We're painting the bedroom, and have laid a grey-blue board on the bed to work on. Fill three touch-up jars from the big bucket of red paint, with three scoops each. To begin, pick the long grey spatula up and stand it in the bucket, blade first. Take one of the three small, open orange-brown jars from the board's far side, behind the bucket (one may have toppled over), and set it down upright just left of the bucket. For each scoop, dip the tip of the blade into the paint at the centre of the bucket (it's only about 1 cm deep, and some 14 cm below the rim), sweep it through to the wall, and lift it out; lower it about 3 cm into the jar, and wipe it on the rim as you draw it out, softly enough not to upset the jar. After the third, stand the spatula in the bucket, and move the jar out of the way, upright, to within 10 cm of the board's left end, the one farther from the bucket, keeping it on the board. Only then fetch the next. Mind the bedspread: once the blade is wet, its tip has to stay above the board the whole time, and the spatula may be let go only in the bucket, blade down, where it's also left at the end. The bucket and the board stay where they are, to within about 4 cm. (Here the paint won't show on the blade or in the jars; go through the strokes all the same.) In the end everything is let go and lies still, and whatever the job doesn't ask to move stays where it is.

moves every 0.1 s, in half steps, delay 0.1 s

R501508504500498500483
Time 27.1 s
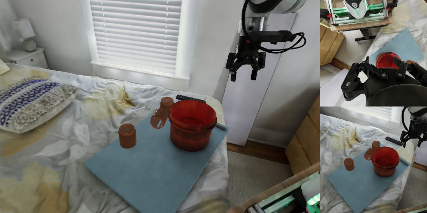C535 R582578405503597476403497474089e642480322

R505516509502496500483
R510538524504492503486
R516558539506486503500
R524574551506482503500
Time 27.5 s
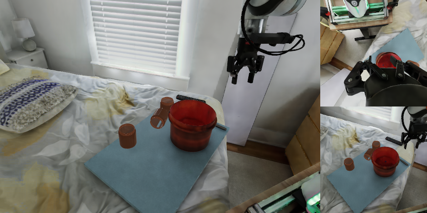C535 R582580406502597477404496473072e641479324

R529582558506480501500
R530582560506478501500
R530582560508478501500
R528582560508478503500
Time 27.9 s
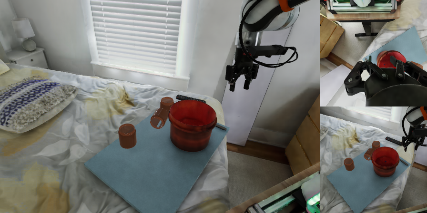C535 R585592413503598480407495464072e639480330

R528582560508478503500
R530582560508478503500
R530582562508476501500
R530584562508476501500
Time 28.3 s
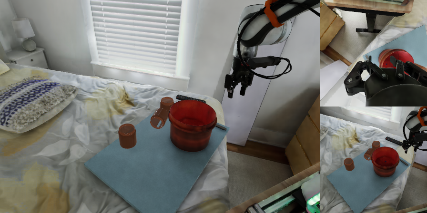C535 R588604420502599484411494455072e636481338

R528584562508476501500
R528584562508476503500
R528584564508478503500
R523584565508478501500
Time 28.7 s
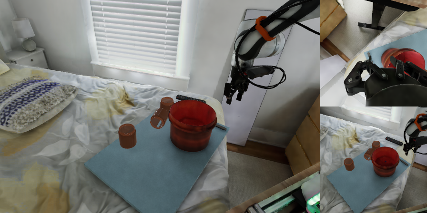C535 R591617428502599487416494446072e633483348

R519584568508476501500
R514584571508476501500
R506584574508476501500
R501584577508476501500
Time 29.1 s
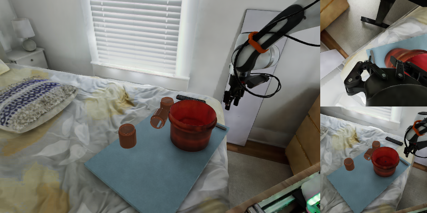C535 R593629435501600491422495437072e629487358

R497584579508476499500
R493586578508476499500
R489584575508478499500
R490580571508480501500
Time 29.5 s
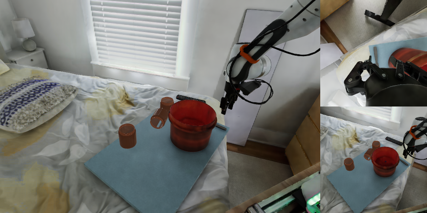C535 R592641443501600495429497430072e626493369

R492560559506484501500
R496552550504488501500
R495544542504490499500
R496538536504490499500
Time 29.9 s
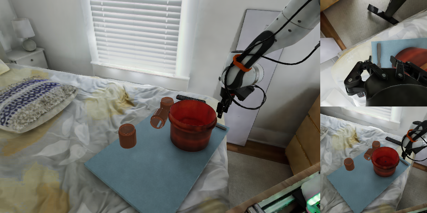C535 R591650448501600496434498425072e623500378

R497536532504492499500
R497530530504492499500
R497526528504494501500
R498522524504494501500
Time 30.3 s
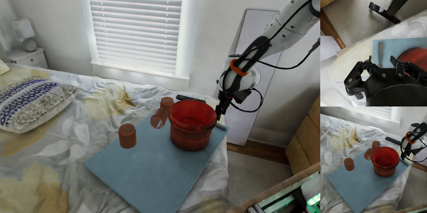C535 R590656450501600497435498424072e622504381

R500520522504494501500
R501520520
R501518518
R501512518
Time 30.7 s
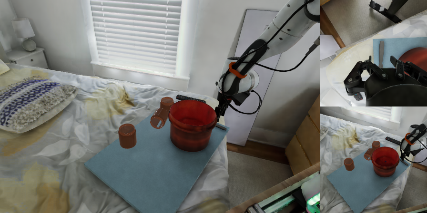C535 R590658451500600498436498423072e621506383

R501506518
R501502518
R501500518
R503500517
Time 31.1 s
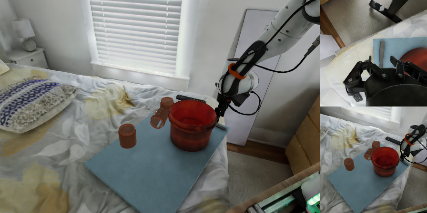C535 R589660451500600498436498423072e621507384

R504502515
R505502509
R503502505
hold
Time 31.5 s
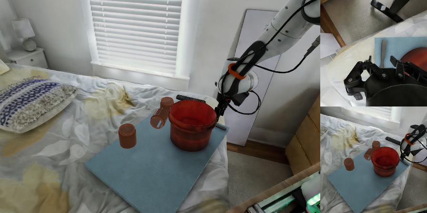C535 R590660453501600499437499422072e621507384

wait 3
R494506497
R491514494
R483526491
R480534488
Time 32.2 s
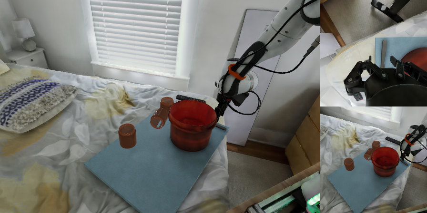C535 R590661453501600499438500422072e621508385

R476536488
R479526490
R483522495
R486518498
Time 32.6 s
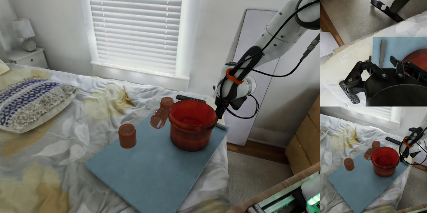C535 R588665451500600499439499421072e619511387

R488518498
R490516498
R490518496
R490518496
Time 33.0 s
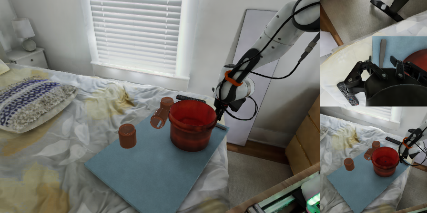C535 R587668451500600499439499421072e618512388

R490516496
R492510499
R492506499
R494502499
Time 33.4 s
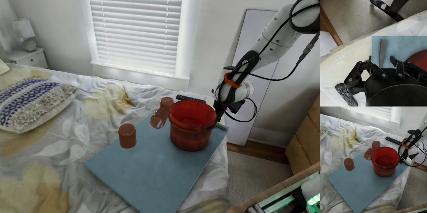C535 R587670451500600498439499421072e618514389

R494500499
R494500499
R494500499
hold
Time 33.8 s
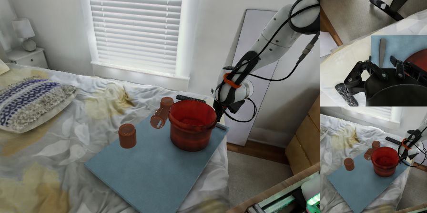C535 R586670451500600499438499421072e617514389

hold
hold
hold
hold
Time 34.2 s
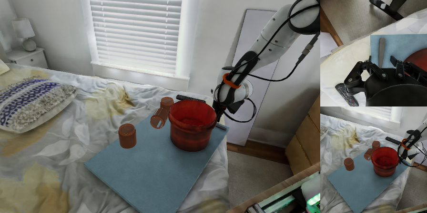C535 R586670451501600499437500422072e617514389

hold
hold
hold
R500500498500500500460
R500500498500500500460
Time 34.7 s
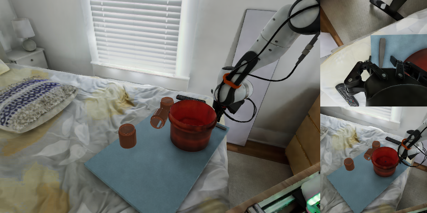C535 R586670451501600499437500422070e617514389

R500500500500500500460
R500500500500500500460
R500500500500500500460
R503496496498500500463
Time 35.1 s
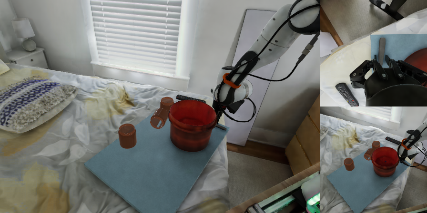C535 R585669451501600499438500422032e617514388

R505494495498500500474
R507496495498500500481
R505496495498500500481
R507496495498500500481
R505496495
R505496495
R505496495
R507496495
R505496495
R505496495
R503496494
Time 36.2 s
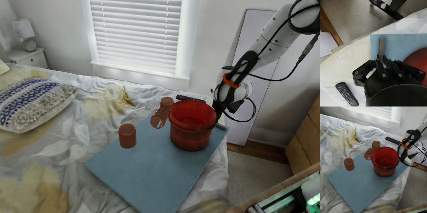C535 R585669451501600499438500422019e617514388

R501496494
R499496496
R499496496
R499496496
R499496496
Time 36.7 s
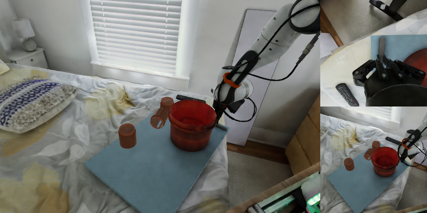C535 R586669451501600498437499422019e617514388

R496496497
R496496499
R496496501
R497498504
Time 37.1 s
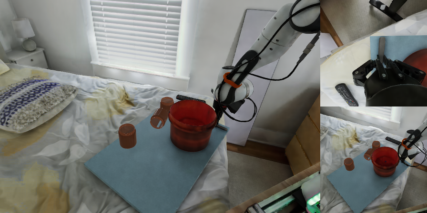C535 R586669450501600498438499422019e617513388

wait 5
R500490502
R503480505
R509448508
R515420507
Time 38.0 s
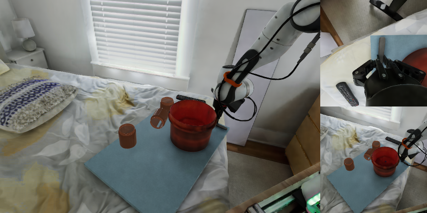C535 R586667451501600499438499422019e618512387

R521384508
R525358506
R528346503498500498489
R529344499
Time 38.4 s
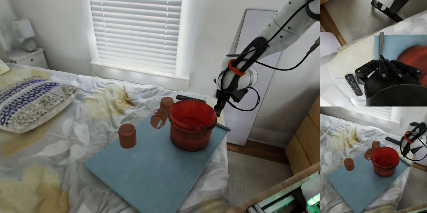C535 R588652454501600499438500422001e622504381

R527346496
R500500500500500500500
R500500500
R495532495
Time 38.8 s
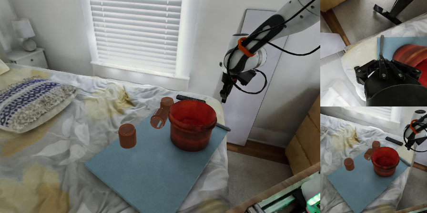C535 R592633456502600500438501421000e627494371

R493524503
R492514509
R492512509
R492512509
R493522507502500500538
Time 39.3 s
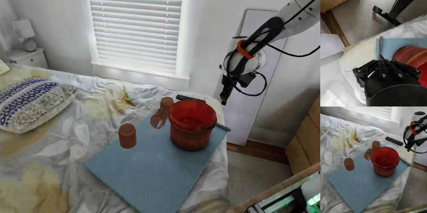C535 R592635455503600499438501421000e626495372

R491532505502500502538
R492556499502500502534
R491578492500502502524
R492596485500502502515
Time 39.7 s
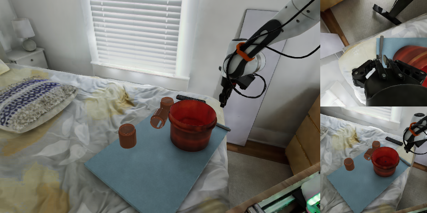C535 R592639455502600499438501421028e626497374

R491606482500502502505
R490588486
R490584488
R489578492
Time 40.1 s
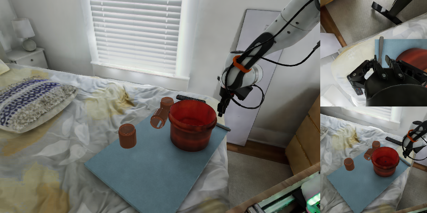C535 R591652452501600498439499421038e624502380

R490560496
R490558500
R491554505
R490542509
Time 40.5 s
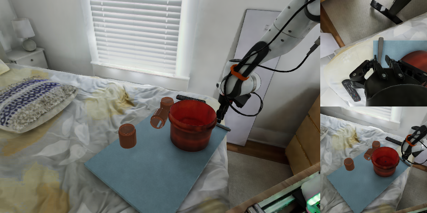C535 R591661449500600498439498421038e622507384

R492542511
R494540513
R494536513
R496534513
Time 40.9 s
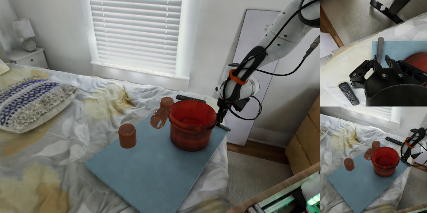C535 R590666449499600498439498421038e621510387

R495532515
R495530515503504496500
R497530516503504496500
R497530516505504497500
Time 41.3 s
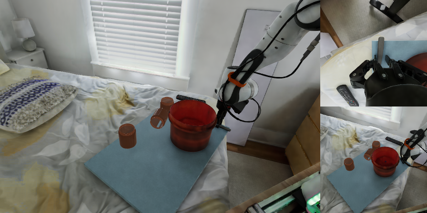C535 R590669449499600498439498421038e621512388

R498526514505504497500
R500500500500500500500
hold
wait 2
R500500500500500500462
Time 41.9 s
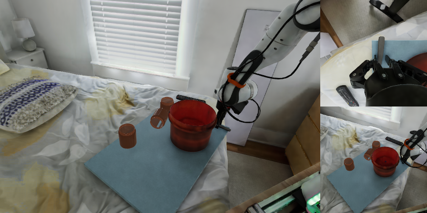C535 R590669449499600498439498421038e620512389

R500500500500500500462
R500500498500500500466
R500502498500500500476
R499502496500500500481
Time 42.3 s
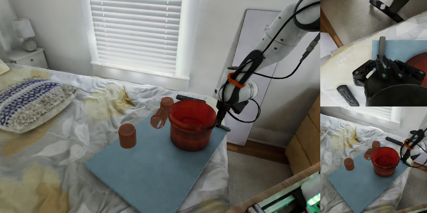C535 R590669449499600498438498421019e621512389

R499502496500500500481
R501502496500500500481
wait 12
R500492498
R500480498
R500462498
R500444498
R504434503
R506432503
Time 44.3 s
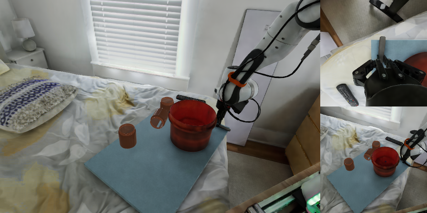C535 R589667448498600499439498421019e621511388

R508446501
R506460499
R506474499
R504480501
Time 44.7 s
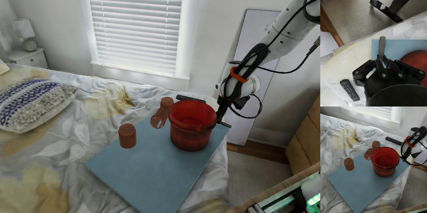C535 R589662449498600499439498421019e622507385

R504482503
R503482505
R503484505
R501488504
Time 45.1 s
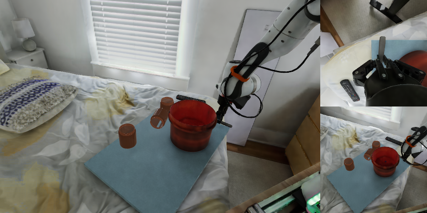C535 R590661448499600498439498421019e622506384

R500494502
hold
hold
hold
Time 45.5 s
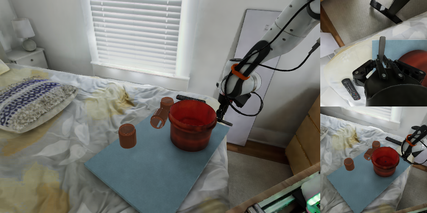C535 R590659449499600498439498421019e623505383

hold
hold
hold
hold
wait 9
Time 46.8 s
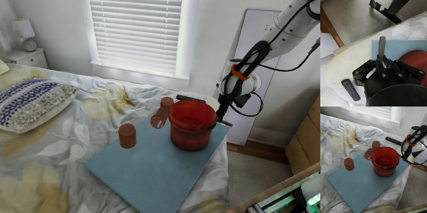C535 R590659448499600498438498421019e623505383

R499500504
R499488504
R499478504
R499444504
R499412504
R500370502500496498490
R502342498500492498490
R501334496501480496490
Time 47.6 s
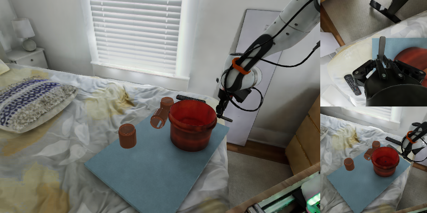C535 R588650450499600499439498421019e624501379

R501338494503468492490
R499370494504458490490
R497400495504452489490
R498430502506448487490
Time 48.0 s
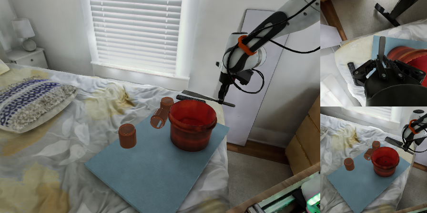C535 R586629451500600500451500413019e627492368

R499446508507448485490
R498452514509446485490
R495452517509446483490
R493448517509446483490
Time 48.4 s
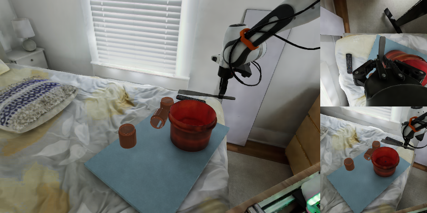C535 R583621452504600504475505403019e628489364

R491446519509446483490
R491444519507446483490
R493442519507446483490
R493442519507446481490
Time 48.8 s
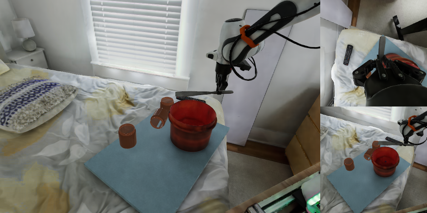C535 R580616454507599508502508400019e628489362

R492442521508446479490
R490444521506446479490
R490444521504448476490
R490444521504448476490
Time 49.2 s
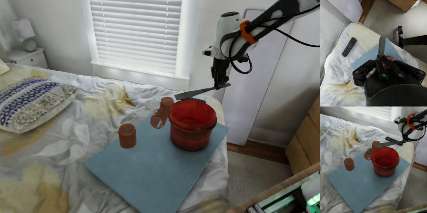C535 R577610456511599513529509405019e627488360

R490444523504448476490
R490444523504448476490
R492444523504448476490
R490446523506448477490
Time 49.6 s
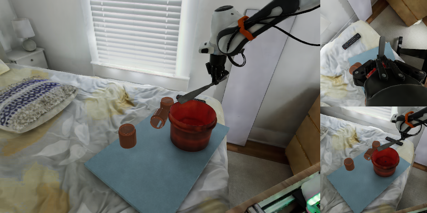C535 R574604457516597517554506416019e627488359

R490448521506448477490
R486468512511454473490
R483486503513458472490
R480518488519472473490
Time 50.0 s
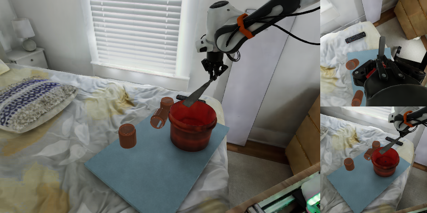C535 R571599459520595524573502432019e626488358

R478548476521482473490
R482558475520490479490
R479566470521496483490
R476568472523498486490
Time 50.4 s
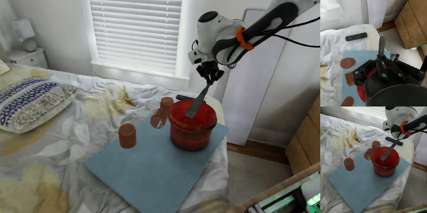C535 R567605455528590533580497440019e622489359

R471570469525500486490
R477550478520500491490
R477550478517500493490
R481544481515500492490
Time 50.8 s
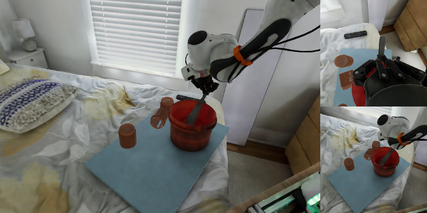C535 R563616448533586540580497441019e617491361

R483542481515502492490
R486534485513502494490
R491530492511502496490
R496526499511500498490
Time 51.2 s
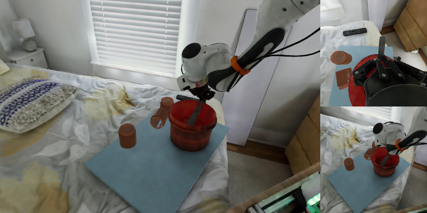C535 R559623443535584542580497440019e614494363

R497522506511500498490
R499520506509500497490
R497518508509500497490
R496510510508500499490
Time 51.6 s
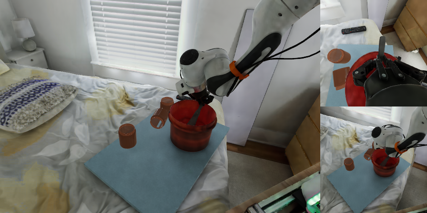C535 R559627441536583543580496440019e612495365

R494510509508500499490
R492512509508500499490
R492516509508500501490
R492516511508498501490
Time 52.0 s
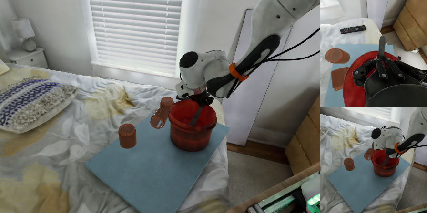C535 R559629441536583543580496440019e611496365

R492510511508498501490
R490506512506498501490
R490502512508498501490
R489500514508498501490
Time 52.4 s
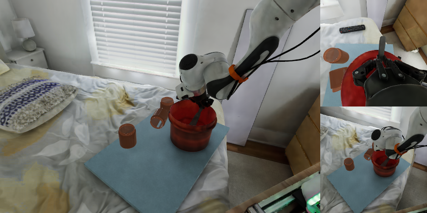C535 R559630440537583543580496440019e610497366

R489500514508498501490
R492502513506498501490
R494502511
R499502508
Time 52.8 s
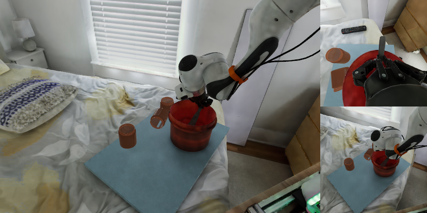C535 R558630441536582545580497440019e610497366

R499502506
hold
hold
hold
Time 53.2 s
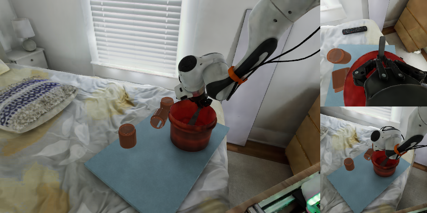C535 R558630442536581546580498440019e609497366

hold
R502500500500500500527
R502500500500500500527
R502500500500500500527
R500500498500500500518
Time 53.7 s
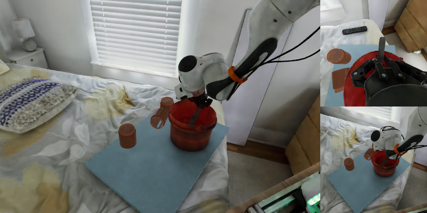C535 R558630442536581546580498440033e609497366

R498500498500500500508
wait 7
R497490493
R494482489
R478458474500504502500
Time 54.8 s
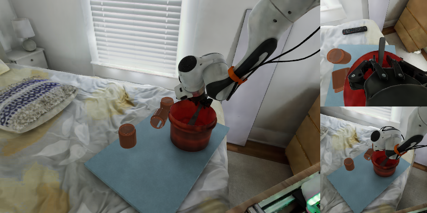C535 R557630442536581546580498440046e609497366

R466436462499506504500
R449428453499516508540
R440428447498522512540
R445442452496524511540
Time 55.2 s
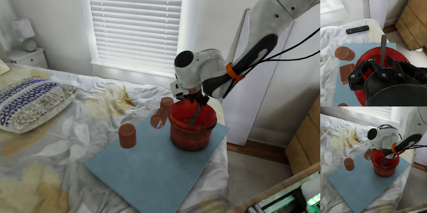C535 R550625439533583545579502438055e609496364

R440462457496530513529
R435480463495536517520
R448490471495530515510
R440502473493534517500
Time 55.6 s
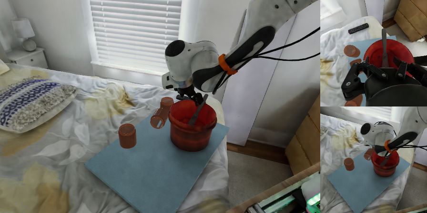C535 R540619434531586542570509429089e608496361

R430508472493538519500
R443508478491532515500
R433508476491534515500
R425508473493536519500
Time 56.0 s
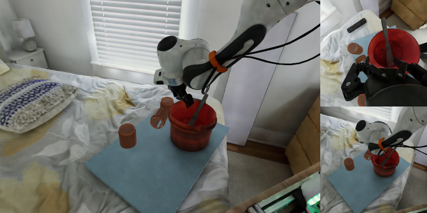C535 R530619431527589537557516420089e604498363

R439506475493530515500
R432510472491534515500
R426514471489538514500
R437512475490532512500
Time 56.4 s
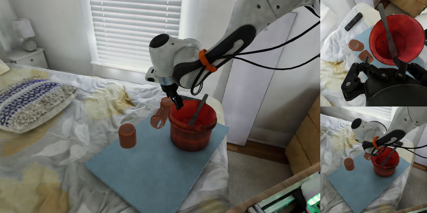C535 R520620428523592532543520412089e601502364

R429518474488536512500
R425524473488540512500
R437520477488534508500
R429524476486536510500
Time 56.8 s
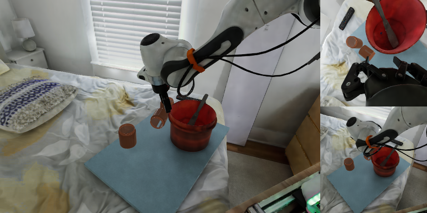C535 R510622426520594526526521406089e596507366

R423526473486540512500
R437520477486532510500
R431522476486534510500
R423524475486538512500
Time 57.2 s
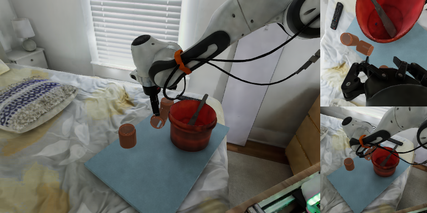C535 R500626423518596520508519402089e590514368

R437518477486532508500
R429522476486534510500
R423524473486540512500
R437518477486532508500
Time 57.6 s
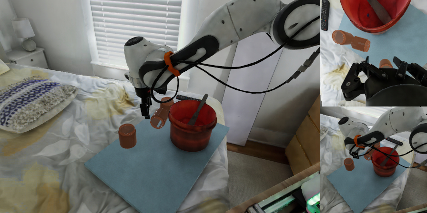C535 R490629421514598514491515402089e585521369

R431522476486534510500
R423524477486538512500
R437518479488532510500
R433522478488532508500
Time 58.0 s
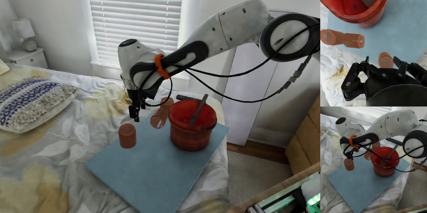C535 R480632418509599508473510404089e581529370

R435522479488530508500
R435520479488530508500
R444524482488524508500
R456526486491520507500
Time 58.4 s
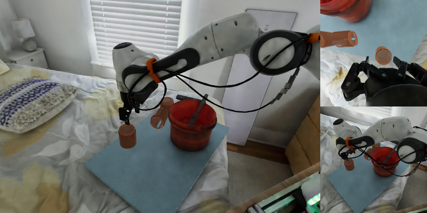C535 R471636416504600504458505409089e576538369

R465524490491516505500
R473520491491512503500
R477514490492510501500
R483508491494508501500
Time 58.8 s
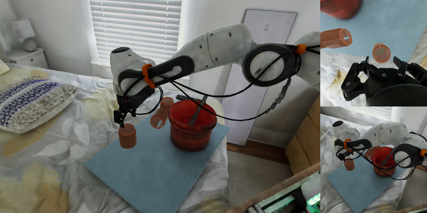C535 R467640415501600502451502413089e574545369

R488506490494504501500
R493508491494504499500
R495510491
R497510491
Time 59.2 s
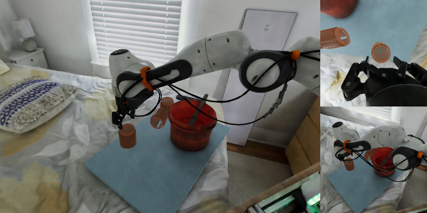C535 R465642415501600501449501414089e573549368

R497506491
R498502489
R500496490
R500494490
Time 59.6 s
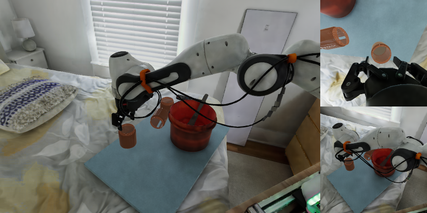C535 R465644415501600501449501414089e572551368

R502492490
R502494490
R501494492
R501498496
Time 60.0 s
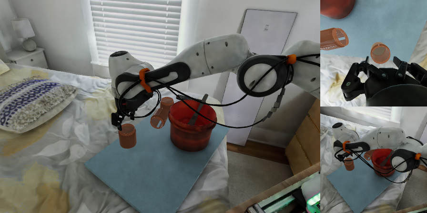C535 R465644414501600500448500415089e572552367

hold
hold
hold
hold
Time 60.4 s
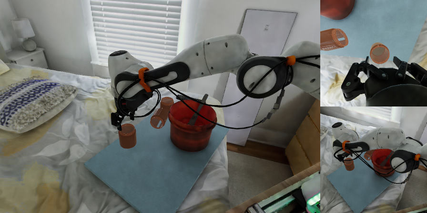C535 R465643414502600499448500414089e572552367

hold
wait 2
R500508500
R502516500
R502524500e501502504
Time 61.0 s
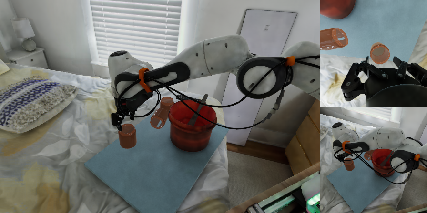C535 R465644414502600499449500414089e572553367

R502528500
R500526502e501504504
R495524503
R493516505
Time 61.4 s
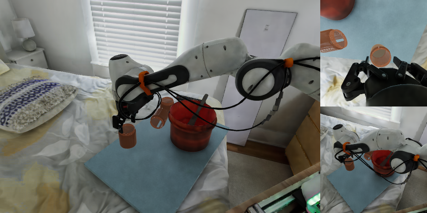C535 R466647413503600498449500414089e572554367

R491516507503500507500e502502502
R491518507503500507500
R493518505
R496516501
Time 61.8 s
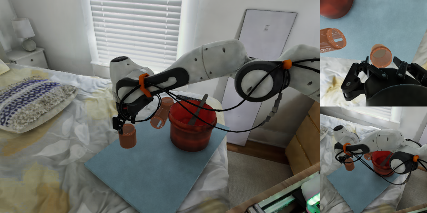C535 R466649414502600498449500414089e571555367

R496510501
R496506501
R496504501
R496502501
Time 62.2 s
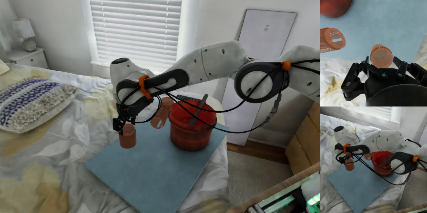C535 R465651414502600498449500414089e571556367

hold
hold
R504502499
R504498499
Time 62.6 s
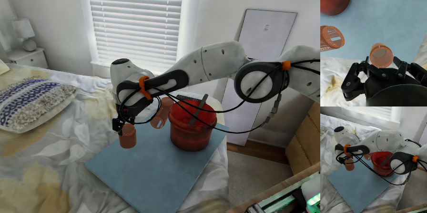C535 R464651414500600499449499414089e571556367

R504496499
R504494501
R504492501
R504494501
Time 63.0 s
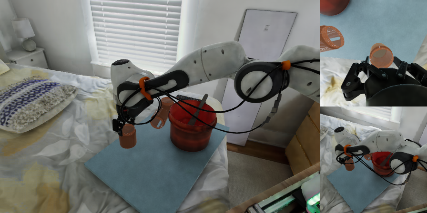C535 R465652414500600499449499414089e572556367

R502496498
hold
hold
hold
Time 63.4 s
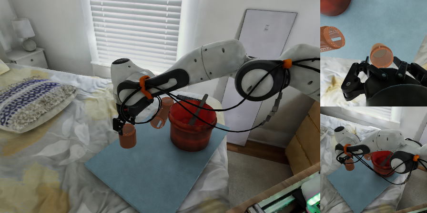C535 R465651414500600499449499414089e572555368

hold
hold
hold
R498500500500500500460
R498500500500500500460
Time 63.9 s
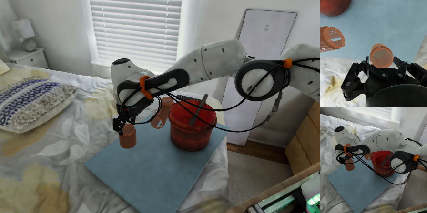C535 R465651414501600499449499414087e572555368

R498500500500500500460
R500500500500500500460
R500500500500500500460
R500500500500500500460
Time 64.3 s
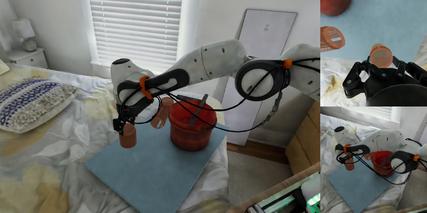C535 R465651414500600499449499414081e572554368

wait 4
R500488500
R500478500
R509450493
R520428487
R548430470
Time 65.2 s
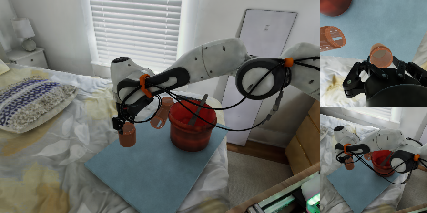C535 R465648414500600499449499414081e572552368

R570442457
R579462455
R594478449
R601486444
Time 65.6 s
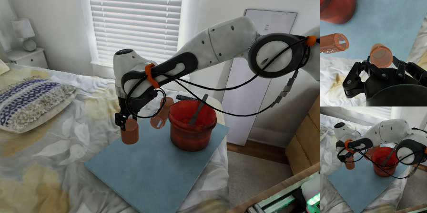C535 R470640410500600499449499414081e577537369

R606490439
R587490452
R587486452
R587484452
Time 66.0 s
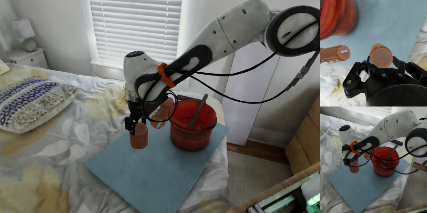C535 R481640403501600498449499414081e583523368

R592484447
R574484458
R576484458
R578486457
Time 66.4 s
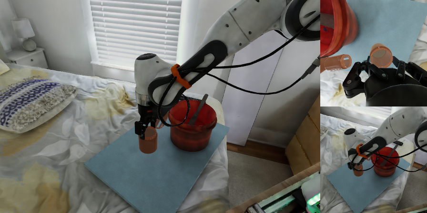C535 R492640396502600498449499414081e589513366

R585488452
R586498448
R581504451
R570508459
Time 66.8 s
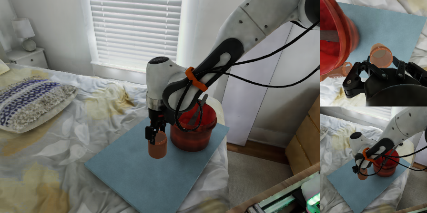C535 R503641389502600498449499414081e594506363

R547502474
R529508485
R517512493
R511516496
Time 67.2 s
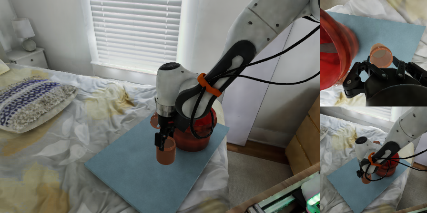C535 R511643384502600498449499414081e597502361

R506518499
R503516505
R499512508
R494514511
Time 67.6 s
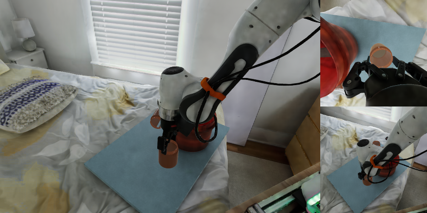C535 R514646382502600497449499414081e597502361

R492516511
R490520510
R488522510
R486520510
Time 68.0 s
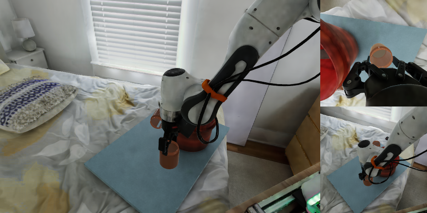C535 R515648382502600498449499414081e597503362

R486514510
R484510511
R484506511
R484506511
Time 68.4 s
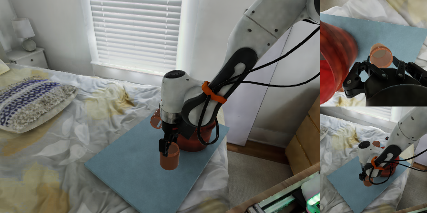C535 R515649382502600497448499414081e596503362

R484506511
R486506510
R487504506
R489502504
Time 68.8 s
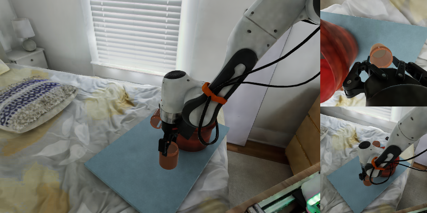C535 R514649383501600499449499414081e596504362

R491500503
R496500501
hold
hold
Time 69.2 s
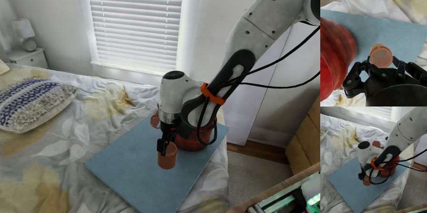C535 R513650383500600499449499414081e595504362

hold
hold
R502500500500500500514
R502500500500500500508
R502500500500500500508
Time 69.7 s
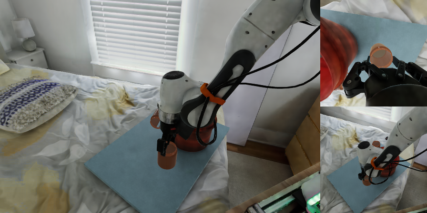C535 R513650383500600499449499414084e595504362

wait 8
R502488500
R502476500
R505444505498506500500
R510412510496510501500
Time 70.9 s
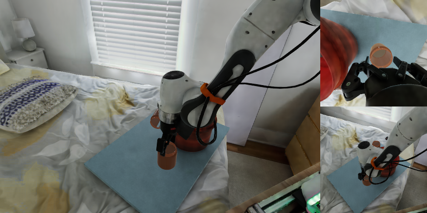C535 R513649384500600499449499414089e596504362

R525386522491524503471
R537372531486536502471
R552376537481542503474
R561386537479546505485
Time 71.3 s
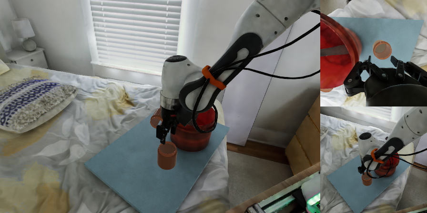C535 R513636390498600497438496422070e602498360

R563398535479546505500
R561406533479548505500
R561416533479548505500
R561422535477550504500
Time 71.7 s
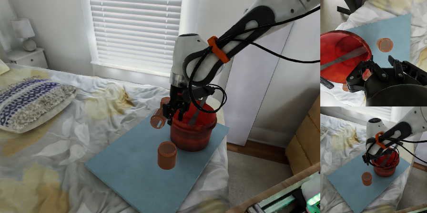C535 R520622399494599490420489441059e612492358

R564440541477550504500
R565452548475550502500
R550470531480536501500
R547480534480536501500
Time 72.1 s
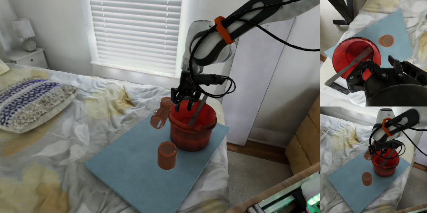C535 R530614409489598483409484463059e618489356

R542484538478538500500
R533484532480532501500
R535486543478534500500
R536488551475538502500
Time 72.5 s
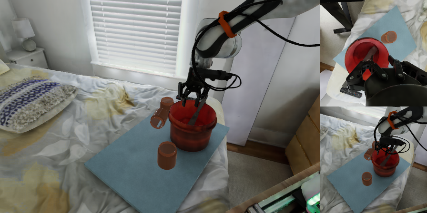C535 R538613416487597478403483481059e620489358

R524492541479532503500
R526494549477534502500
R529496554475538502500
R519494544477532504500
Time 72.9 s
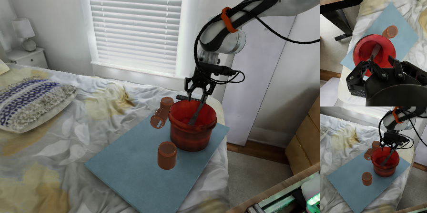C535 R545613424485595474401484499059e622490361

R524494551477534504500
R527494555475538504500
R519492546477532502500
R524492553475534502500
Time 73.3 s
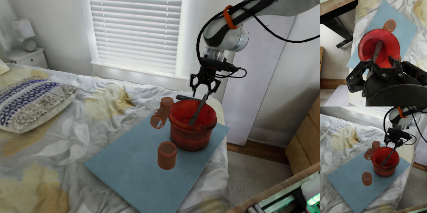C535 R552613432481593470403486518060e623492366

R524492559473536502500
R516492549475532504500
R521492558475534502500
R524490563471536501500
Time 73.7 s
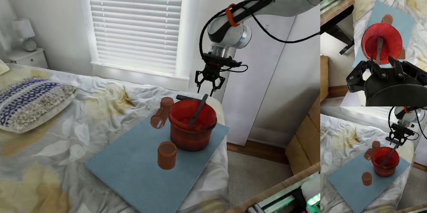C535 R559613441478591465407490535060e625495371

R514490551475530502500
R510504548475530502500
R505518541475530502500
R495518528479524505500
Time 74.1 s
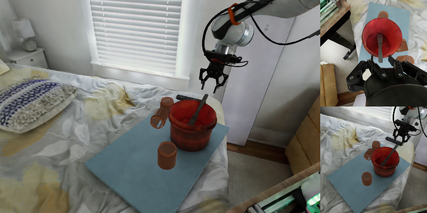C535 R565613449475588461413497550060e626499377

R485526514483516505500
R477526502486512508500
R472526495489508506500
R472522495491508507500
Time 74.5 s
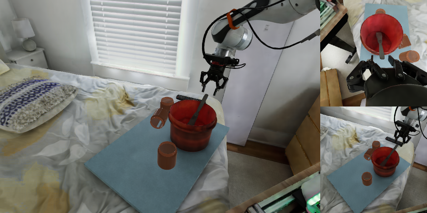C535 R567618451473586458417502556060e625503381

R474518498495506507500
R474512500497506508500
R472510499497506508500
R470510497497506508500
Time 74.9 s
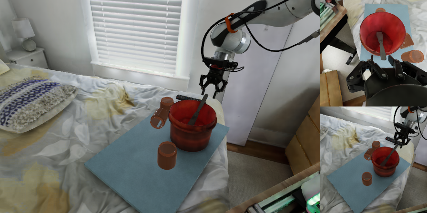C535 R567622450473586456418503557060e625504383

R470510497499504508500
R470512495499504508500
R472508495499504508500
R474504496498504510500
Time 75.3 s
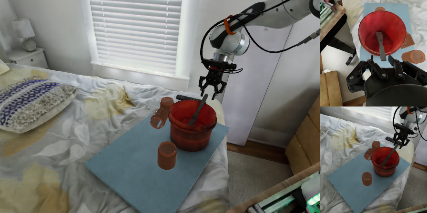C535 R566624450473586456418504558060e624505383

R476500496498504510500
R478498496499504508500
R478496496499504508500
R478496496499504508500
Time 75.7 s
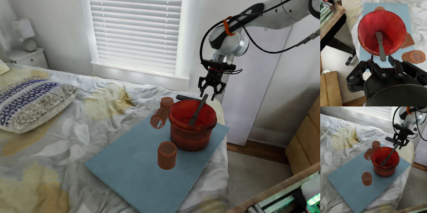C535 R565625450472585456419503558060e624505384

R482498497499502508500
R489500496
R494500497
hold
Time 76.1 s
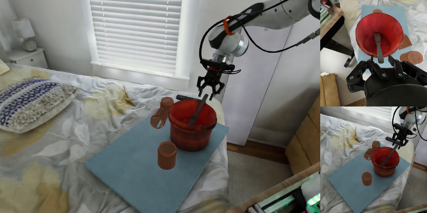C535 R563624449469584456420501560060e624505384

hold
hold
hold
R502500500500500500460
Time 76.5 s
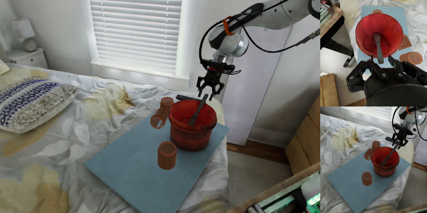C535 R562624449469584456419501559060e624506384

R502500500500500500460
R502500500500500500460
R502498500500500500460
R502498500500500500465
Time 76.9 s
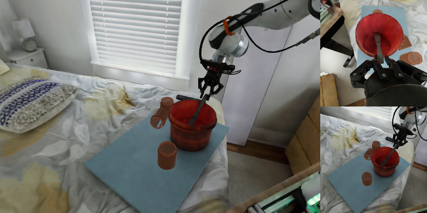C535 R562624449468584456419501559030e624505384

R502500500500500500476
R500500500500500500478
R500500500500500500478
R500500500500500500478
R500500500
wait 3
R502488500502500498490
R502476502505500497490
R501444504512498490490
R501412504519498485490
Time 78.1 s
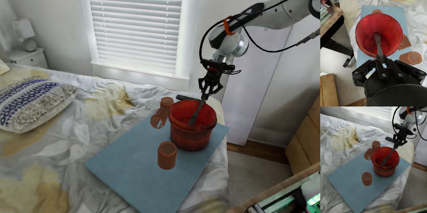C535 R562624450468584457419500559022e624505383

R501388496529498474490
R501376484536500468490
R499380471543502463490
R500388464545504461490
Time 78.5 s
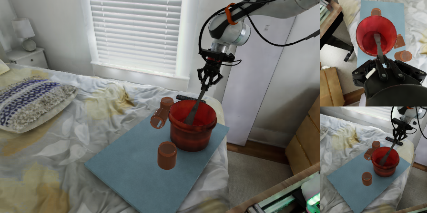C535 R560610451476592468418499558022e624498375

R503400458545504461490
R503408458545504463490
R504428462542504467490
R506442466540506470490
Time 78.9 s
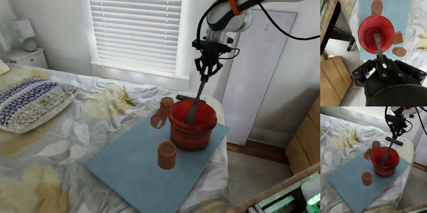C535 R557596446493599488418501558022e624489360

R508480477530506479490
R511510486521504483490
R515534494514504490490
R516544503509504493490
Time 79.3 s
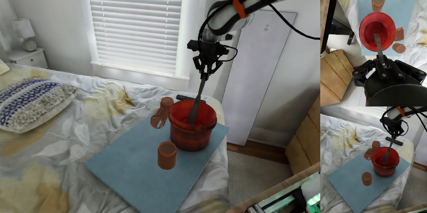C535 R556593442503600502419501559022e625486353

R510538504507504495490
R504530503505502495490
R488516488505502497490
R474506473505502497490
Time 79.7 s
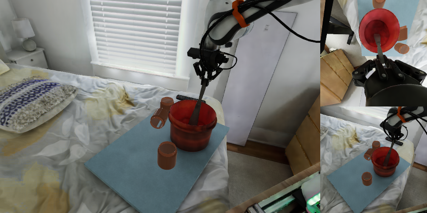C535 R557599441504600503419501559022e624486353

R461498457505502497490
R454494446505502497490
R454490439505502497490
R456490436505502497490
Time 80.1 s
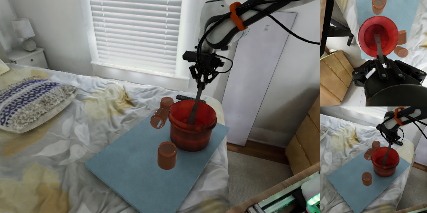C535 R551600434504600502419501559022e623486352

R464490439505502497490
R469490444505502497490
R477488456505502497490
R482488462505502497490
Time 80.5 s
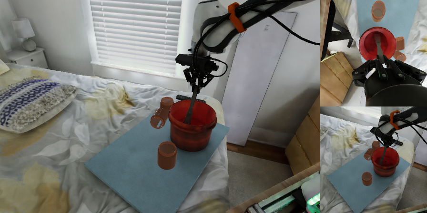C535 R544600425504600503419501559022e622485349

R492468478505502497490
R500450490505504497490
R506412499505504497490
R510378504503504496490
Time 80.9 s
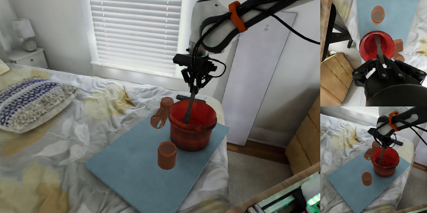C535 R541598422503600503419501559022e622485347

R511348508
R510332510
R509328510
R509328510
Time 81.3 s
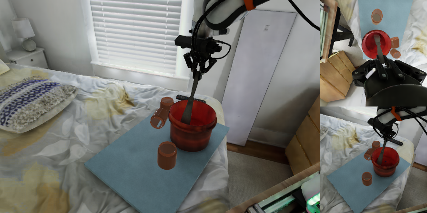C535 R542579423505600506420500560022e626482342

R502346502
R495362495
R474402471498500498490
R456432448
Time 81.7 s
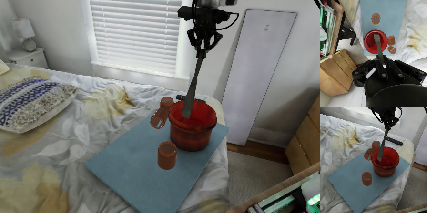C535 R543558424505600506420500560022e629481339

R451458441
R447474430
R447480430499504496490
R443482427
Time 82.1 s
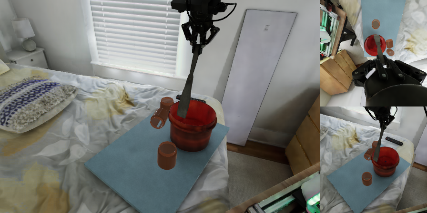C535 R536553415505600507419500558022e628481337

R457482444
R456496448503504496490
R456508448503504494490
R454518450505504495490
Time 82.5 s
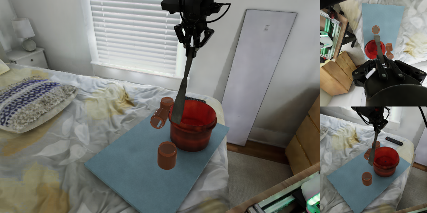C535 R528553404505600507419500558022e627481336

R460542459505504493490
R468560472510504491490
R476570484509504493490
R485556493509504495490
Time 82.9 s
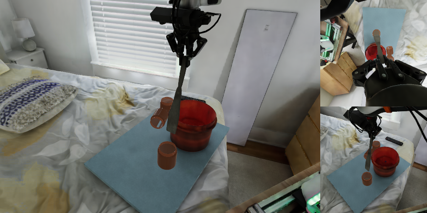C535 R523559396508599507419502558022e624482336

R490546498509504495490
R493536503509504495490
R493532503511504498490
R493530503509502497490
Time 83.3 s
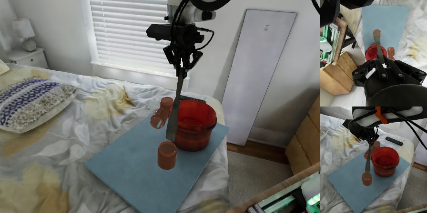C535 R521568395510599508419503559022e622483338

R493526503509502497490
R495520505509502497490
R495510507508502499490
R495508507508502499490
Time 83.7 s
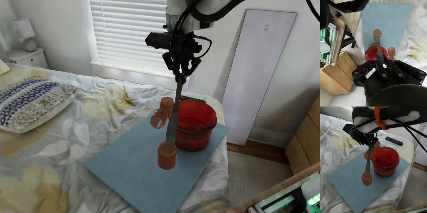C535 R521572394510599510419503559022e622483338

R495510507508502499490
R493512505507504497490
R493512505507504497490
R493506505506502499490
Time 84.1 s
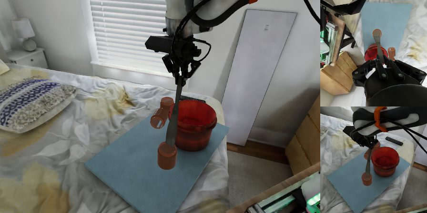C535 R521575394511599510419503559022e621483338

R493502507506502499490
R494498509506502499490
R494496509506502499490
R494496509506502499490
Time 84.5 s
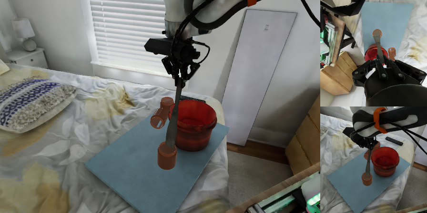C535 R521576393511599510419503559022e621483338

R494496509506502499490
R495496507506502499490
R495496505
R497496504
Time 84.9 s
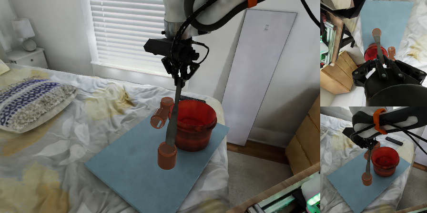C535 R521576394511599513420502559022e621483338

R497496504
R499496506
R497498504
R498498502
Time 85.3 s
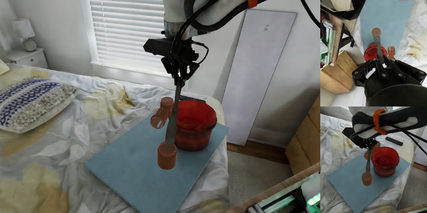C535 R520575394511598514420501560022e621483338

hold
hold
hold
hold
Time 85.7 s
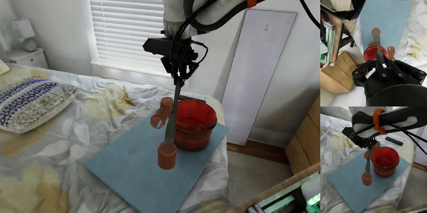C535 R520575394511598514420501560022e620483339

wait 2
R502508500
R502518500
R502532500
R500542502
R500548502
R500552500
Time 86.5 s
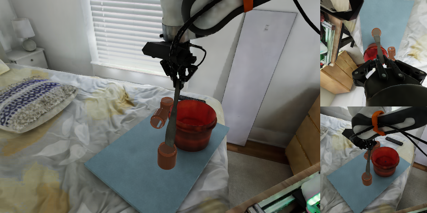C535 R520579395512598513420502560022e619484340

R504548501
R506544501
R512530502504500499490
R513516504507500497490
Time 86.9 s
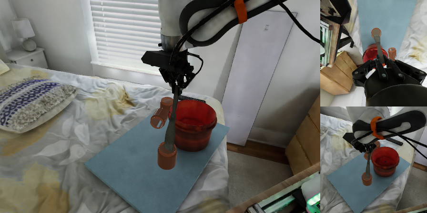C535 R519585395513598513420503559022e617485342

R514502502506502499490
R514492500506502499490
R516484499
R517476497
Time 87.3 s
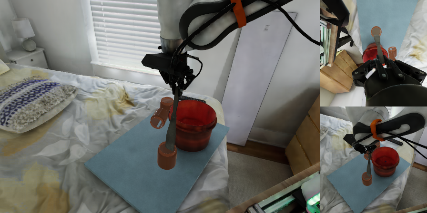C535 R520586396514598515420502559022e617485342

R518468499
R520460499
R520458499
R520456499
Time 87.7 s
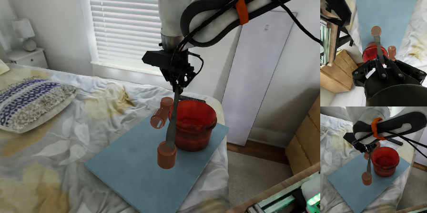C535 R520583397513598516420501560022e618484341

R518448501
R518442501
R516414501
R516388501
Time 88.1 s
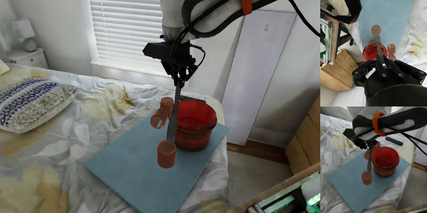C535 R521577398514598517421501561022e619484340

R517366505
R517354507
R531380521493498503490
R541410535489496504490
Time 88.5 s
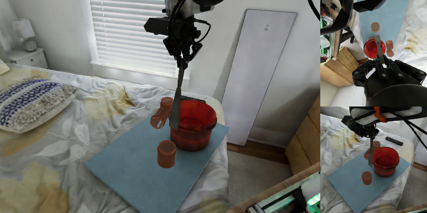C535 R523558401515597519421500561022e621483338

R542446538489496504490
R551474547487498504490
R556490550487498504490
R562498555487498504490
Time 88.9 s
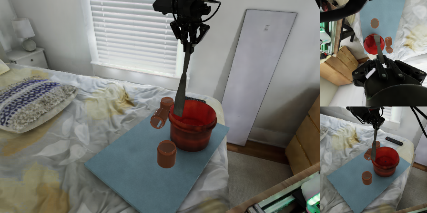C535 R528549410513597518420500561022e624482338

R550498539489498504490
R550498539489496506490
R552498541490496509490
R556500550490496509490
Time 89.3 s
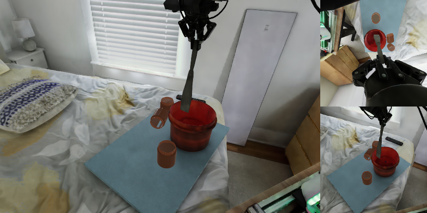C535 R536550419514598515421502561022e625482340

R546500540492496509490
R546510542492496509490
R546520542492496511490
R550530549490498510490
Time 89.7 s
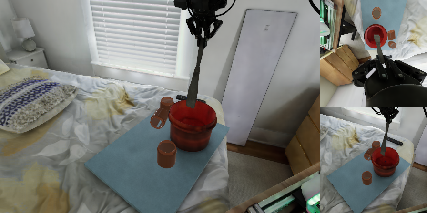C535 R544550428513598513421503561022e626482341

R540530537492498511490
R533548532492498511490
R526566527492496511490
R526582525490496510490
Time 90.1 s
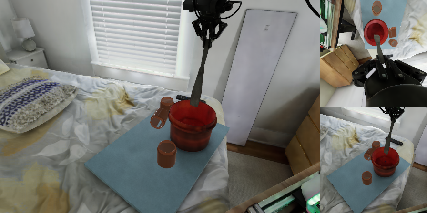C535 R551554436511599510421502561022e627482343

R521568518492496509490
R517574509492498509490
R510580502492498509490
R507592497492498511490
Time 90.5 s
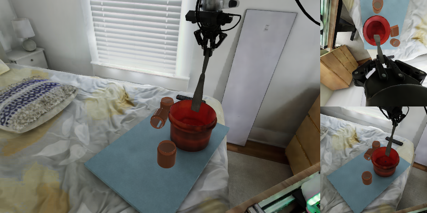C535 R554564441510599508420503561022e627483346

R505576495494498509490
R507580495494498509490
R507584495494498509490
R509592495492498511490
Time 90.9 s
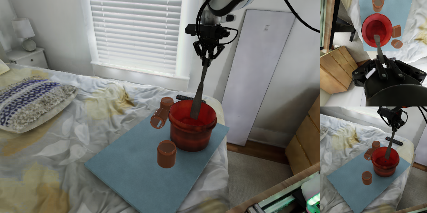C535 R555576442509599506420503560022e625484348

R509596495492500511490
R509594495492500511490
R507582495494500509490
R504570490497498508490
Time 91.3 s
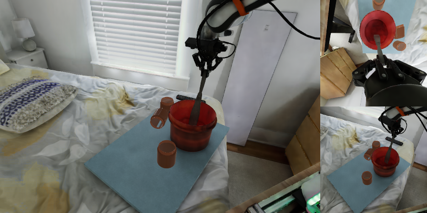C535 R556590443507600504420503560022e624485351

R502554488497498508490
R500542486499500508490
R489524472499500508490
R479512456499500506490
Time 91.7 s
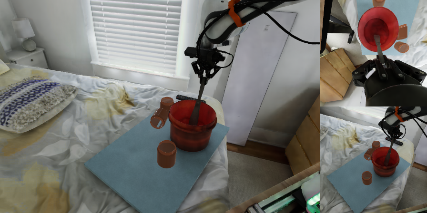C535 R556598442506600504420503560022e622487354

R464504437497500506490
R454502423499502506490
R452498415499502506490
R454498411499504506490
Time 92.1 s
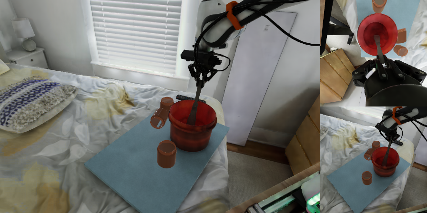C535 R550599437506600504419503558022e621487353

R461498416499504506490
R467500421499504506490
R475498433499504506490
R480498438497504506490
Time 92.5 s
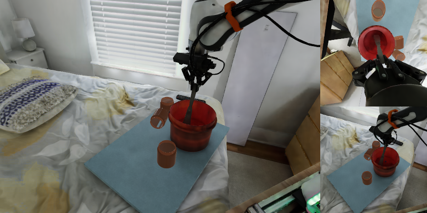C535 R542599427506600504419503558022e620486350

R494480454497504504490
R501462468497504504490
R512426480497504504490
R516392487497504504490
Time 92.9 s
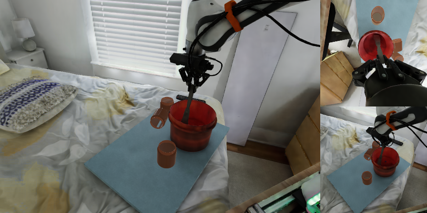C535 R539597424505600504419502558022e620485348

R518358491497504504490
R517340495495504505490
R519334497495502505490
R518338499493500505490
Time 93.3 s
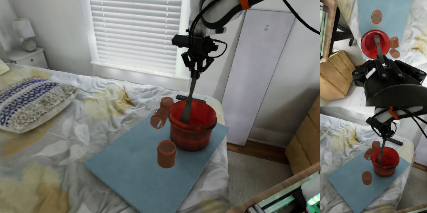C535 R540579424506600506420501560022e624483344

R512354492493500503490
R501372484493500503490
R478410460493498503490
R458440436493498503490
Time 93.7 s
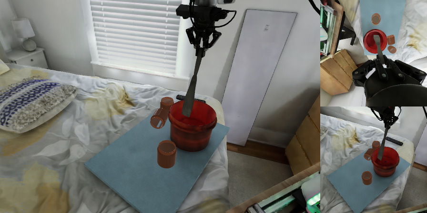C535 R542557425506600506420501561022e627482341

R455468429493498503490
R449484420496500501490
R447490416
R444494411
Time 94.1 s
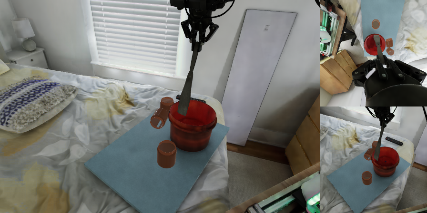C535 R535551417505600506419501559022e627482339

R457494428
R459506430498502500490
R459518432498502498490
R457526430
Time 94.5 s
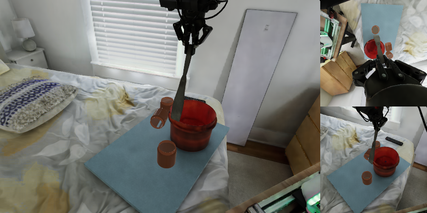C535 R528551407505600506419500559022e625482338

R464552439503502496490
R472570453505502495490
R479582466507502495490
R490568478505502497490
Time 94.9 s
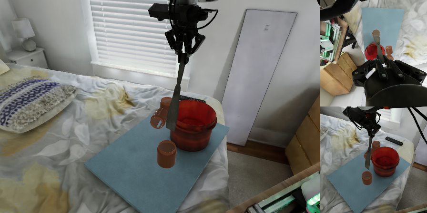C535 R521557398508599507419502559022e623482338

R494560485
R500550490504502501490
R500546490
R502542488506500501490
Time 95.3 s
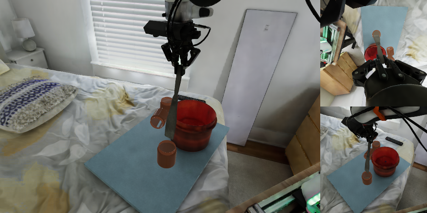C535 R520566396509599508420503559022e621483339

R502536488
R502532488
R502522490
R503520492504502501490
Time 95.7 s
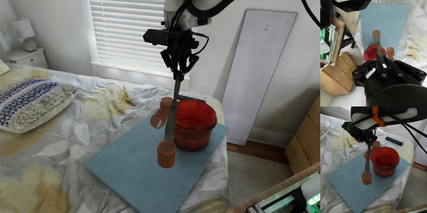C535 R519571395510599509419502559022e620483339

R503522492
R501524492
R502524490
R501520492
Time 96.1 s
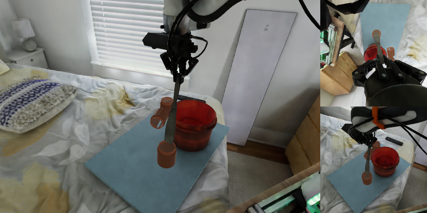C535 R519573395510599510420502560022e620483339

R503514492
R503508494
R503506494
R503506494
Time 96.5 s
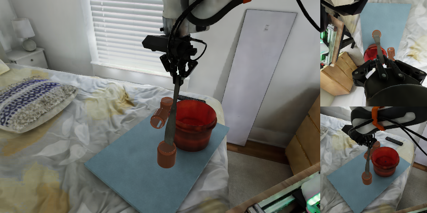C535 R519574395510599510420503560022e619484339

R503506494
R505506495
R507502495
R508498499
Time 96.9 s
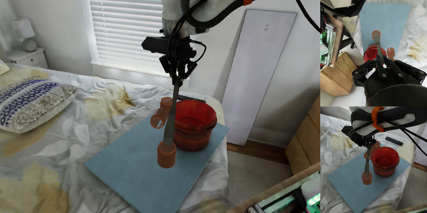C535 R519575394510599510420502560022e619484339

R508494501
R508494501
R504496501
hold
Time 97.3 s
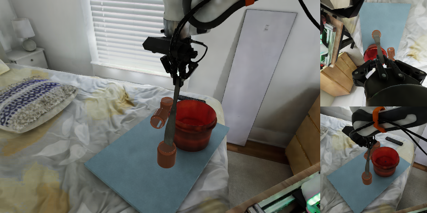C535 R519575394510599511420501560022e620483339

hold
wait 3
R498510502
R497520504
R495532505
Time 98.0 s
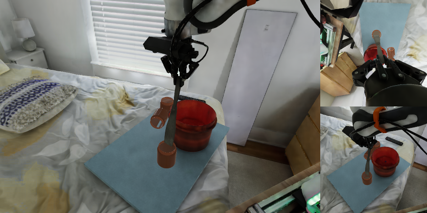C535 R520575394509599511420501560022e621483338

R495542507
R492550509
R490554510
R492550511501500496490
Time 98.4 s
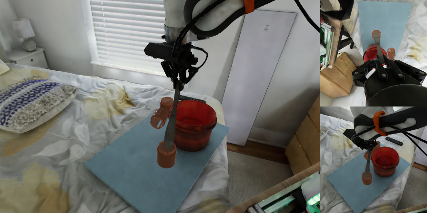C535 R520580395509599511420501560022e620483339

R494546513
R496532513503502496490
R500520514505502497490
R502508514507502495490
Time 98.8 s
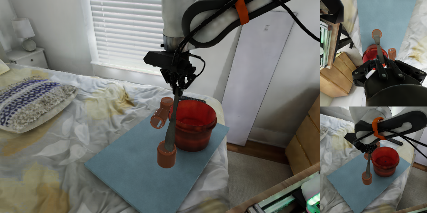C535 R520586396510599512419502559022e618484341

R504504515507502495490
R504496511505502497490
R505492507
R505484505
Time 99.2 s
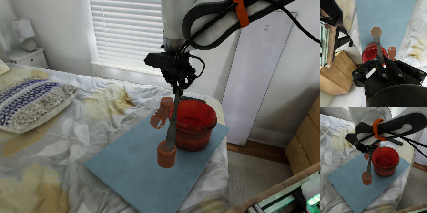C535 R520586397512598515420501559022e618484341

R507476505
R509466506
R511462508
R511458508
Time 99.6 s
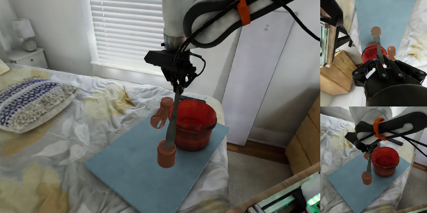C535 R521584398511598515420500560022e619484340

R511458508
R507446509
R507436509
R504404511
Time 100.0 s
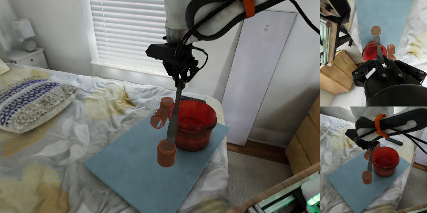C535 R522579399511598517420499560022e621483339

R504376511497498495490
R508358515494498497490
R511354520492498499490
R526388537490498498490
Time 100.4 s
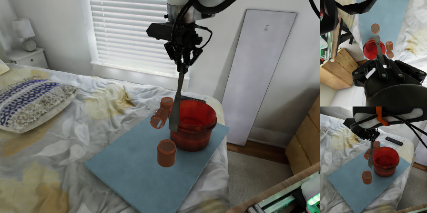C535 R523562401512597519420499560022e623482337

R538424551488498500490
R543456556486498502490
R548480561486498502490
R552492562486498502490
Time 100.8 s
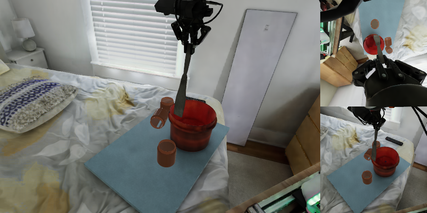C535 R529550410512598518420498560022e625482337

R554496562486498502490
R543496546487498504490
R543500546487498504490
R543502548489498506490
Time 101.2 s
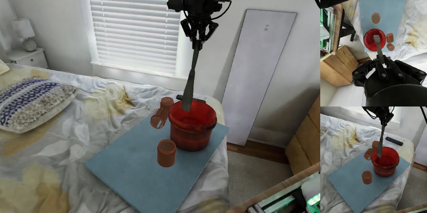C535 R538550420512598515421501561022e626482339

R547504557489496506490
R539504547489496506490
R537520545488498508490
R535536545488498508490
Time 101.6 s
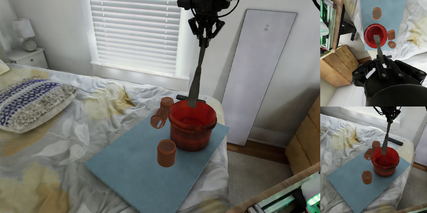C535 R546550429511599512421501561022e628482340

R536550551488498508490
R528546539491496507490
R519560532491496507490
R510574522490496509490
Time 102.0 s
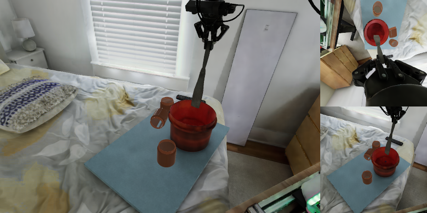C535 R553555437509599510421501561022e629482342

R507590519488498508490
R504578515491498507490
R502582511491498507490
R497584508491498507490
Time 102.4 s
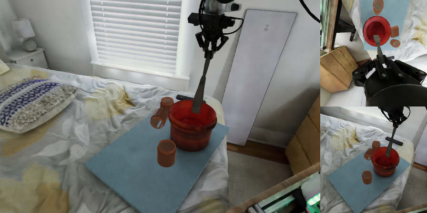C535 R555567440508599508420501560022e628483344

R497594506491498507490
R495578503491498507490
R497582506491498507490
R497586506491498507490
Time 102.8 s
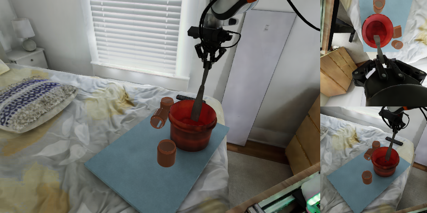C535 R556579441506600506420502560022e627483347

R497580506493498507490
R497578504493500505490
R495574503493500505490
R494564501493500505490
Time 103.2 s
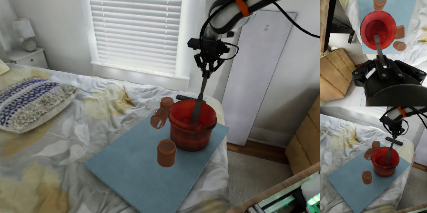C535 R557590441505600504420502560022e625485350

R492558501495500505490
R487542494495498505490
R480530484495498503490
R465518466
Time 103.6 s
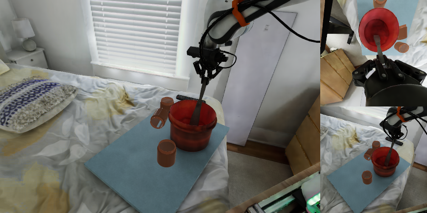C535 R557598441505600504420501560022e624486352

R450510447
R438506433
R436504424
R440500423
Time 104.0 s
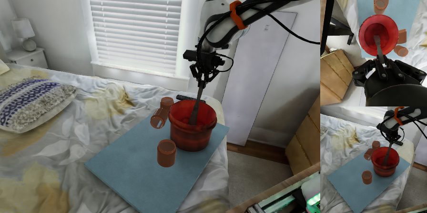C535 R551599435505600503419502558022e622486351

R446500424497504504490
R455500431497504504490
R461498441497504504490
R473492455496504501490
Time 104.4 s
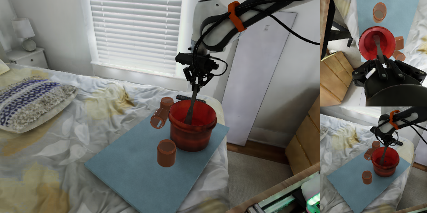C535 R543599426504600504419501558022e622485349

R483480469496504501490
R493448483496504501490
R499418492496504501490
R503378496496504501490
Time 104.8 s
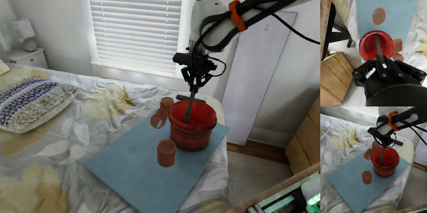C535 R541597423504600504419500558022e622484347

R504350501494504501490
R505334505494504501490
R507330507492502501490
R501342504492500501490
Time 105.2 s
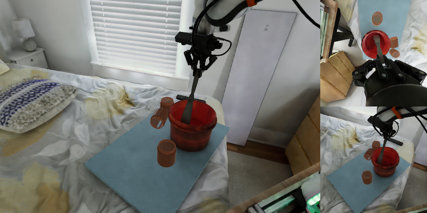C535 R542576424504600506420500560022e627482342

R496352501492498501490
R475388478492498501490
R455418456492498501490
R453454453490498500490
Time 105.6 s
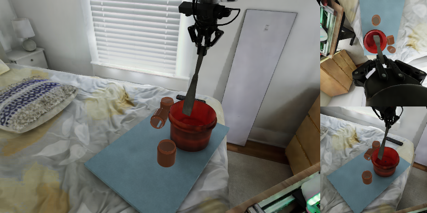C535 R543555424504600507420499560022e629481339

R443476440492500499490
R436488432492500499490
R430494423492502497490
R440496435492502497490
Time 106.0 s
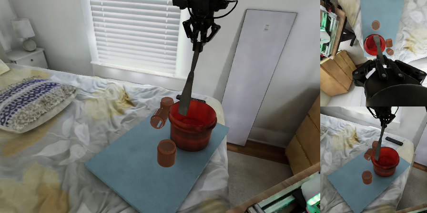C535 R536551416503600507419499559022e628481337

R440506437494502497490
R439516439
R435524438497502495490
R442546446499502494490
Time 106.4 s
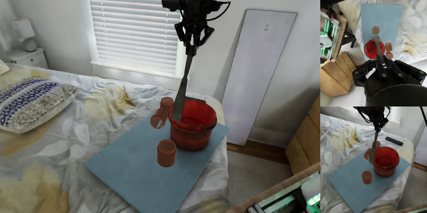C535 R528552406504600506419499559022e627481337

R449566457503502494490
R458578471505502495490
R472564483503502494490
R482560489
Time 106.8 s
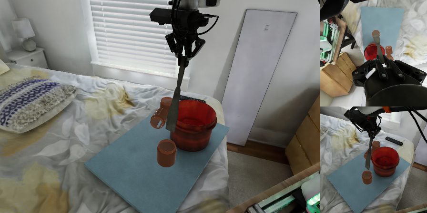C535 R522560399506600507419501559022e624482337

R487550494503502496490
R489546496
R489544494
R487538494503500496490
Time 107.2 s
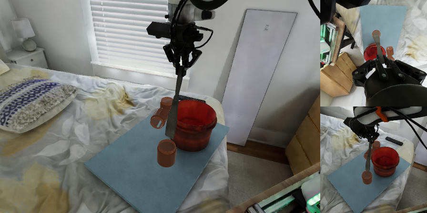C535 R521568398508599508420501559022e622483338

R489532494
R489522496
R489520496
R488520498
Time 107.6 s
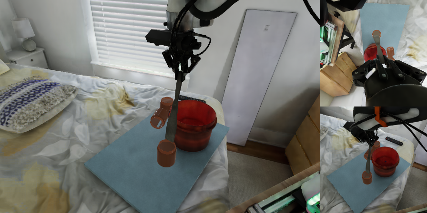C535 R521571397509599509419501559022e621483339

R489524496
R489526496502502498490
R489520496
R490514498
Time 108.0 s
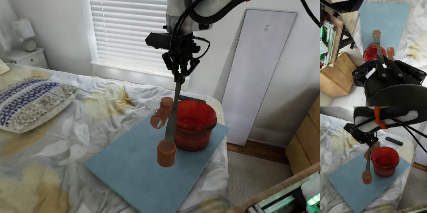C535 R520574397509599510420501559022e621483339

R490510498
R490506500
R490506498
R490506498
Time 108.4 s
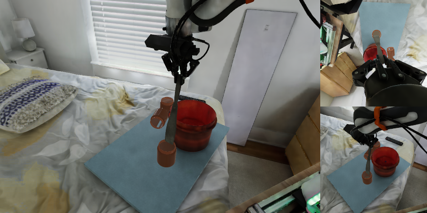C535 R520574396509599510420501560022e621483339

R492506501
R493504503
R495502505
R495498505
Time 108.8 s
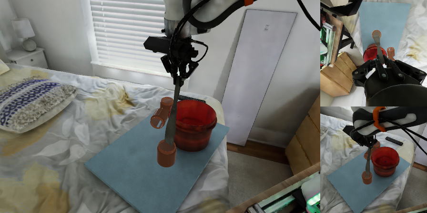C535 R520576396509599510420501560022e620483339

R495496503
R498496502
R498496500
hold
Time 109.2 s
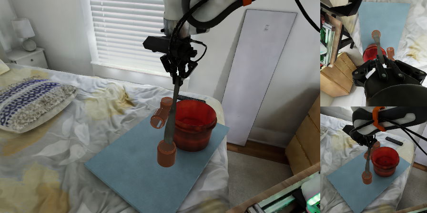C535 R519575396509599510420501560022e620484339

hold
hold
hold
R504500499
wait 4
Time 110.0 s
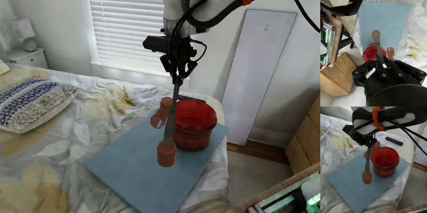C535 R519575396509599510420501560022e619484340

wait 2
R500508502
R500518502
R499532504
R497542504
R497550506
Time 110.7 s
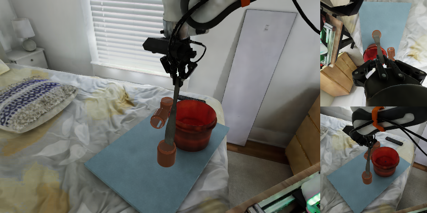C535 R519577396510599510420503560022e619484340

R495554507
R499552508
R501548508504500503490
R505534509506500501490
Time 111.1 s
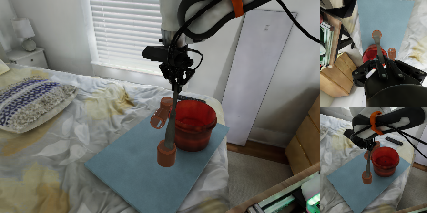C535 R519583397511599509420504560022e617485342

R507522509508500499490
R509512508508500499490
R509508508508500499490
R509500506508500501490
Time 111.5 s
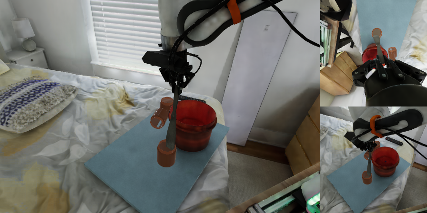C535 R519586399513599511420504560022e616486343

R511496504506500501490
R512490500
R513482498
R514472498
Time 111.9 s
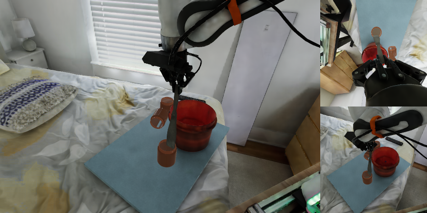C535 R520586400513598513420503560022e616485343

R516466501
R516462501
R514460502
R514456502
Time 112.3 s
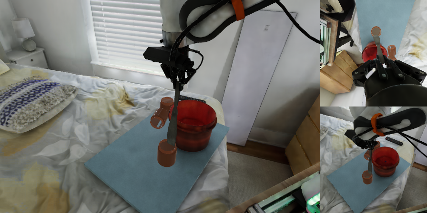C535 R521582400513598514421502561022e617485342

R512450502
R511424504
R509400506
R509374508
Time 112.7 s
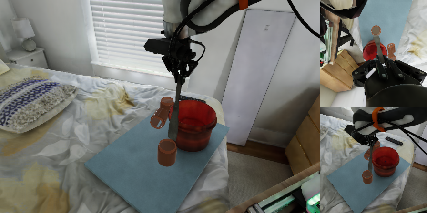C535 R522574401514598515421502561022e619484341

R509358510
R528374529493496505490
R543398548488496508490
R557442560484496511490
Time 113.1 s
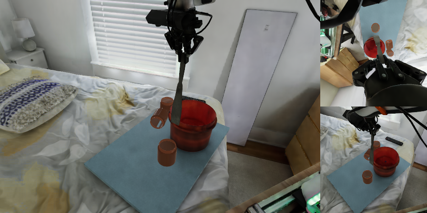C535 R524555405514598516421501561022e621483339

R564476568482496511490
R564496566482496511490
R548504543486496510490
R544508540486496512490
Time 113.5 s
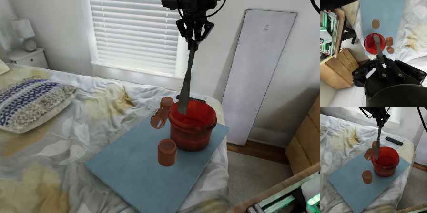C535 R534550417510599510421502561022e624483340

R544512540485496514490
R552514549485496516490
R544514540487496514490
R542528542487496516490
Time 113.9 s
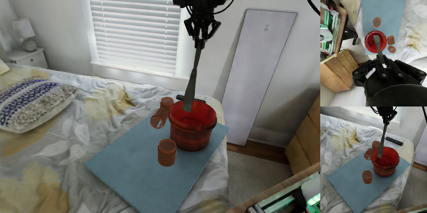C535 R541550425508600504421504561022e626483342

R538540541485496518490
R540552549483496519490
R529546542487498518490
R524558539484498520490
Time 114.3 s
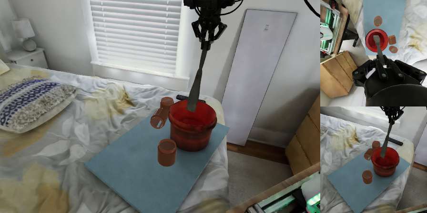C535 R549554432503600497420504560022e627483345

R517570531484498522490
R519582532482498523490
R514570527484498520490
R514574527484500520490
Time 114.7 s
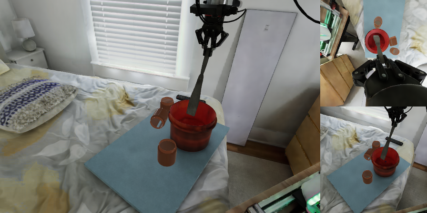C535 R553564437496599488420504560022e626484349

R512576524484500520490
R512586526482500521490
R510570522486500520490
R510574524486500520490
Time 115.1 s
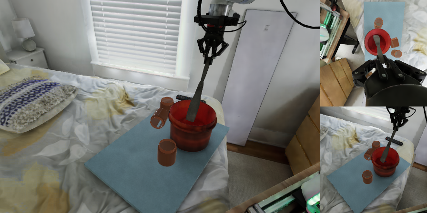C535 R556574441491597479420505559022e625486354

R510578524486502520490
R512586524484502522490
R510572522487502518490
R510576524486502520490
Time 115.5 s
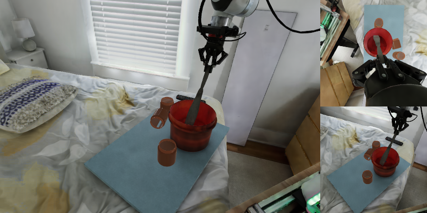C535 R559585444485595471419505559022e623489360

R508578524486502520490
R507586528486504522490
R506570527489504518490
R505574529489504518490
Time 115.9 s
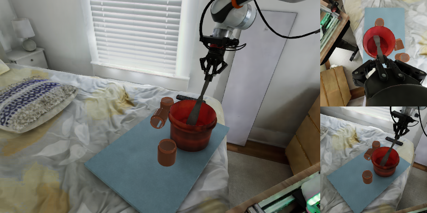C535 R562597446479591464419505559022e622493367

R501576529489502518490
R501580529487502518490
R500568526489504516490
R496562522491504515490
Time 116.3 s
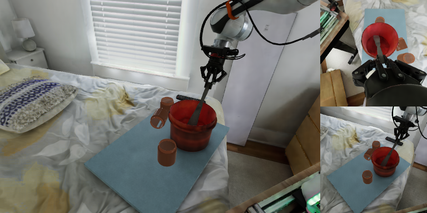C535 R564608448474587458419504558022e621498374

R491552515493504515490
R488542510494504513490
R488536510496504511490
R488530510498504512490
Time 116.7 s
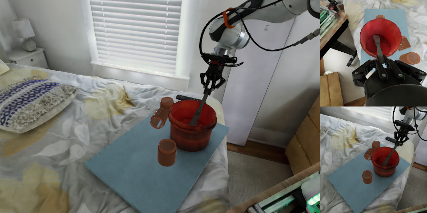C535 R564617449472584454419504558022e619503380

R488524510498504510490
R488520510498504510490
R488518510500504510490
R486518508500506510490
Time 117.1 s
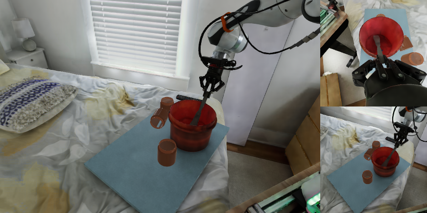C535 R564621448471583453419505558022e619505382

R486518508500506510490
R488514508500506510490
R490510509501506508490
R490506509501506508490
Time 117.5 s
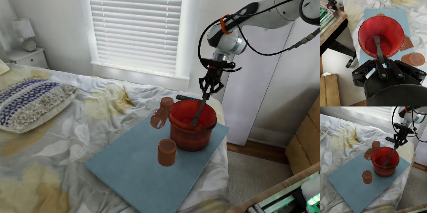C535 R563623448470583452419504558022e618506383

R490504509501504508490
R490504509503504509490
R490504509501504508490
R493504507501504506490
R497502504
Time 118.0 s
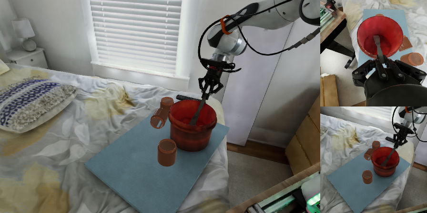C535 R563623449468582452419503559022e619507383

hold
hold
hold
hold
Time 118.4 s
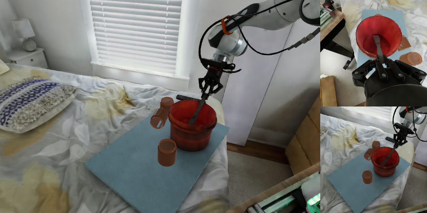C535 R562624450466582453420501560022e620507384

hold
hold
hold
hold
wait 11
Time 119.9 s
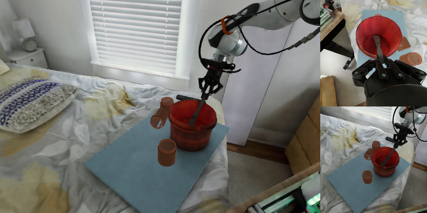C535 R562624449466582453420501559022e620507384

hold
hold
hold
R500502502500500500524
R500502502500500500524
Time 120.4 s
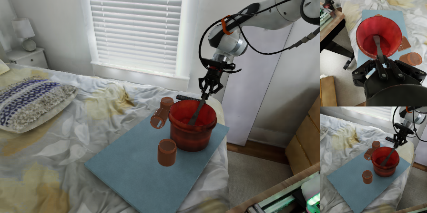C535 R562623449466582453420501560022e620507383

R502502502500500500524
R502502502500500500515
R502502502500500500505
R500502502
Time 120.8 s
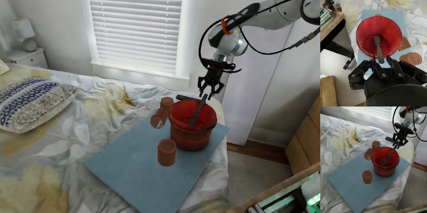C535 R562623449466582453420501560046e620507383

R500500500
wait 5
R503490507
R506482511
R508462514504494501500
R508446514506488503500
R493446493511476506540
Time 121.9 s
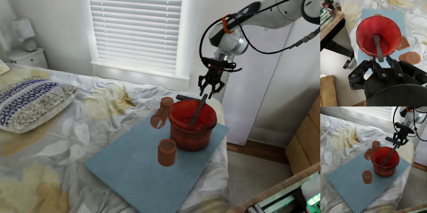C535 R563622451466582454420500559046e620506383

R482454473515466505540
R468474450519458505539
R459492428523452506529
R455504421525450506520
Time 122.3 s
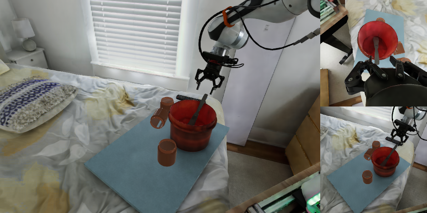C535 R559615448468584456412491546074e619502379

R457508420527450507510
R461506420529450507500
R462504423529452507500
R462504423531450509500
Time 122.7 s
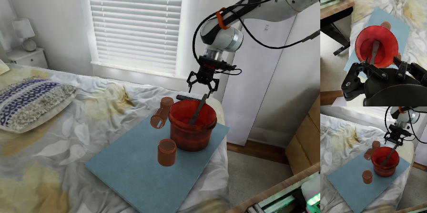C535 R549616437474588460404482522089e617498372

R462502425531450509500
R462502425529450507500
R460502424527450507500
R458502424528448505500
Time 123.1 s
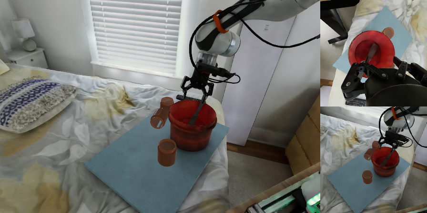C535 R541617426478592467403475496089e616494365

R458502426526446504500
R457502428524446502500
R457502430524446500500
R455502433524446500500
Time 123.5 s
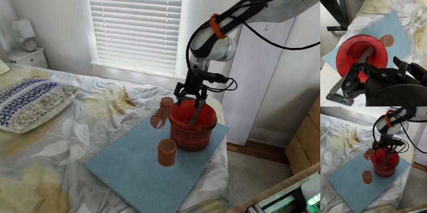C535 R533618414483594472409474469089e615492360

R455502433524446500500
R452502435522444502500
R452502435522444502500
R452502437522444502500
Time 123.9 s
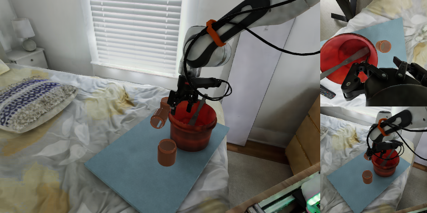C535 R525618403489597478421478443089e612491356

R452502437522446500500
R455510442522446500500
R456516448522446500500
R464534461520444499500
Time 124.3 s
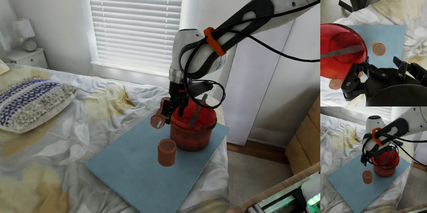C535 R517619393494599486439485422089e609491353

R470550473518444499500
R478572488517446497500
R484582497515450496500
R487574504511460498500
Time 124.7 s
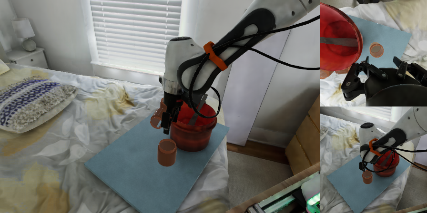C535 R514625387498600494461493408089e606493352

R486566508507468497500
R488554510506476499500
R486544512506480499500
R484538511506484499500
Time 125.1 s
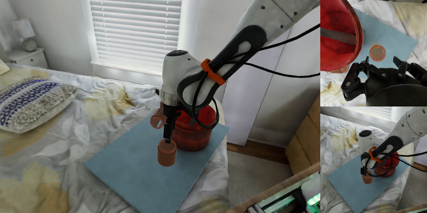C535 R515634387500600496475496403089e601496355

R484534511504486499500
R482526511504490501500
R482524513504492501500
R482522513504492501500
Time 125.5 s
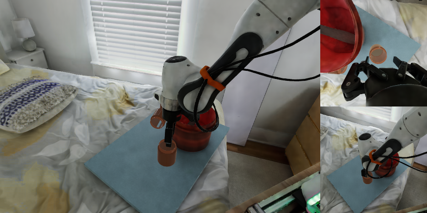C535 R515638386501600497480498402089e599498356

R482524513504494501500
R480526513504494501500
R480520513504494501500
R480516513
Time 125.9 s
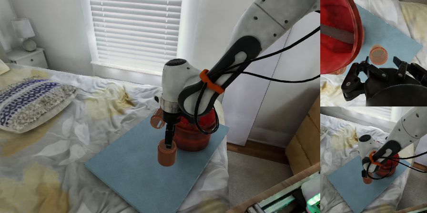C535 R515641386501600498481498402089e598499357

R480510513
R480508513
R480506513
R480506511
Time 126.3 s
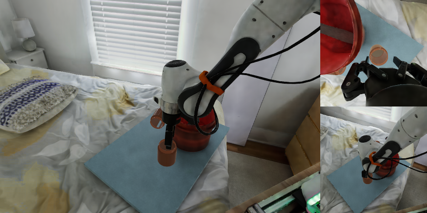C535 R515642387501600498482498402089e598500357

R484508509
R489508506
R493506503
hold
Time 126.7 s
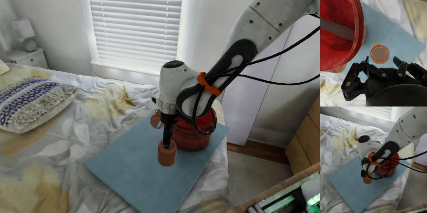C535 R513642388501600499484499401089e597501358

hold
R502496498
R502496498
R502496498
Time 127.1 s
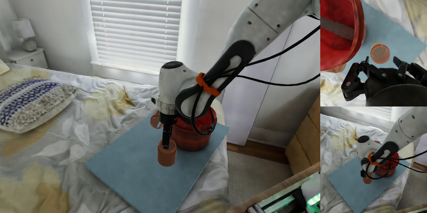C535 R512643388501600499484499401089e596501359

R502496498
R502496498
R502496498
R502496498
R502496498
R502496498
R502496498
R502496498
R502496498
R504498499
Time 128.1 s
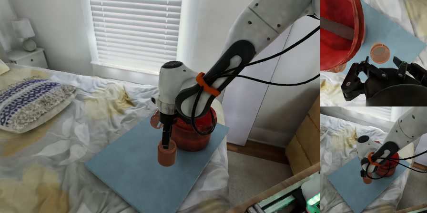C535 R512643388501600499483500401089e596501358

R504500499
R505500497
R505500497
R505510497
R504518499
R504526499
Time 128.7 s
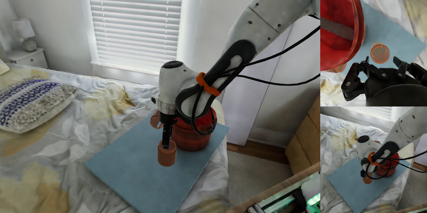C535 R513643388501600499483500401089e596501358

R500530502
R497534504
R495536505
R493530505
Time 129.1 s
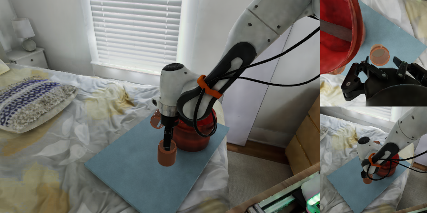C535 R514645387502600499483500401089e596502359

R493530505
R491530507
R491532507
R491528507
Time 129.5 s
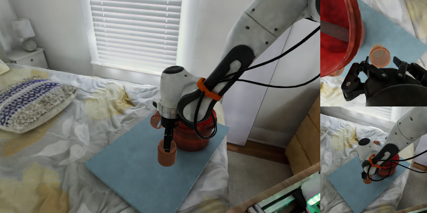C535 R514647387502600499483499401089e595503359

R491524507
R491518507
R488516508
R491514507
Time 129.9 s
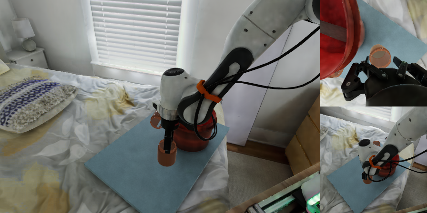C535 R514649387501600499483499401089e594504360

R489510506
R491506505
R493502505
R496500501
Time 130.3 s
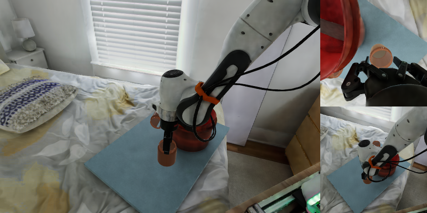C535 R513650388501600499483500401089e593505360

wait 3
R504498499
R504498501
R504498501
R504498501
R504498499
R504498499
R504498499
R504498499
R504498499
R504498499
R504498499
R504498499
hold
R502498500498500500460
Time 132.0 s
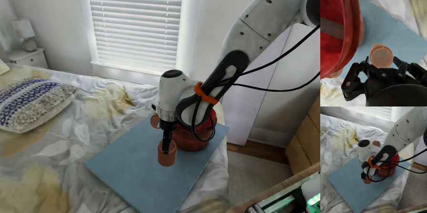C535 R513651388501600499483500401089e593505361

R502498500498500500460
R502498500500500502460
R500498500500500502460
R500498500500500502460
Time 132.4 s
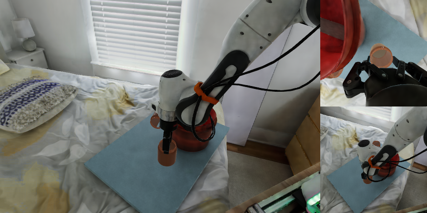C535 R513651388501600499483500401081e593505361

R500498500500500502460
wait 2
R499498496
R499498496
R497486495
R496476497
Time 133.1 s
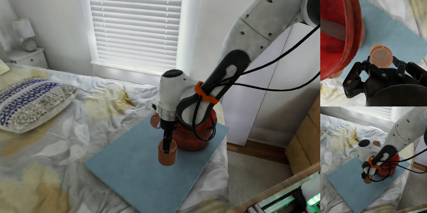C535 R513650388501600499483500401081e593505360

R481454495
R469434493
R446438485
R424448481
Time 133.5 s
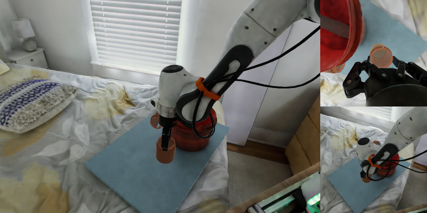C535 R510644388499600500484500401081e595503359

R408466478497504495490
R398486477497504495490
R391502475495504495490
R384514476494504497490
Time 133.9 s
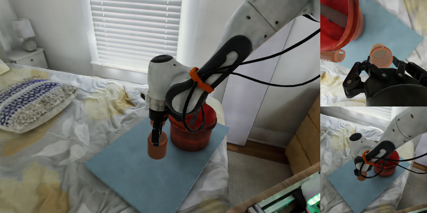C535 R500636385499600501485501401081e594503357

R407522484494506497490
R405524486494506497490
R403522484495506495490
R392520482497504495490
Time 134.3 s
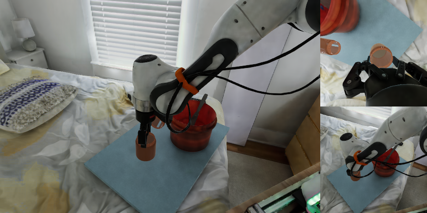C535 R488636382499600501485501401081e588508357

R410520483497504495490
R406522482497504495490
R401524483497504495490
R391522484499504496490
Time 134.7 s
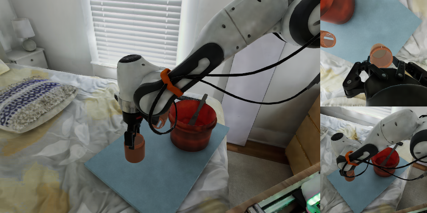C535 R477635380499600500485500401081e581515357

R413524487
R413538487
R419546488
R418550490
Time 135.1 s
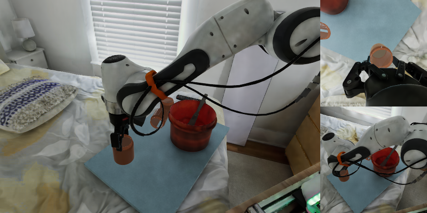C535 R466636377499600499484499401081e575524356

R436546493
R450552498
R464554500
R471554503
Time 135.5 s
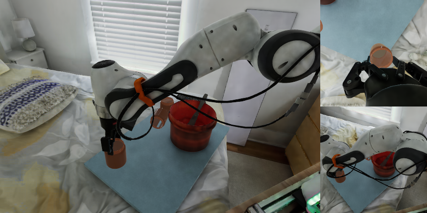C535 R458640375499600498484498401081e570534355

R475550502
R478546500
R482536501
R486534500
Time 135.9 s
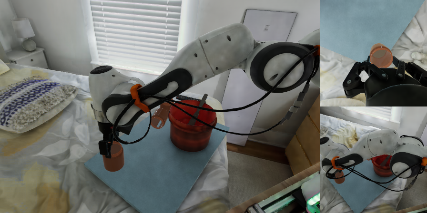C535 R456644375499600498483498401081e568540355

R490534500505502497490
R492538501505502495490
R493538503505502495490
R493534503505502497490
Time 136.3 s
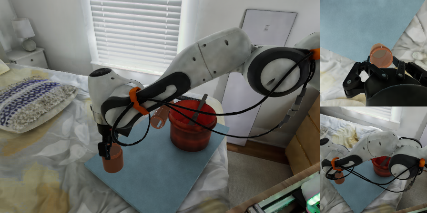C535 R455646375499600497483497401081e568542354

R494528501
R494524501
R492520501
R492520501
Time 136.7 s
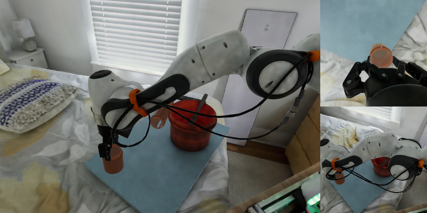C535 R455648375499600497483497401081e567543354

R492520501
R494518501
R494512501
R493502503
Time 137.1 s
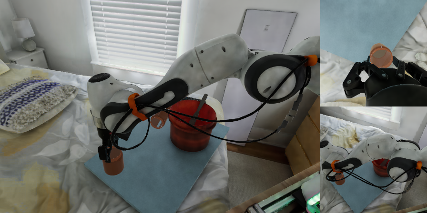C535 R455650375500600499483499402081e567545353

R497496506
R499498504
R501498504
hold
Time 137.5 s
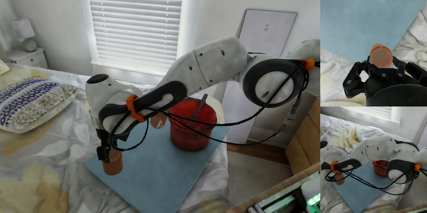C535 R454651376500600500482500402081e566547353

hold
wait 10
R503498496
R503498496498498500514
R503498496498498500509
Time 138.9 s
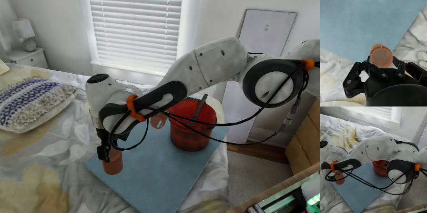C535 R454651376500600500482500402081e566547353

R503498496498498500509
hold
hold
hold
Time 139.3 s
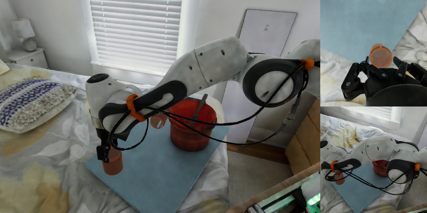C535 R454650376500600499482499402089e566547353

hold
hold
hold
hold
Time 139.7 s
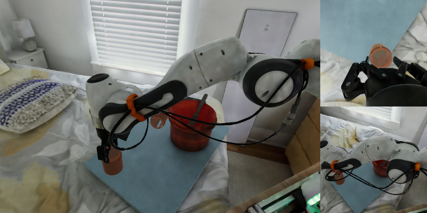C535 R454651376501600499483499401089e566547353

hold
R500488500
R500476502
R507454507504506499500
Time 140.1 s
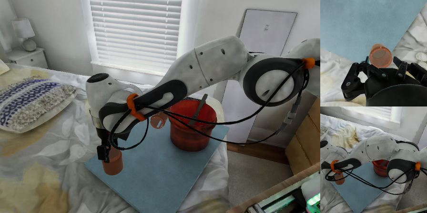C535 R454650376501600499483499401089e566546353

R514434513507512497500
R532436528515526496500
R546444540521538495500
R561466549527546494500
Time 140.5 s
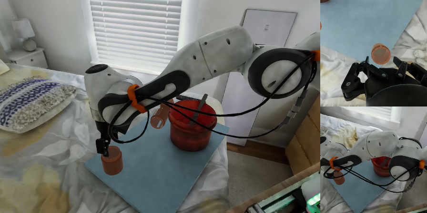C535 R456642378501600502478502403089e568540353

R564484553529548495500
R562494551531550495500
R558498550533550497500
R554496550535550498500
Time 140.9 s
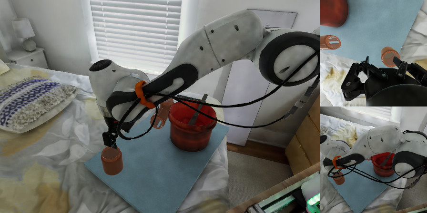C535 R465638385508599513457515411089e570531352

R550494549535550500500
R548492551534550502500
R548492551534550502500
R546496554534548502500
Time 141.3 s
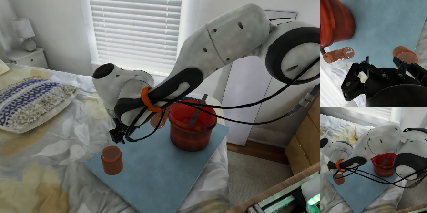C535 R475638393515596525438529427089e571527348

R543500556536548504500
R539506557537546506500
R533510558539546509500
R525516557541542511500
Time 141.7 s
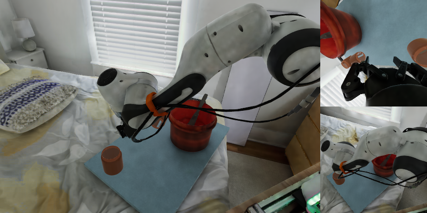C535 R483639402522591536423539449089e571526346

R516522560540540513500
R510530561542538515500
R506536562544538518500
R501540563544536518500
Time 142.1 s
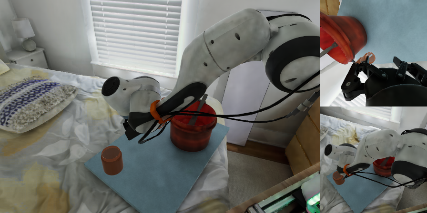C535 R490641411529584546414543475089e570528344

R497540564546536518500
R493538566546534518500
R487536567546534518500
R484538568546534518500
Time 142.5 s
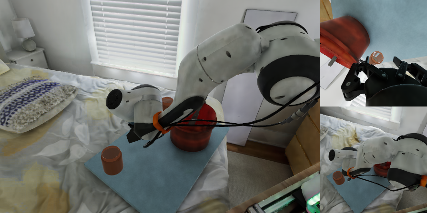C535 R496646420535576555409541501089e567533342

R485536566544532516500
R477530551536522512500
R475528542529514509500
R472524534523510508500
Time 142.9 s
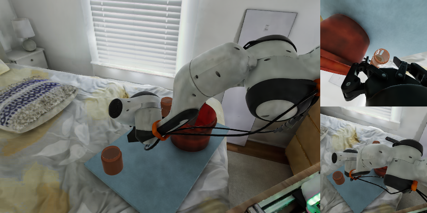C535 R500651430541568561409534523089e564542343

R473520528519508507500
R472518524517506507500
R472518520515504507500
R469516515511502506500
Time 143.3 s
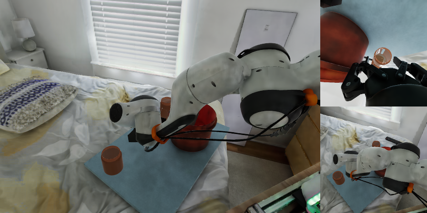C535 R502653434543564563410531530089e563547343

R469516513509500506500
R471516513507498505500
R473518514507498505500
R473520514505498505500
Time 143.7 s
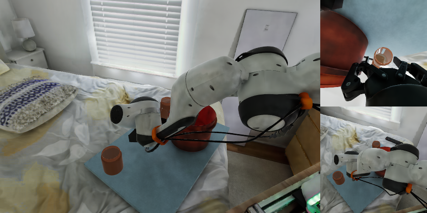C535 R503655436544563564410530532089e563549344

R468518509505498505500
R464514506505496507500
R463512504505496507500
R463510502505496507500
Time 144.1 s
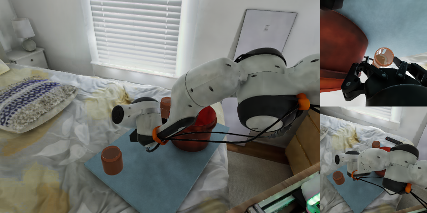C535 R504656437545563564410531532089e563550345

R463510502505496507500
R463510502505496507500
R463508502505496505500
R467504501503496505500
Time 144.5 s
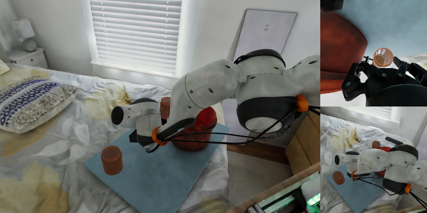C535 R502657437544563565410530532089e563552345

R476500500
R486496500
R494496499
R500496498
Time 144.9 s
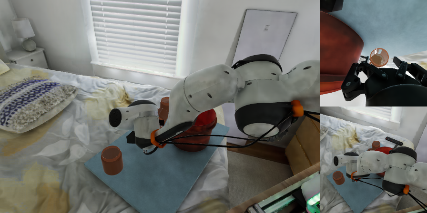C535 R499657438542562567409528531089e563555345

R503498496
R505500495
R505500495
R505500497
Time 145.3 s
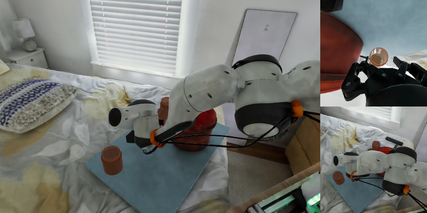C535 R498657438541562566409527531089e563555345

R505500497
R505498497
R504498499
R504498499
R504498499
R504498499
R504498499
R504498499
R502498498
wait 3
R505504505
R510512514
R513518518
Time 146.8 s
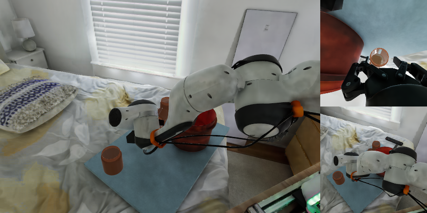C535 R499657438542562566409528531089e563555345

R512522522
R508524524
R504524523
R499522520
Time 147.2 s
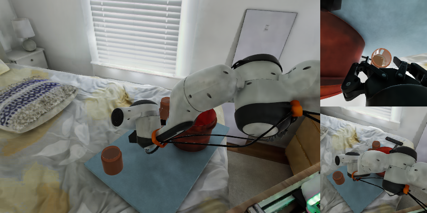C535 R502658439543562566410529532089e563555345

R499524520
R499526520
R500528522
R499526520
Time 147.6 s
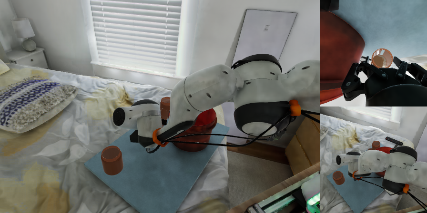C535 R503659441543562565410529532089e563555346

R495522517
R494518513
R492516513
R492514513
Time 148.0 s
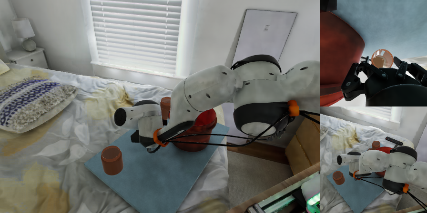C535 R504661442543562565410529532089e563556347

R492514513
R492514511
R492510509
R491504507
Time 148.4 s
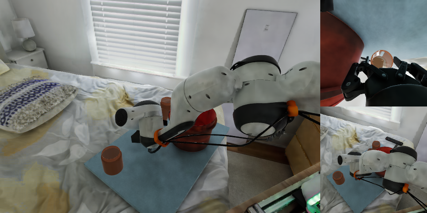C535 R504662442542563565409528532089e563556347

R491500505
R493498503
R496498501
hold
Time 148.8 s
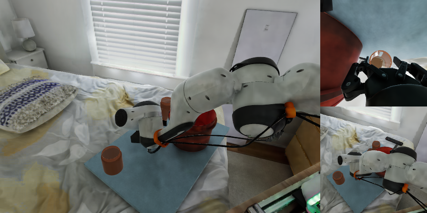C535 R503663443541563566409527531089e563558348

hold
R504498501
R504498499
R504496499
R504496499
R504498499
R502498498
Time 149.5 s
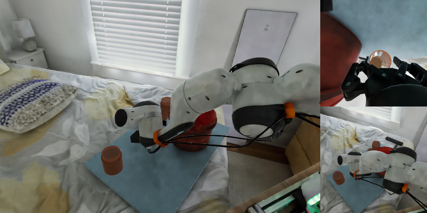C535 R502663443541563566409527531089e563558348

hold
hold
hold
hold
R500500498500498500460
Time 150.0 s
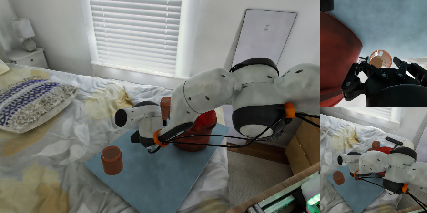C535 R503662443542562566409528531089e563558348

R500500498500498500460
R501500496500498502460
R501500496500500502460
R501500496500500502460
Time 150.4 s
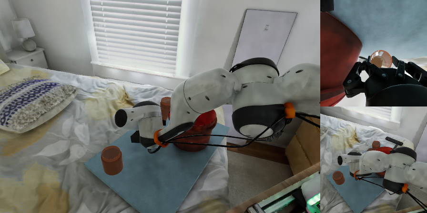C535 R503662444542562566409528531079e563558348

R501500496500500502460
hold
hold
hold
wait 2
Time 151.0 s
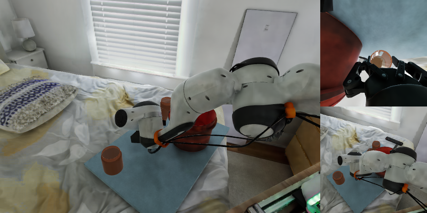C535 R502662443541562567409528531079e563558348

hold
hold
hold
hold
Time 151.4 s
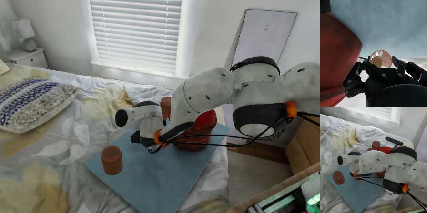C535 R502662443541562566409527531079e563557347

hold
R500490502
R498478502
R491446503
R487414502498500498490
R479390492489496494490
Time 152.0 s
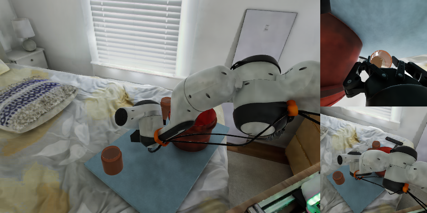C535 R502660443540563566409526531079e563555347

R477376482482494489490
R474398459468492484490
R474428441458490483490
R471464430450490481490
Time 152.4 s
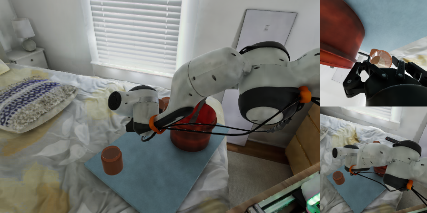C535 R497644440540566563408531525079e564546347

R469484432446490481490
R471494434444488482490
R470498436444486484490
R478502437443486486490
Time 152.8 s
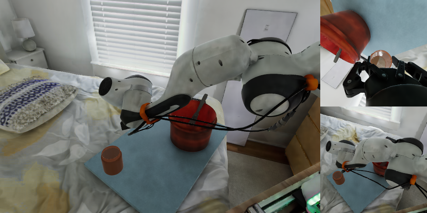C535 R493639428543576549411544510079e566543349

R484504436443484488490
R493506434445484491490
R501506433444484493490
R510502431444484493490
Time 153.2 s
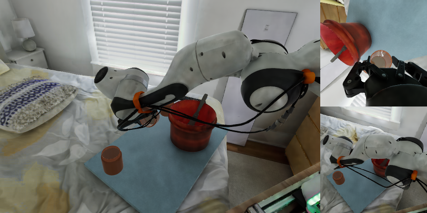C535 R492639418544584532413549491079e566544352

R516494428442482492490
R519486426442482494490
R521484424442484494490
R527484425442484494490
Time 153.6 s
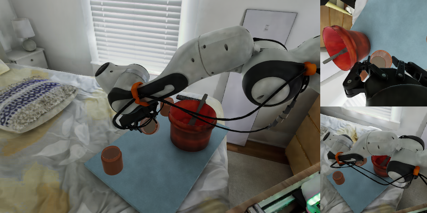C535 R493639407545588514417548471079e567542354

R533486426440484494490
R540488430440482496490
R548488435441484498490
R557486441441484500490
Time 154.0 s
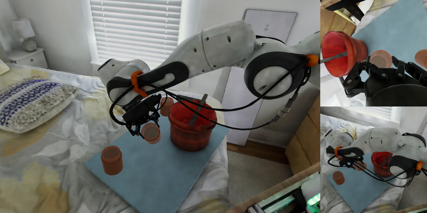C535 R496638396547588495422540452079e569540357

R564484444441484502490
R572482449440484504490
R577482452440486504490
R576494456442486504490
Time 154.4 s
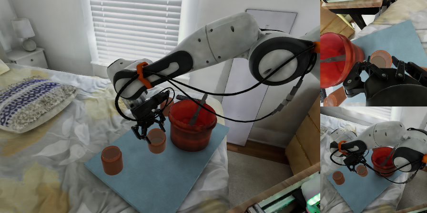C535 R504638388548585477427524436079e573535361

R572506459448488505490
R554510471461492503490
R536518480471496503490
R520522487479500503490
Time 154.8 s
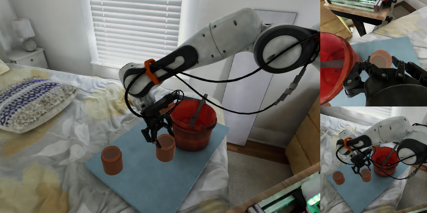C535 R513640383550578463432509428079e577532365

R512524492485500504490
R505526497487502504490
R500528500489504506490
R495524503489504506490
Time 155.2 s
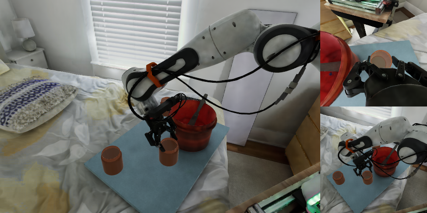C535 R516642380551576460433506426079e577532366

R495524507491504505490
R493524507491506505490
R490528509493506505490
R490528509493506505490
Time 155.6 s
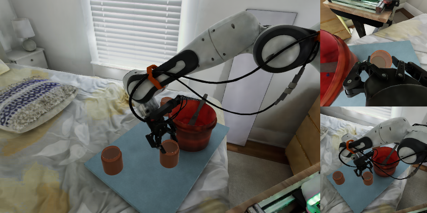C535 R517644380551576459434504425079e577532367

R490524509493506505490
R490518509493506505490
R490514509493504505490
R490510509493504503490
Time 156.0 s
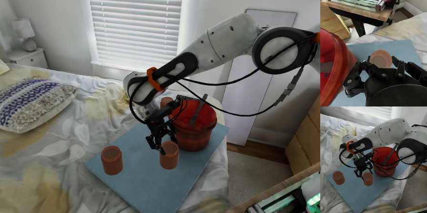C535 R517646380550576459433504425079e577533367

R490510509493504503490
R490510509493506503490
R490510510493504503490
R490508510495504503490
R492504509
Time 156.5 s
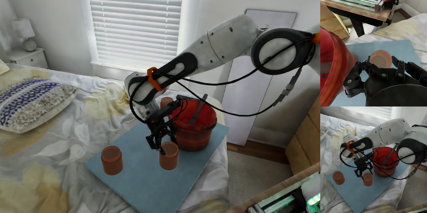C535 R517647380549576457432502426079e577534368

R493500503
R496498499
R500496498
R503496496
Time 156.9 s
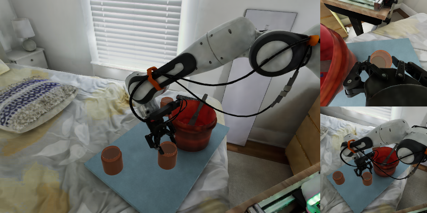C535 R515648382547576455431500427079e577536369

R505496495
R505496497
R504498499
R504498501
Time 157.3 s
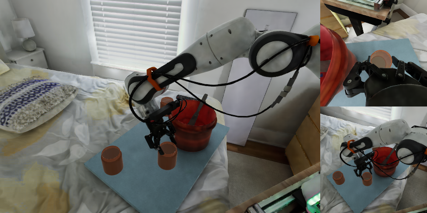C535 R515648381548576455432500427079e577536368

R504498503
R504498503
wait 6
R500498500500500500514
R500498500500500500511
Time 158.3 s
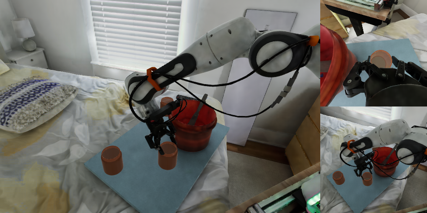C535 R516648381548576455432500427079e577536368

R500498500500500500511
R500498500500500500505
hold
hold
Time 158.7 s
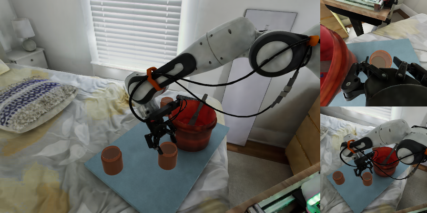C535 R516648381548576455432500427089e577536368

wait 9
R495492503
R490484509
R482460525502504500500
R473440538504506501500
R480416557508518501471
R486400569510530504471
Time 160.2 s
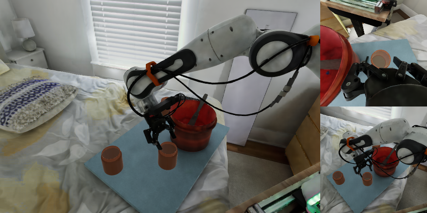C535 R514642384548576456431501428087e577535369

R504394574513542504474
R519392576513548506485
R532394572513552504500
R540398566515552505500
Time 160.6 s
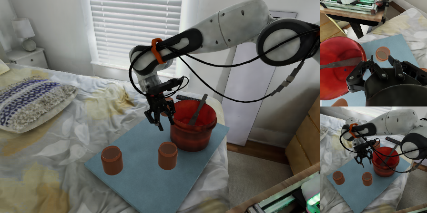C535 R513626397538580454419505441060e582527370

R542406562515554505500
R545414560517554507500
R551436559513552506500
R557454558509550506500
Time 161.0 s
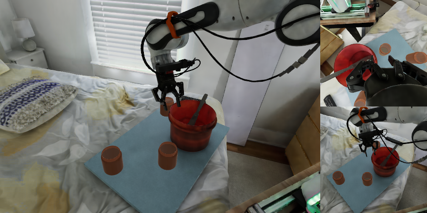C535 R519610409524585453407506464060e591515371

R551476545506542503500
R553496544503540505500
R557508546501540504500
R553514544501538504500
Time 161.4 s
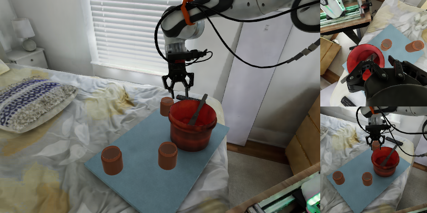C535 R527604418513586451402506484060e599508372

R561516549499540504500
R562516551499540504500
R557514548499538504500
R558514550499540504500
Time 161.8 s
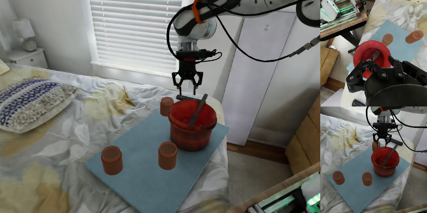C535 R536606427503586449400505502060e605505373

R560516553499542504500
R555516548499538504500
R558516550499540504500
R558516552499540504500
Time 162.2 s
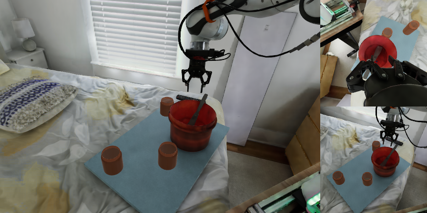C535 R546607435493586449402503520060e610504376

R554514550499538504500
R558516552497540504500
R560518555497540504500
R552518549499538504500
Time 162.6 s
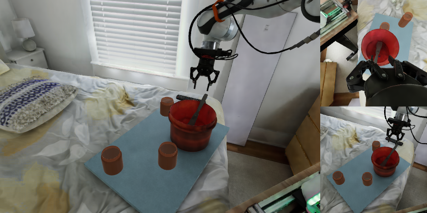C535 R555608444482585450407502537060e614504378

R546536542499536504500
R535548532500534502500
R521546520500526502500
R509552506500518500500
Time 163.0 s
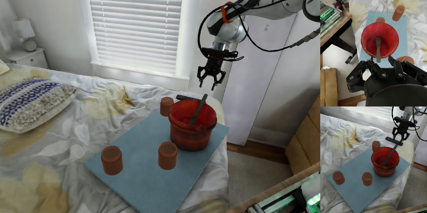C535 R563611451473584453414501551060e618504380

R498554500500514500500
R493554495500510500500
R491552494500510500500
R490546496500508500500
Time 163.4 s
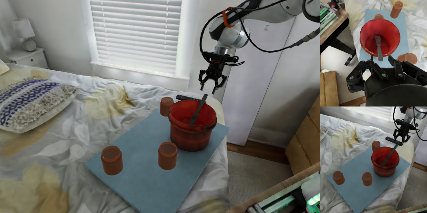C535 R564616451470584454417501556060e618504380

R489540496500506500500
R489536496
R487536496
R487536496
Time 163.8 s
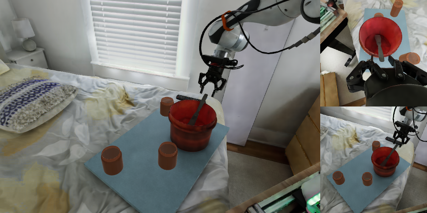C535 R564620450470584454418501557060e618505381

R487536496
R488530498
R488526498
R490522500
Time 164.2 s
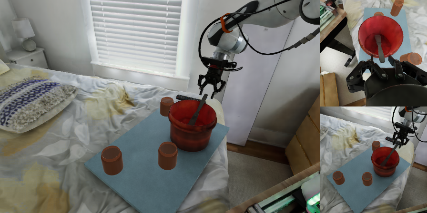C535 R564622449470584454418502557060e617505381

R490520500
R492520501
R492520501
R492518501
R496512501
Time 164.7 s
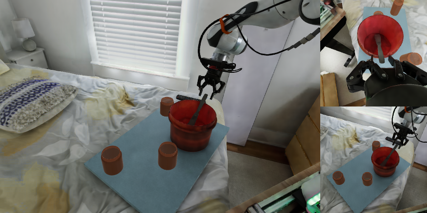C535 R563623449470584455418501557060e617506381

R500504502
hold
R502496502
R500496502
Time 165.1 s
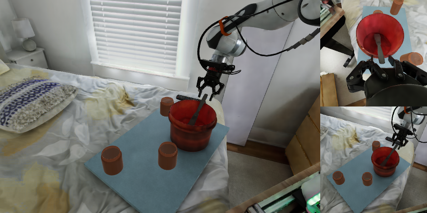C535 R563625449469584455418501558060e617506382

R498496500
R498496500
hold
hold
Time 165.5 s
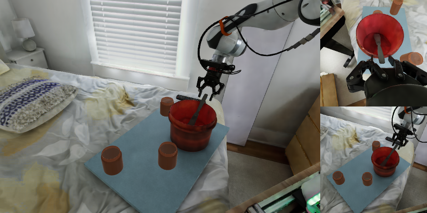C535 R562625449469584455419501558060e617506382

hold
hold
hold
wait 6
R502500498500500500460
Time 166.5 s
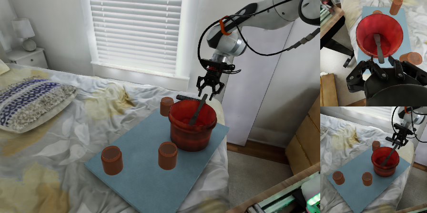C535 R562624449469584455419501558060e617506382

R502500498500500500460
R502500498500500500460
R502500498500500500460
R502500498500500500465
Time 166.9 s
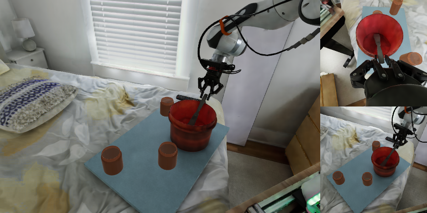C535 R562624449469584455419501558030e617506382

R500500498500500500475
R502500498500500500478
R502500498500500500478
R500500498500500500478
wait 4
R502488500502500498490
R502476500505500495490
R502444502512498490490
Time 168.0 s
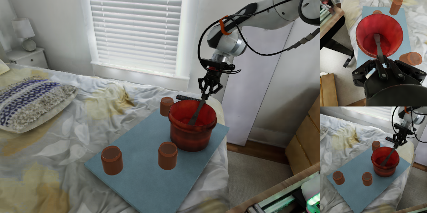C535 R562624450468584455419501558022e617505381

R502418502519498485490
R501398494528498476490
R500388488538498470490
R498392477542500467490
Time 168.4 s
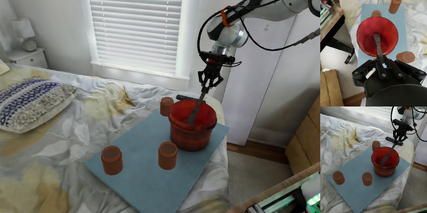C535 R561613451474589463419501558022e618500375

R495398469546500465490
R494410464546500465490
R494418462546502467490
R494436466542502471490
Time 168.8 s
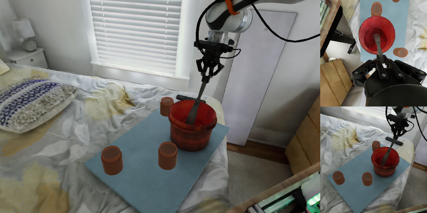C535 R559597447490598483419502559022e620490360

R495452471539500474490
R499488482530500481490
R502520490523500486490
R504542499514498492490
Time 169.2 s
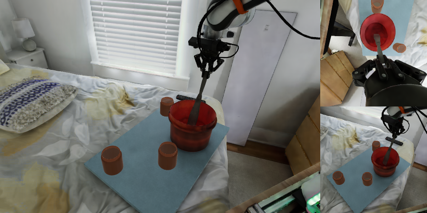C535 R557590442502600500420502560022e623485351

R505552507509498495490
R501546508507498497490
R496538510507498497490
R483526495507496497490
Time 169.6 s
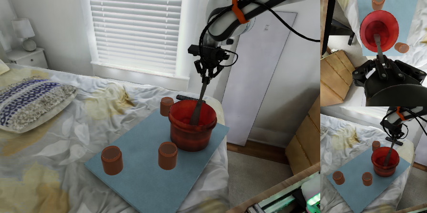C535 R558596440503600502421502561022e623485350

R467514478507496497490
R454508462507496497490
R446502450507496497490
R445498444507496497490
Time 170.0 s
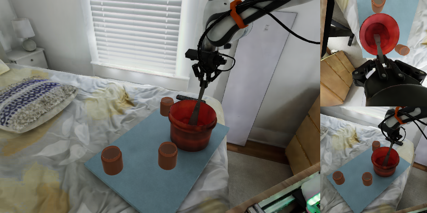C535 R554599436504600502421502561022e622485350

R447496442507496497490
R454494448507496497490
R461494455504496499490
R470492464504498499490
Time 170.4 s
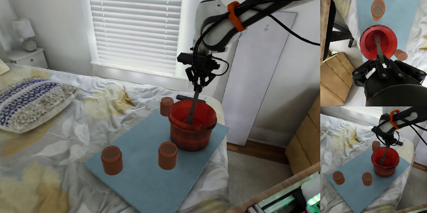C535 R546600426505600502421502561022e621485347

R474492471
R485472483504498499490
R491454494504496499490
R500416502505496497490
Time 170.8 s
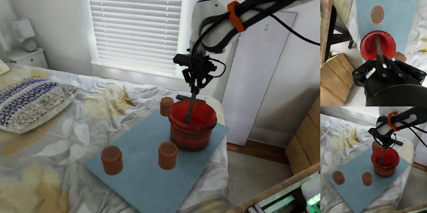C535 R542599422504600503421501561022e621484346

R503386507505496497490
R502356513505496497490
R503340517505496497490
R503336521503496496490
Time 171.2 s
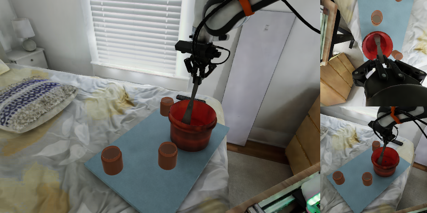C535 R543584421503600503421501561022e626483342

R504336523503496494490
R497354518503494494490
R490370510503494494490
R472408487503494494490
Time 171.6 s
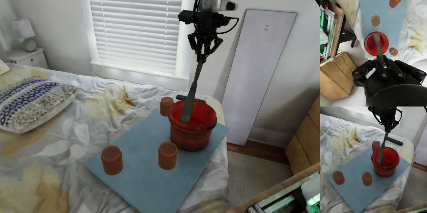C535 R543561422503600503422500562022e630481339

R453440464505494493490
R450466457505494493490
R444482448505496493490
R445486444505498493490
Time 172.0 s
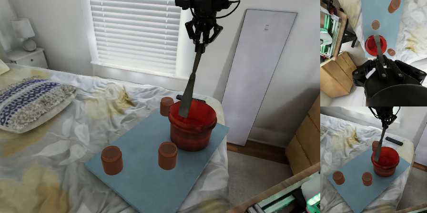C535 R538552415503600504420500560022e630481337

R441488441505498493490
R452488457505498493490
R452502459507498493490
R450516459510500491490
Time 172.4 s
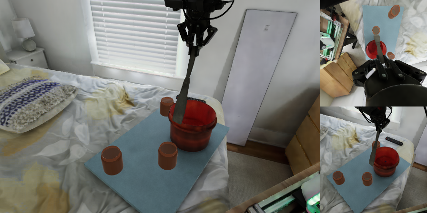C535 R531551405504600504420501560022e629481336

R450524459510500491490
R453550466510498491490
R462568475510498491490
R467578488511498494490
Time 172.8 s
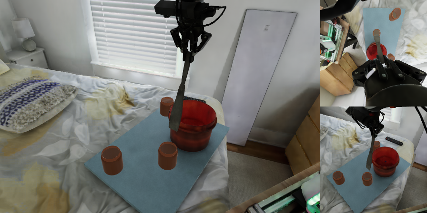C535 R526555397507600506420502560022e627481336

R474564498509498495490
R477556502509498497490
R481546505509498497490
R483542507509498497490
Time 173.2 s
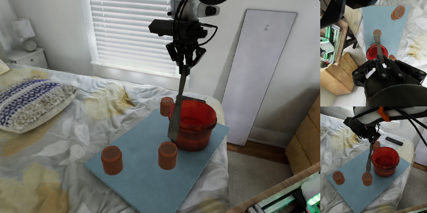C535 R523565394510599508421503561022e624482336

R483538507509498497490
R481532507509496497490
R481528507508496499490
R483520507508496499490
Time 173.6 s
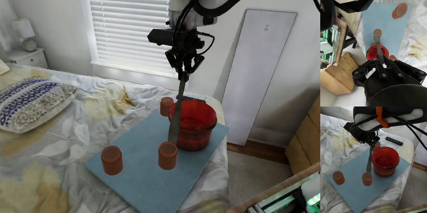C535 R523570393511599509421503561022e623482336

R482518509508498499490
R482518509508498499490
R482520509506496499490
R483520507506496499490
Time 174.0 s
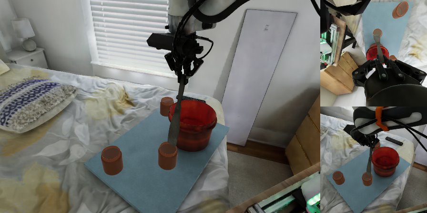C535 R523572393511599510421503561022e623482336

R482516509506496499490
R482510509506496499490
R482506509506496501490
R482504511506496501490
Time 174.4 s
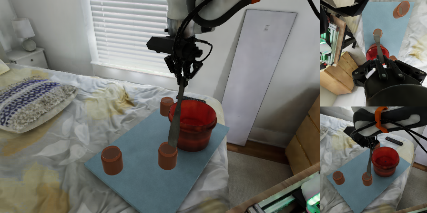C535 R523574393512599510421503561022e622483337

R482504511506496501490
R484504509506498499490
R486504508
R489502506
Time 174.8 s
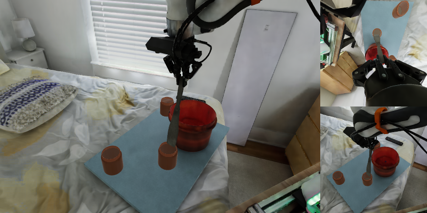C535 R522575393511599512420502560022e622483337

R491500507
R493496507
R495496505
R497496504
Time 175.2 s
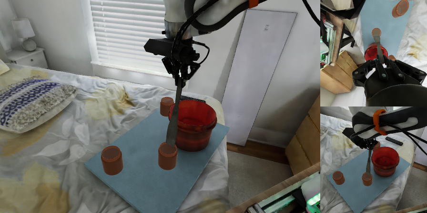C535 R521575394512598513420501560022e621483337

hold
hold
R504500501
R504500499
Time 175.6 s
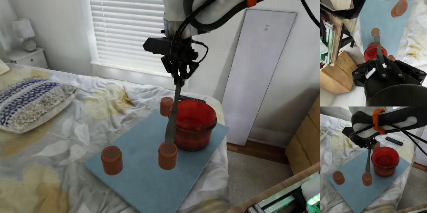C535 R520575394511598513420501560022e620483337

R505500497
R505500497
R503498496
R502498498
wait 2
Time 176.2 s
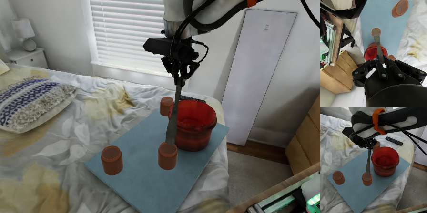C535 R521575394512598513420502560022e620483338

hold
R500510500
R500520500
R500532500
R498544500
R498552502
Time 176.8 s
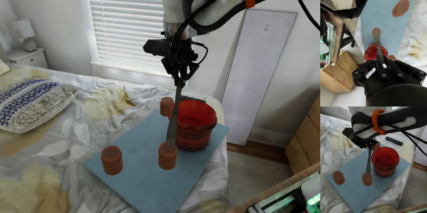C535 R521576394513598513420503560022e619483338

R496556501
R499552504
R501546504504498503490
R505532507506498501490
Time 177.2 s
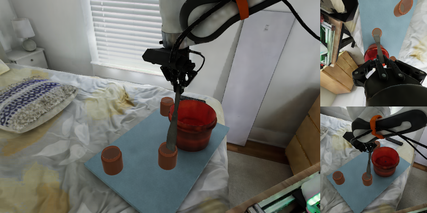C535 R520583394514598512420504560022e617484339

R509520508508498501490
R509508506508500501490
R510500504508500501490
R510492502506500503490
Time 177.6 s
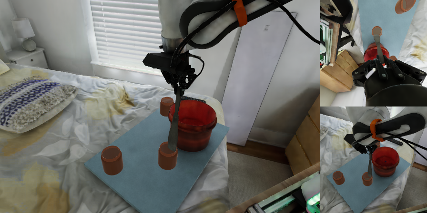C535 R521585395515598514420504560022e617485340

R510486500
R513476498
R514470500
R516464501
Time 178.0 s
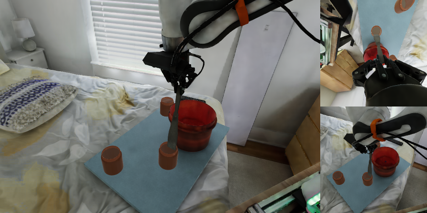C535 R521584396515598515420502560022e617484339

R516462503
R516458503
R513454504
R511432506
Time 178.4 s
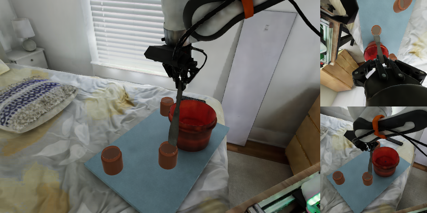C535 R522579396514598516421501561022e619483338

R509408508
R509378510
R509358510
R520368526498494502490
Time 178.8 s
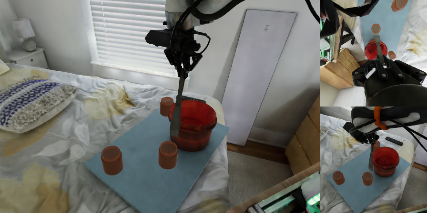C535 R523566398515597517421501562022e622483337

R531386542495494503490
R545430560493496505490
R553466570491496505490
R557490573489496504490
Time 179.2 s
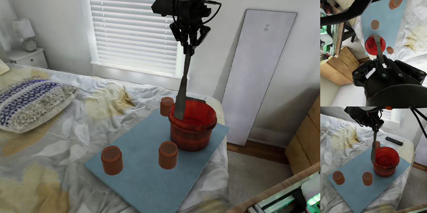C535 R528549405514597518421500561022e624482337

R543502548489496504490
R539504545489496506490
R539504547490496509490
R545504556490494509490
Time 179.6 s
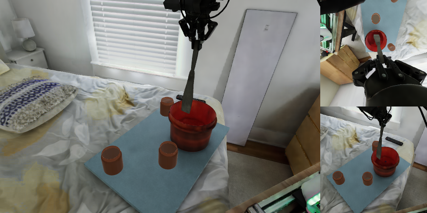C535 R536548416515598516421502562022e626482338

R537504547492494509490
R536510551492496511490
R536516553492496513490
R540524562492496513490
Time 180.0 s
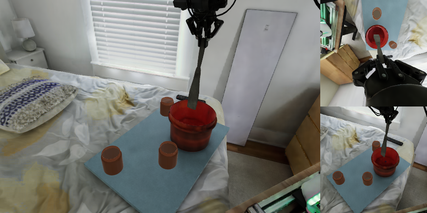C535 R544549425515598513421503562022e627482340

R532524550492494511490
R529544545492494511490
R522562540492494511490
R523578542492496513490
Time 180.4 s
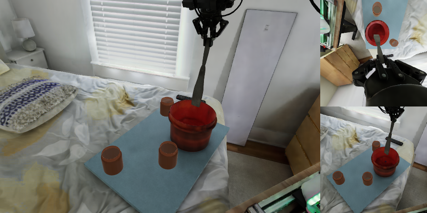C535 R551551434513599511421504561022e628482342

R517568531494496511490
R512576522494496511490
R506584513494496511490
R503596507494496511490
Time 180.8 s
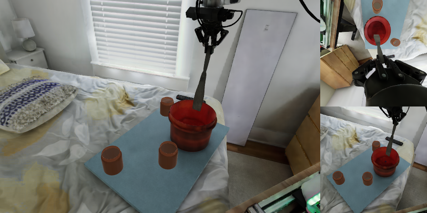C535 R555561439511599508421504561022e627483344

R501582504494496511490
R502584502496496511490
R502588502496498511490
R502596502496498511490
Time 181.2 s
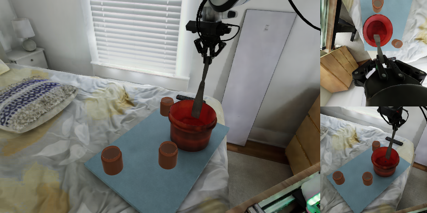C535 R555573441510599506421504561022e626484346

R502578500496498510490
R502580500496498510490
R502582502496498511490
R502580500496498510490
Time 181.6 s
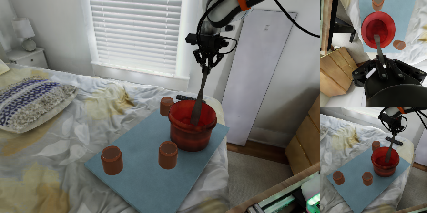C535 R556585441508600505421504561022e624485349

R502578498496498510490
R500566498499498508490
R499554496499498508490
R487534482499498508490
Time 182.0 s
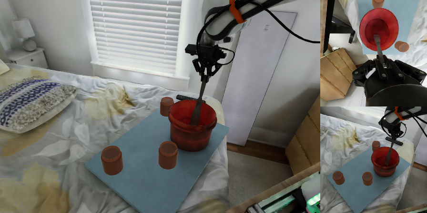C535 R556595442508600504420504561022e622486351

R477520468499498508490
R462510449501498508490
R451506433501498508490
R444504422501500508490
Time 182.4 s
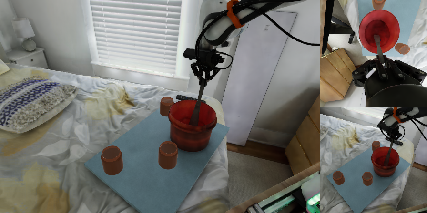C535 R554598439508600503420504559022e620486352

R447500418501502508490
R455498421501502508490
R460500424501504506490
R467498433501504506490
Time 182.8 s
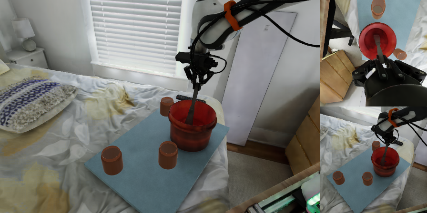C535 R545599429507600503419504559022e619486349

R474498441501502506490
R487482457501502506490
R497470471501502506490
R507432485501502506490
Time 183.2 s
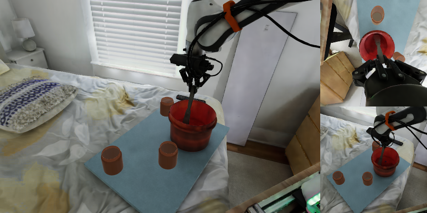C535 R540598423506600503419503559022e619485347

R514402492
R517368497
R516346501
R517338505
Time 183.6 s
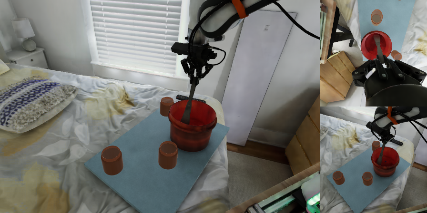C535 R540585423506600504420502560022e623484344

R515338509
R508354501
R501368496
R480406472
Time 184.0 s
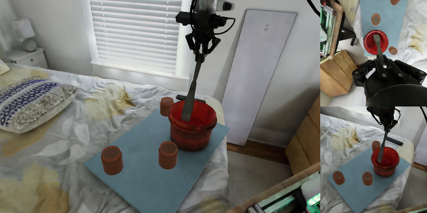C535 R542561424506600505421501561022e628482340

R460436449498498502490
R455466442
R447486430
R446494426
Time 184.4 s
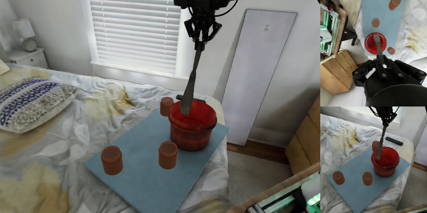C535 R538551419506600505420501560022e628482339

R442498421500500500490
R452498435
R452508435
R454520437502502498490
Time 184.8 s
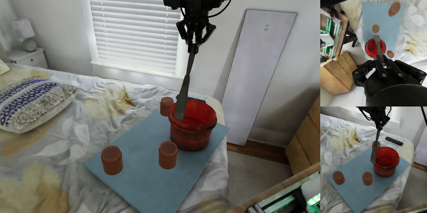C535 R531550408506600506420501559022e627482338

R452528437
R458554446505500497490
R467574458507500497490
R474586471509500497490
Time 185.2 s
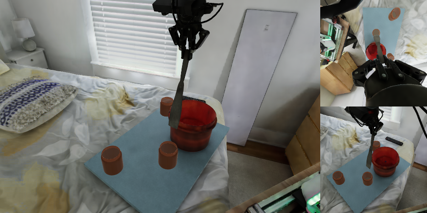C535 R524554399508600506420503560022e624482337

R483570483506500499490
R488562488506500501490
R491554492506500501490
R493550493506500503490
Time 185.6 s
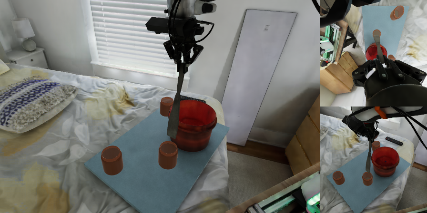C535 R522564396510599508420504560022e622483338

R493546493506500503490
R495540493506500503490
R495534493
R495526493
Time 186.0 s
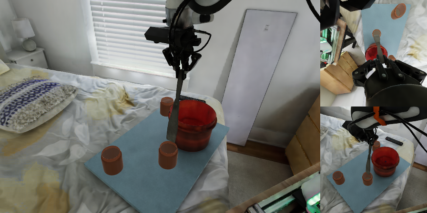C535 R521569395511599509420503560022e621483338

R495524495
R495526495506498503490
R495528495
R495528493
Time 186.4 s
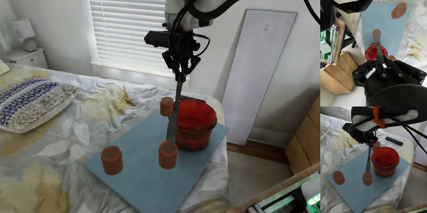C535 R521571395511599510420503560022e621483338

R495524495
R497516495
R496512497
R496510497
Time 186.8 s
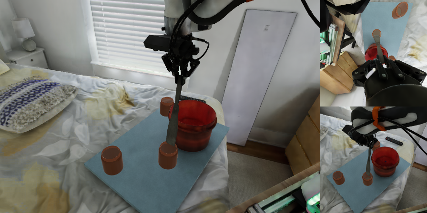C535 R521573394512599510420503560022e620483338

R496510497
R496510497
R500508498
R502504498
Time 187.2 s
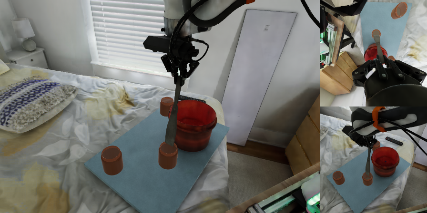C535 R520574394511599511420502560022e620483338

R504500501
R506496501
R506494501
R504494499
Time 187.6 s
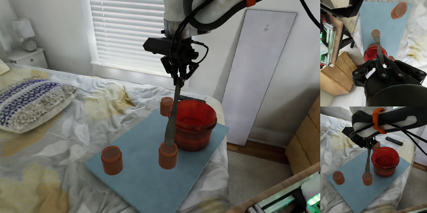C535 R520575394510599512420501560022e620483338

R502496498
hold
hold
hold
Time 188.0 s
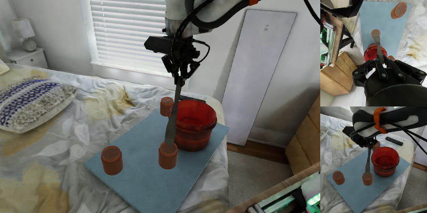C535 R520575394510599512420501560022e621483337

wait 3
R500510502
R498520502
R497534504
R495544503
R495550505
R493552507
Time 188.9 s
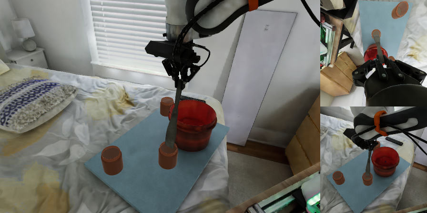C535 R521578394510599512420501559022e621483337

R494550509500502498490
R496544510503502496490
R498530512505502497490
R500518514505502495490
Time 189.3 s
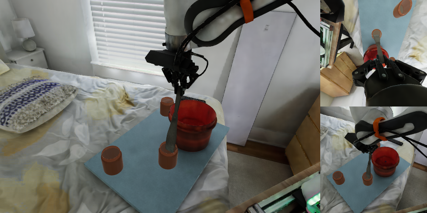C535 R521585394511599512420501559022e619484339

R502508513505500495490
R502504513507500495490
R502496511505502497490
R505490507
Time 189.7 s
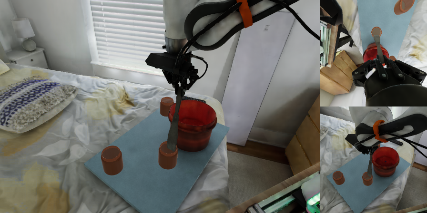C535 R522586396512598515419501559022e619484339

R505482505
R506474503
R508466503
R509460506
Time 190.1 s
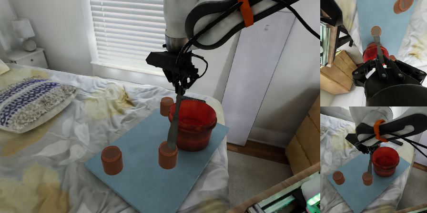C535 R522584396512598516420500560022e619484339

R509458508
R507456507
R505446509
R505434509
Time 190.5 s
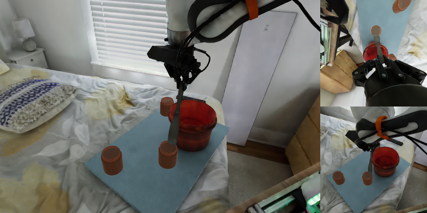C535 R523580397512598517420499561022e621483337

R504402511
R502374513497498495490
R507358519497496495490
R510354526496496497490
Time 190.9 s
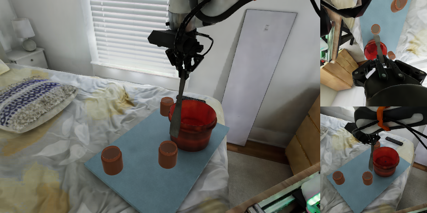C535 R524567399513598518421499561022e623482336

R525390543494498499490
R539428559492498501490
R544460566490498500490
R549482569488498500490
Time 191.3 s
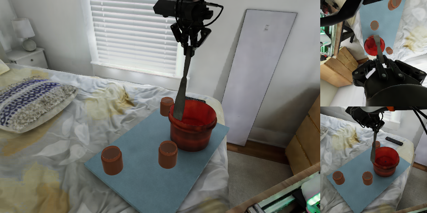C535 R528550405512598519421498561022e626481336

R549492567486498500490
R550496565486498502490
R536496549487496502490
R536498549487496504490
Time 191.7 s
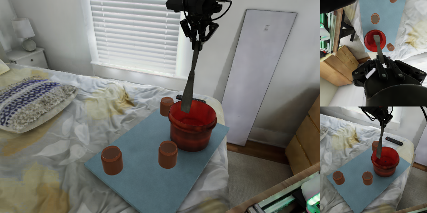C535 R537549417512598516421500561022e628481337

R536500553489496506490
R542502564489496506490
R531504554491498507490
R529520554488498508490
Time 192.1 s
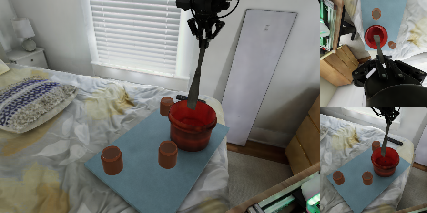C535 R545550426512598514421501561022e629481339

R526536551488496508490
R529552558488496508490
R521548546491496507490
R514562537491498507490
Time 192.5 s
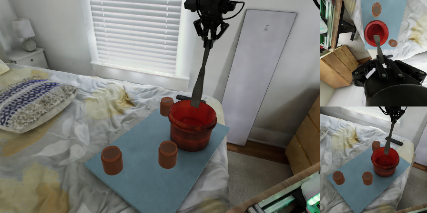C535 R552553434510599511421501561022e629482341

R506576525491498507490
R505590521491496507490
R501578516491496507490
R500582512491498507490
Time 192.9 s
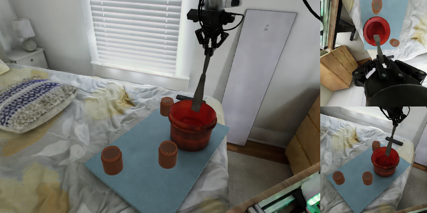C535 R555563439509599509421501561022e628482343

R498584510491498507490
R497594508490498509490
R497580508493498507490
R497582508493498507490
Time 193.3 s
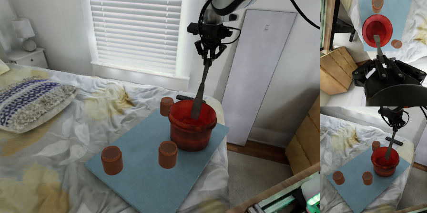C535 R556575440507599507421502561022e627483345

R497586508493498507490
R497578506493498507490
R497578506493498507490
R495574505493498505490
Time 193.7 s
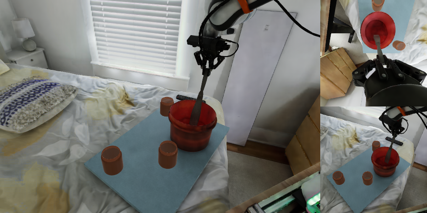C535 R557587441506600505420502560022e625484348

R493564503495498505490
R493556503495498505490
R487542494495500505490
R480530486495500505490
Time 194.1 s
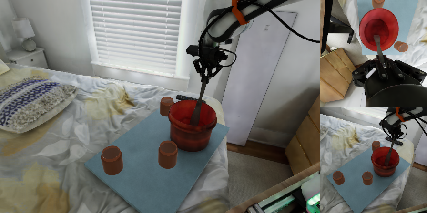C535 R557596441506600505420502560022e623485350

R465516468495500503490
R450510449
R438506433
R436504424
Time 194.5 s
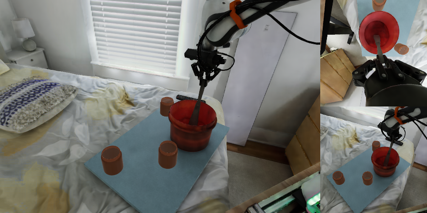C535 R553598437506600504420502559022e622486350

R442502425
R447498428
R456500434
R463500441
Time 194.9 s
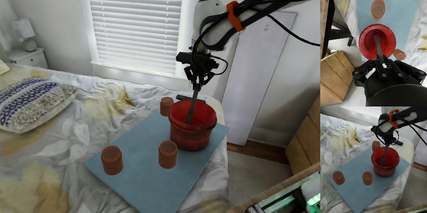C535 R545599427505600504419502559022e620485348

R474488459
R485480471
R494446487
R503416494
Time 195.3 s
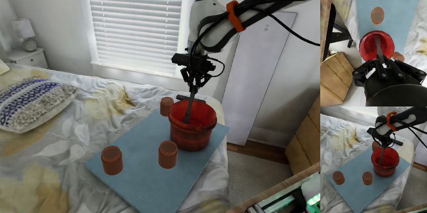C535 R540598422505600504419501559022e621485346

R506378499
R507350505
R509334510
R510332512
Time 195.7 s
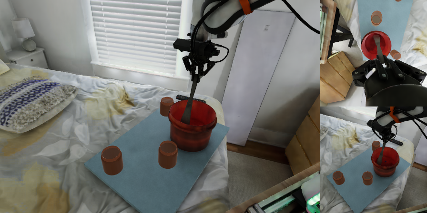C535 R541582423504600505420500560022e625483342

R507342509
R501354506494498501490
R479390482494498499490
R460420459494496499490
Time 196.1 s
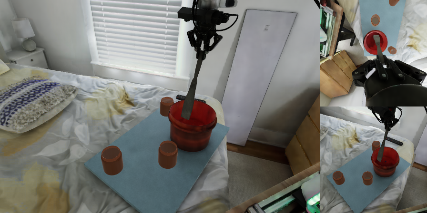C535 R543558424504600506421499561022e629481339

R459454454494496497490
R447476440494498497490
R443488431
R438492423
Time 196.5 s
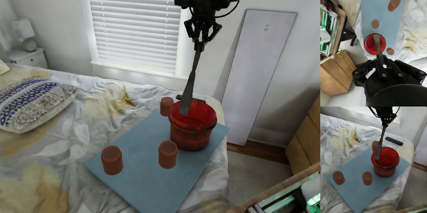C535 R538551418504600506419499559022e629481338

R448494436496502497490
R448504436
R448512436499502496490
R444522434499502494490
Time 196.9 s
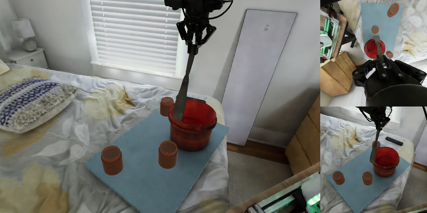C535 R530551408504600507419499559022e628481337

R451548441501502492490
R459570453503502492490
R469582468505502493490
R478566484505502495490
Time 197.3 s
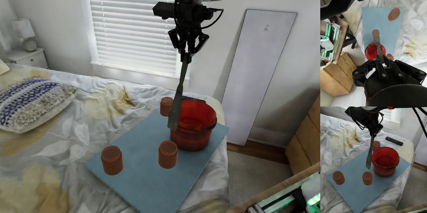C535 R524557398506600507420501559022e626482336

R483558491
R487550494503500496490
R489546496
R489542494505500497490
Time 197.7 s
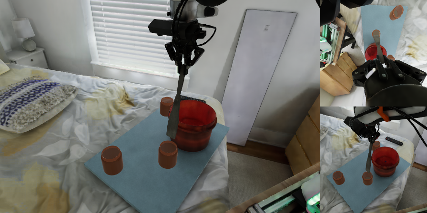C535 R522565396508599509420501560022e624482337

R489538496
R489532496
R489524496
R490520498
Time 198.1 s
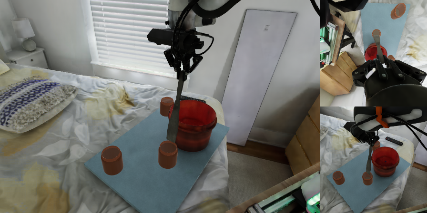C535 R522570395509599510420501559022e623482337

R490520498
R488522498
R488524498
R488520498
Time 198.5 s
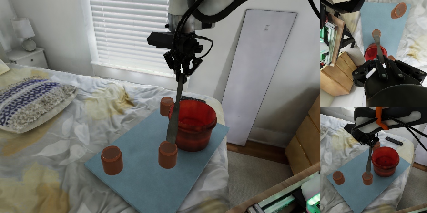C535 R522572395509599510420501559022e622482337

R490514498
R490510500
R490506500
R490506500
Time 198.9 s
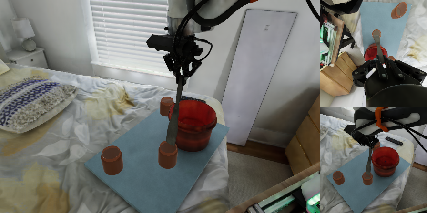C535 R522574395509599510420501559022e622483337

R490506500
R492506501
R493504503
R495502505
R497498506
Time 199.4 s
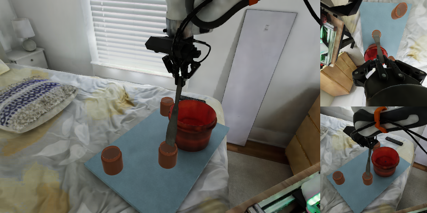C535 R521575394510599511420501559022e621483337

R497496506
R497496504
R498496502
hold
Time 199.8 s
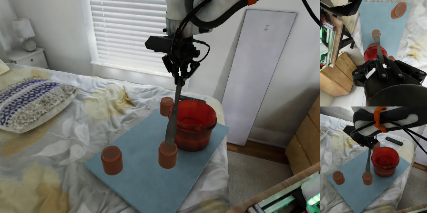C535 R521575395509599511420501560022e621483338

hold
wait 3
R502508498
R502518500
R500532500
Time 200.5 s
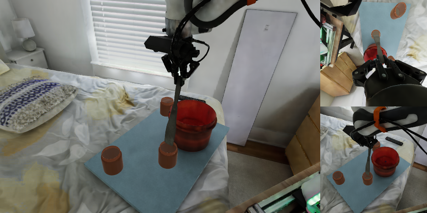C535 R520575395509599511420501560022e621483338

R500542500
R498548502
R500552502
R504548503504500501490
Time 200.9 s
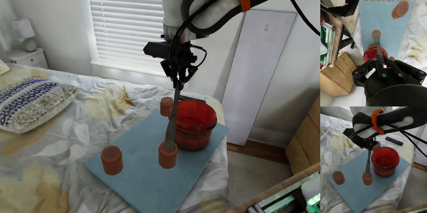C535 R520580395511599510420503559022e619484339

R506544503
R507532505506502499490
R509520506506502499490
R511510506508502499490
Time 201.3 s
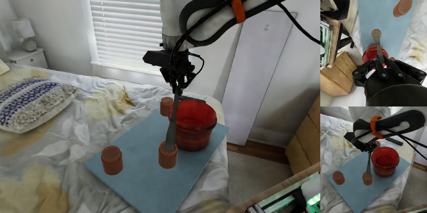C535 R520585396512599511420503559022e617485340

R511504506508500499490
R512498502508500499490
R514492500
R515486496
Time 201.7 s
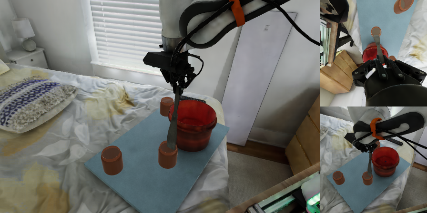C535 R520586398513598514420502559022e616485341

R515478494
R517470497
R519462497
R520458499
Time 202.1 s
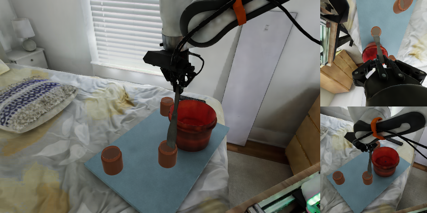C535 R521584398513598515420502559022e617485340

R518458501
R518452501
R518446503
R515420505
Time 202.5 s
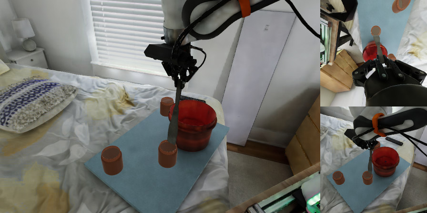C535 R521579399513598516420501560022e619484339

R515396505
R515370509
R516354511
R533374532493498503490
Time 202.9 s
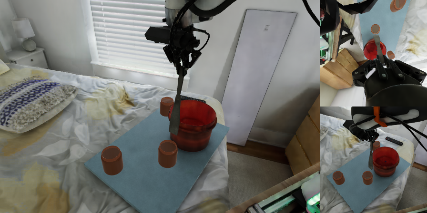C535 R522565401514598517421501561022e621483338

R550398553489498506490
R562444567484498509490
R565476570480498511490
R564496566480496511490
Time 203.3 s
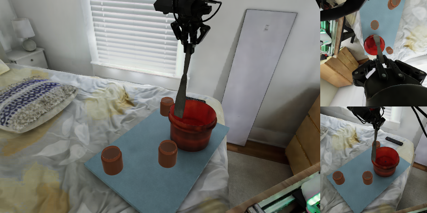C535 R529550410512598515421500561022e624482338

R546502542484496509490
R542504540486496512490
R540508539485496514490
R546512550483496515490
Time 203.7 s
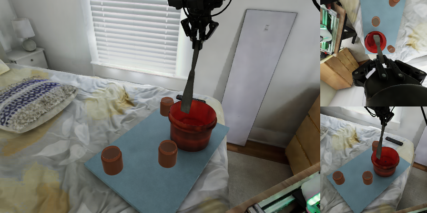C535 R538550420510599509421502561022e626482340

R538512541487498514490
R537524545485498516490
R533538544483498517490
R536550551481498519490
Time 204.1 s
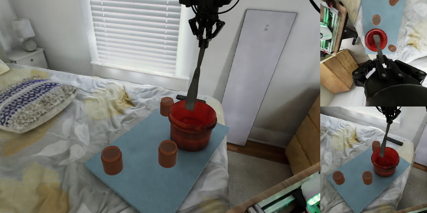C535 R545551428506600503421503561022e627482342

R530544540485498516490
R525556535483498517490
R518568527483498519490
R518580527480498523490
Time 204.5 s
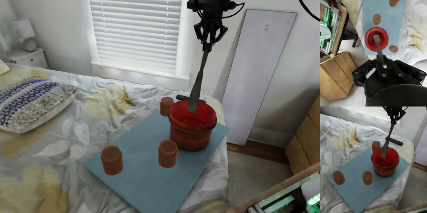C535 R551558436501600495421504561022e626483346

R515566521484498520490
R515570521483500519490
R513572518483500519490
R515582521482500521490
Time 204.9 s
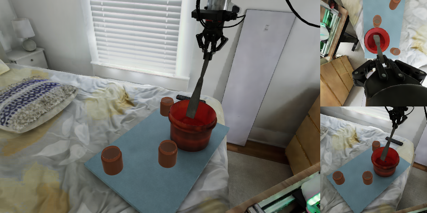C535 R554568440494599486420504560022e625485351

R511568518484500520490
R513572518484500520490
R511574518484502520490
R513582520482502521490
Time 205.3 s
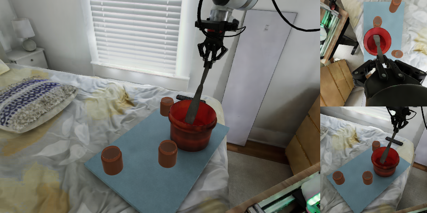C535 R557579443488597477420504559022e623487357

R509568518487502518490
R511572520487502518490
R509574520487502518490
R508582522484502520490
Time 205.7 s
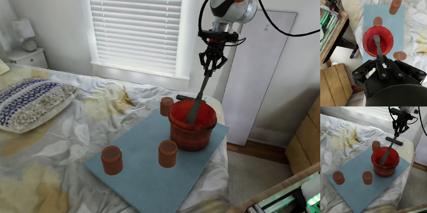C535 R560591446482593469419504559022e621491363

R507566521489502516490
R504570525489502516490
R502572525487504516490
R500576524487504518490
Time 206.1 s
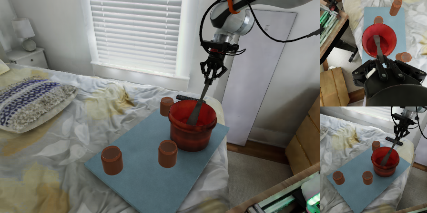C535 R563602448476589462419504559022e620495370

R500564522489504514490
R495558515490502512490
R490546510492502511490
R485538506494502511490
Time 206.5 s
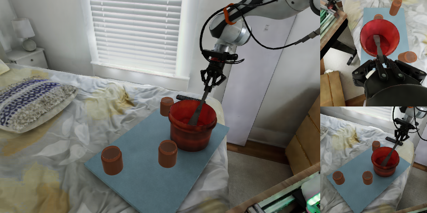C535 R564614450472586457420503559022e618501377

R485530504494502509490
R489524504496502510490
R489518504497502508490
R489516504499504508490
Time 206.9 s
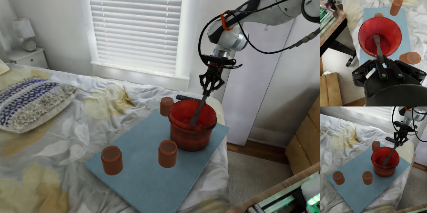C535 R564619449471584454419504559022e617504380

R489514502499504508490
R489514502499504508490
R489516502499504508490
R489510504501504506490
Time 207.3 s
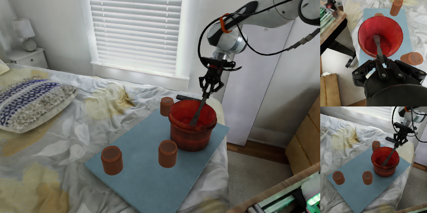C535 R563622449470583453419504558022e617506381

R491506507501504506490
R491500507503504507490
R491500507501504504490
R491500507501504504490
R491498507501504504490
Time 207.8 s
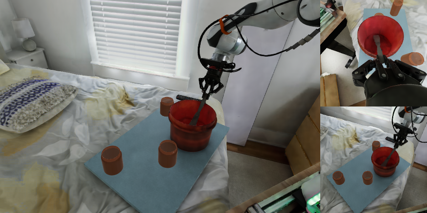C535 R563623449469583453419503558022e617506382

R493500505
R497500504
hold
hold
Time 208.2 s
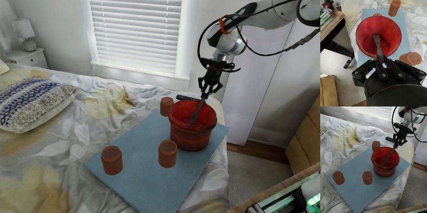C535 R562623450467582454420502560022e617507382

hold
hold
hold
R500500498500500500524
R500500498500500500524
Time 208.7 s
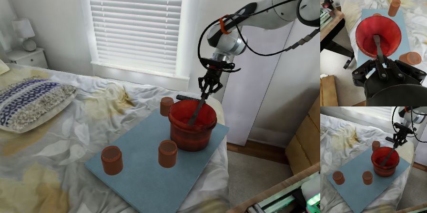C535 R562623450467582454420501560022e617507382

R500500498500500500524
R502500498500500500515
R502500498500500500505
hold
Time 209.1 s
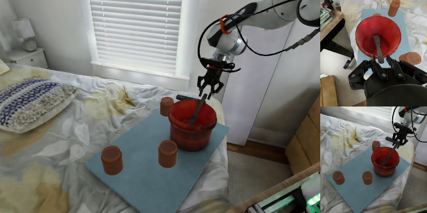C535 R562623450467582454420501560046e617507382

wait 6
R504490503
R507480507
R509460510504494501500
R507442509506490501500
R492440488511478504540
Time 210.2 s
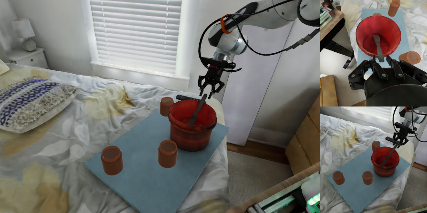C535 R563622451466583455420500560046e617506382

R479448466518468503540
R466468439522460502540
R455486419524456502529
R465496429520466499520
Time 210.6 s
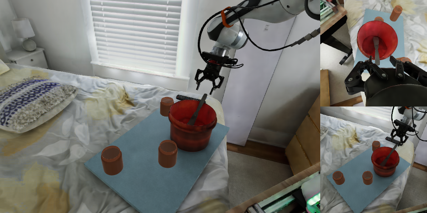C535 R558615448468584457413492548074e617502377

R468500428522464500510
R470500428524462500500
R479498442522468500500
R473498434524466502500
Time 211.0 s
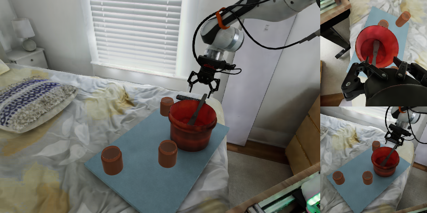C535 R550616438473588460406486532089e615498371

R469496430526464502500
R478496441522468502500
R472496436522466500500
R467496433524462500500
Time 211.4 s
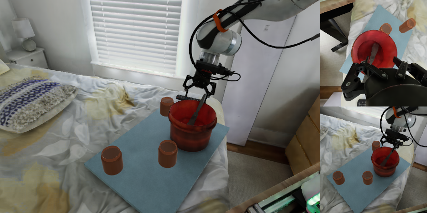C535 R544617429476590465403480515089e615495365

R473496445522468500500
R468496438522464500500
R465496433522460500500
R473496445520466499500
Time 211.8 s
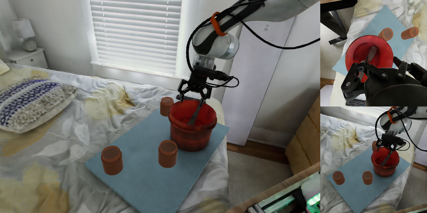C535 R538618420480593469402478498089e614492361

R468496440520464499500
R464496437521460497500
R472496451519466497500
R465496445521462497500
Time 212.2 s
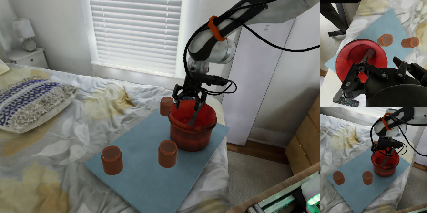C535 R531618411484595473405478479089e613491357

R461496441521458497500
R470494452518464499500
R463494445518462499500
R461494443520460499500
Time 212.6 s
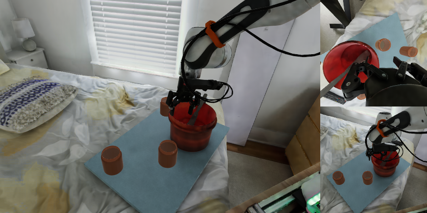C535 R525619402489597478410481461089e611491354

R467494454518466499500
R462500447520462499500
R459504444523456498500
R460520447525450498500
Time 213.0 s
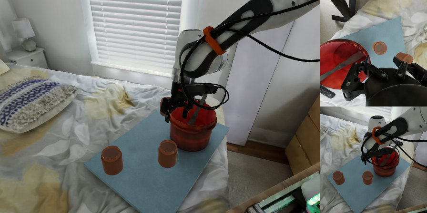C535 R519620394492598483418484445089e609491351

R462536451523446496500
R473562469521448495500
R482576489519452495500
R486574502515460496500
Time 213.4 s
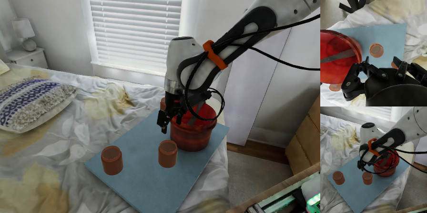C535 R515625385497600492434492426089e605492349

R488566508511470496500
R488554508509476497500
R486542510508480499500
R482534509508484499500
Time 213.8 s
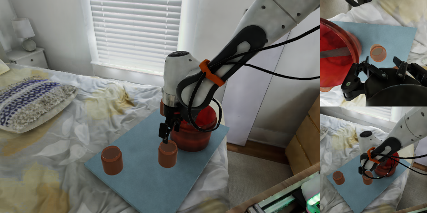C535 R516635385500600495444496417089e600495352

R482528509508486499500
R482520509508488499500
R482518511506490499500
R482518511506492501500
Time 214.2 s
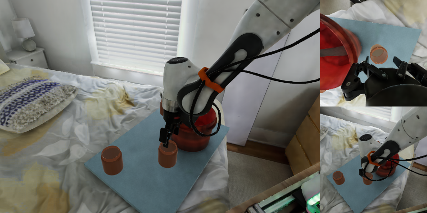C535 R516639385501600496448497415089e598497353

R482518513506494501500
R482520513506494501500
R482514511506494499500
R482508511506494499500
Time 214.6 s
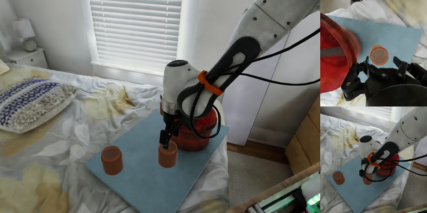C535 R516641385501600497449497414089e597498353

R480504511506494501500
R480502511506496501500
R480500511506496501500
R484502509
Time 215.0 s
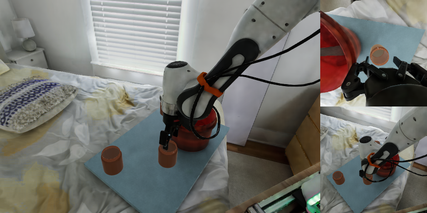C535 R515642385501600498450498413089e596499354

R489502506
R493502503
hold
hold
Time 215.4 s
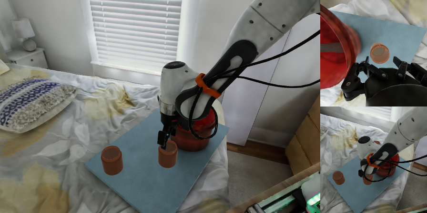C535 R513642386500600499451500413089e595500354

hold
hold
hold
R502508498
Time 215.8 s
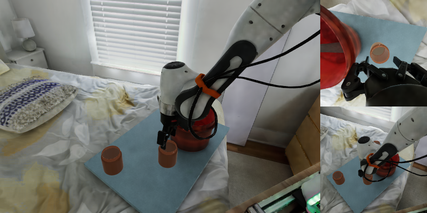C535 R513642386500600499451500413089e595500354

R502516498
R502526498
R502530498
R502528498
R502526500
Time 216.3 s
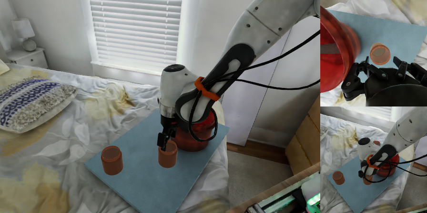C535 R513645386501600499451500413089e594501355

R500516500
R500516500
R498516500
R498516500
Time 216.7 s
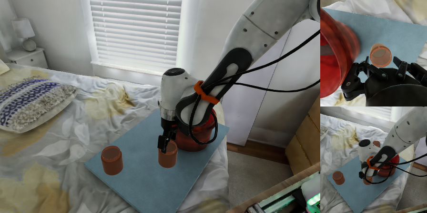C535 R514648386501600499451500413089e593503355

R498512500
R498508502
R498504502
hold
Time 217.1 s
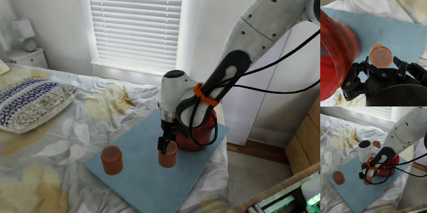C535 R514650386501600499451500413089e592503356

hold
hold
R498502500500500500460
R498502500500500500460
R500502500500500500460
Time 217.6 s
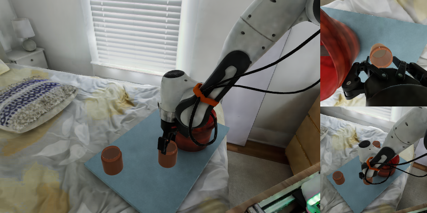C535 R514650386501600499451500413083e592504356

R500500500500500500460
R500500500500500500460
R500500500500500500460
hold
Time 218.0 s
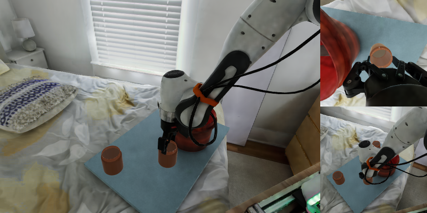C535 R513650386500600499451500413080e592503356

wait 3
R500490500
R500480500
R488456490
R475432480
R458428460
R446430446
R442442437
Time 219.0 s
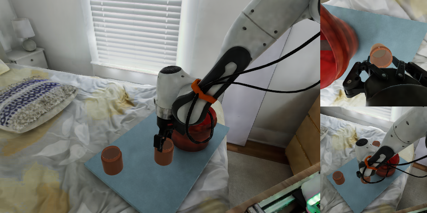C535 R508644384499600500451500413080e592503354

R438460435
R436472436
R431482438
R427492439
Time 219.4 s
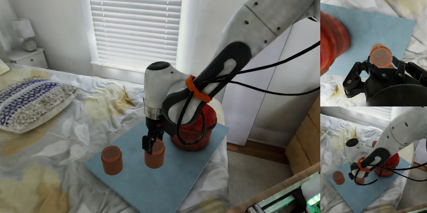C535 R498638375499600501451500413080e590503350

R423500440
R426502445
R429514449
R437520455
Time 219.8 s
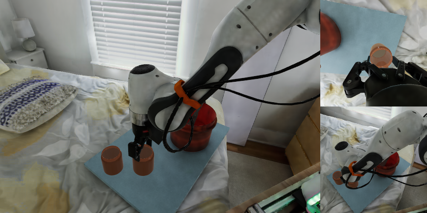C535 R487638366499600501451500413080e585507347

R444524462
R464518476
R474520483
R484522489
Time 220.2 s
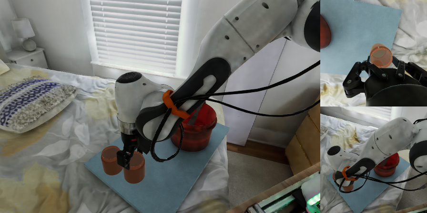C535 R479642361499600500451500413080e579513346

R490522490
R490520490
R491516490
R493508491
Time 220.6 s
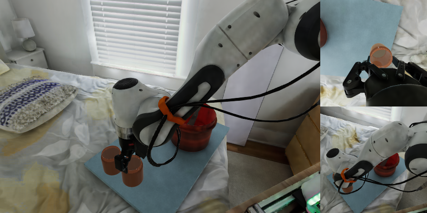C535 R477646360500600500451500413080e577516346

R495506493
R497508495
R497510495
R497510495
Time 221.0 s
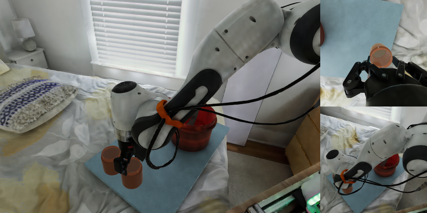C535 R477649359500600500451500413080e576518346

R497504495
R495500495
R497496495
R497496495
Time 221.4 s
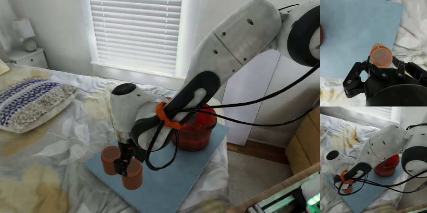C535 R477650359500600500451500413080e575519346

R497496495
R497496495
R499496496
R499496496
R501498496
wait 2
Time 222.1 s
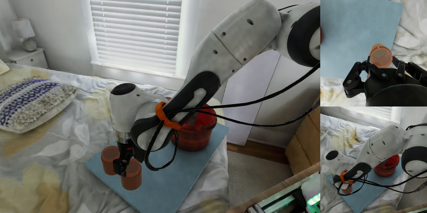C535 R476650359500600500451500413080e575519346

hold
hold
hold
hold
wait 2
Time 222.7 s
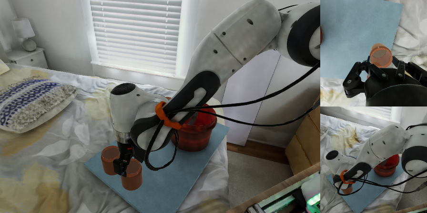C535 R477650359500600499450500413080e575519347

hold
hold
R500498500500498500514
R500498500500498500509
R500498502500498500509
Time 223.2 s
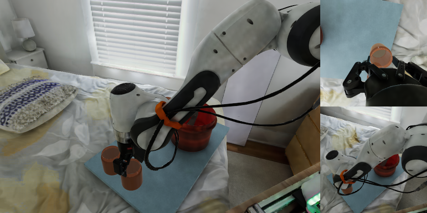C535 R477650359501600499450500413083e575519347

hold
hold
hold
hold
hold
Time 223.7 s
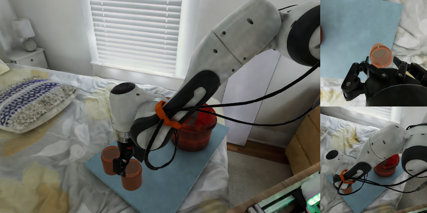C535 R476649359501600499451500413089e575519347

hold
hold
hold
R500490500
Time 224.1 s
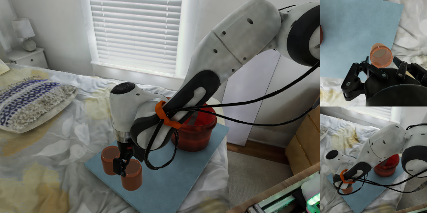C535 R476649359501600499451500413089e575519347

R500478500
R505454517500502500500
R510432536500504500500
R516432562500508500500
R523442579500510500500
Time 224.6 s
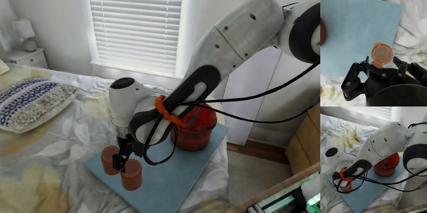C535 R476645362501600500450500413089e576517348

R526456586498510500500
R522474559498508500500
R521486556498508500500
R519492558496510499500
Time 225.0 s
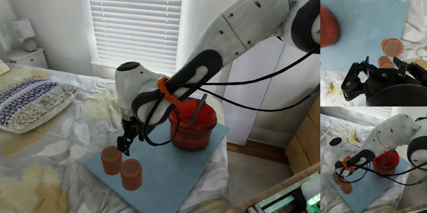C535 R479639375501600500447501415089e580514352

R520492572496510499500
R514492559498508502500
R513494565498510502500
R513498567498510502500
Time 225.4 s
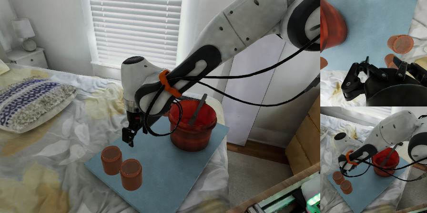C535 R482638386501600501444501417089e582514356

R513498577496512501500
R508500560496510501500
R507502566496510501500
R506504570496510501500
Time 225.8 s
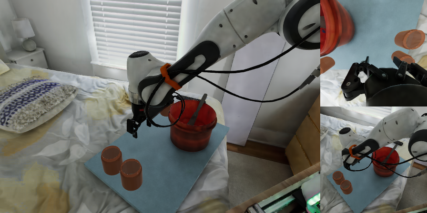C535 R485637397501600501440501420089e583515359

R507504578498510502500
R502506561498508502500
R505506564498510502500
R507506568496510501500
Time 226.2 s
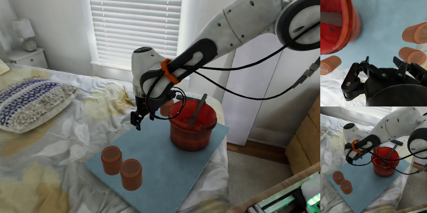C535 R488637408502600501437502422089e584517363

R511504579496512501500
R505504564495510503500
R509504566497510504500
R511504569497510504500
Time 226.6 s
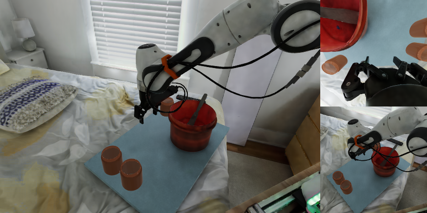C535 R491637420502600500434501425089e585519367

R515504578498510502500
R510504561498508502500
R512504563498508502500
R515504565497510504500
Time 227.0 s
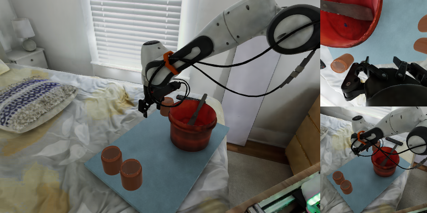C535 R495637431502600501431502428089e586522371

R519504576497512504500
R514504561497510504500
R516504564495508503500
R517504566498510502500
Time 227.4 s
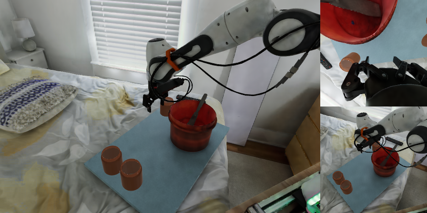C535 R500637441502600500428501431089e587524375

R521504577498510502500
R512504561497508504500
R514506563497508504500
R515506567497510504500
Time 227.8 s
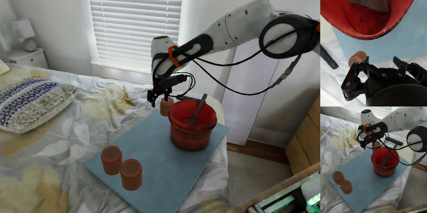C535 R505637451502600500425502434089e589527379

R519504578497510504500
R510504563499508504500
R511506567499508504500
R511508569499508504500
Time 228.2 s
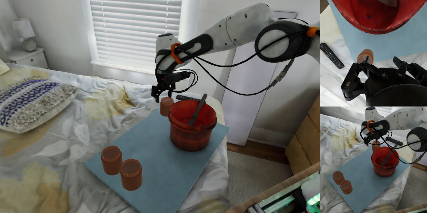C535 R510637462502600499422501437089e590532383

R512508571499510504500
R508508562499508504500
R503514553499506504500
R497518544499504504500
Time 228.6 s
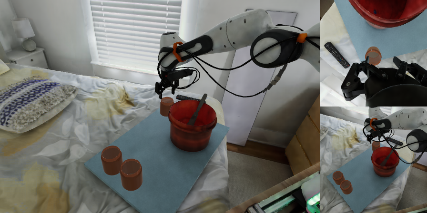C535 R515637472502600499420502441089e592538386

R494520537
R492520533499504504500
R491516529
R488514524
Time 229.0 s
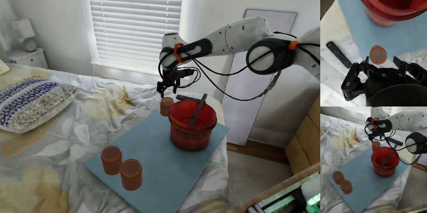C535 R518639477503600499418501442089e592544389

R485508516
R482512511
R483514507
R483518505
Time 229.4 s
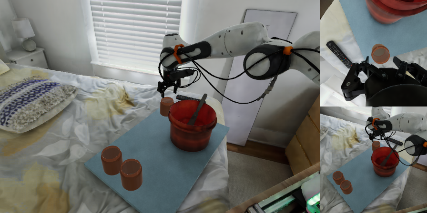C535 R518641480503600499418501443089e592549390

R485520504
R486514502
R484508501
R484504501
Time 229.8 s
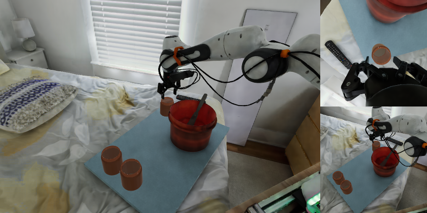C535 R518643480503600498418501443089e592551390

R484502501
R484502499
R484502499
R486502500
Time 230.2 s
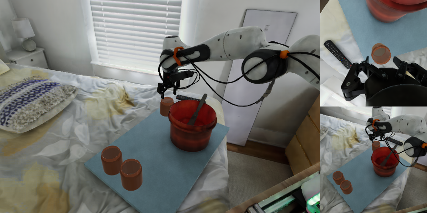C535 R518643481501600498418500443089e592552390

R490502498
R492502497
R496500499
hold
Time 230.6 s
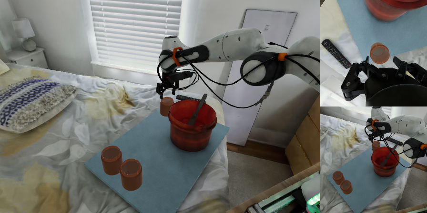C535 R516644480501600499418500443089e591553390

hold
R504500501
hold
hold
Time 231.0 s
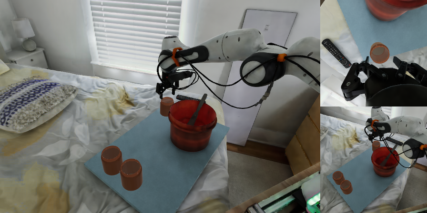C535 R516644481501600499418500442089e591554390

hold
R502508498
R503518496
R503526496
R502528498
R500528500
R497524504502502502500
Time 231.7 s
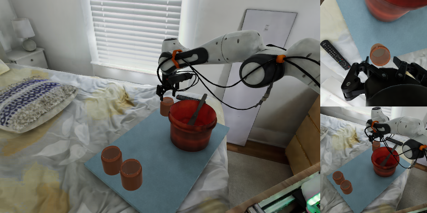C535 R517647479502600498418500442089e591555390

R495516505
R495516507
R492516509
R492516509
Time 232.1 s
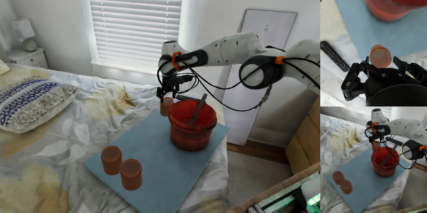C535 R517649479502600497418500442089e591556390

R492512509
R492508511503502505500
R492504511503502505500
R492502511503502505500
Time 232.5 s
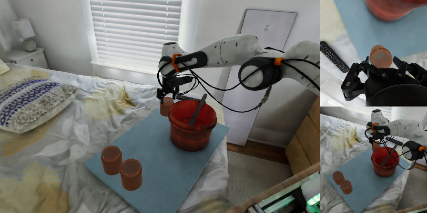C535 R517651479502600497418500442089e591557390

R492502511
R492502511
R493502507
R495502503
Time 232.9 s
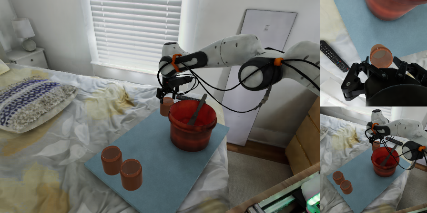C535 R517651480501600498418500443089e591557390

R496500501
hold
hold
hold
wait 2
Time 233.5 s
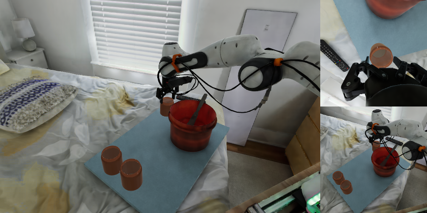C535 R516651480500600499418500443089e591558390

hold
hold
hold
R502500498500500498460
R502500498500500498460
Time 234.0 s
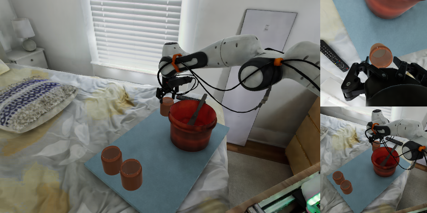C535 R516651480500600499418499443087e591558390

R502500498500500498460
R502500498500500498460
R502500498500500498460
R502500498500500498460
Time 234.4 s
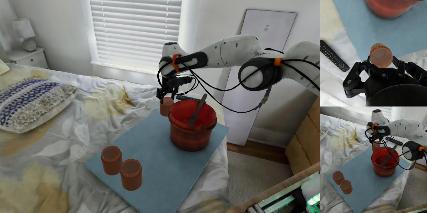C535 R516651480500600499418499443080e591557390

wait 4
R502488498
R500476498
R493448479
R486420461
R480418436
R480424415
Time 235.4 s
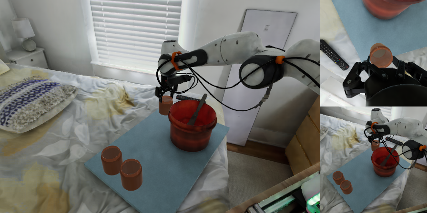C535 R514647479500600499417499444080e590554389

R482440402
R493460420
R498470416
R496474416
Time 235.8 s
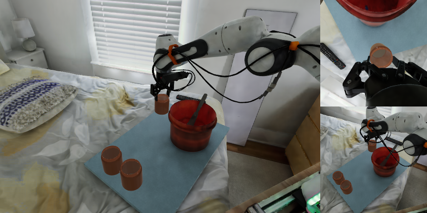C535 R507639468500600498417499444080e588541385

R491476407
R497476422
R495474420
R494472418
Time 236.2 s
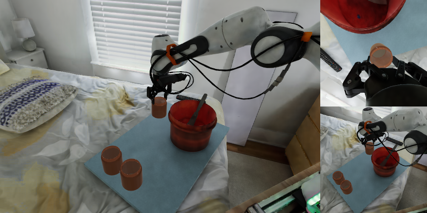C535 R503637456501600498417499444080e587533380

R489472409
R495474424
R493474422
R493474420
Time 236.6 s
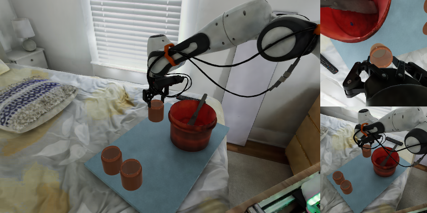C535 R499635445501600498417499444080e586527376

R490472413
R496476428
R497474424
R497476420
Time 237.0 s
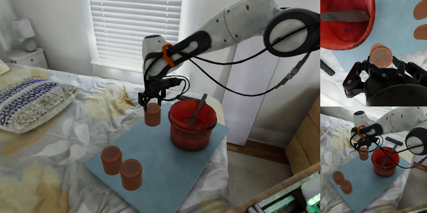C535 R495633434501600497417500444080e585523371

R495476412
R500478427
R511482423
R522486419
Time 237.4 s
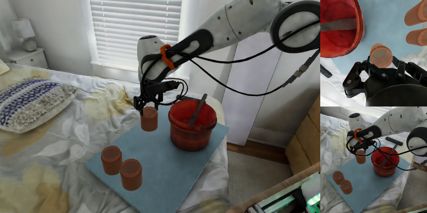C535 R491631422501600497417500444080e585518367

R530490410
R531488426
R545492425
R559498425
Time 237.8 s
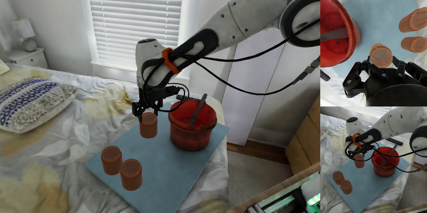C535 R491631411501600497417500444080e586514362

R571502419
R564500434
R568502432
R572504433
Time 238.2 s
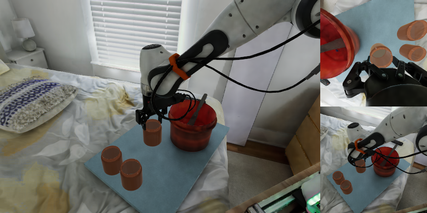C535 R496634401502600497417500444080e589508358

R579510426
R566504444
R566514446
R561518452
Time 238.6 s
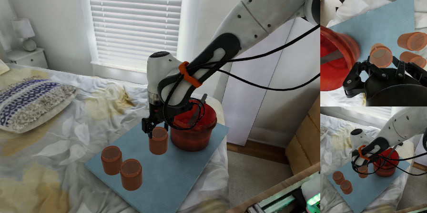C535 R503637392502600497417500444080e591504355

R559524451
R551528460
R542526471
R534520479
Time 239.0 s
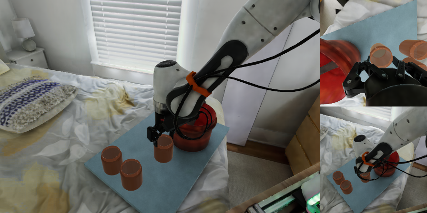C535 R509643386502600497417500444080e592502354

R527516486
R522514490
R517510493
R515512496
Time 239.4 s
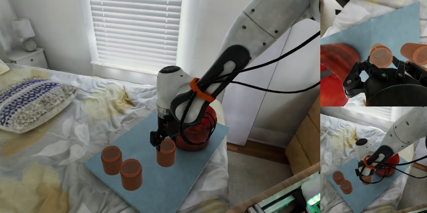C535 R511646384502600498417500444080e592502354

R513514498
R510518500
R510520500
R510516502
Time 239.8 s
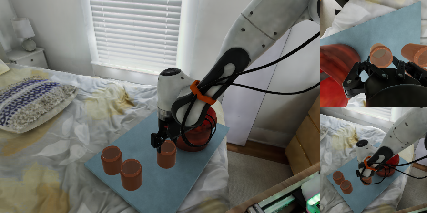C535 R512648383502600498417500444080e591503354

R510510502
R510504504
R508500503
R508498503
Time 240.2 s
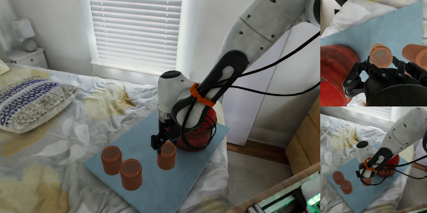C535 R512650383502600497417500444080e591504354

R508498503
R510498504
R510498502
R508496501
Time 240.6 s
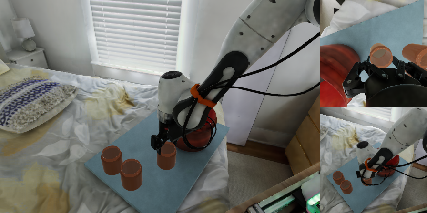C535 R512650383501600498418500443080e591504354

R506494499
R506494499
R506494499
R502494500
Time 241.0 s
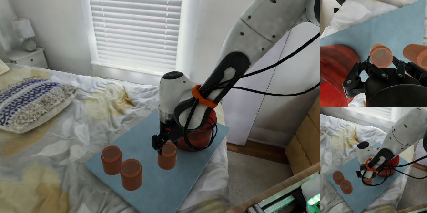C535 R513650383501600499418500443080e591504354

R500496500
hold
hold
hold
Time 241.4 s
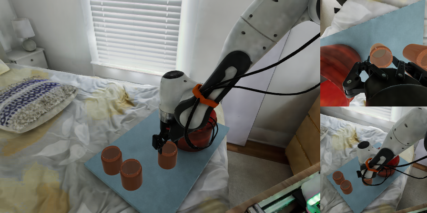C535 R513649383501600499418500443080e591503354

hold
R500500500500500500514
R500500500500500500509
R500500500500500500509
hold
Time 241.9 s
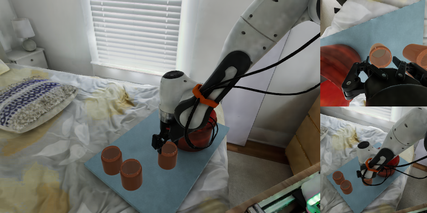C535 R513649383501600499418500443087e591503354

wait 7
R500490500
R500478500
R505448505498504502500
R510422510496508501500
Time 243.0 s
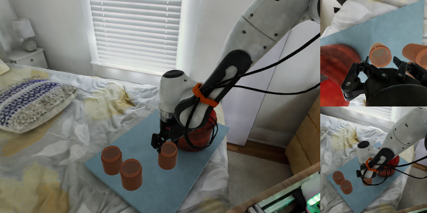C535 R512648384500600499418500443089e592502353

R526396525489518502471
R538378537485530504471
R551376547479538507475
R558380552474542508485
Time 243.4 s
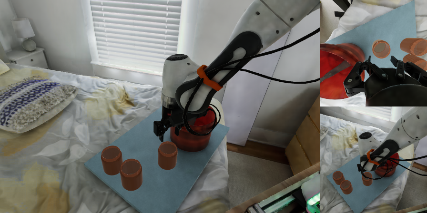C535 R515634389499600498412498452070e600496352

R562392553472544509500
R562402555472544509500
R558426554474540510500
R555446556474536508500
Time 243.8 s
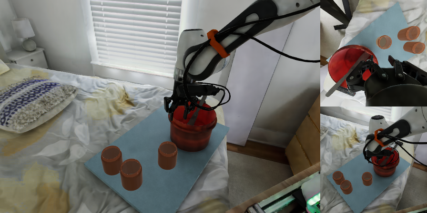C535 R524618401493599489403491476060e611490351

R545464548477530506500
R544480550477528506500
R539488555477528506500
R535492559477526506500
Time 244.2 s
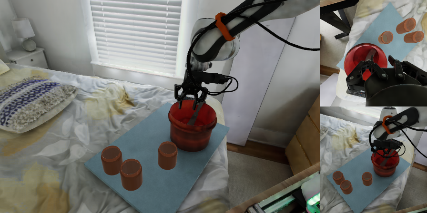C535 R534613410489598482401488495060e617488352

R535494569477528506500
R534496573475528506500
R528500574475528506500
R527504578475528506500
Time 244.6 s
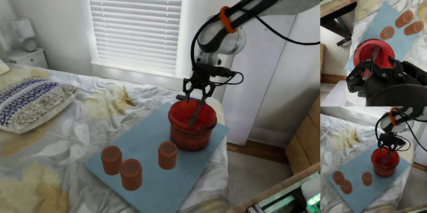C535 R543611419486596476401488512060e619488355

R527506582475528506500
R523506579475528506500
R525506581475530506500
R524504583475532506500
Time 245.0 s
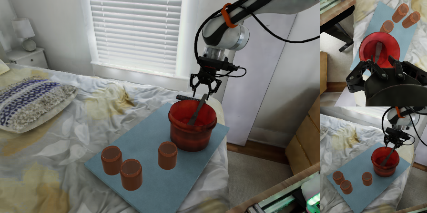C535 R552611429481593470404490527060e620490360

R522504583475530506500
R524504585473530504500
R525504590473530504500
R518504582475528504500
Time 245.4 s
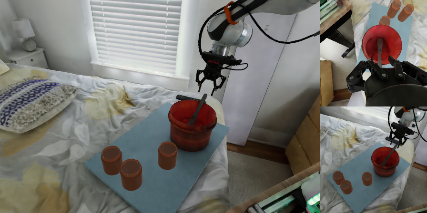C535 R560611440477590464410494542060e620494367

R512520573475526504500
R504534561477524504500
R492534545481518505500
R481542529485512506500
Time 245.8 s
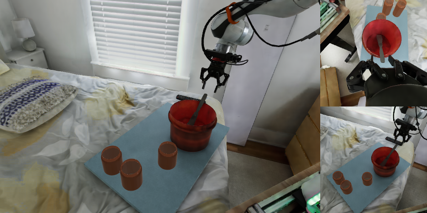C535 R566613448473587459416499554060e620499375

R475542516489508506500
R472540509491506507500
R472536507493506507500
R470530511495506507500
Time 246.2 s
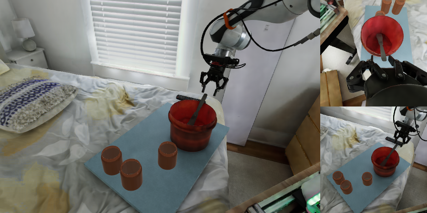C535 R566618449472586456418502557060e619502378

R471526513497506508500
R469524513497504508500
R468524511497504508500
R468526511499504508500
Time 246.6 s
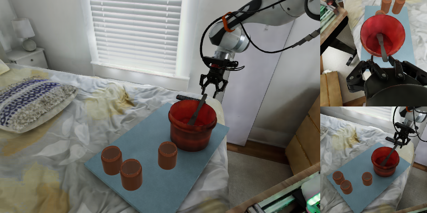C535 R566621448472585455418504558060e618503380

R466526510499504508500
R468522511499504508500
R470518511499502508500
R472514511499502508500
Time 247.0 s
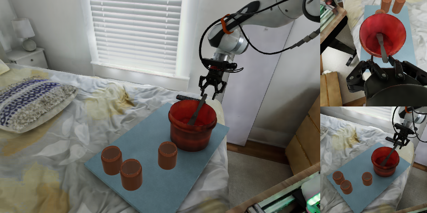C535 R565623448472585455418504558060e618504380

R473512514499504508500
R473510514499504508500
R473510514499504508500
R478510512499502506500
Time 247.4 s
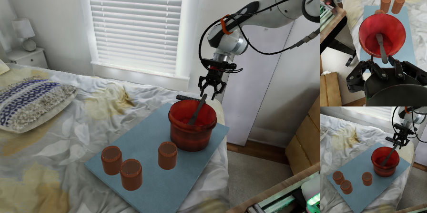C535 R564623448471585455419503558060e618505380

R486508512
R492504509
R499500506
R502496502
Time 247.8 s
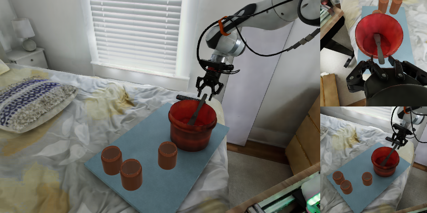C535 R562625449469584455419502559060e617506382

R504496499
R503496496
R503496494
R501496494
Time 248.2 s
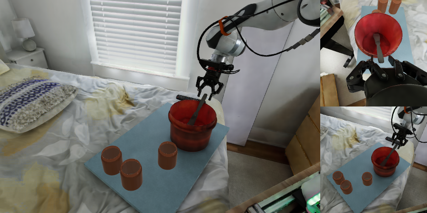C535 R562625450469584455420501559060e617507382

R501496494
R503496494
R503496494
R503496494
R503496494
R503498494
R503498496
R503498496
R503498496
R503498496
R503498496
R503500496
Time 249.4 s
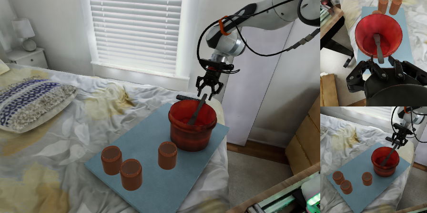C535 R562624450469584455419501559060e617507382

hold
hold
hold
hold
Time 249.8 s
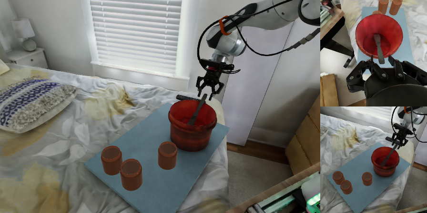C535 R562624449469583455419502559060e617506382

hold
hold
R502502502502500500460
R502502502502500500460
R502502502502500500460
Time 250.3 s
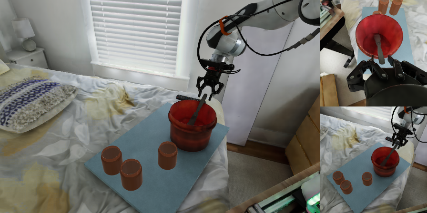C535 R562624449469583455419502559051e617506382

R499502504502500500460
R499502504502500500465
R499502504502500500475
R499502504500500500478
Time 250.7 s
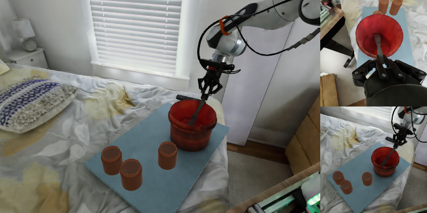C535 R562624449469584455419501559022e617506382

R499502504500500500478
R499502504500500500478
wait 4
R499490504502500498490
R499478506505500497490
R499446506514500490490
R501414504519498485490
R499390492529500474490
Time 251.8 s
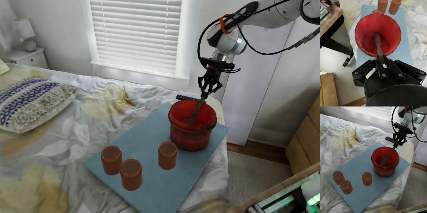C535 R562622451469585458419499559022e618504380

R498378477534500469490
R494382462538502466490
R496390453541504464490
R497404447543504465490
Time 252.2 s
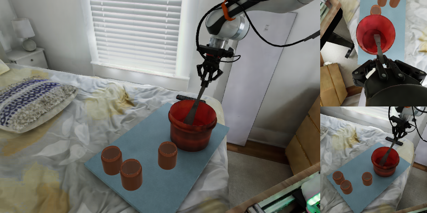C535 R560605452481595474418500558022e618495369

R497414447543504465490
R497432449540504470490
R498446453535506473490
R502484464526506480490
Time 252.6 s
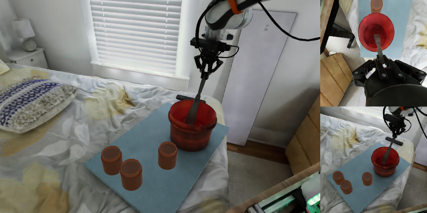C535 R557592446497600495419501558022e621487355

R508516475519504485490
R511540486512504490490
R512550492507502493490
R507544493503502494490
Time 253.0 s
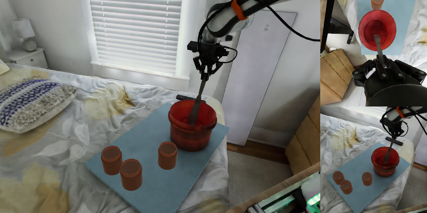C535 R556594443503600503419501559022e623485351

R501536494
R485522479
R470512464
R456504448
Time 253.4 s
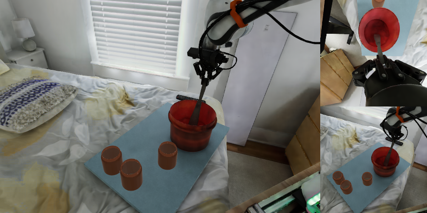C535 R557599441504600503420501559022e622486351

R450500437
R451498433
R453496431
R460492436
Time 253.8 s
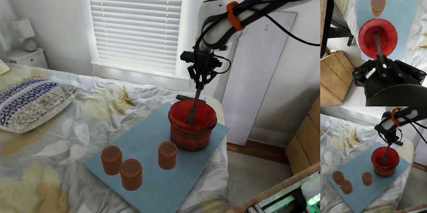C535 R549600432504600503420502559022e620486350

R465490441
R474490451
R481488458
R493472472
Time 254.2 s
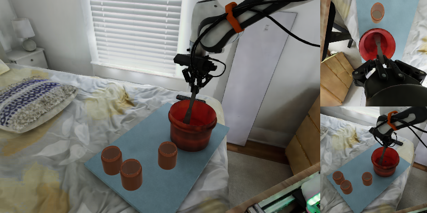C535 R542600424504600503419502559022e620485347

R501452484
R509416493
R513384496
R512354502
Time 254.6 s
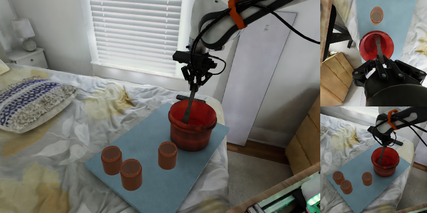C535 R541595423503600504420500559022e622484345

R513338506
R512332510
R514334513
R507352505
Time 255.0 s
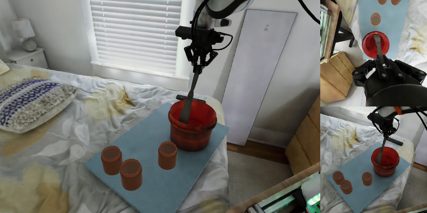C535 R542572423503600504420500560022e627482341

R500368498501500494490
R480406472501498492490
R462438449501498492490
R459464444501500492490
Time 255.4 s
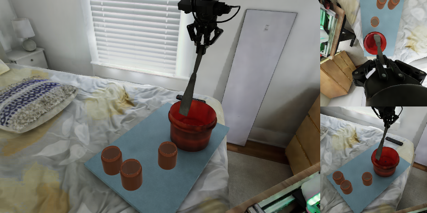C535 R541554422502600505420499560022e629481339

R452480435503502492490
R453486431504502490490
R450488427504504490490
R463488445504504490490
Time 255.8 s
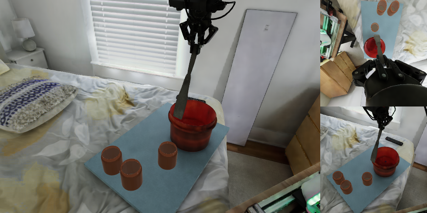C535 R533552412503600505419499559022e628481337

R462500447506504491490
R462512449506504491490
R460522447506504491490
R465546454508504489490
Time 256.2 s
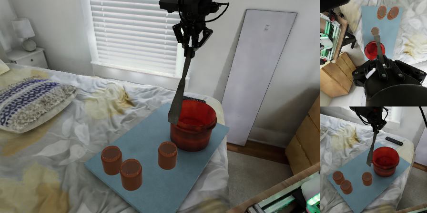C535 R527553402504600506419500559022e627481336

R472566465508504489490
R478576476510502491490
R484562487507502493490
R491554492507502493490
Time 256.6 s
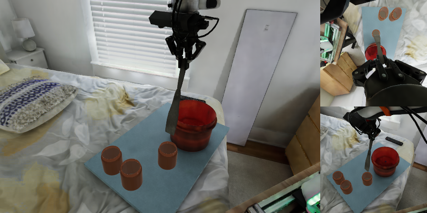C535 R522561396508599508419501559022e624482336

R493544495507502495490
R492540497509502495490
R493536495509502497490
R495530495507502497490
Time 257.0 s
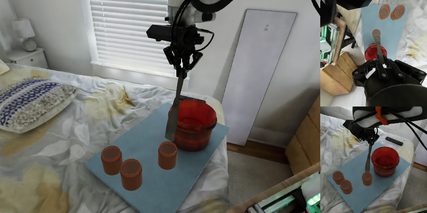C535 R521568395509599509419502559022e622482337

R495524495507502497490
R496516499507502497490
R496514499507502497490
R494516499507502497490
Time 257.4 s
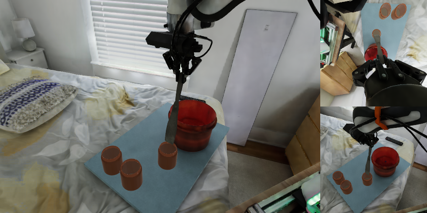C535 R521572394510599510419502559022e622483337

R494518499507502497490
R494518499507502497490
R494514499505502497490
R494508499505502497490
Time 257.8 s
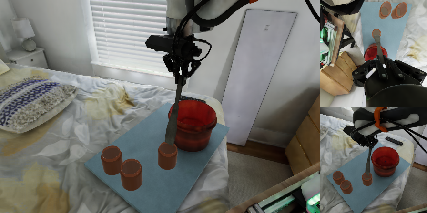C535 R521574394510599511419502559022e622483337

R494504501505502497490
R494502501505502497490
R494500501507502497490
R494500501507502497490
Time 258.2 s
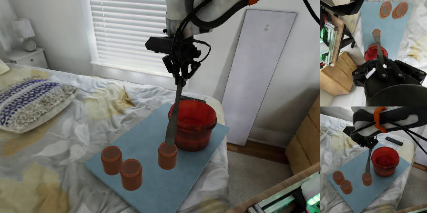C535 R521575394510599511420502559022e621483337

R494500499
R496500499
hold
R497498504
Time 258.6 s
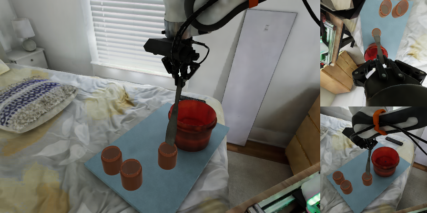C535 R521575393511598513420501560022e621483337

R497498504
R497498504
hold
hold
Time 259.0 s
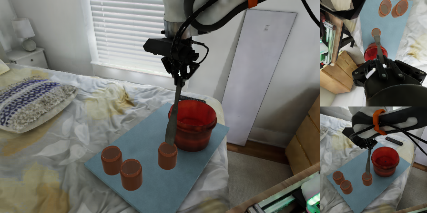C535 R520575394511598514420501560022e620483337

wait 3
R504498501
R504498501
R504498501
R504498501
hold
hold
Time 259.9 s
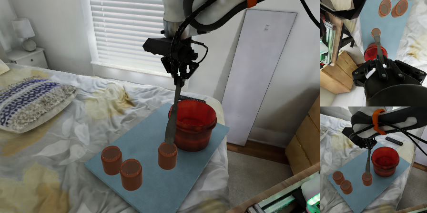C535 R520575394512598514420501560022e620483338

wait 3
R500510498
R500520498
R500534498
R500546498
R500554498
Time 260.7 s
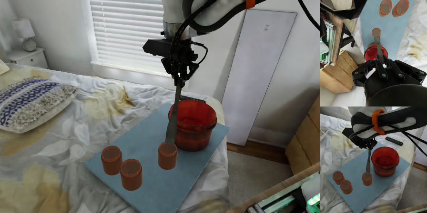C535 R521576394513598513420502560022e620483338

R500556500
R502552502
R504548503
R505534505506502503490
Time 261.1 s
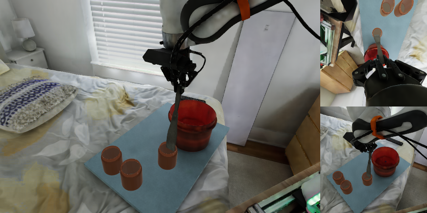C535 R521583394513598512420504560022e618484339

R507522505508502501490
R507510505508500499490
R508502503508500501490
R506494499
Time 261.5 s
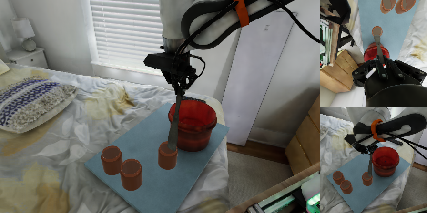C535 R522585395515598515420503560022e617484339

R507488495
R509478495
R511470496
R513464496
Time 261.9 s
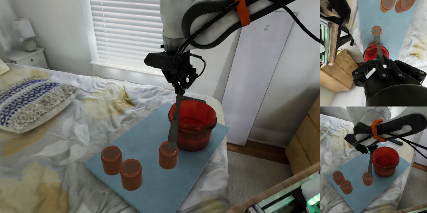C535 R522584396515598516420502560022e618484339

R513462498
R512460500
R510458502
R510436504
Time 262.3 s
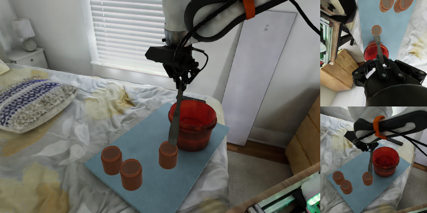C535 R523579396514598517420501560022e620483338

R509414506
R507382507
R507360507
R516366523
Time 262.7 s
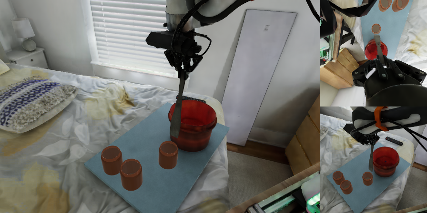C535 R524567398515597518421501561022e622483337

R528382537495498503490
R542426554493498503490
R550462565491498505490
R551488568489498504490
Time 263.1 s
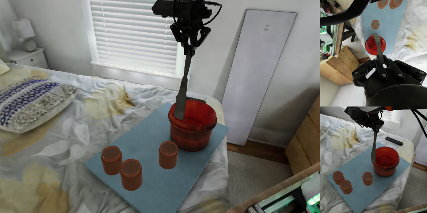C535 R529550405515597519421500561022e625482336

R537500543489498504490
R536502541489496506490
R535504543490496509490
R542504552490496509490
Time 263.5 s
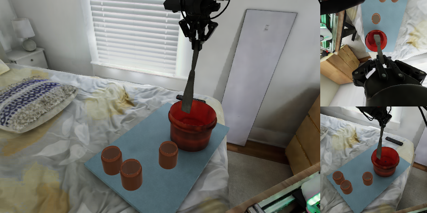C535 R536549415515598516421502561022e626482338

R535502545492496511490
R535508546492496511490
R534514548492496513490
R539520555492496513490
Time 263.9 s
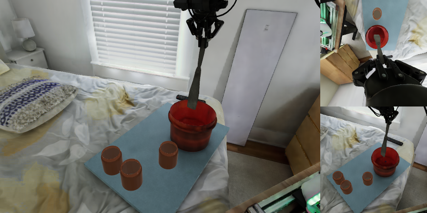C535 R544549424515598513421504561022e627482340

R529522545494498511490
R526542541494498511490
R520560538492496511490
R522576540492496513490
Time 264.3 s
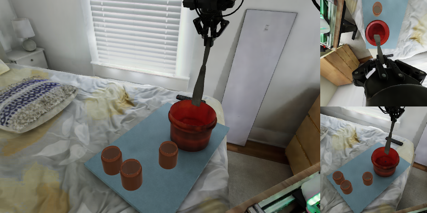C535 R551551433513599511421503561022e628482341

R515566531492498511490
R509576520494498511490
R502584511494498511490
R499598506494496511490
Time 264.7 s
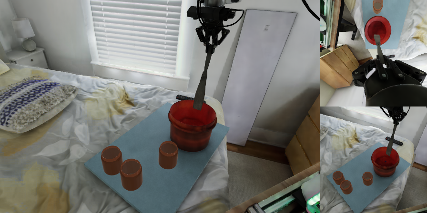C535 R555560439511599508421504561022e628482344

R498582502494498511490
R498586500496498511490
R496588499496498511490
R498598498496498511490
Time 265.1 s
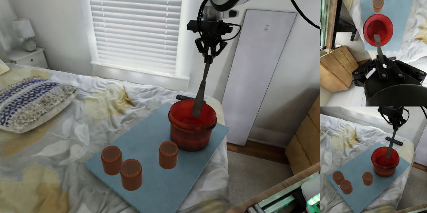C535 R556572440510599507420504561022e626483346

R498580498496498510490
R498584498494500509490
R498586500494500511490
R496586497496500511490
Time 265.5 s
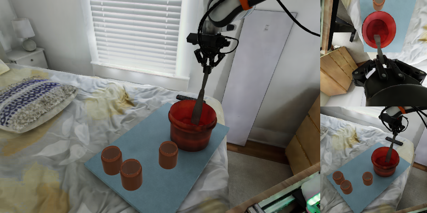C535 R557584441509599505420504560022e624484348

R496582497498500510490
R495568493499500508490
R493556491499500508490
R483536479499500508490
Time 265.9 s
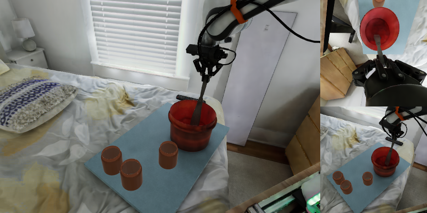C535 R557595442508600504420504560022e622486351

R473522465499500508490
R458512446499500508490
R447508430501500508490
R441506419501502508490
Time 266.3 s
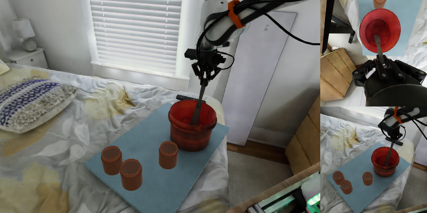C535 R555598439508600503419504559022e621486351

R442502413501504508490
R449500416501504508490
R455496421501504508490
R463496431501504508490
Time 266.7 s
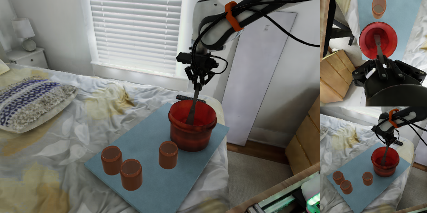C535 R546599429507600503419504559022e619486349

R468498438501504506490
R481484454501504506490
R492472466501504506490
R501436480501504506490
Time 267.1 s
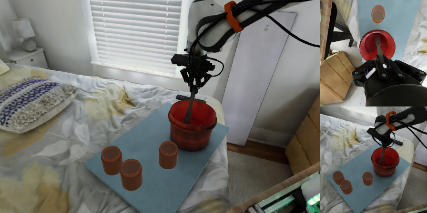C535 R541598423507600504419503559022e620485347

R508404487499504506490
R512370492
R513348496
R512338500
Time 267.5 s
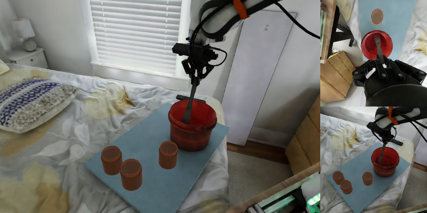C535 R541586423506600505420502559022e623483344

R512338502
R504352499
R497368493
R475406467498498502490
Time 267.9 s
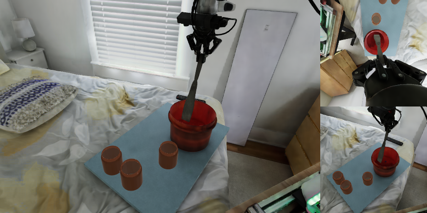C535 R544561424506600505420501561022e628482340

R455436444
R452466439
R443486427
R442494423
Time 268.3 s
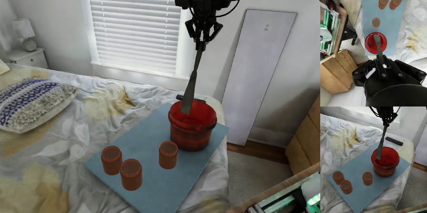C535 R539551419506600506419501559022e628481339

R439498419500502502490
R449498432
R449510430500504500490
R449520430500504498490
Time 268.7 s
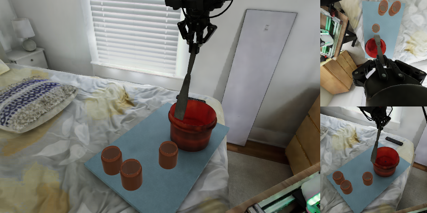C535 R532550409506600506419501559022e627481337

R447528430
R454554439505502497490
R461574453507502497490
R472584465509502497490
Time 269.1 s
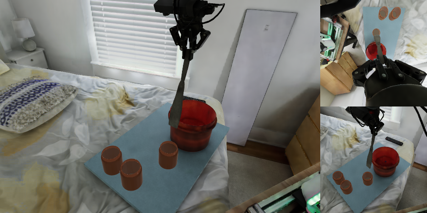C535 R525554399508599506420502559022e625482337

R480570476506502499490
R487564484506502499490
R490554488506502501490
R490550490506500503490
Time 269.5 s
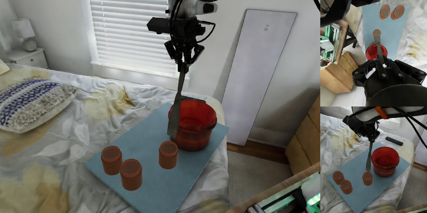C535 R522564396511599508420504560022e622482337

R490548488506500503490
R492542488506500503490
R492536488
R492526488
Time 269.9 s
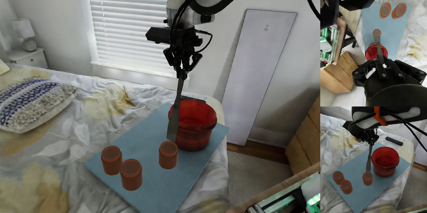C535 R522569395511599509420503560022e622483338

R493524491
R493526491
R491528490506500503490
R491530490
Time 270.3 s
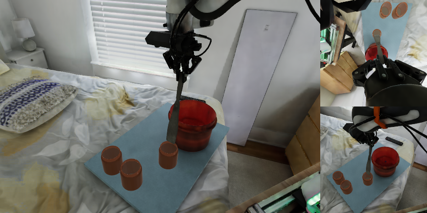C535 R522572395511599510420503560022e621483338

R491524490
R493518491
R493514493
R495510493
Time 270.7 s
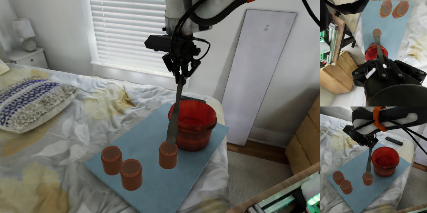C535 R521574394512599511420503559022e621483338

R495510493
R495510493
R497510491
R499506494
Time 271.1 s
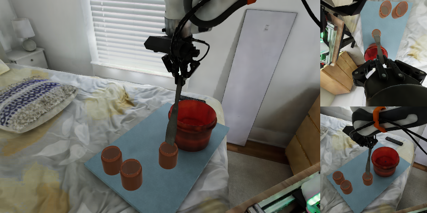C535 R521575394511599511420502560022e621483338

R503500496
R504496499
R504494499
R504494501
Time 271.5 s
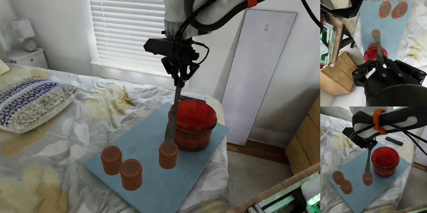C535 R520576393510599512420501560022e621483337

R502496500
hold
hold
hold
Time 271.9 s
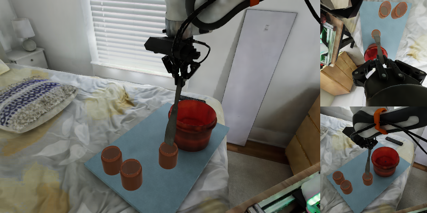C535 R521575393510599512420501560022e621483337

hold
R500510502
R502520502
R501534504
R499544504
R499548508
R496552510
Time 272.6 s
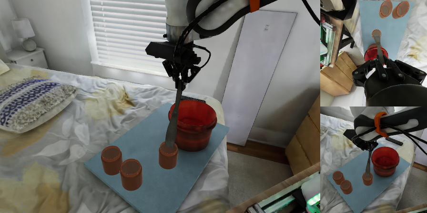C535 R521579393510599512420501559022e621483337

R498550512500502498490
R498546514
R499532516503502496490
R501520516505502497490
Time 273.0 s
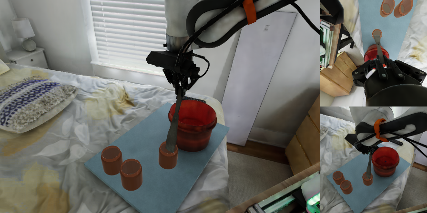C535 R522585393511599513420501560022e620483338

R501510516505500495490
R501506516507500495490
R502498513505500495490
R503494509
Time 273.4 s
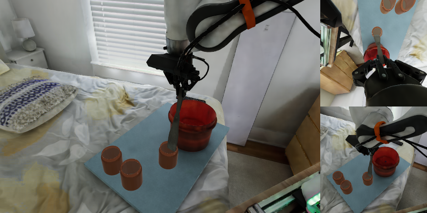C535 R523586395512598516420501560022e619483338

R503486505
R504478503
R505468505
R507460507
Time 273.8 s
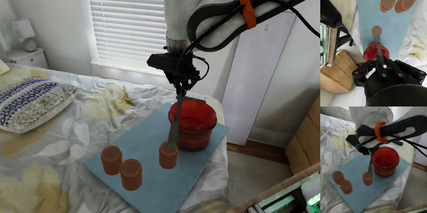C535 R523585395513598517420500560022e620483338

R507458507
R507456509
R504448511
R504438513
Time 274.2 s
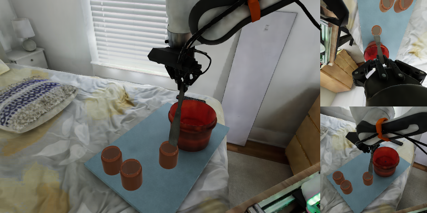C535 R524580396513598517420500560022e622483337

R504406515
R504380515
R507360521
R508354526
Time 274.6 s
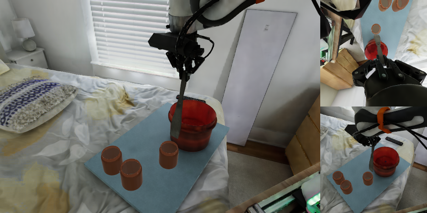C535 R525568397514597519421499561022e624482336

R523386544492498499490
R535422559490498500490
R538454563488498500490
R544480566486498502490
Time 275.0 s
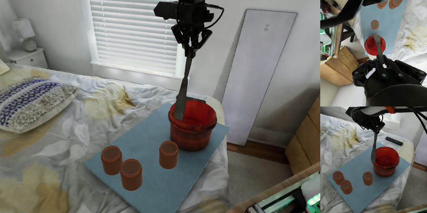C535 R529551404513597520421498561022e627481335

R546492565486496502490
R548498565485496504490
R536498549487496504490
R534500550487496506490
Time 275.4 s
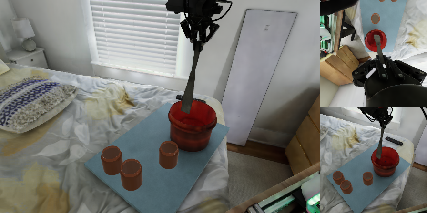C535 R538550416514598517421500562022e628481337

R535502555489496506490
R540504564488496508490
R531504554490496509490
R530520552488496508490
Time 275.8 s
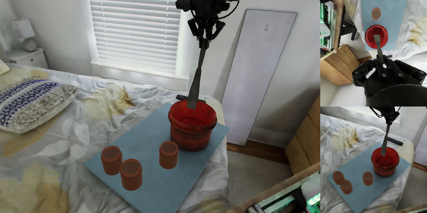C535 R545550425513598514421501562022e629481338

R528536551488496508490
R531550556488496508490
R523546546489496506490
R514562537489496506490
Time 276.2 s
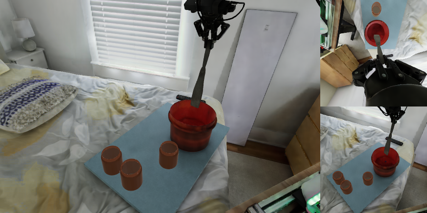C535 R552553433511599512421501562022e630481340

R506576527490496509490
R502592525490496509490
R501578518491496507490
R500582514491496507490
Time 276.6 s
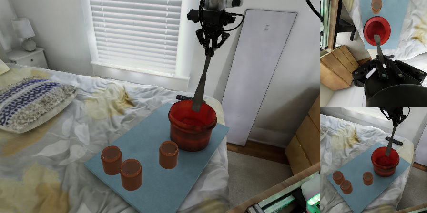C535 R555563438509599510421501562022e629482342

R496584510490496509490
R496594510490496509490
R497580508491496507490
R497584508491498507490
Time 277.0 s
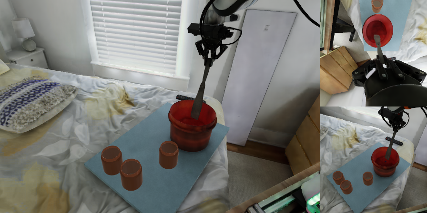C535 R556575439508599508421502561022e628483345

R494586509491498507490
R494582509493498507490
R494580509493498507490
R495576507493498507490
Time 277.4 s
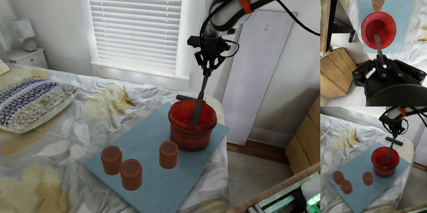C535 R557587440507600506421502561022e625484347

R493566505495498505490
R493558505495498505490
R487542496495498505490
R482530489495498505490
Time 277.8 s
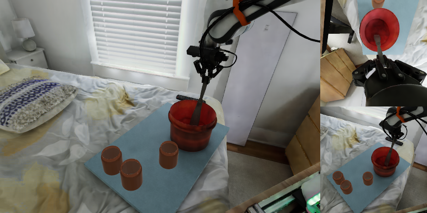C535 R557596440506600505421502561022e623485350

R467518470495498503490
R451510451495498503490
R438508435
R435504426
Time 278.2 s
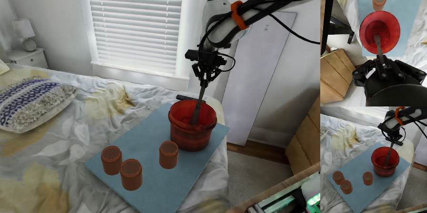C535 R554599436506600505420502560022e622485350

R439502427
R445498428
R454500435
R461500443
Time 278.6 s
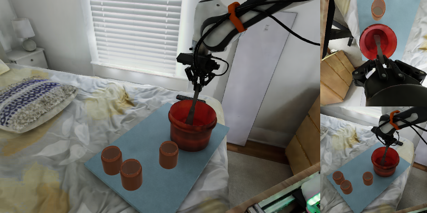C535 R545599426506600505419502559022e621485348

R473490459
R483480471
R492450485
R501420494
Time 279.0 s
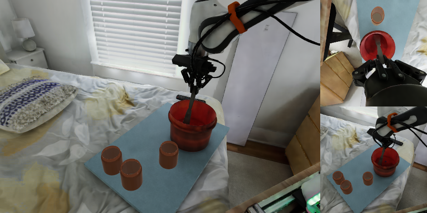C535 R541598421505600505419501559022e621484346

R506382499
R505352505
R507336509
R506332513
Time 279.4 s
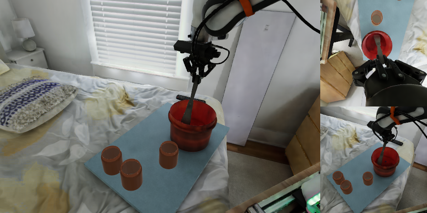C535 R542583422505600506420500560022e626483342

R504342511494500501490
R499352506494498501490
R479388482494498501490
R460416459494496499490
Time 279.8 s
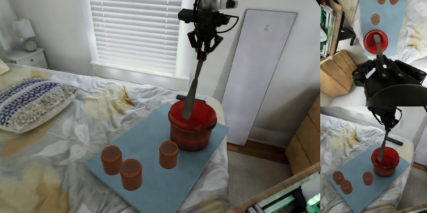C535 R544559423504600507421499561022e630481338

R459452456492496499490
R447476440492498499490
R442490433494500497490
R434494422494500497490
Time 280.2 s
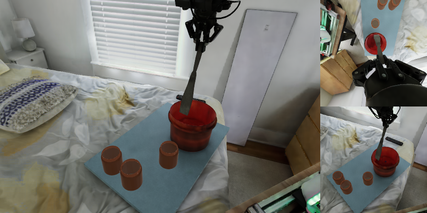C535 R539551417505600508420499560022e630481337

R444494436
R446504436
R446514438497502495490
R442522435
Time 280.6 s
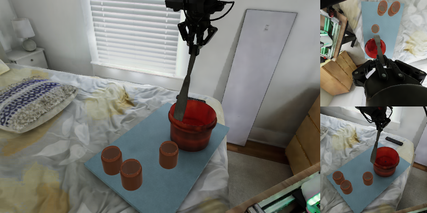C535 R531551407505600508420499559022e629481336

R447548440499502494490
R455568454501500492490
R465580468503500492490
R474566483
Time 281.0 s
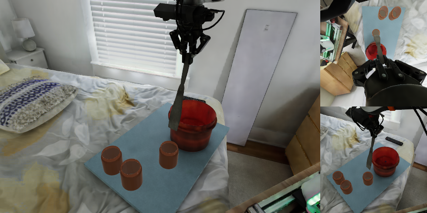C535 R525557397507599508420501560022e626481336

R481560491503500496490
R485550495
R487546496504500499490
R487544496
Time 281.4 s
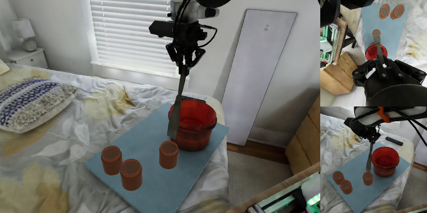C535 R523566395509599509420502560022e624482336

R487538496
R489532496
R488524498
R488522498502500498490
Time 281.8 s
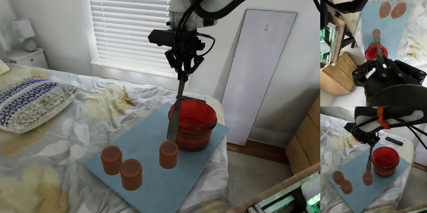C535 R523571395509599511420501560022e623482336

R488522498
R486524498
R486526498
R488520500
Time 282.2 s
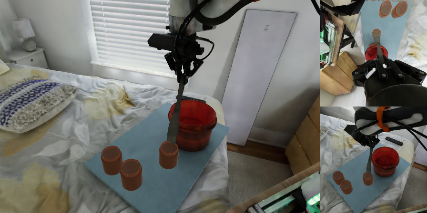C535 R523573394510599512420501560022e623482336

R488514500
R488510500
R488506500
R490506500
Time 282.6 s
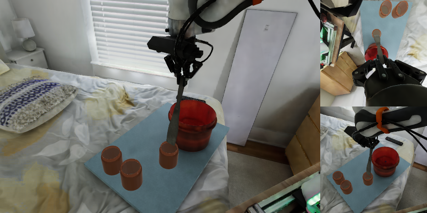C535 R522575394510599512420501560022e623482337

R491504503
R493500503
R495498503
R495496503
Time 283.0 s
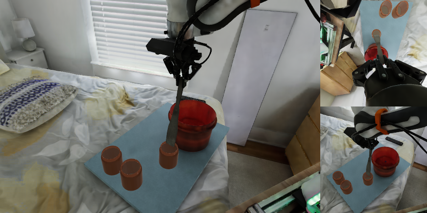C535 R522576394510599512420501560022e622483337

R498496502
hold
hold
hold
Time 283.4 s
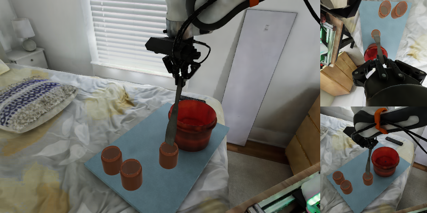C535 R521575394510599512420501560022e621483337

hold
R502508500
R502518500
R502530500
R502540500
R500548500
R502552498
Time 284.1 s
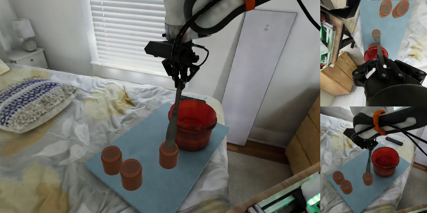C535 R521579394511599511420502560022e620483338

R506550499502500500490
R508544501
R510530504504500499490
R511518504506500499490
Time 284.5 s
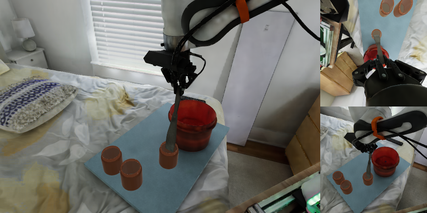C535 R521585395512599511420503560022e618484340

R513510506506500499490
R513504504506500499490
R514498502506500499490
R514494500
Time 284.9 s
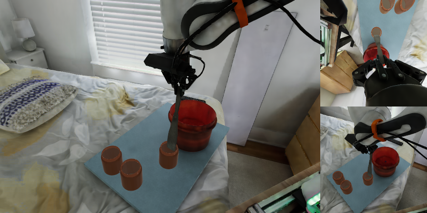C535 R521586396514598514420503560022e617484340

R517486497
R517478495
R519470495
R521462497
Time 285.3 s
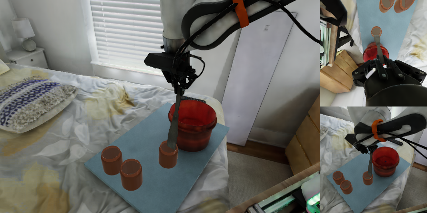C535 R522585397514598515420502560022e617484340

R520458499
R520458501
R520452503
R520446503
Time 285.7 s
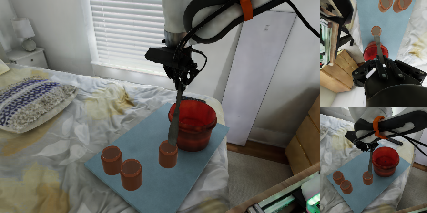C535 R522581397514598516421501561022e619484339

R517420505
R517396507
R518370511
R520354514
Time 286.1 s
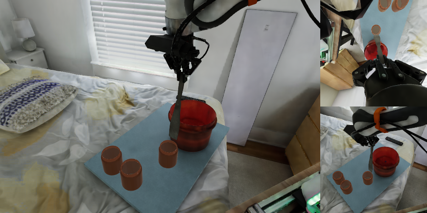C535 R523570398514597517421501562022e621483338

R536372537491496503490
R551398557487496506490
R561442571482496509490
R565476574480496511490
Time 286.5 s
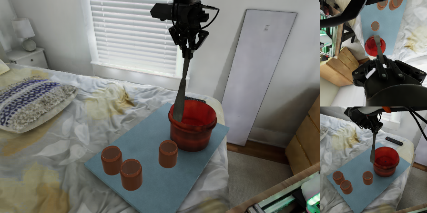C535 R527552405513598517421500561022e624482337

R565496570480496511490
R547502545484496509490
R542506542484496511490
R541508544484494513490
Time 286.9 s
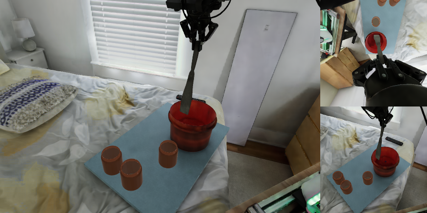C535 R537550417511599511422502562022e626482339

R547512555483494515490
R539512547487496514490
R537526547485496516490
R533538546483496517490
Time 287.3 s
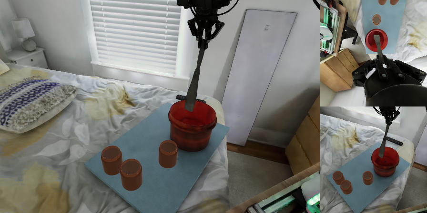C535 R544551425508600505421503562022e627482341

R538550551480496521490
R529544542483496517490
R528556537483498519490
R522566528480498521490
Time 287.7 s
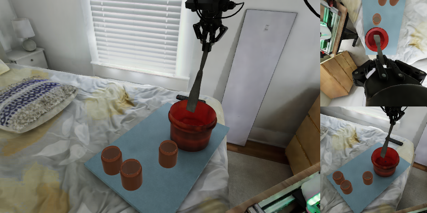C535 R550556433503600498421504561022e627483344

R522578528478498523490
R517564521483498519490
R516570523483498519490
R515574521482498521490
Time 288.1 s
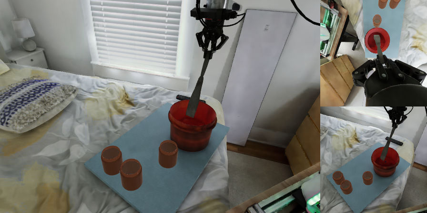C535 R554566438497599488421504561022e626484349

R516582523480498523490
R515568519484498520490
R515570521484500520490
R513574520484500522490
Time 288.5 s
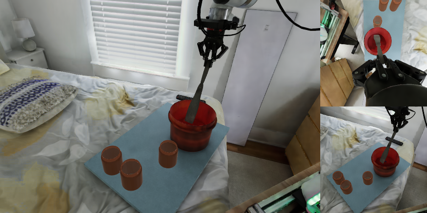C535 R557577442491597480420505560022e624486354

R515582521482500523490
R513566518486500520490
R513570520486502520490
R511572520486502520490
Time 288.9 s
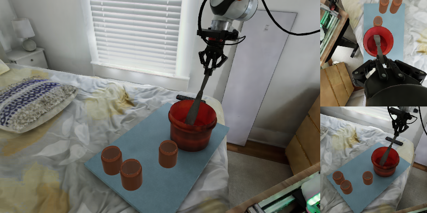C535 R560589444484595472420505559022e622490361

R510580522484502522490
R508564522487502518490
R508570524487502518490
R506572525486502520490
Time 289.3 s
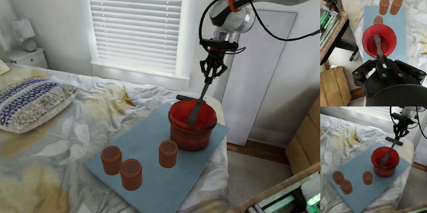C535 R562600446479591464420505559022e620494367

R504574525486502520490
R502562523489502518490
R497556518489502514490
R492544511492502513490
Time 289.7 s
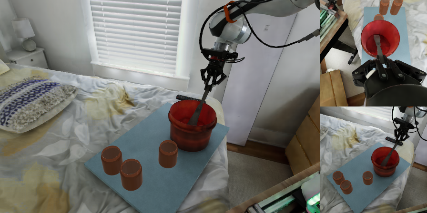C535 R564612448474587459420504559022e618499374

R489536506494502513490
R487528504494502513490
R489522506496502513490
R491516507498502512490
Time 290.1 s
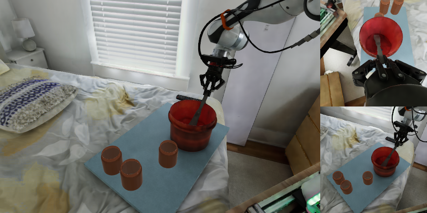C535 R564619448473585455419505559022e617503378

R491514507498504510490
R491512505498504510490
R489512504498504510490
R489514506500504510490
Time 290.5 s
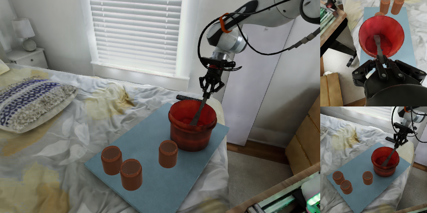C535 R564622448472584454419505559022e616505380

R491510507500504510490
R492506509500504510490
R491504507501504508490
R491502507501504508490
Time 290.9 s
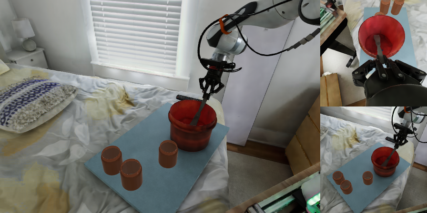C535 R564623448471584453419505558022e616505381

R491502507501504508490
R491502507501504508490
R493500505501504506490
R497500504
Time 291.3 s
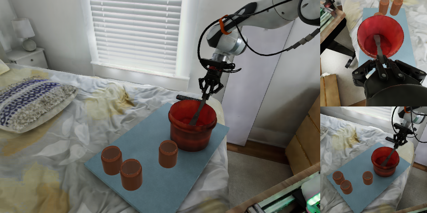C535 R563623448469583454420503559022e616506381

hold
R500496500
R500496498
R501496496
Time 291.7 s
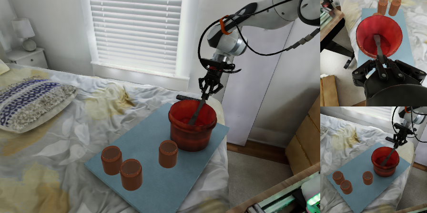C535 R562623449467583454420502560022e617506381

R501496496
R503496496
R502496498
R502496498
R502496498
R503496496
R503498496
R503498496
R503500496
R503500496
R503500496
hold
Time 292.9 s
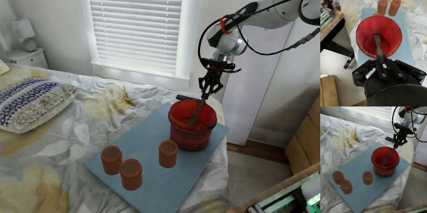C535 R562623449467583454420501560022e617506381

hold
hold
hold
hold
R500502502500500500524
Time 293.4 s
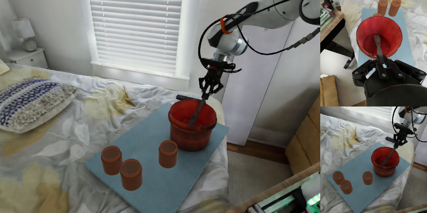C535 R562623448467583454420502560022e617505381

R500502500500500500525
R500502500500500500524
R500502500500500500515
R500502500500500500505
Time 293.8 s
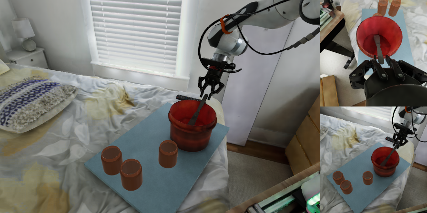C535 R562623449467583454420501560043e617505381

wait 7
R503492507
R508482512
R508462514504494501500
R510444514506490501500
R495446493511478504540
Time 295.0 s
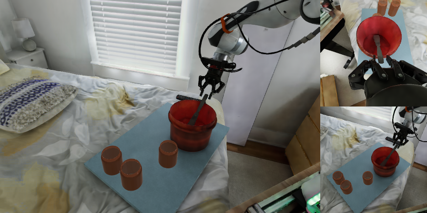C535 R563621449467583456420500560046e617504380

R483454469516466503540
R465474441520458503540
R455490421522454504530
R465500433518464501520
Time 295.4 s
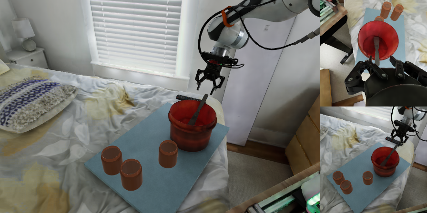C535 R559615447469585458413493548074e617501376

R467504432520464501511
R469504432524462504500
R479502446520468503500
R474502437520466501500
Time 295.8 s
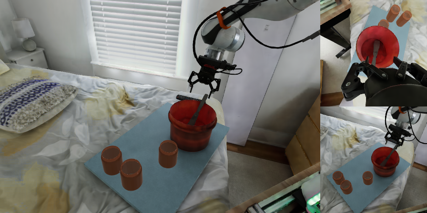C535 R551616437474588461406486531089e616497370

R469500434522464502500
R475500445520468501500
R468500440522466504500
R466500435522462504500
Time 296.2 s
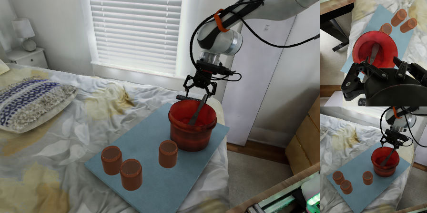C535 R545616428477591466403481515089e615494364

R475500447518468501500
R469500442518464501500
R464502439520460499500
R470500450518466499500
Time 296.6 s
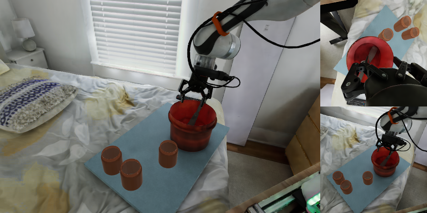C535 R538617419480594470402479497089e615491359

R465502443518464499500
R462500439518460499500
R472500453516466499500
R466500448516462499500
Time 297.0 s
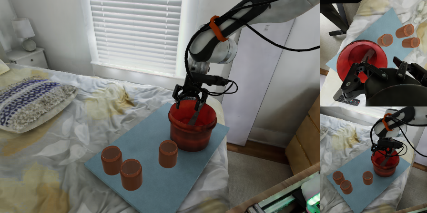C535 R532618410485596475404479479089e614490356

R461500445518458499500
R469500456514466498500
R462500449517464497500
R459502444519460497500
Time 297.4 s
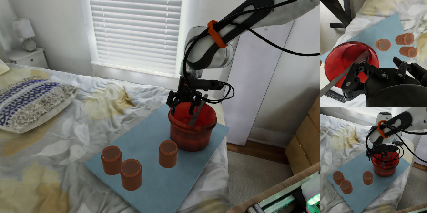C535 R526618401489597480410481461089e612490352

R467500456516466499500
R462506451516460499500
R460510449519456497500
R461526453519450497500
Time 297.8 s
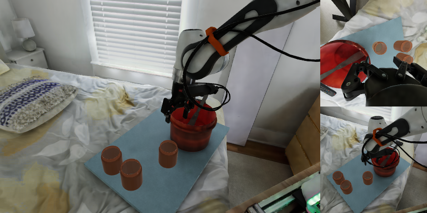C535 R520619393492599485418485445089e610490350

R461544455519448495500
R472570473517448495500
R481584493515452494500
R487580504513462494500
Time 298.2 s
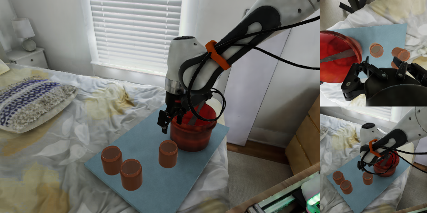C535 R515624385497600493434492425089e606491348

R490572510509470495500
R490560512507478495500
R488550512507482497500
R487542514507486497500
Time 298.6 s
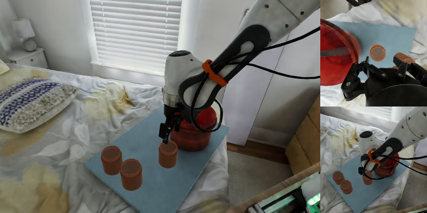C535 R516634384499600496445497417089e601495351

R485536514507488497500
R487528514504490499500
R485526516504492499500
R487526516504492499500
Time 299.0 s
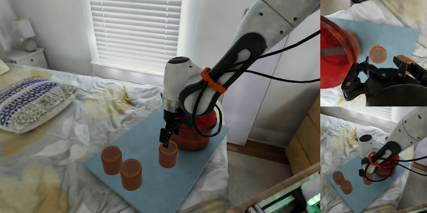C535 R516638384500600497448498415089e599496352

R487526516504494499500
R487528516504494499500
R485522516502494498500
R485518516502494498500
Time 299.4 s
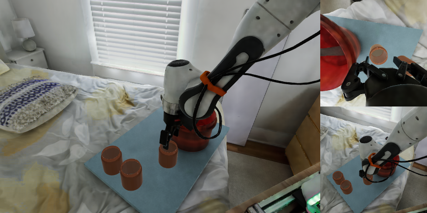C535 R516640384500600498449498414089e598497353

R485512516502496498500
R485508516
R485508516
R485508516
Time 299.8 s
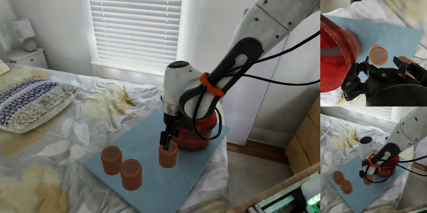C535 R516641384500600498449498414089e597498353

R487508514
R490508510
R495506505
hold
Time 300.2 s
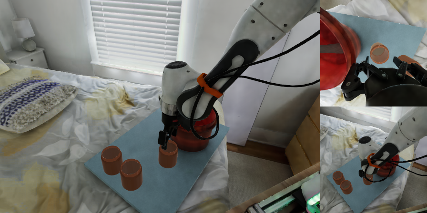C535 R514642386500600499450499413089e596499354

hold
R505496497
R505496497
R504496499
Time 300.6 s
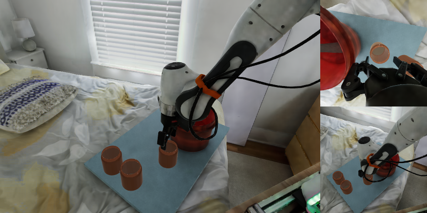C535 R513643386500600499451499413089e595500354

R504496499
R504494499
R504496499
R502494498
R502494498
R502494500
R502496498
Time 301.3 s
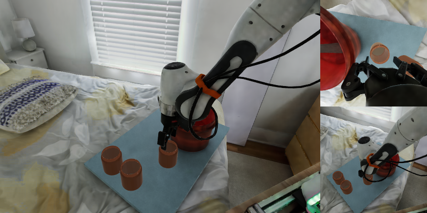C535 R514643386501600499451499413089e595500354

R502498498
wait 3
R504510499
R504518499
R504526499
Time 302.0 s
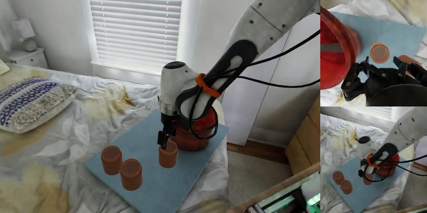C535 R514642386501600499451499413089e596500354

R500532500
R498536502
R493538503
R491532505
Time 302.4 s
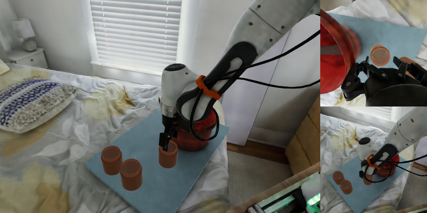C535 R515644385502600498451499413089e595500354

R489532504
R487532504
R487532504
R487528504
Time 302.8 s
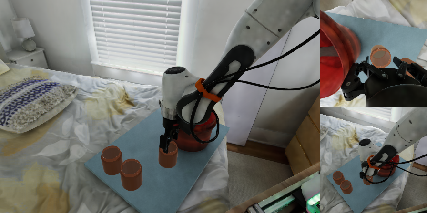C535 R516647385502600498451499413089e594501355

R487524506
R485520506
R485516506
R485516506
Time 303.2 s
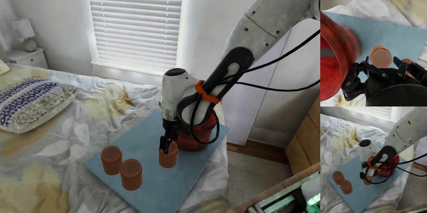C535 R516648385502600498451499413089e593502355

R485516506
R487516504
R489512502
R491506503
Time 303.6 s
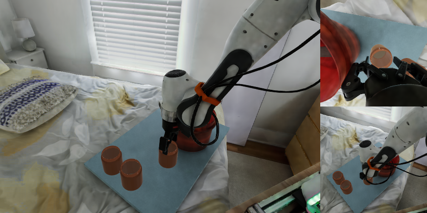C535 R515650385501600499451499413089e593503356

R493500503
R495498503
hold
hold
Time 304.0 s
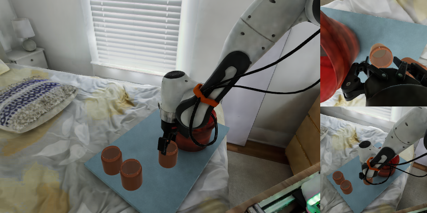C535 R514650386500600499450499413089e592504356

hold
R504500499
R504500499
R504500499
R504500499
R504498499
R504498499
R504498499
R504498499
R504498499
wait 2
R502498498500500500460
R502498498500500500460
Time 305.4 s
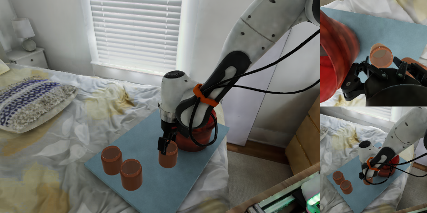C535 R514650386501600499450499413088e592504356

R500498498500500500460
R502498498500500500460
R502498498500500500460
R502498498500500500460
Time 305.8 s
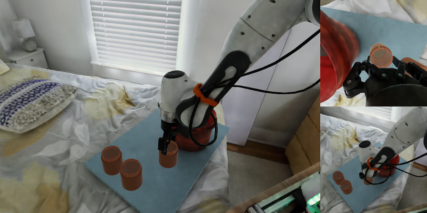C535 R514650386501600499450499413081e592504356

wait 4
R502488498
R500478498
R495454483
R489432468
R479432442
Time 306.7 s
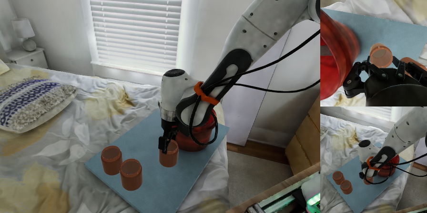C535 R514648385501600499450500413081e593502355

R473440420
R473454408
R472472404
R472484404
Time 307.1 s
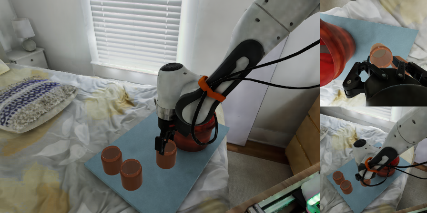C535 R510639375501600500451500413081e595498350

R469490406
R469494408
R467496407
R466496413
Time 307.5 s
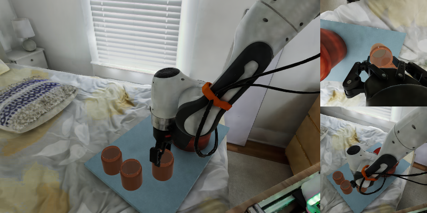C535 R506638360501600499451500413081e595497345

R467508419
R467518430
R468524440
R470524460
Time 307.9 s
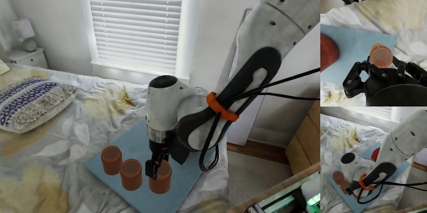C535 R504639348501600500451500413081e593497341

R470532475
R468538484
R466540488
R466540488
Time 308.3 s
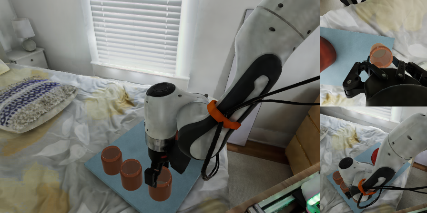C535 R504641343502600500451501413081e591499340

R464538488
R465530490
R466528494
R468526497
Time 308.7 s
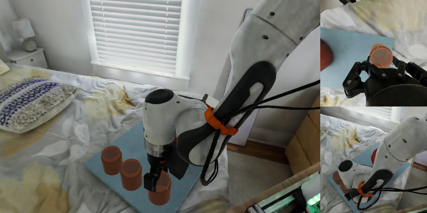C535 R503645342503600499451501413081e589501340

R470528499
R470528499
R470524499
R469520501
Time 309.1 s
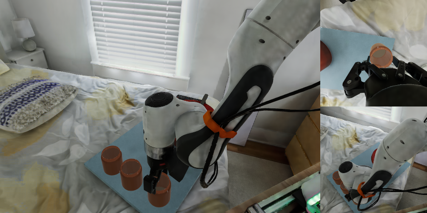C535 R503647342503600499451501413081e588502340

R469516501
R469512501
R475512502
R484510501
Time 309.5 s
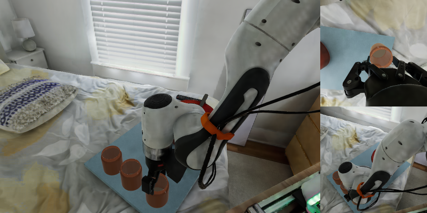C535 R501648342501600499450500413081e586503340

R492506501
hold
hold
R502496500
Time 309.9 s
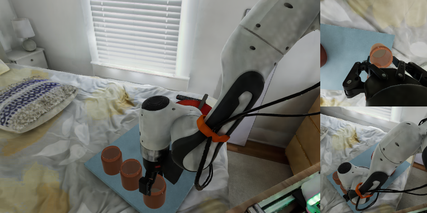C535 R499650342501600499450499413081e585505341

R502496500
R504496501
R504496501
R504496501
R504496501
R504496501
R504496501
R504496499
R504496499
R504496499
R504496499
R504498499
R504498499
R506500499
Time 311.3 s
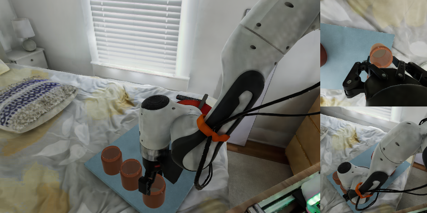C535 R499649342500600499450499413081e585505341

R504500499
hold
hold
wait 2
R500500500500500500514
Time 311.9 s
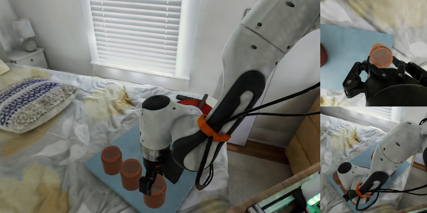C535 R499649342500600499450499413081e585504341

R500500500500500500509
R500500500500500500509
hold
hold
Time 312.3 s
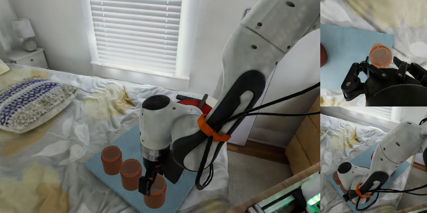C535 R499649342500600499450499413089e585504341

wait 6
R500492500
R500484500
R500462500
R502440500
R502412498
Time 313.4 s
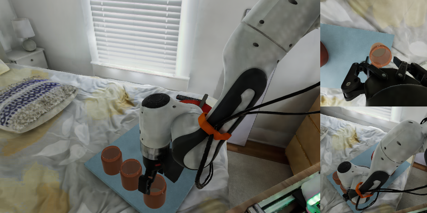C535 R499647342500600499450500413089e587503340

R505390495
R507390493
R510398491
R512426492494500499500
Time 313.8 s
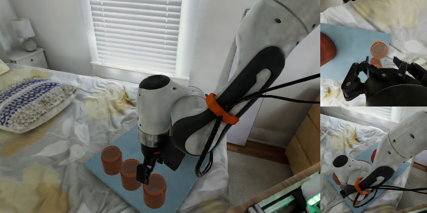C535 R498633343500600502451502413089e593497338

R510450491492500499500
R508476491492498499500
R506492491492498499500
R504500490492498499500
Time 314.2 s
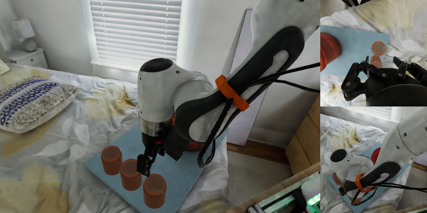C535 R499624343500600503450502414089e598493337

R502502490492498499500
R499500492492498501500
R499500492492498501500
R499500494492498501500
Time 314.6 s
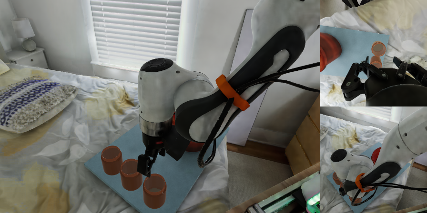C535 R500624342501600502450502413089e598493337

R499500496
hold
hold
hold
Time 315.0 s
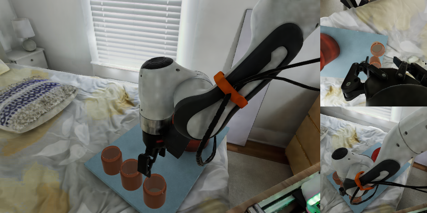C535 R500624342500600499451499413089e598493338

hold
hold
hold
hold
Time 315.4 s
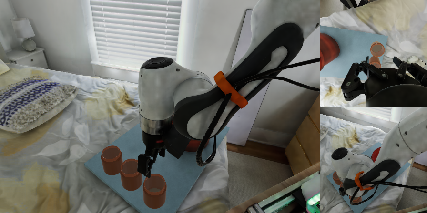C535 R500624342500600499451499413089e598493338

hold
hold
hold
hold
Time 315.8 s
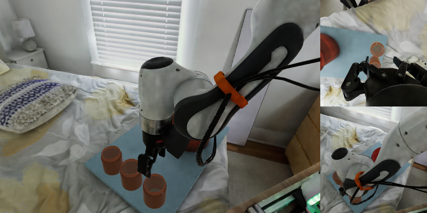C535 R500624342500600499451499413089e598493338

hold
hold
hold
hold
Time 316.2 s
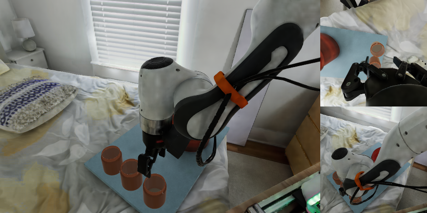C535 R500624342500600499451499413089e598493338

done
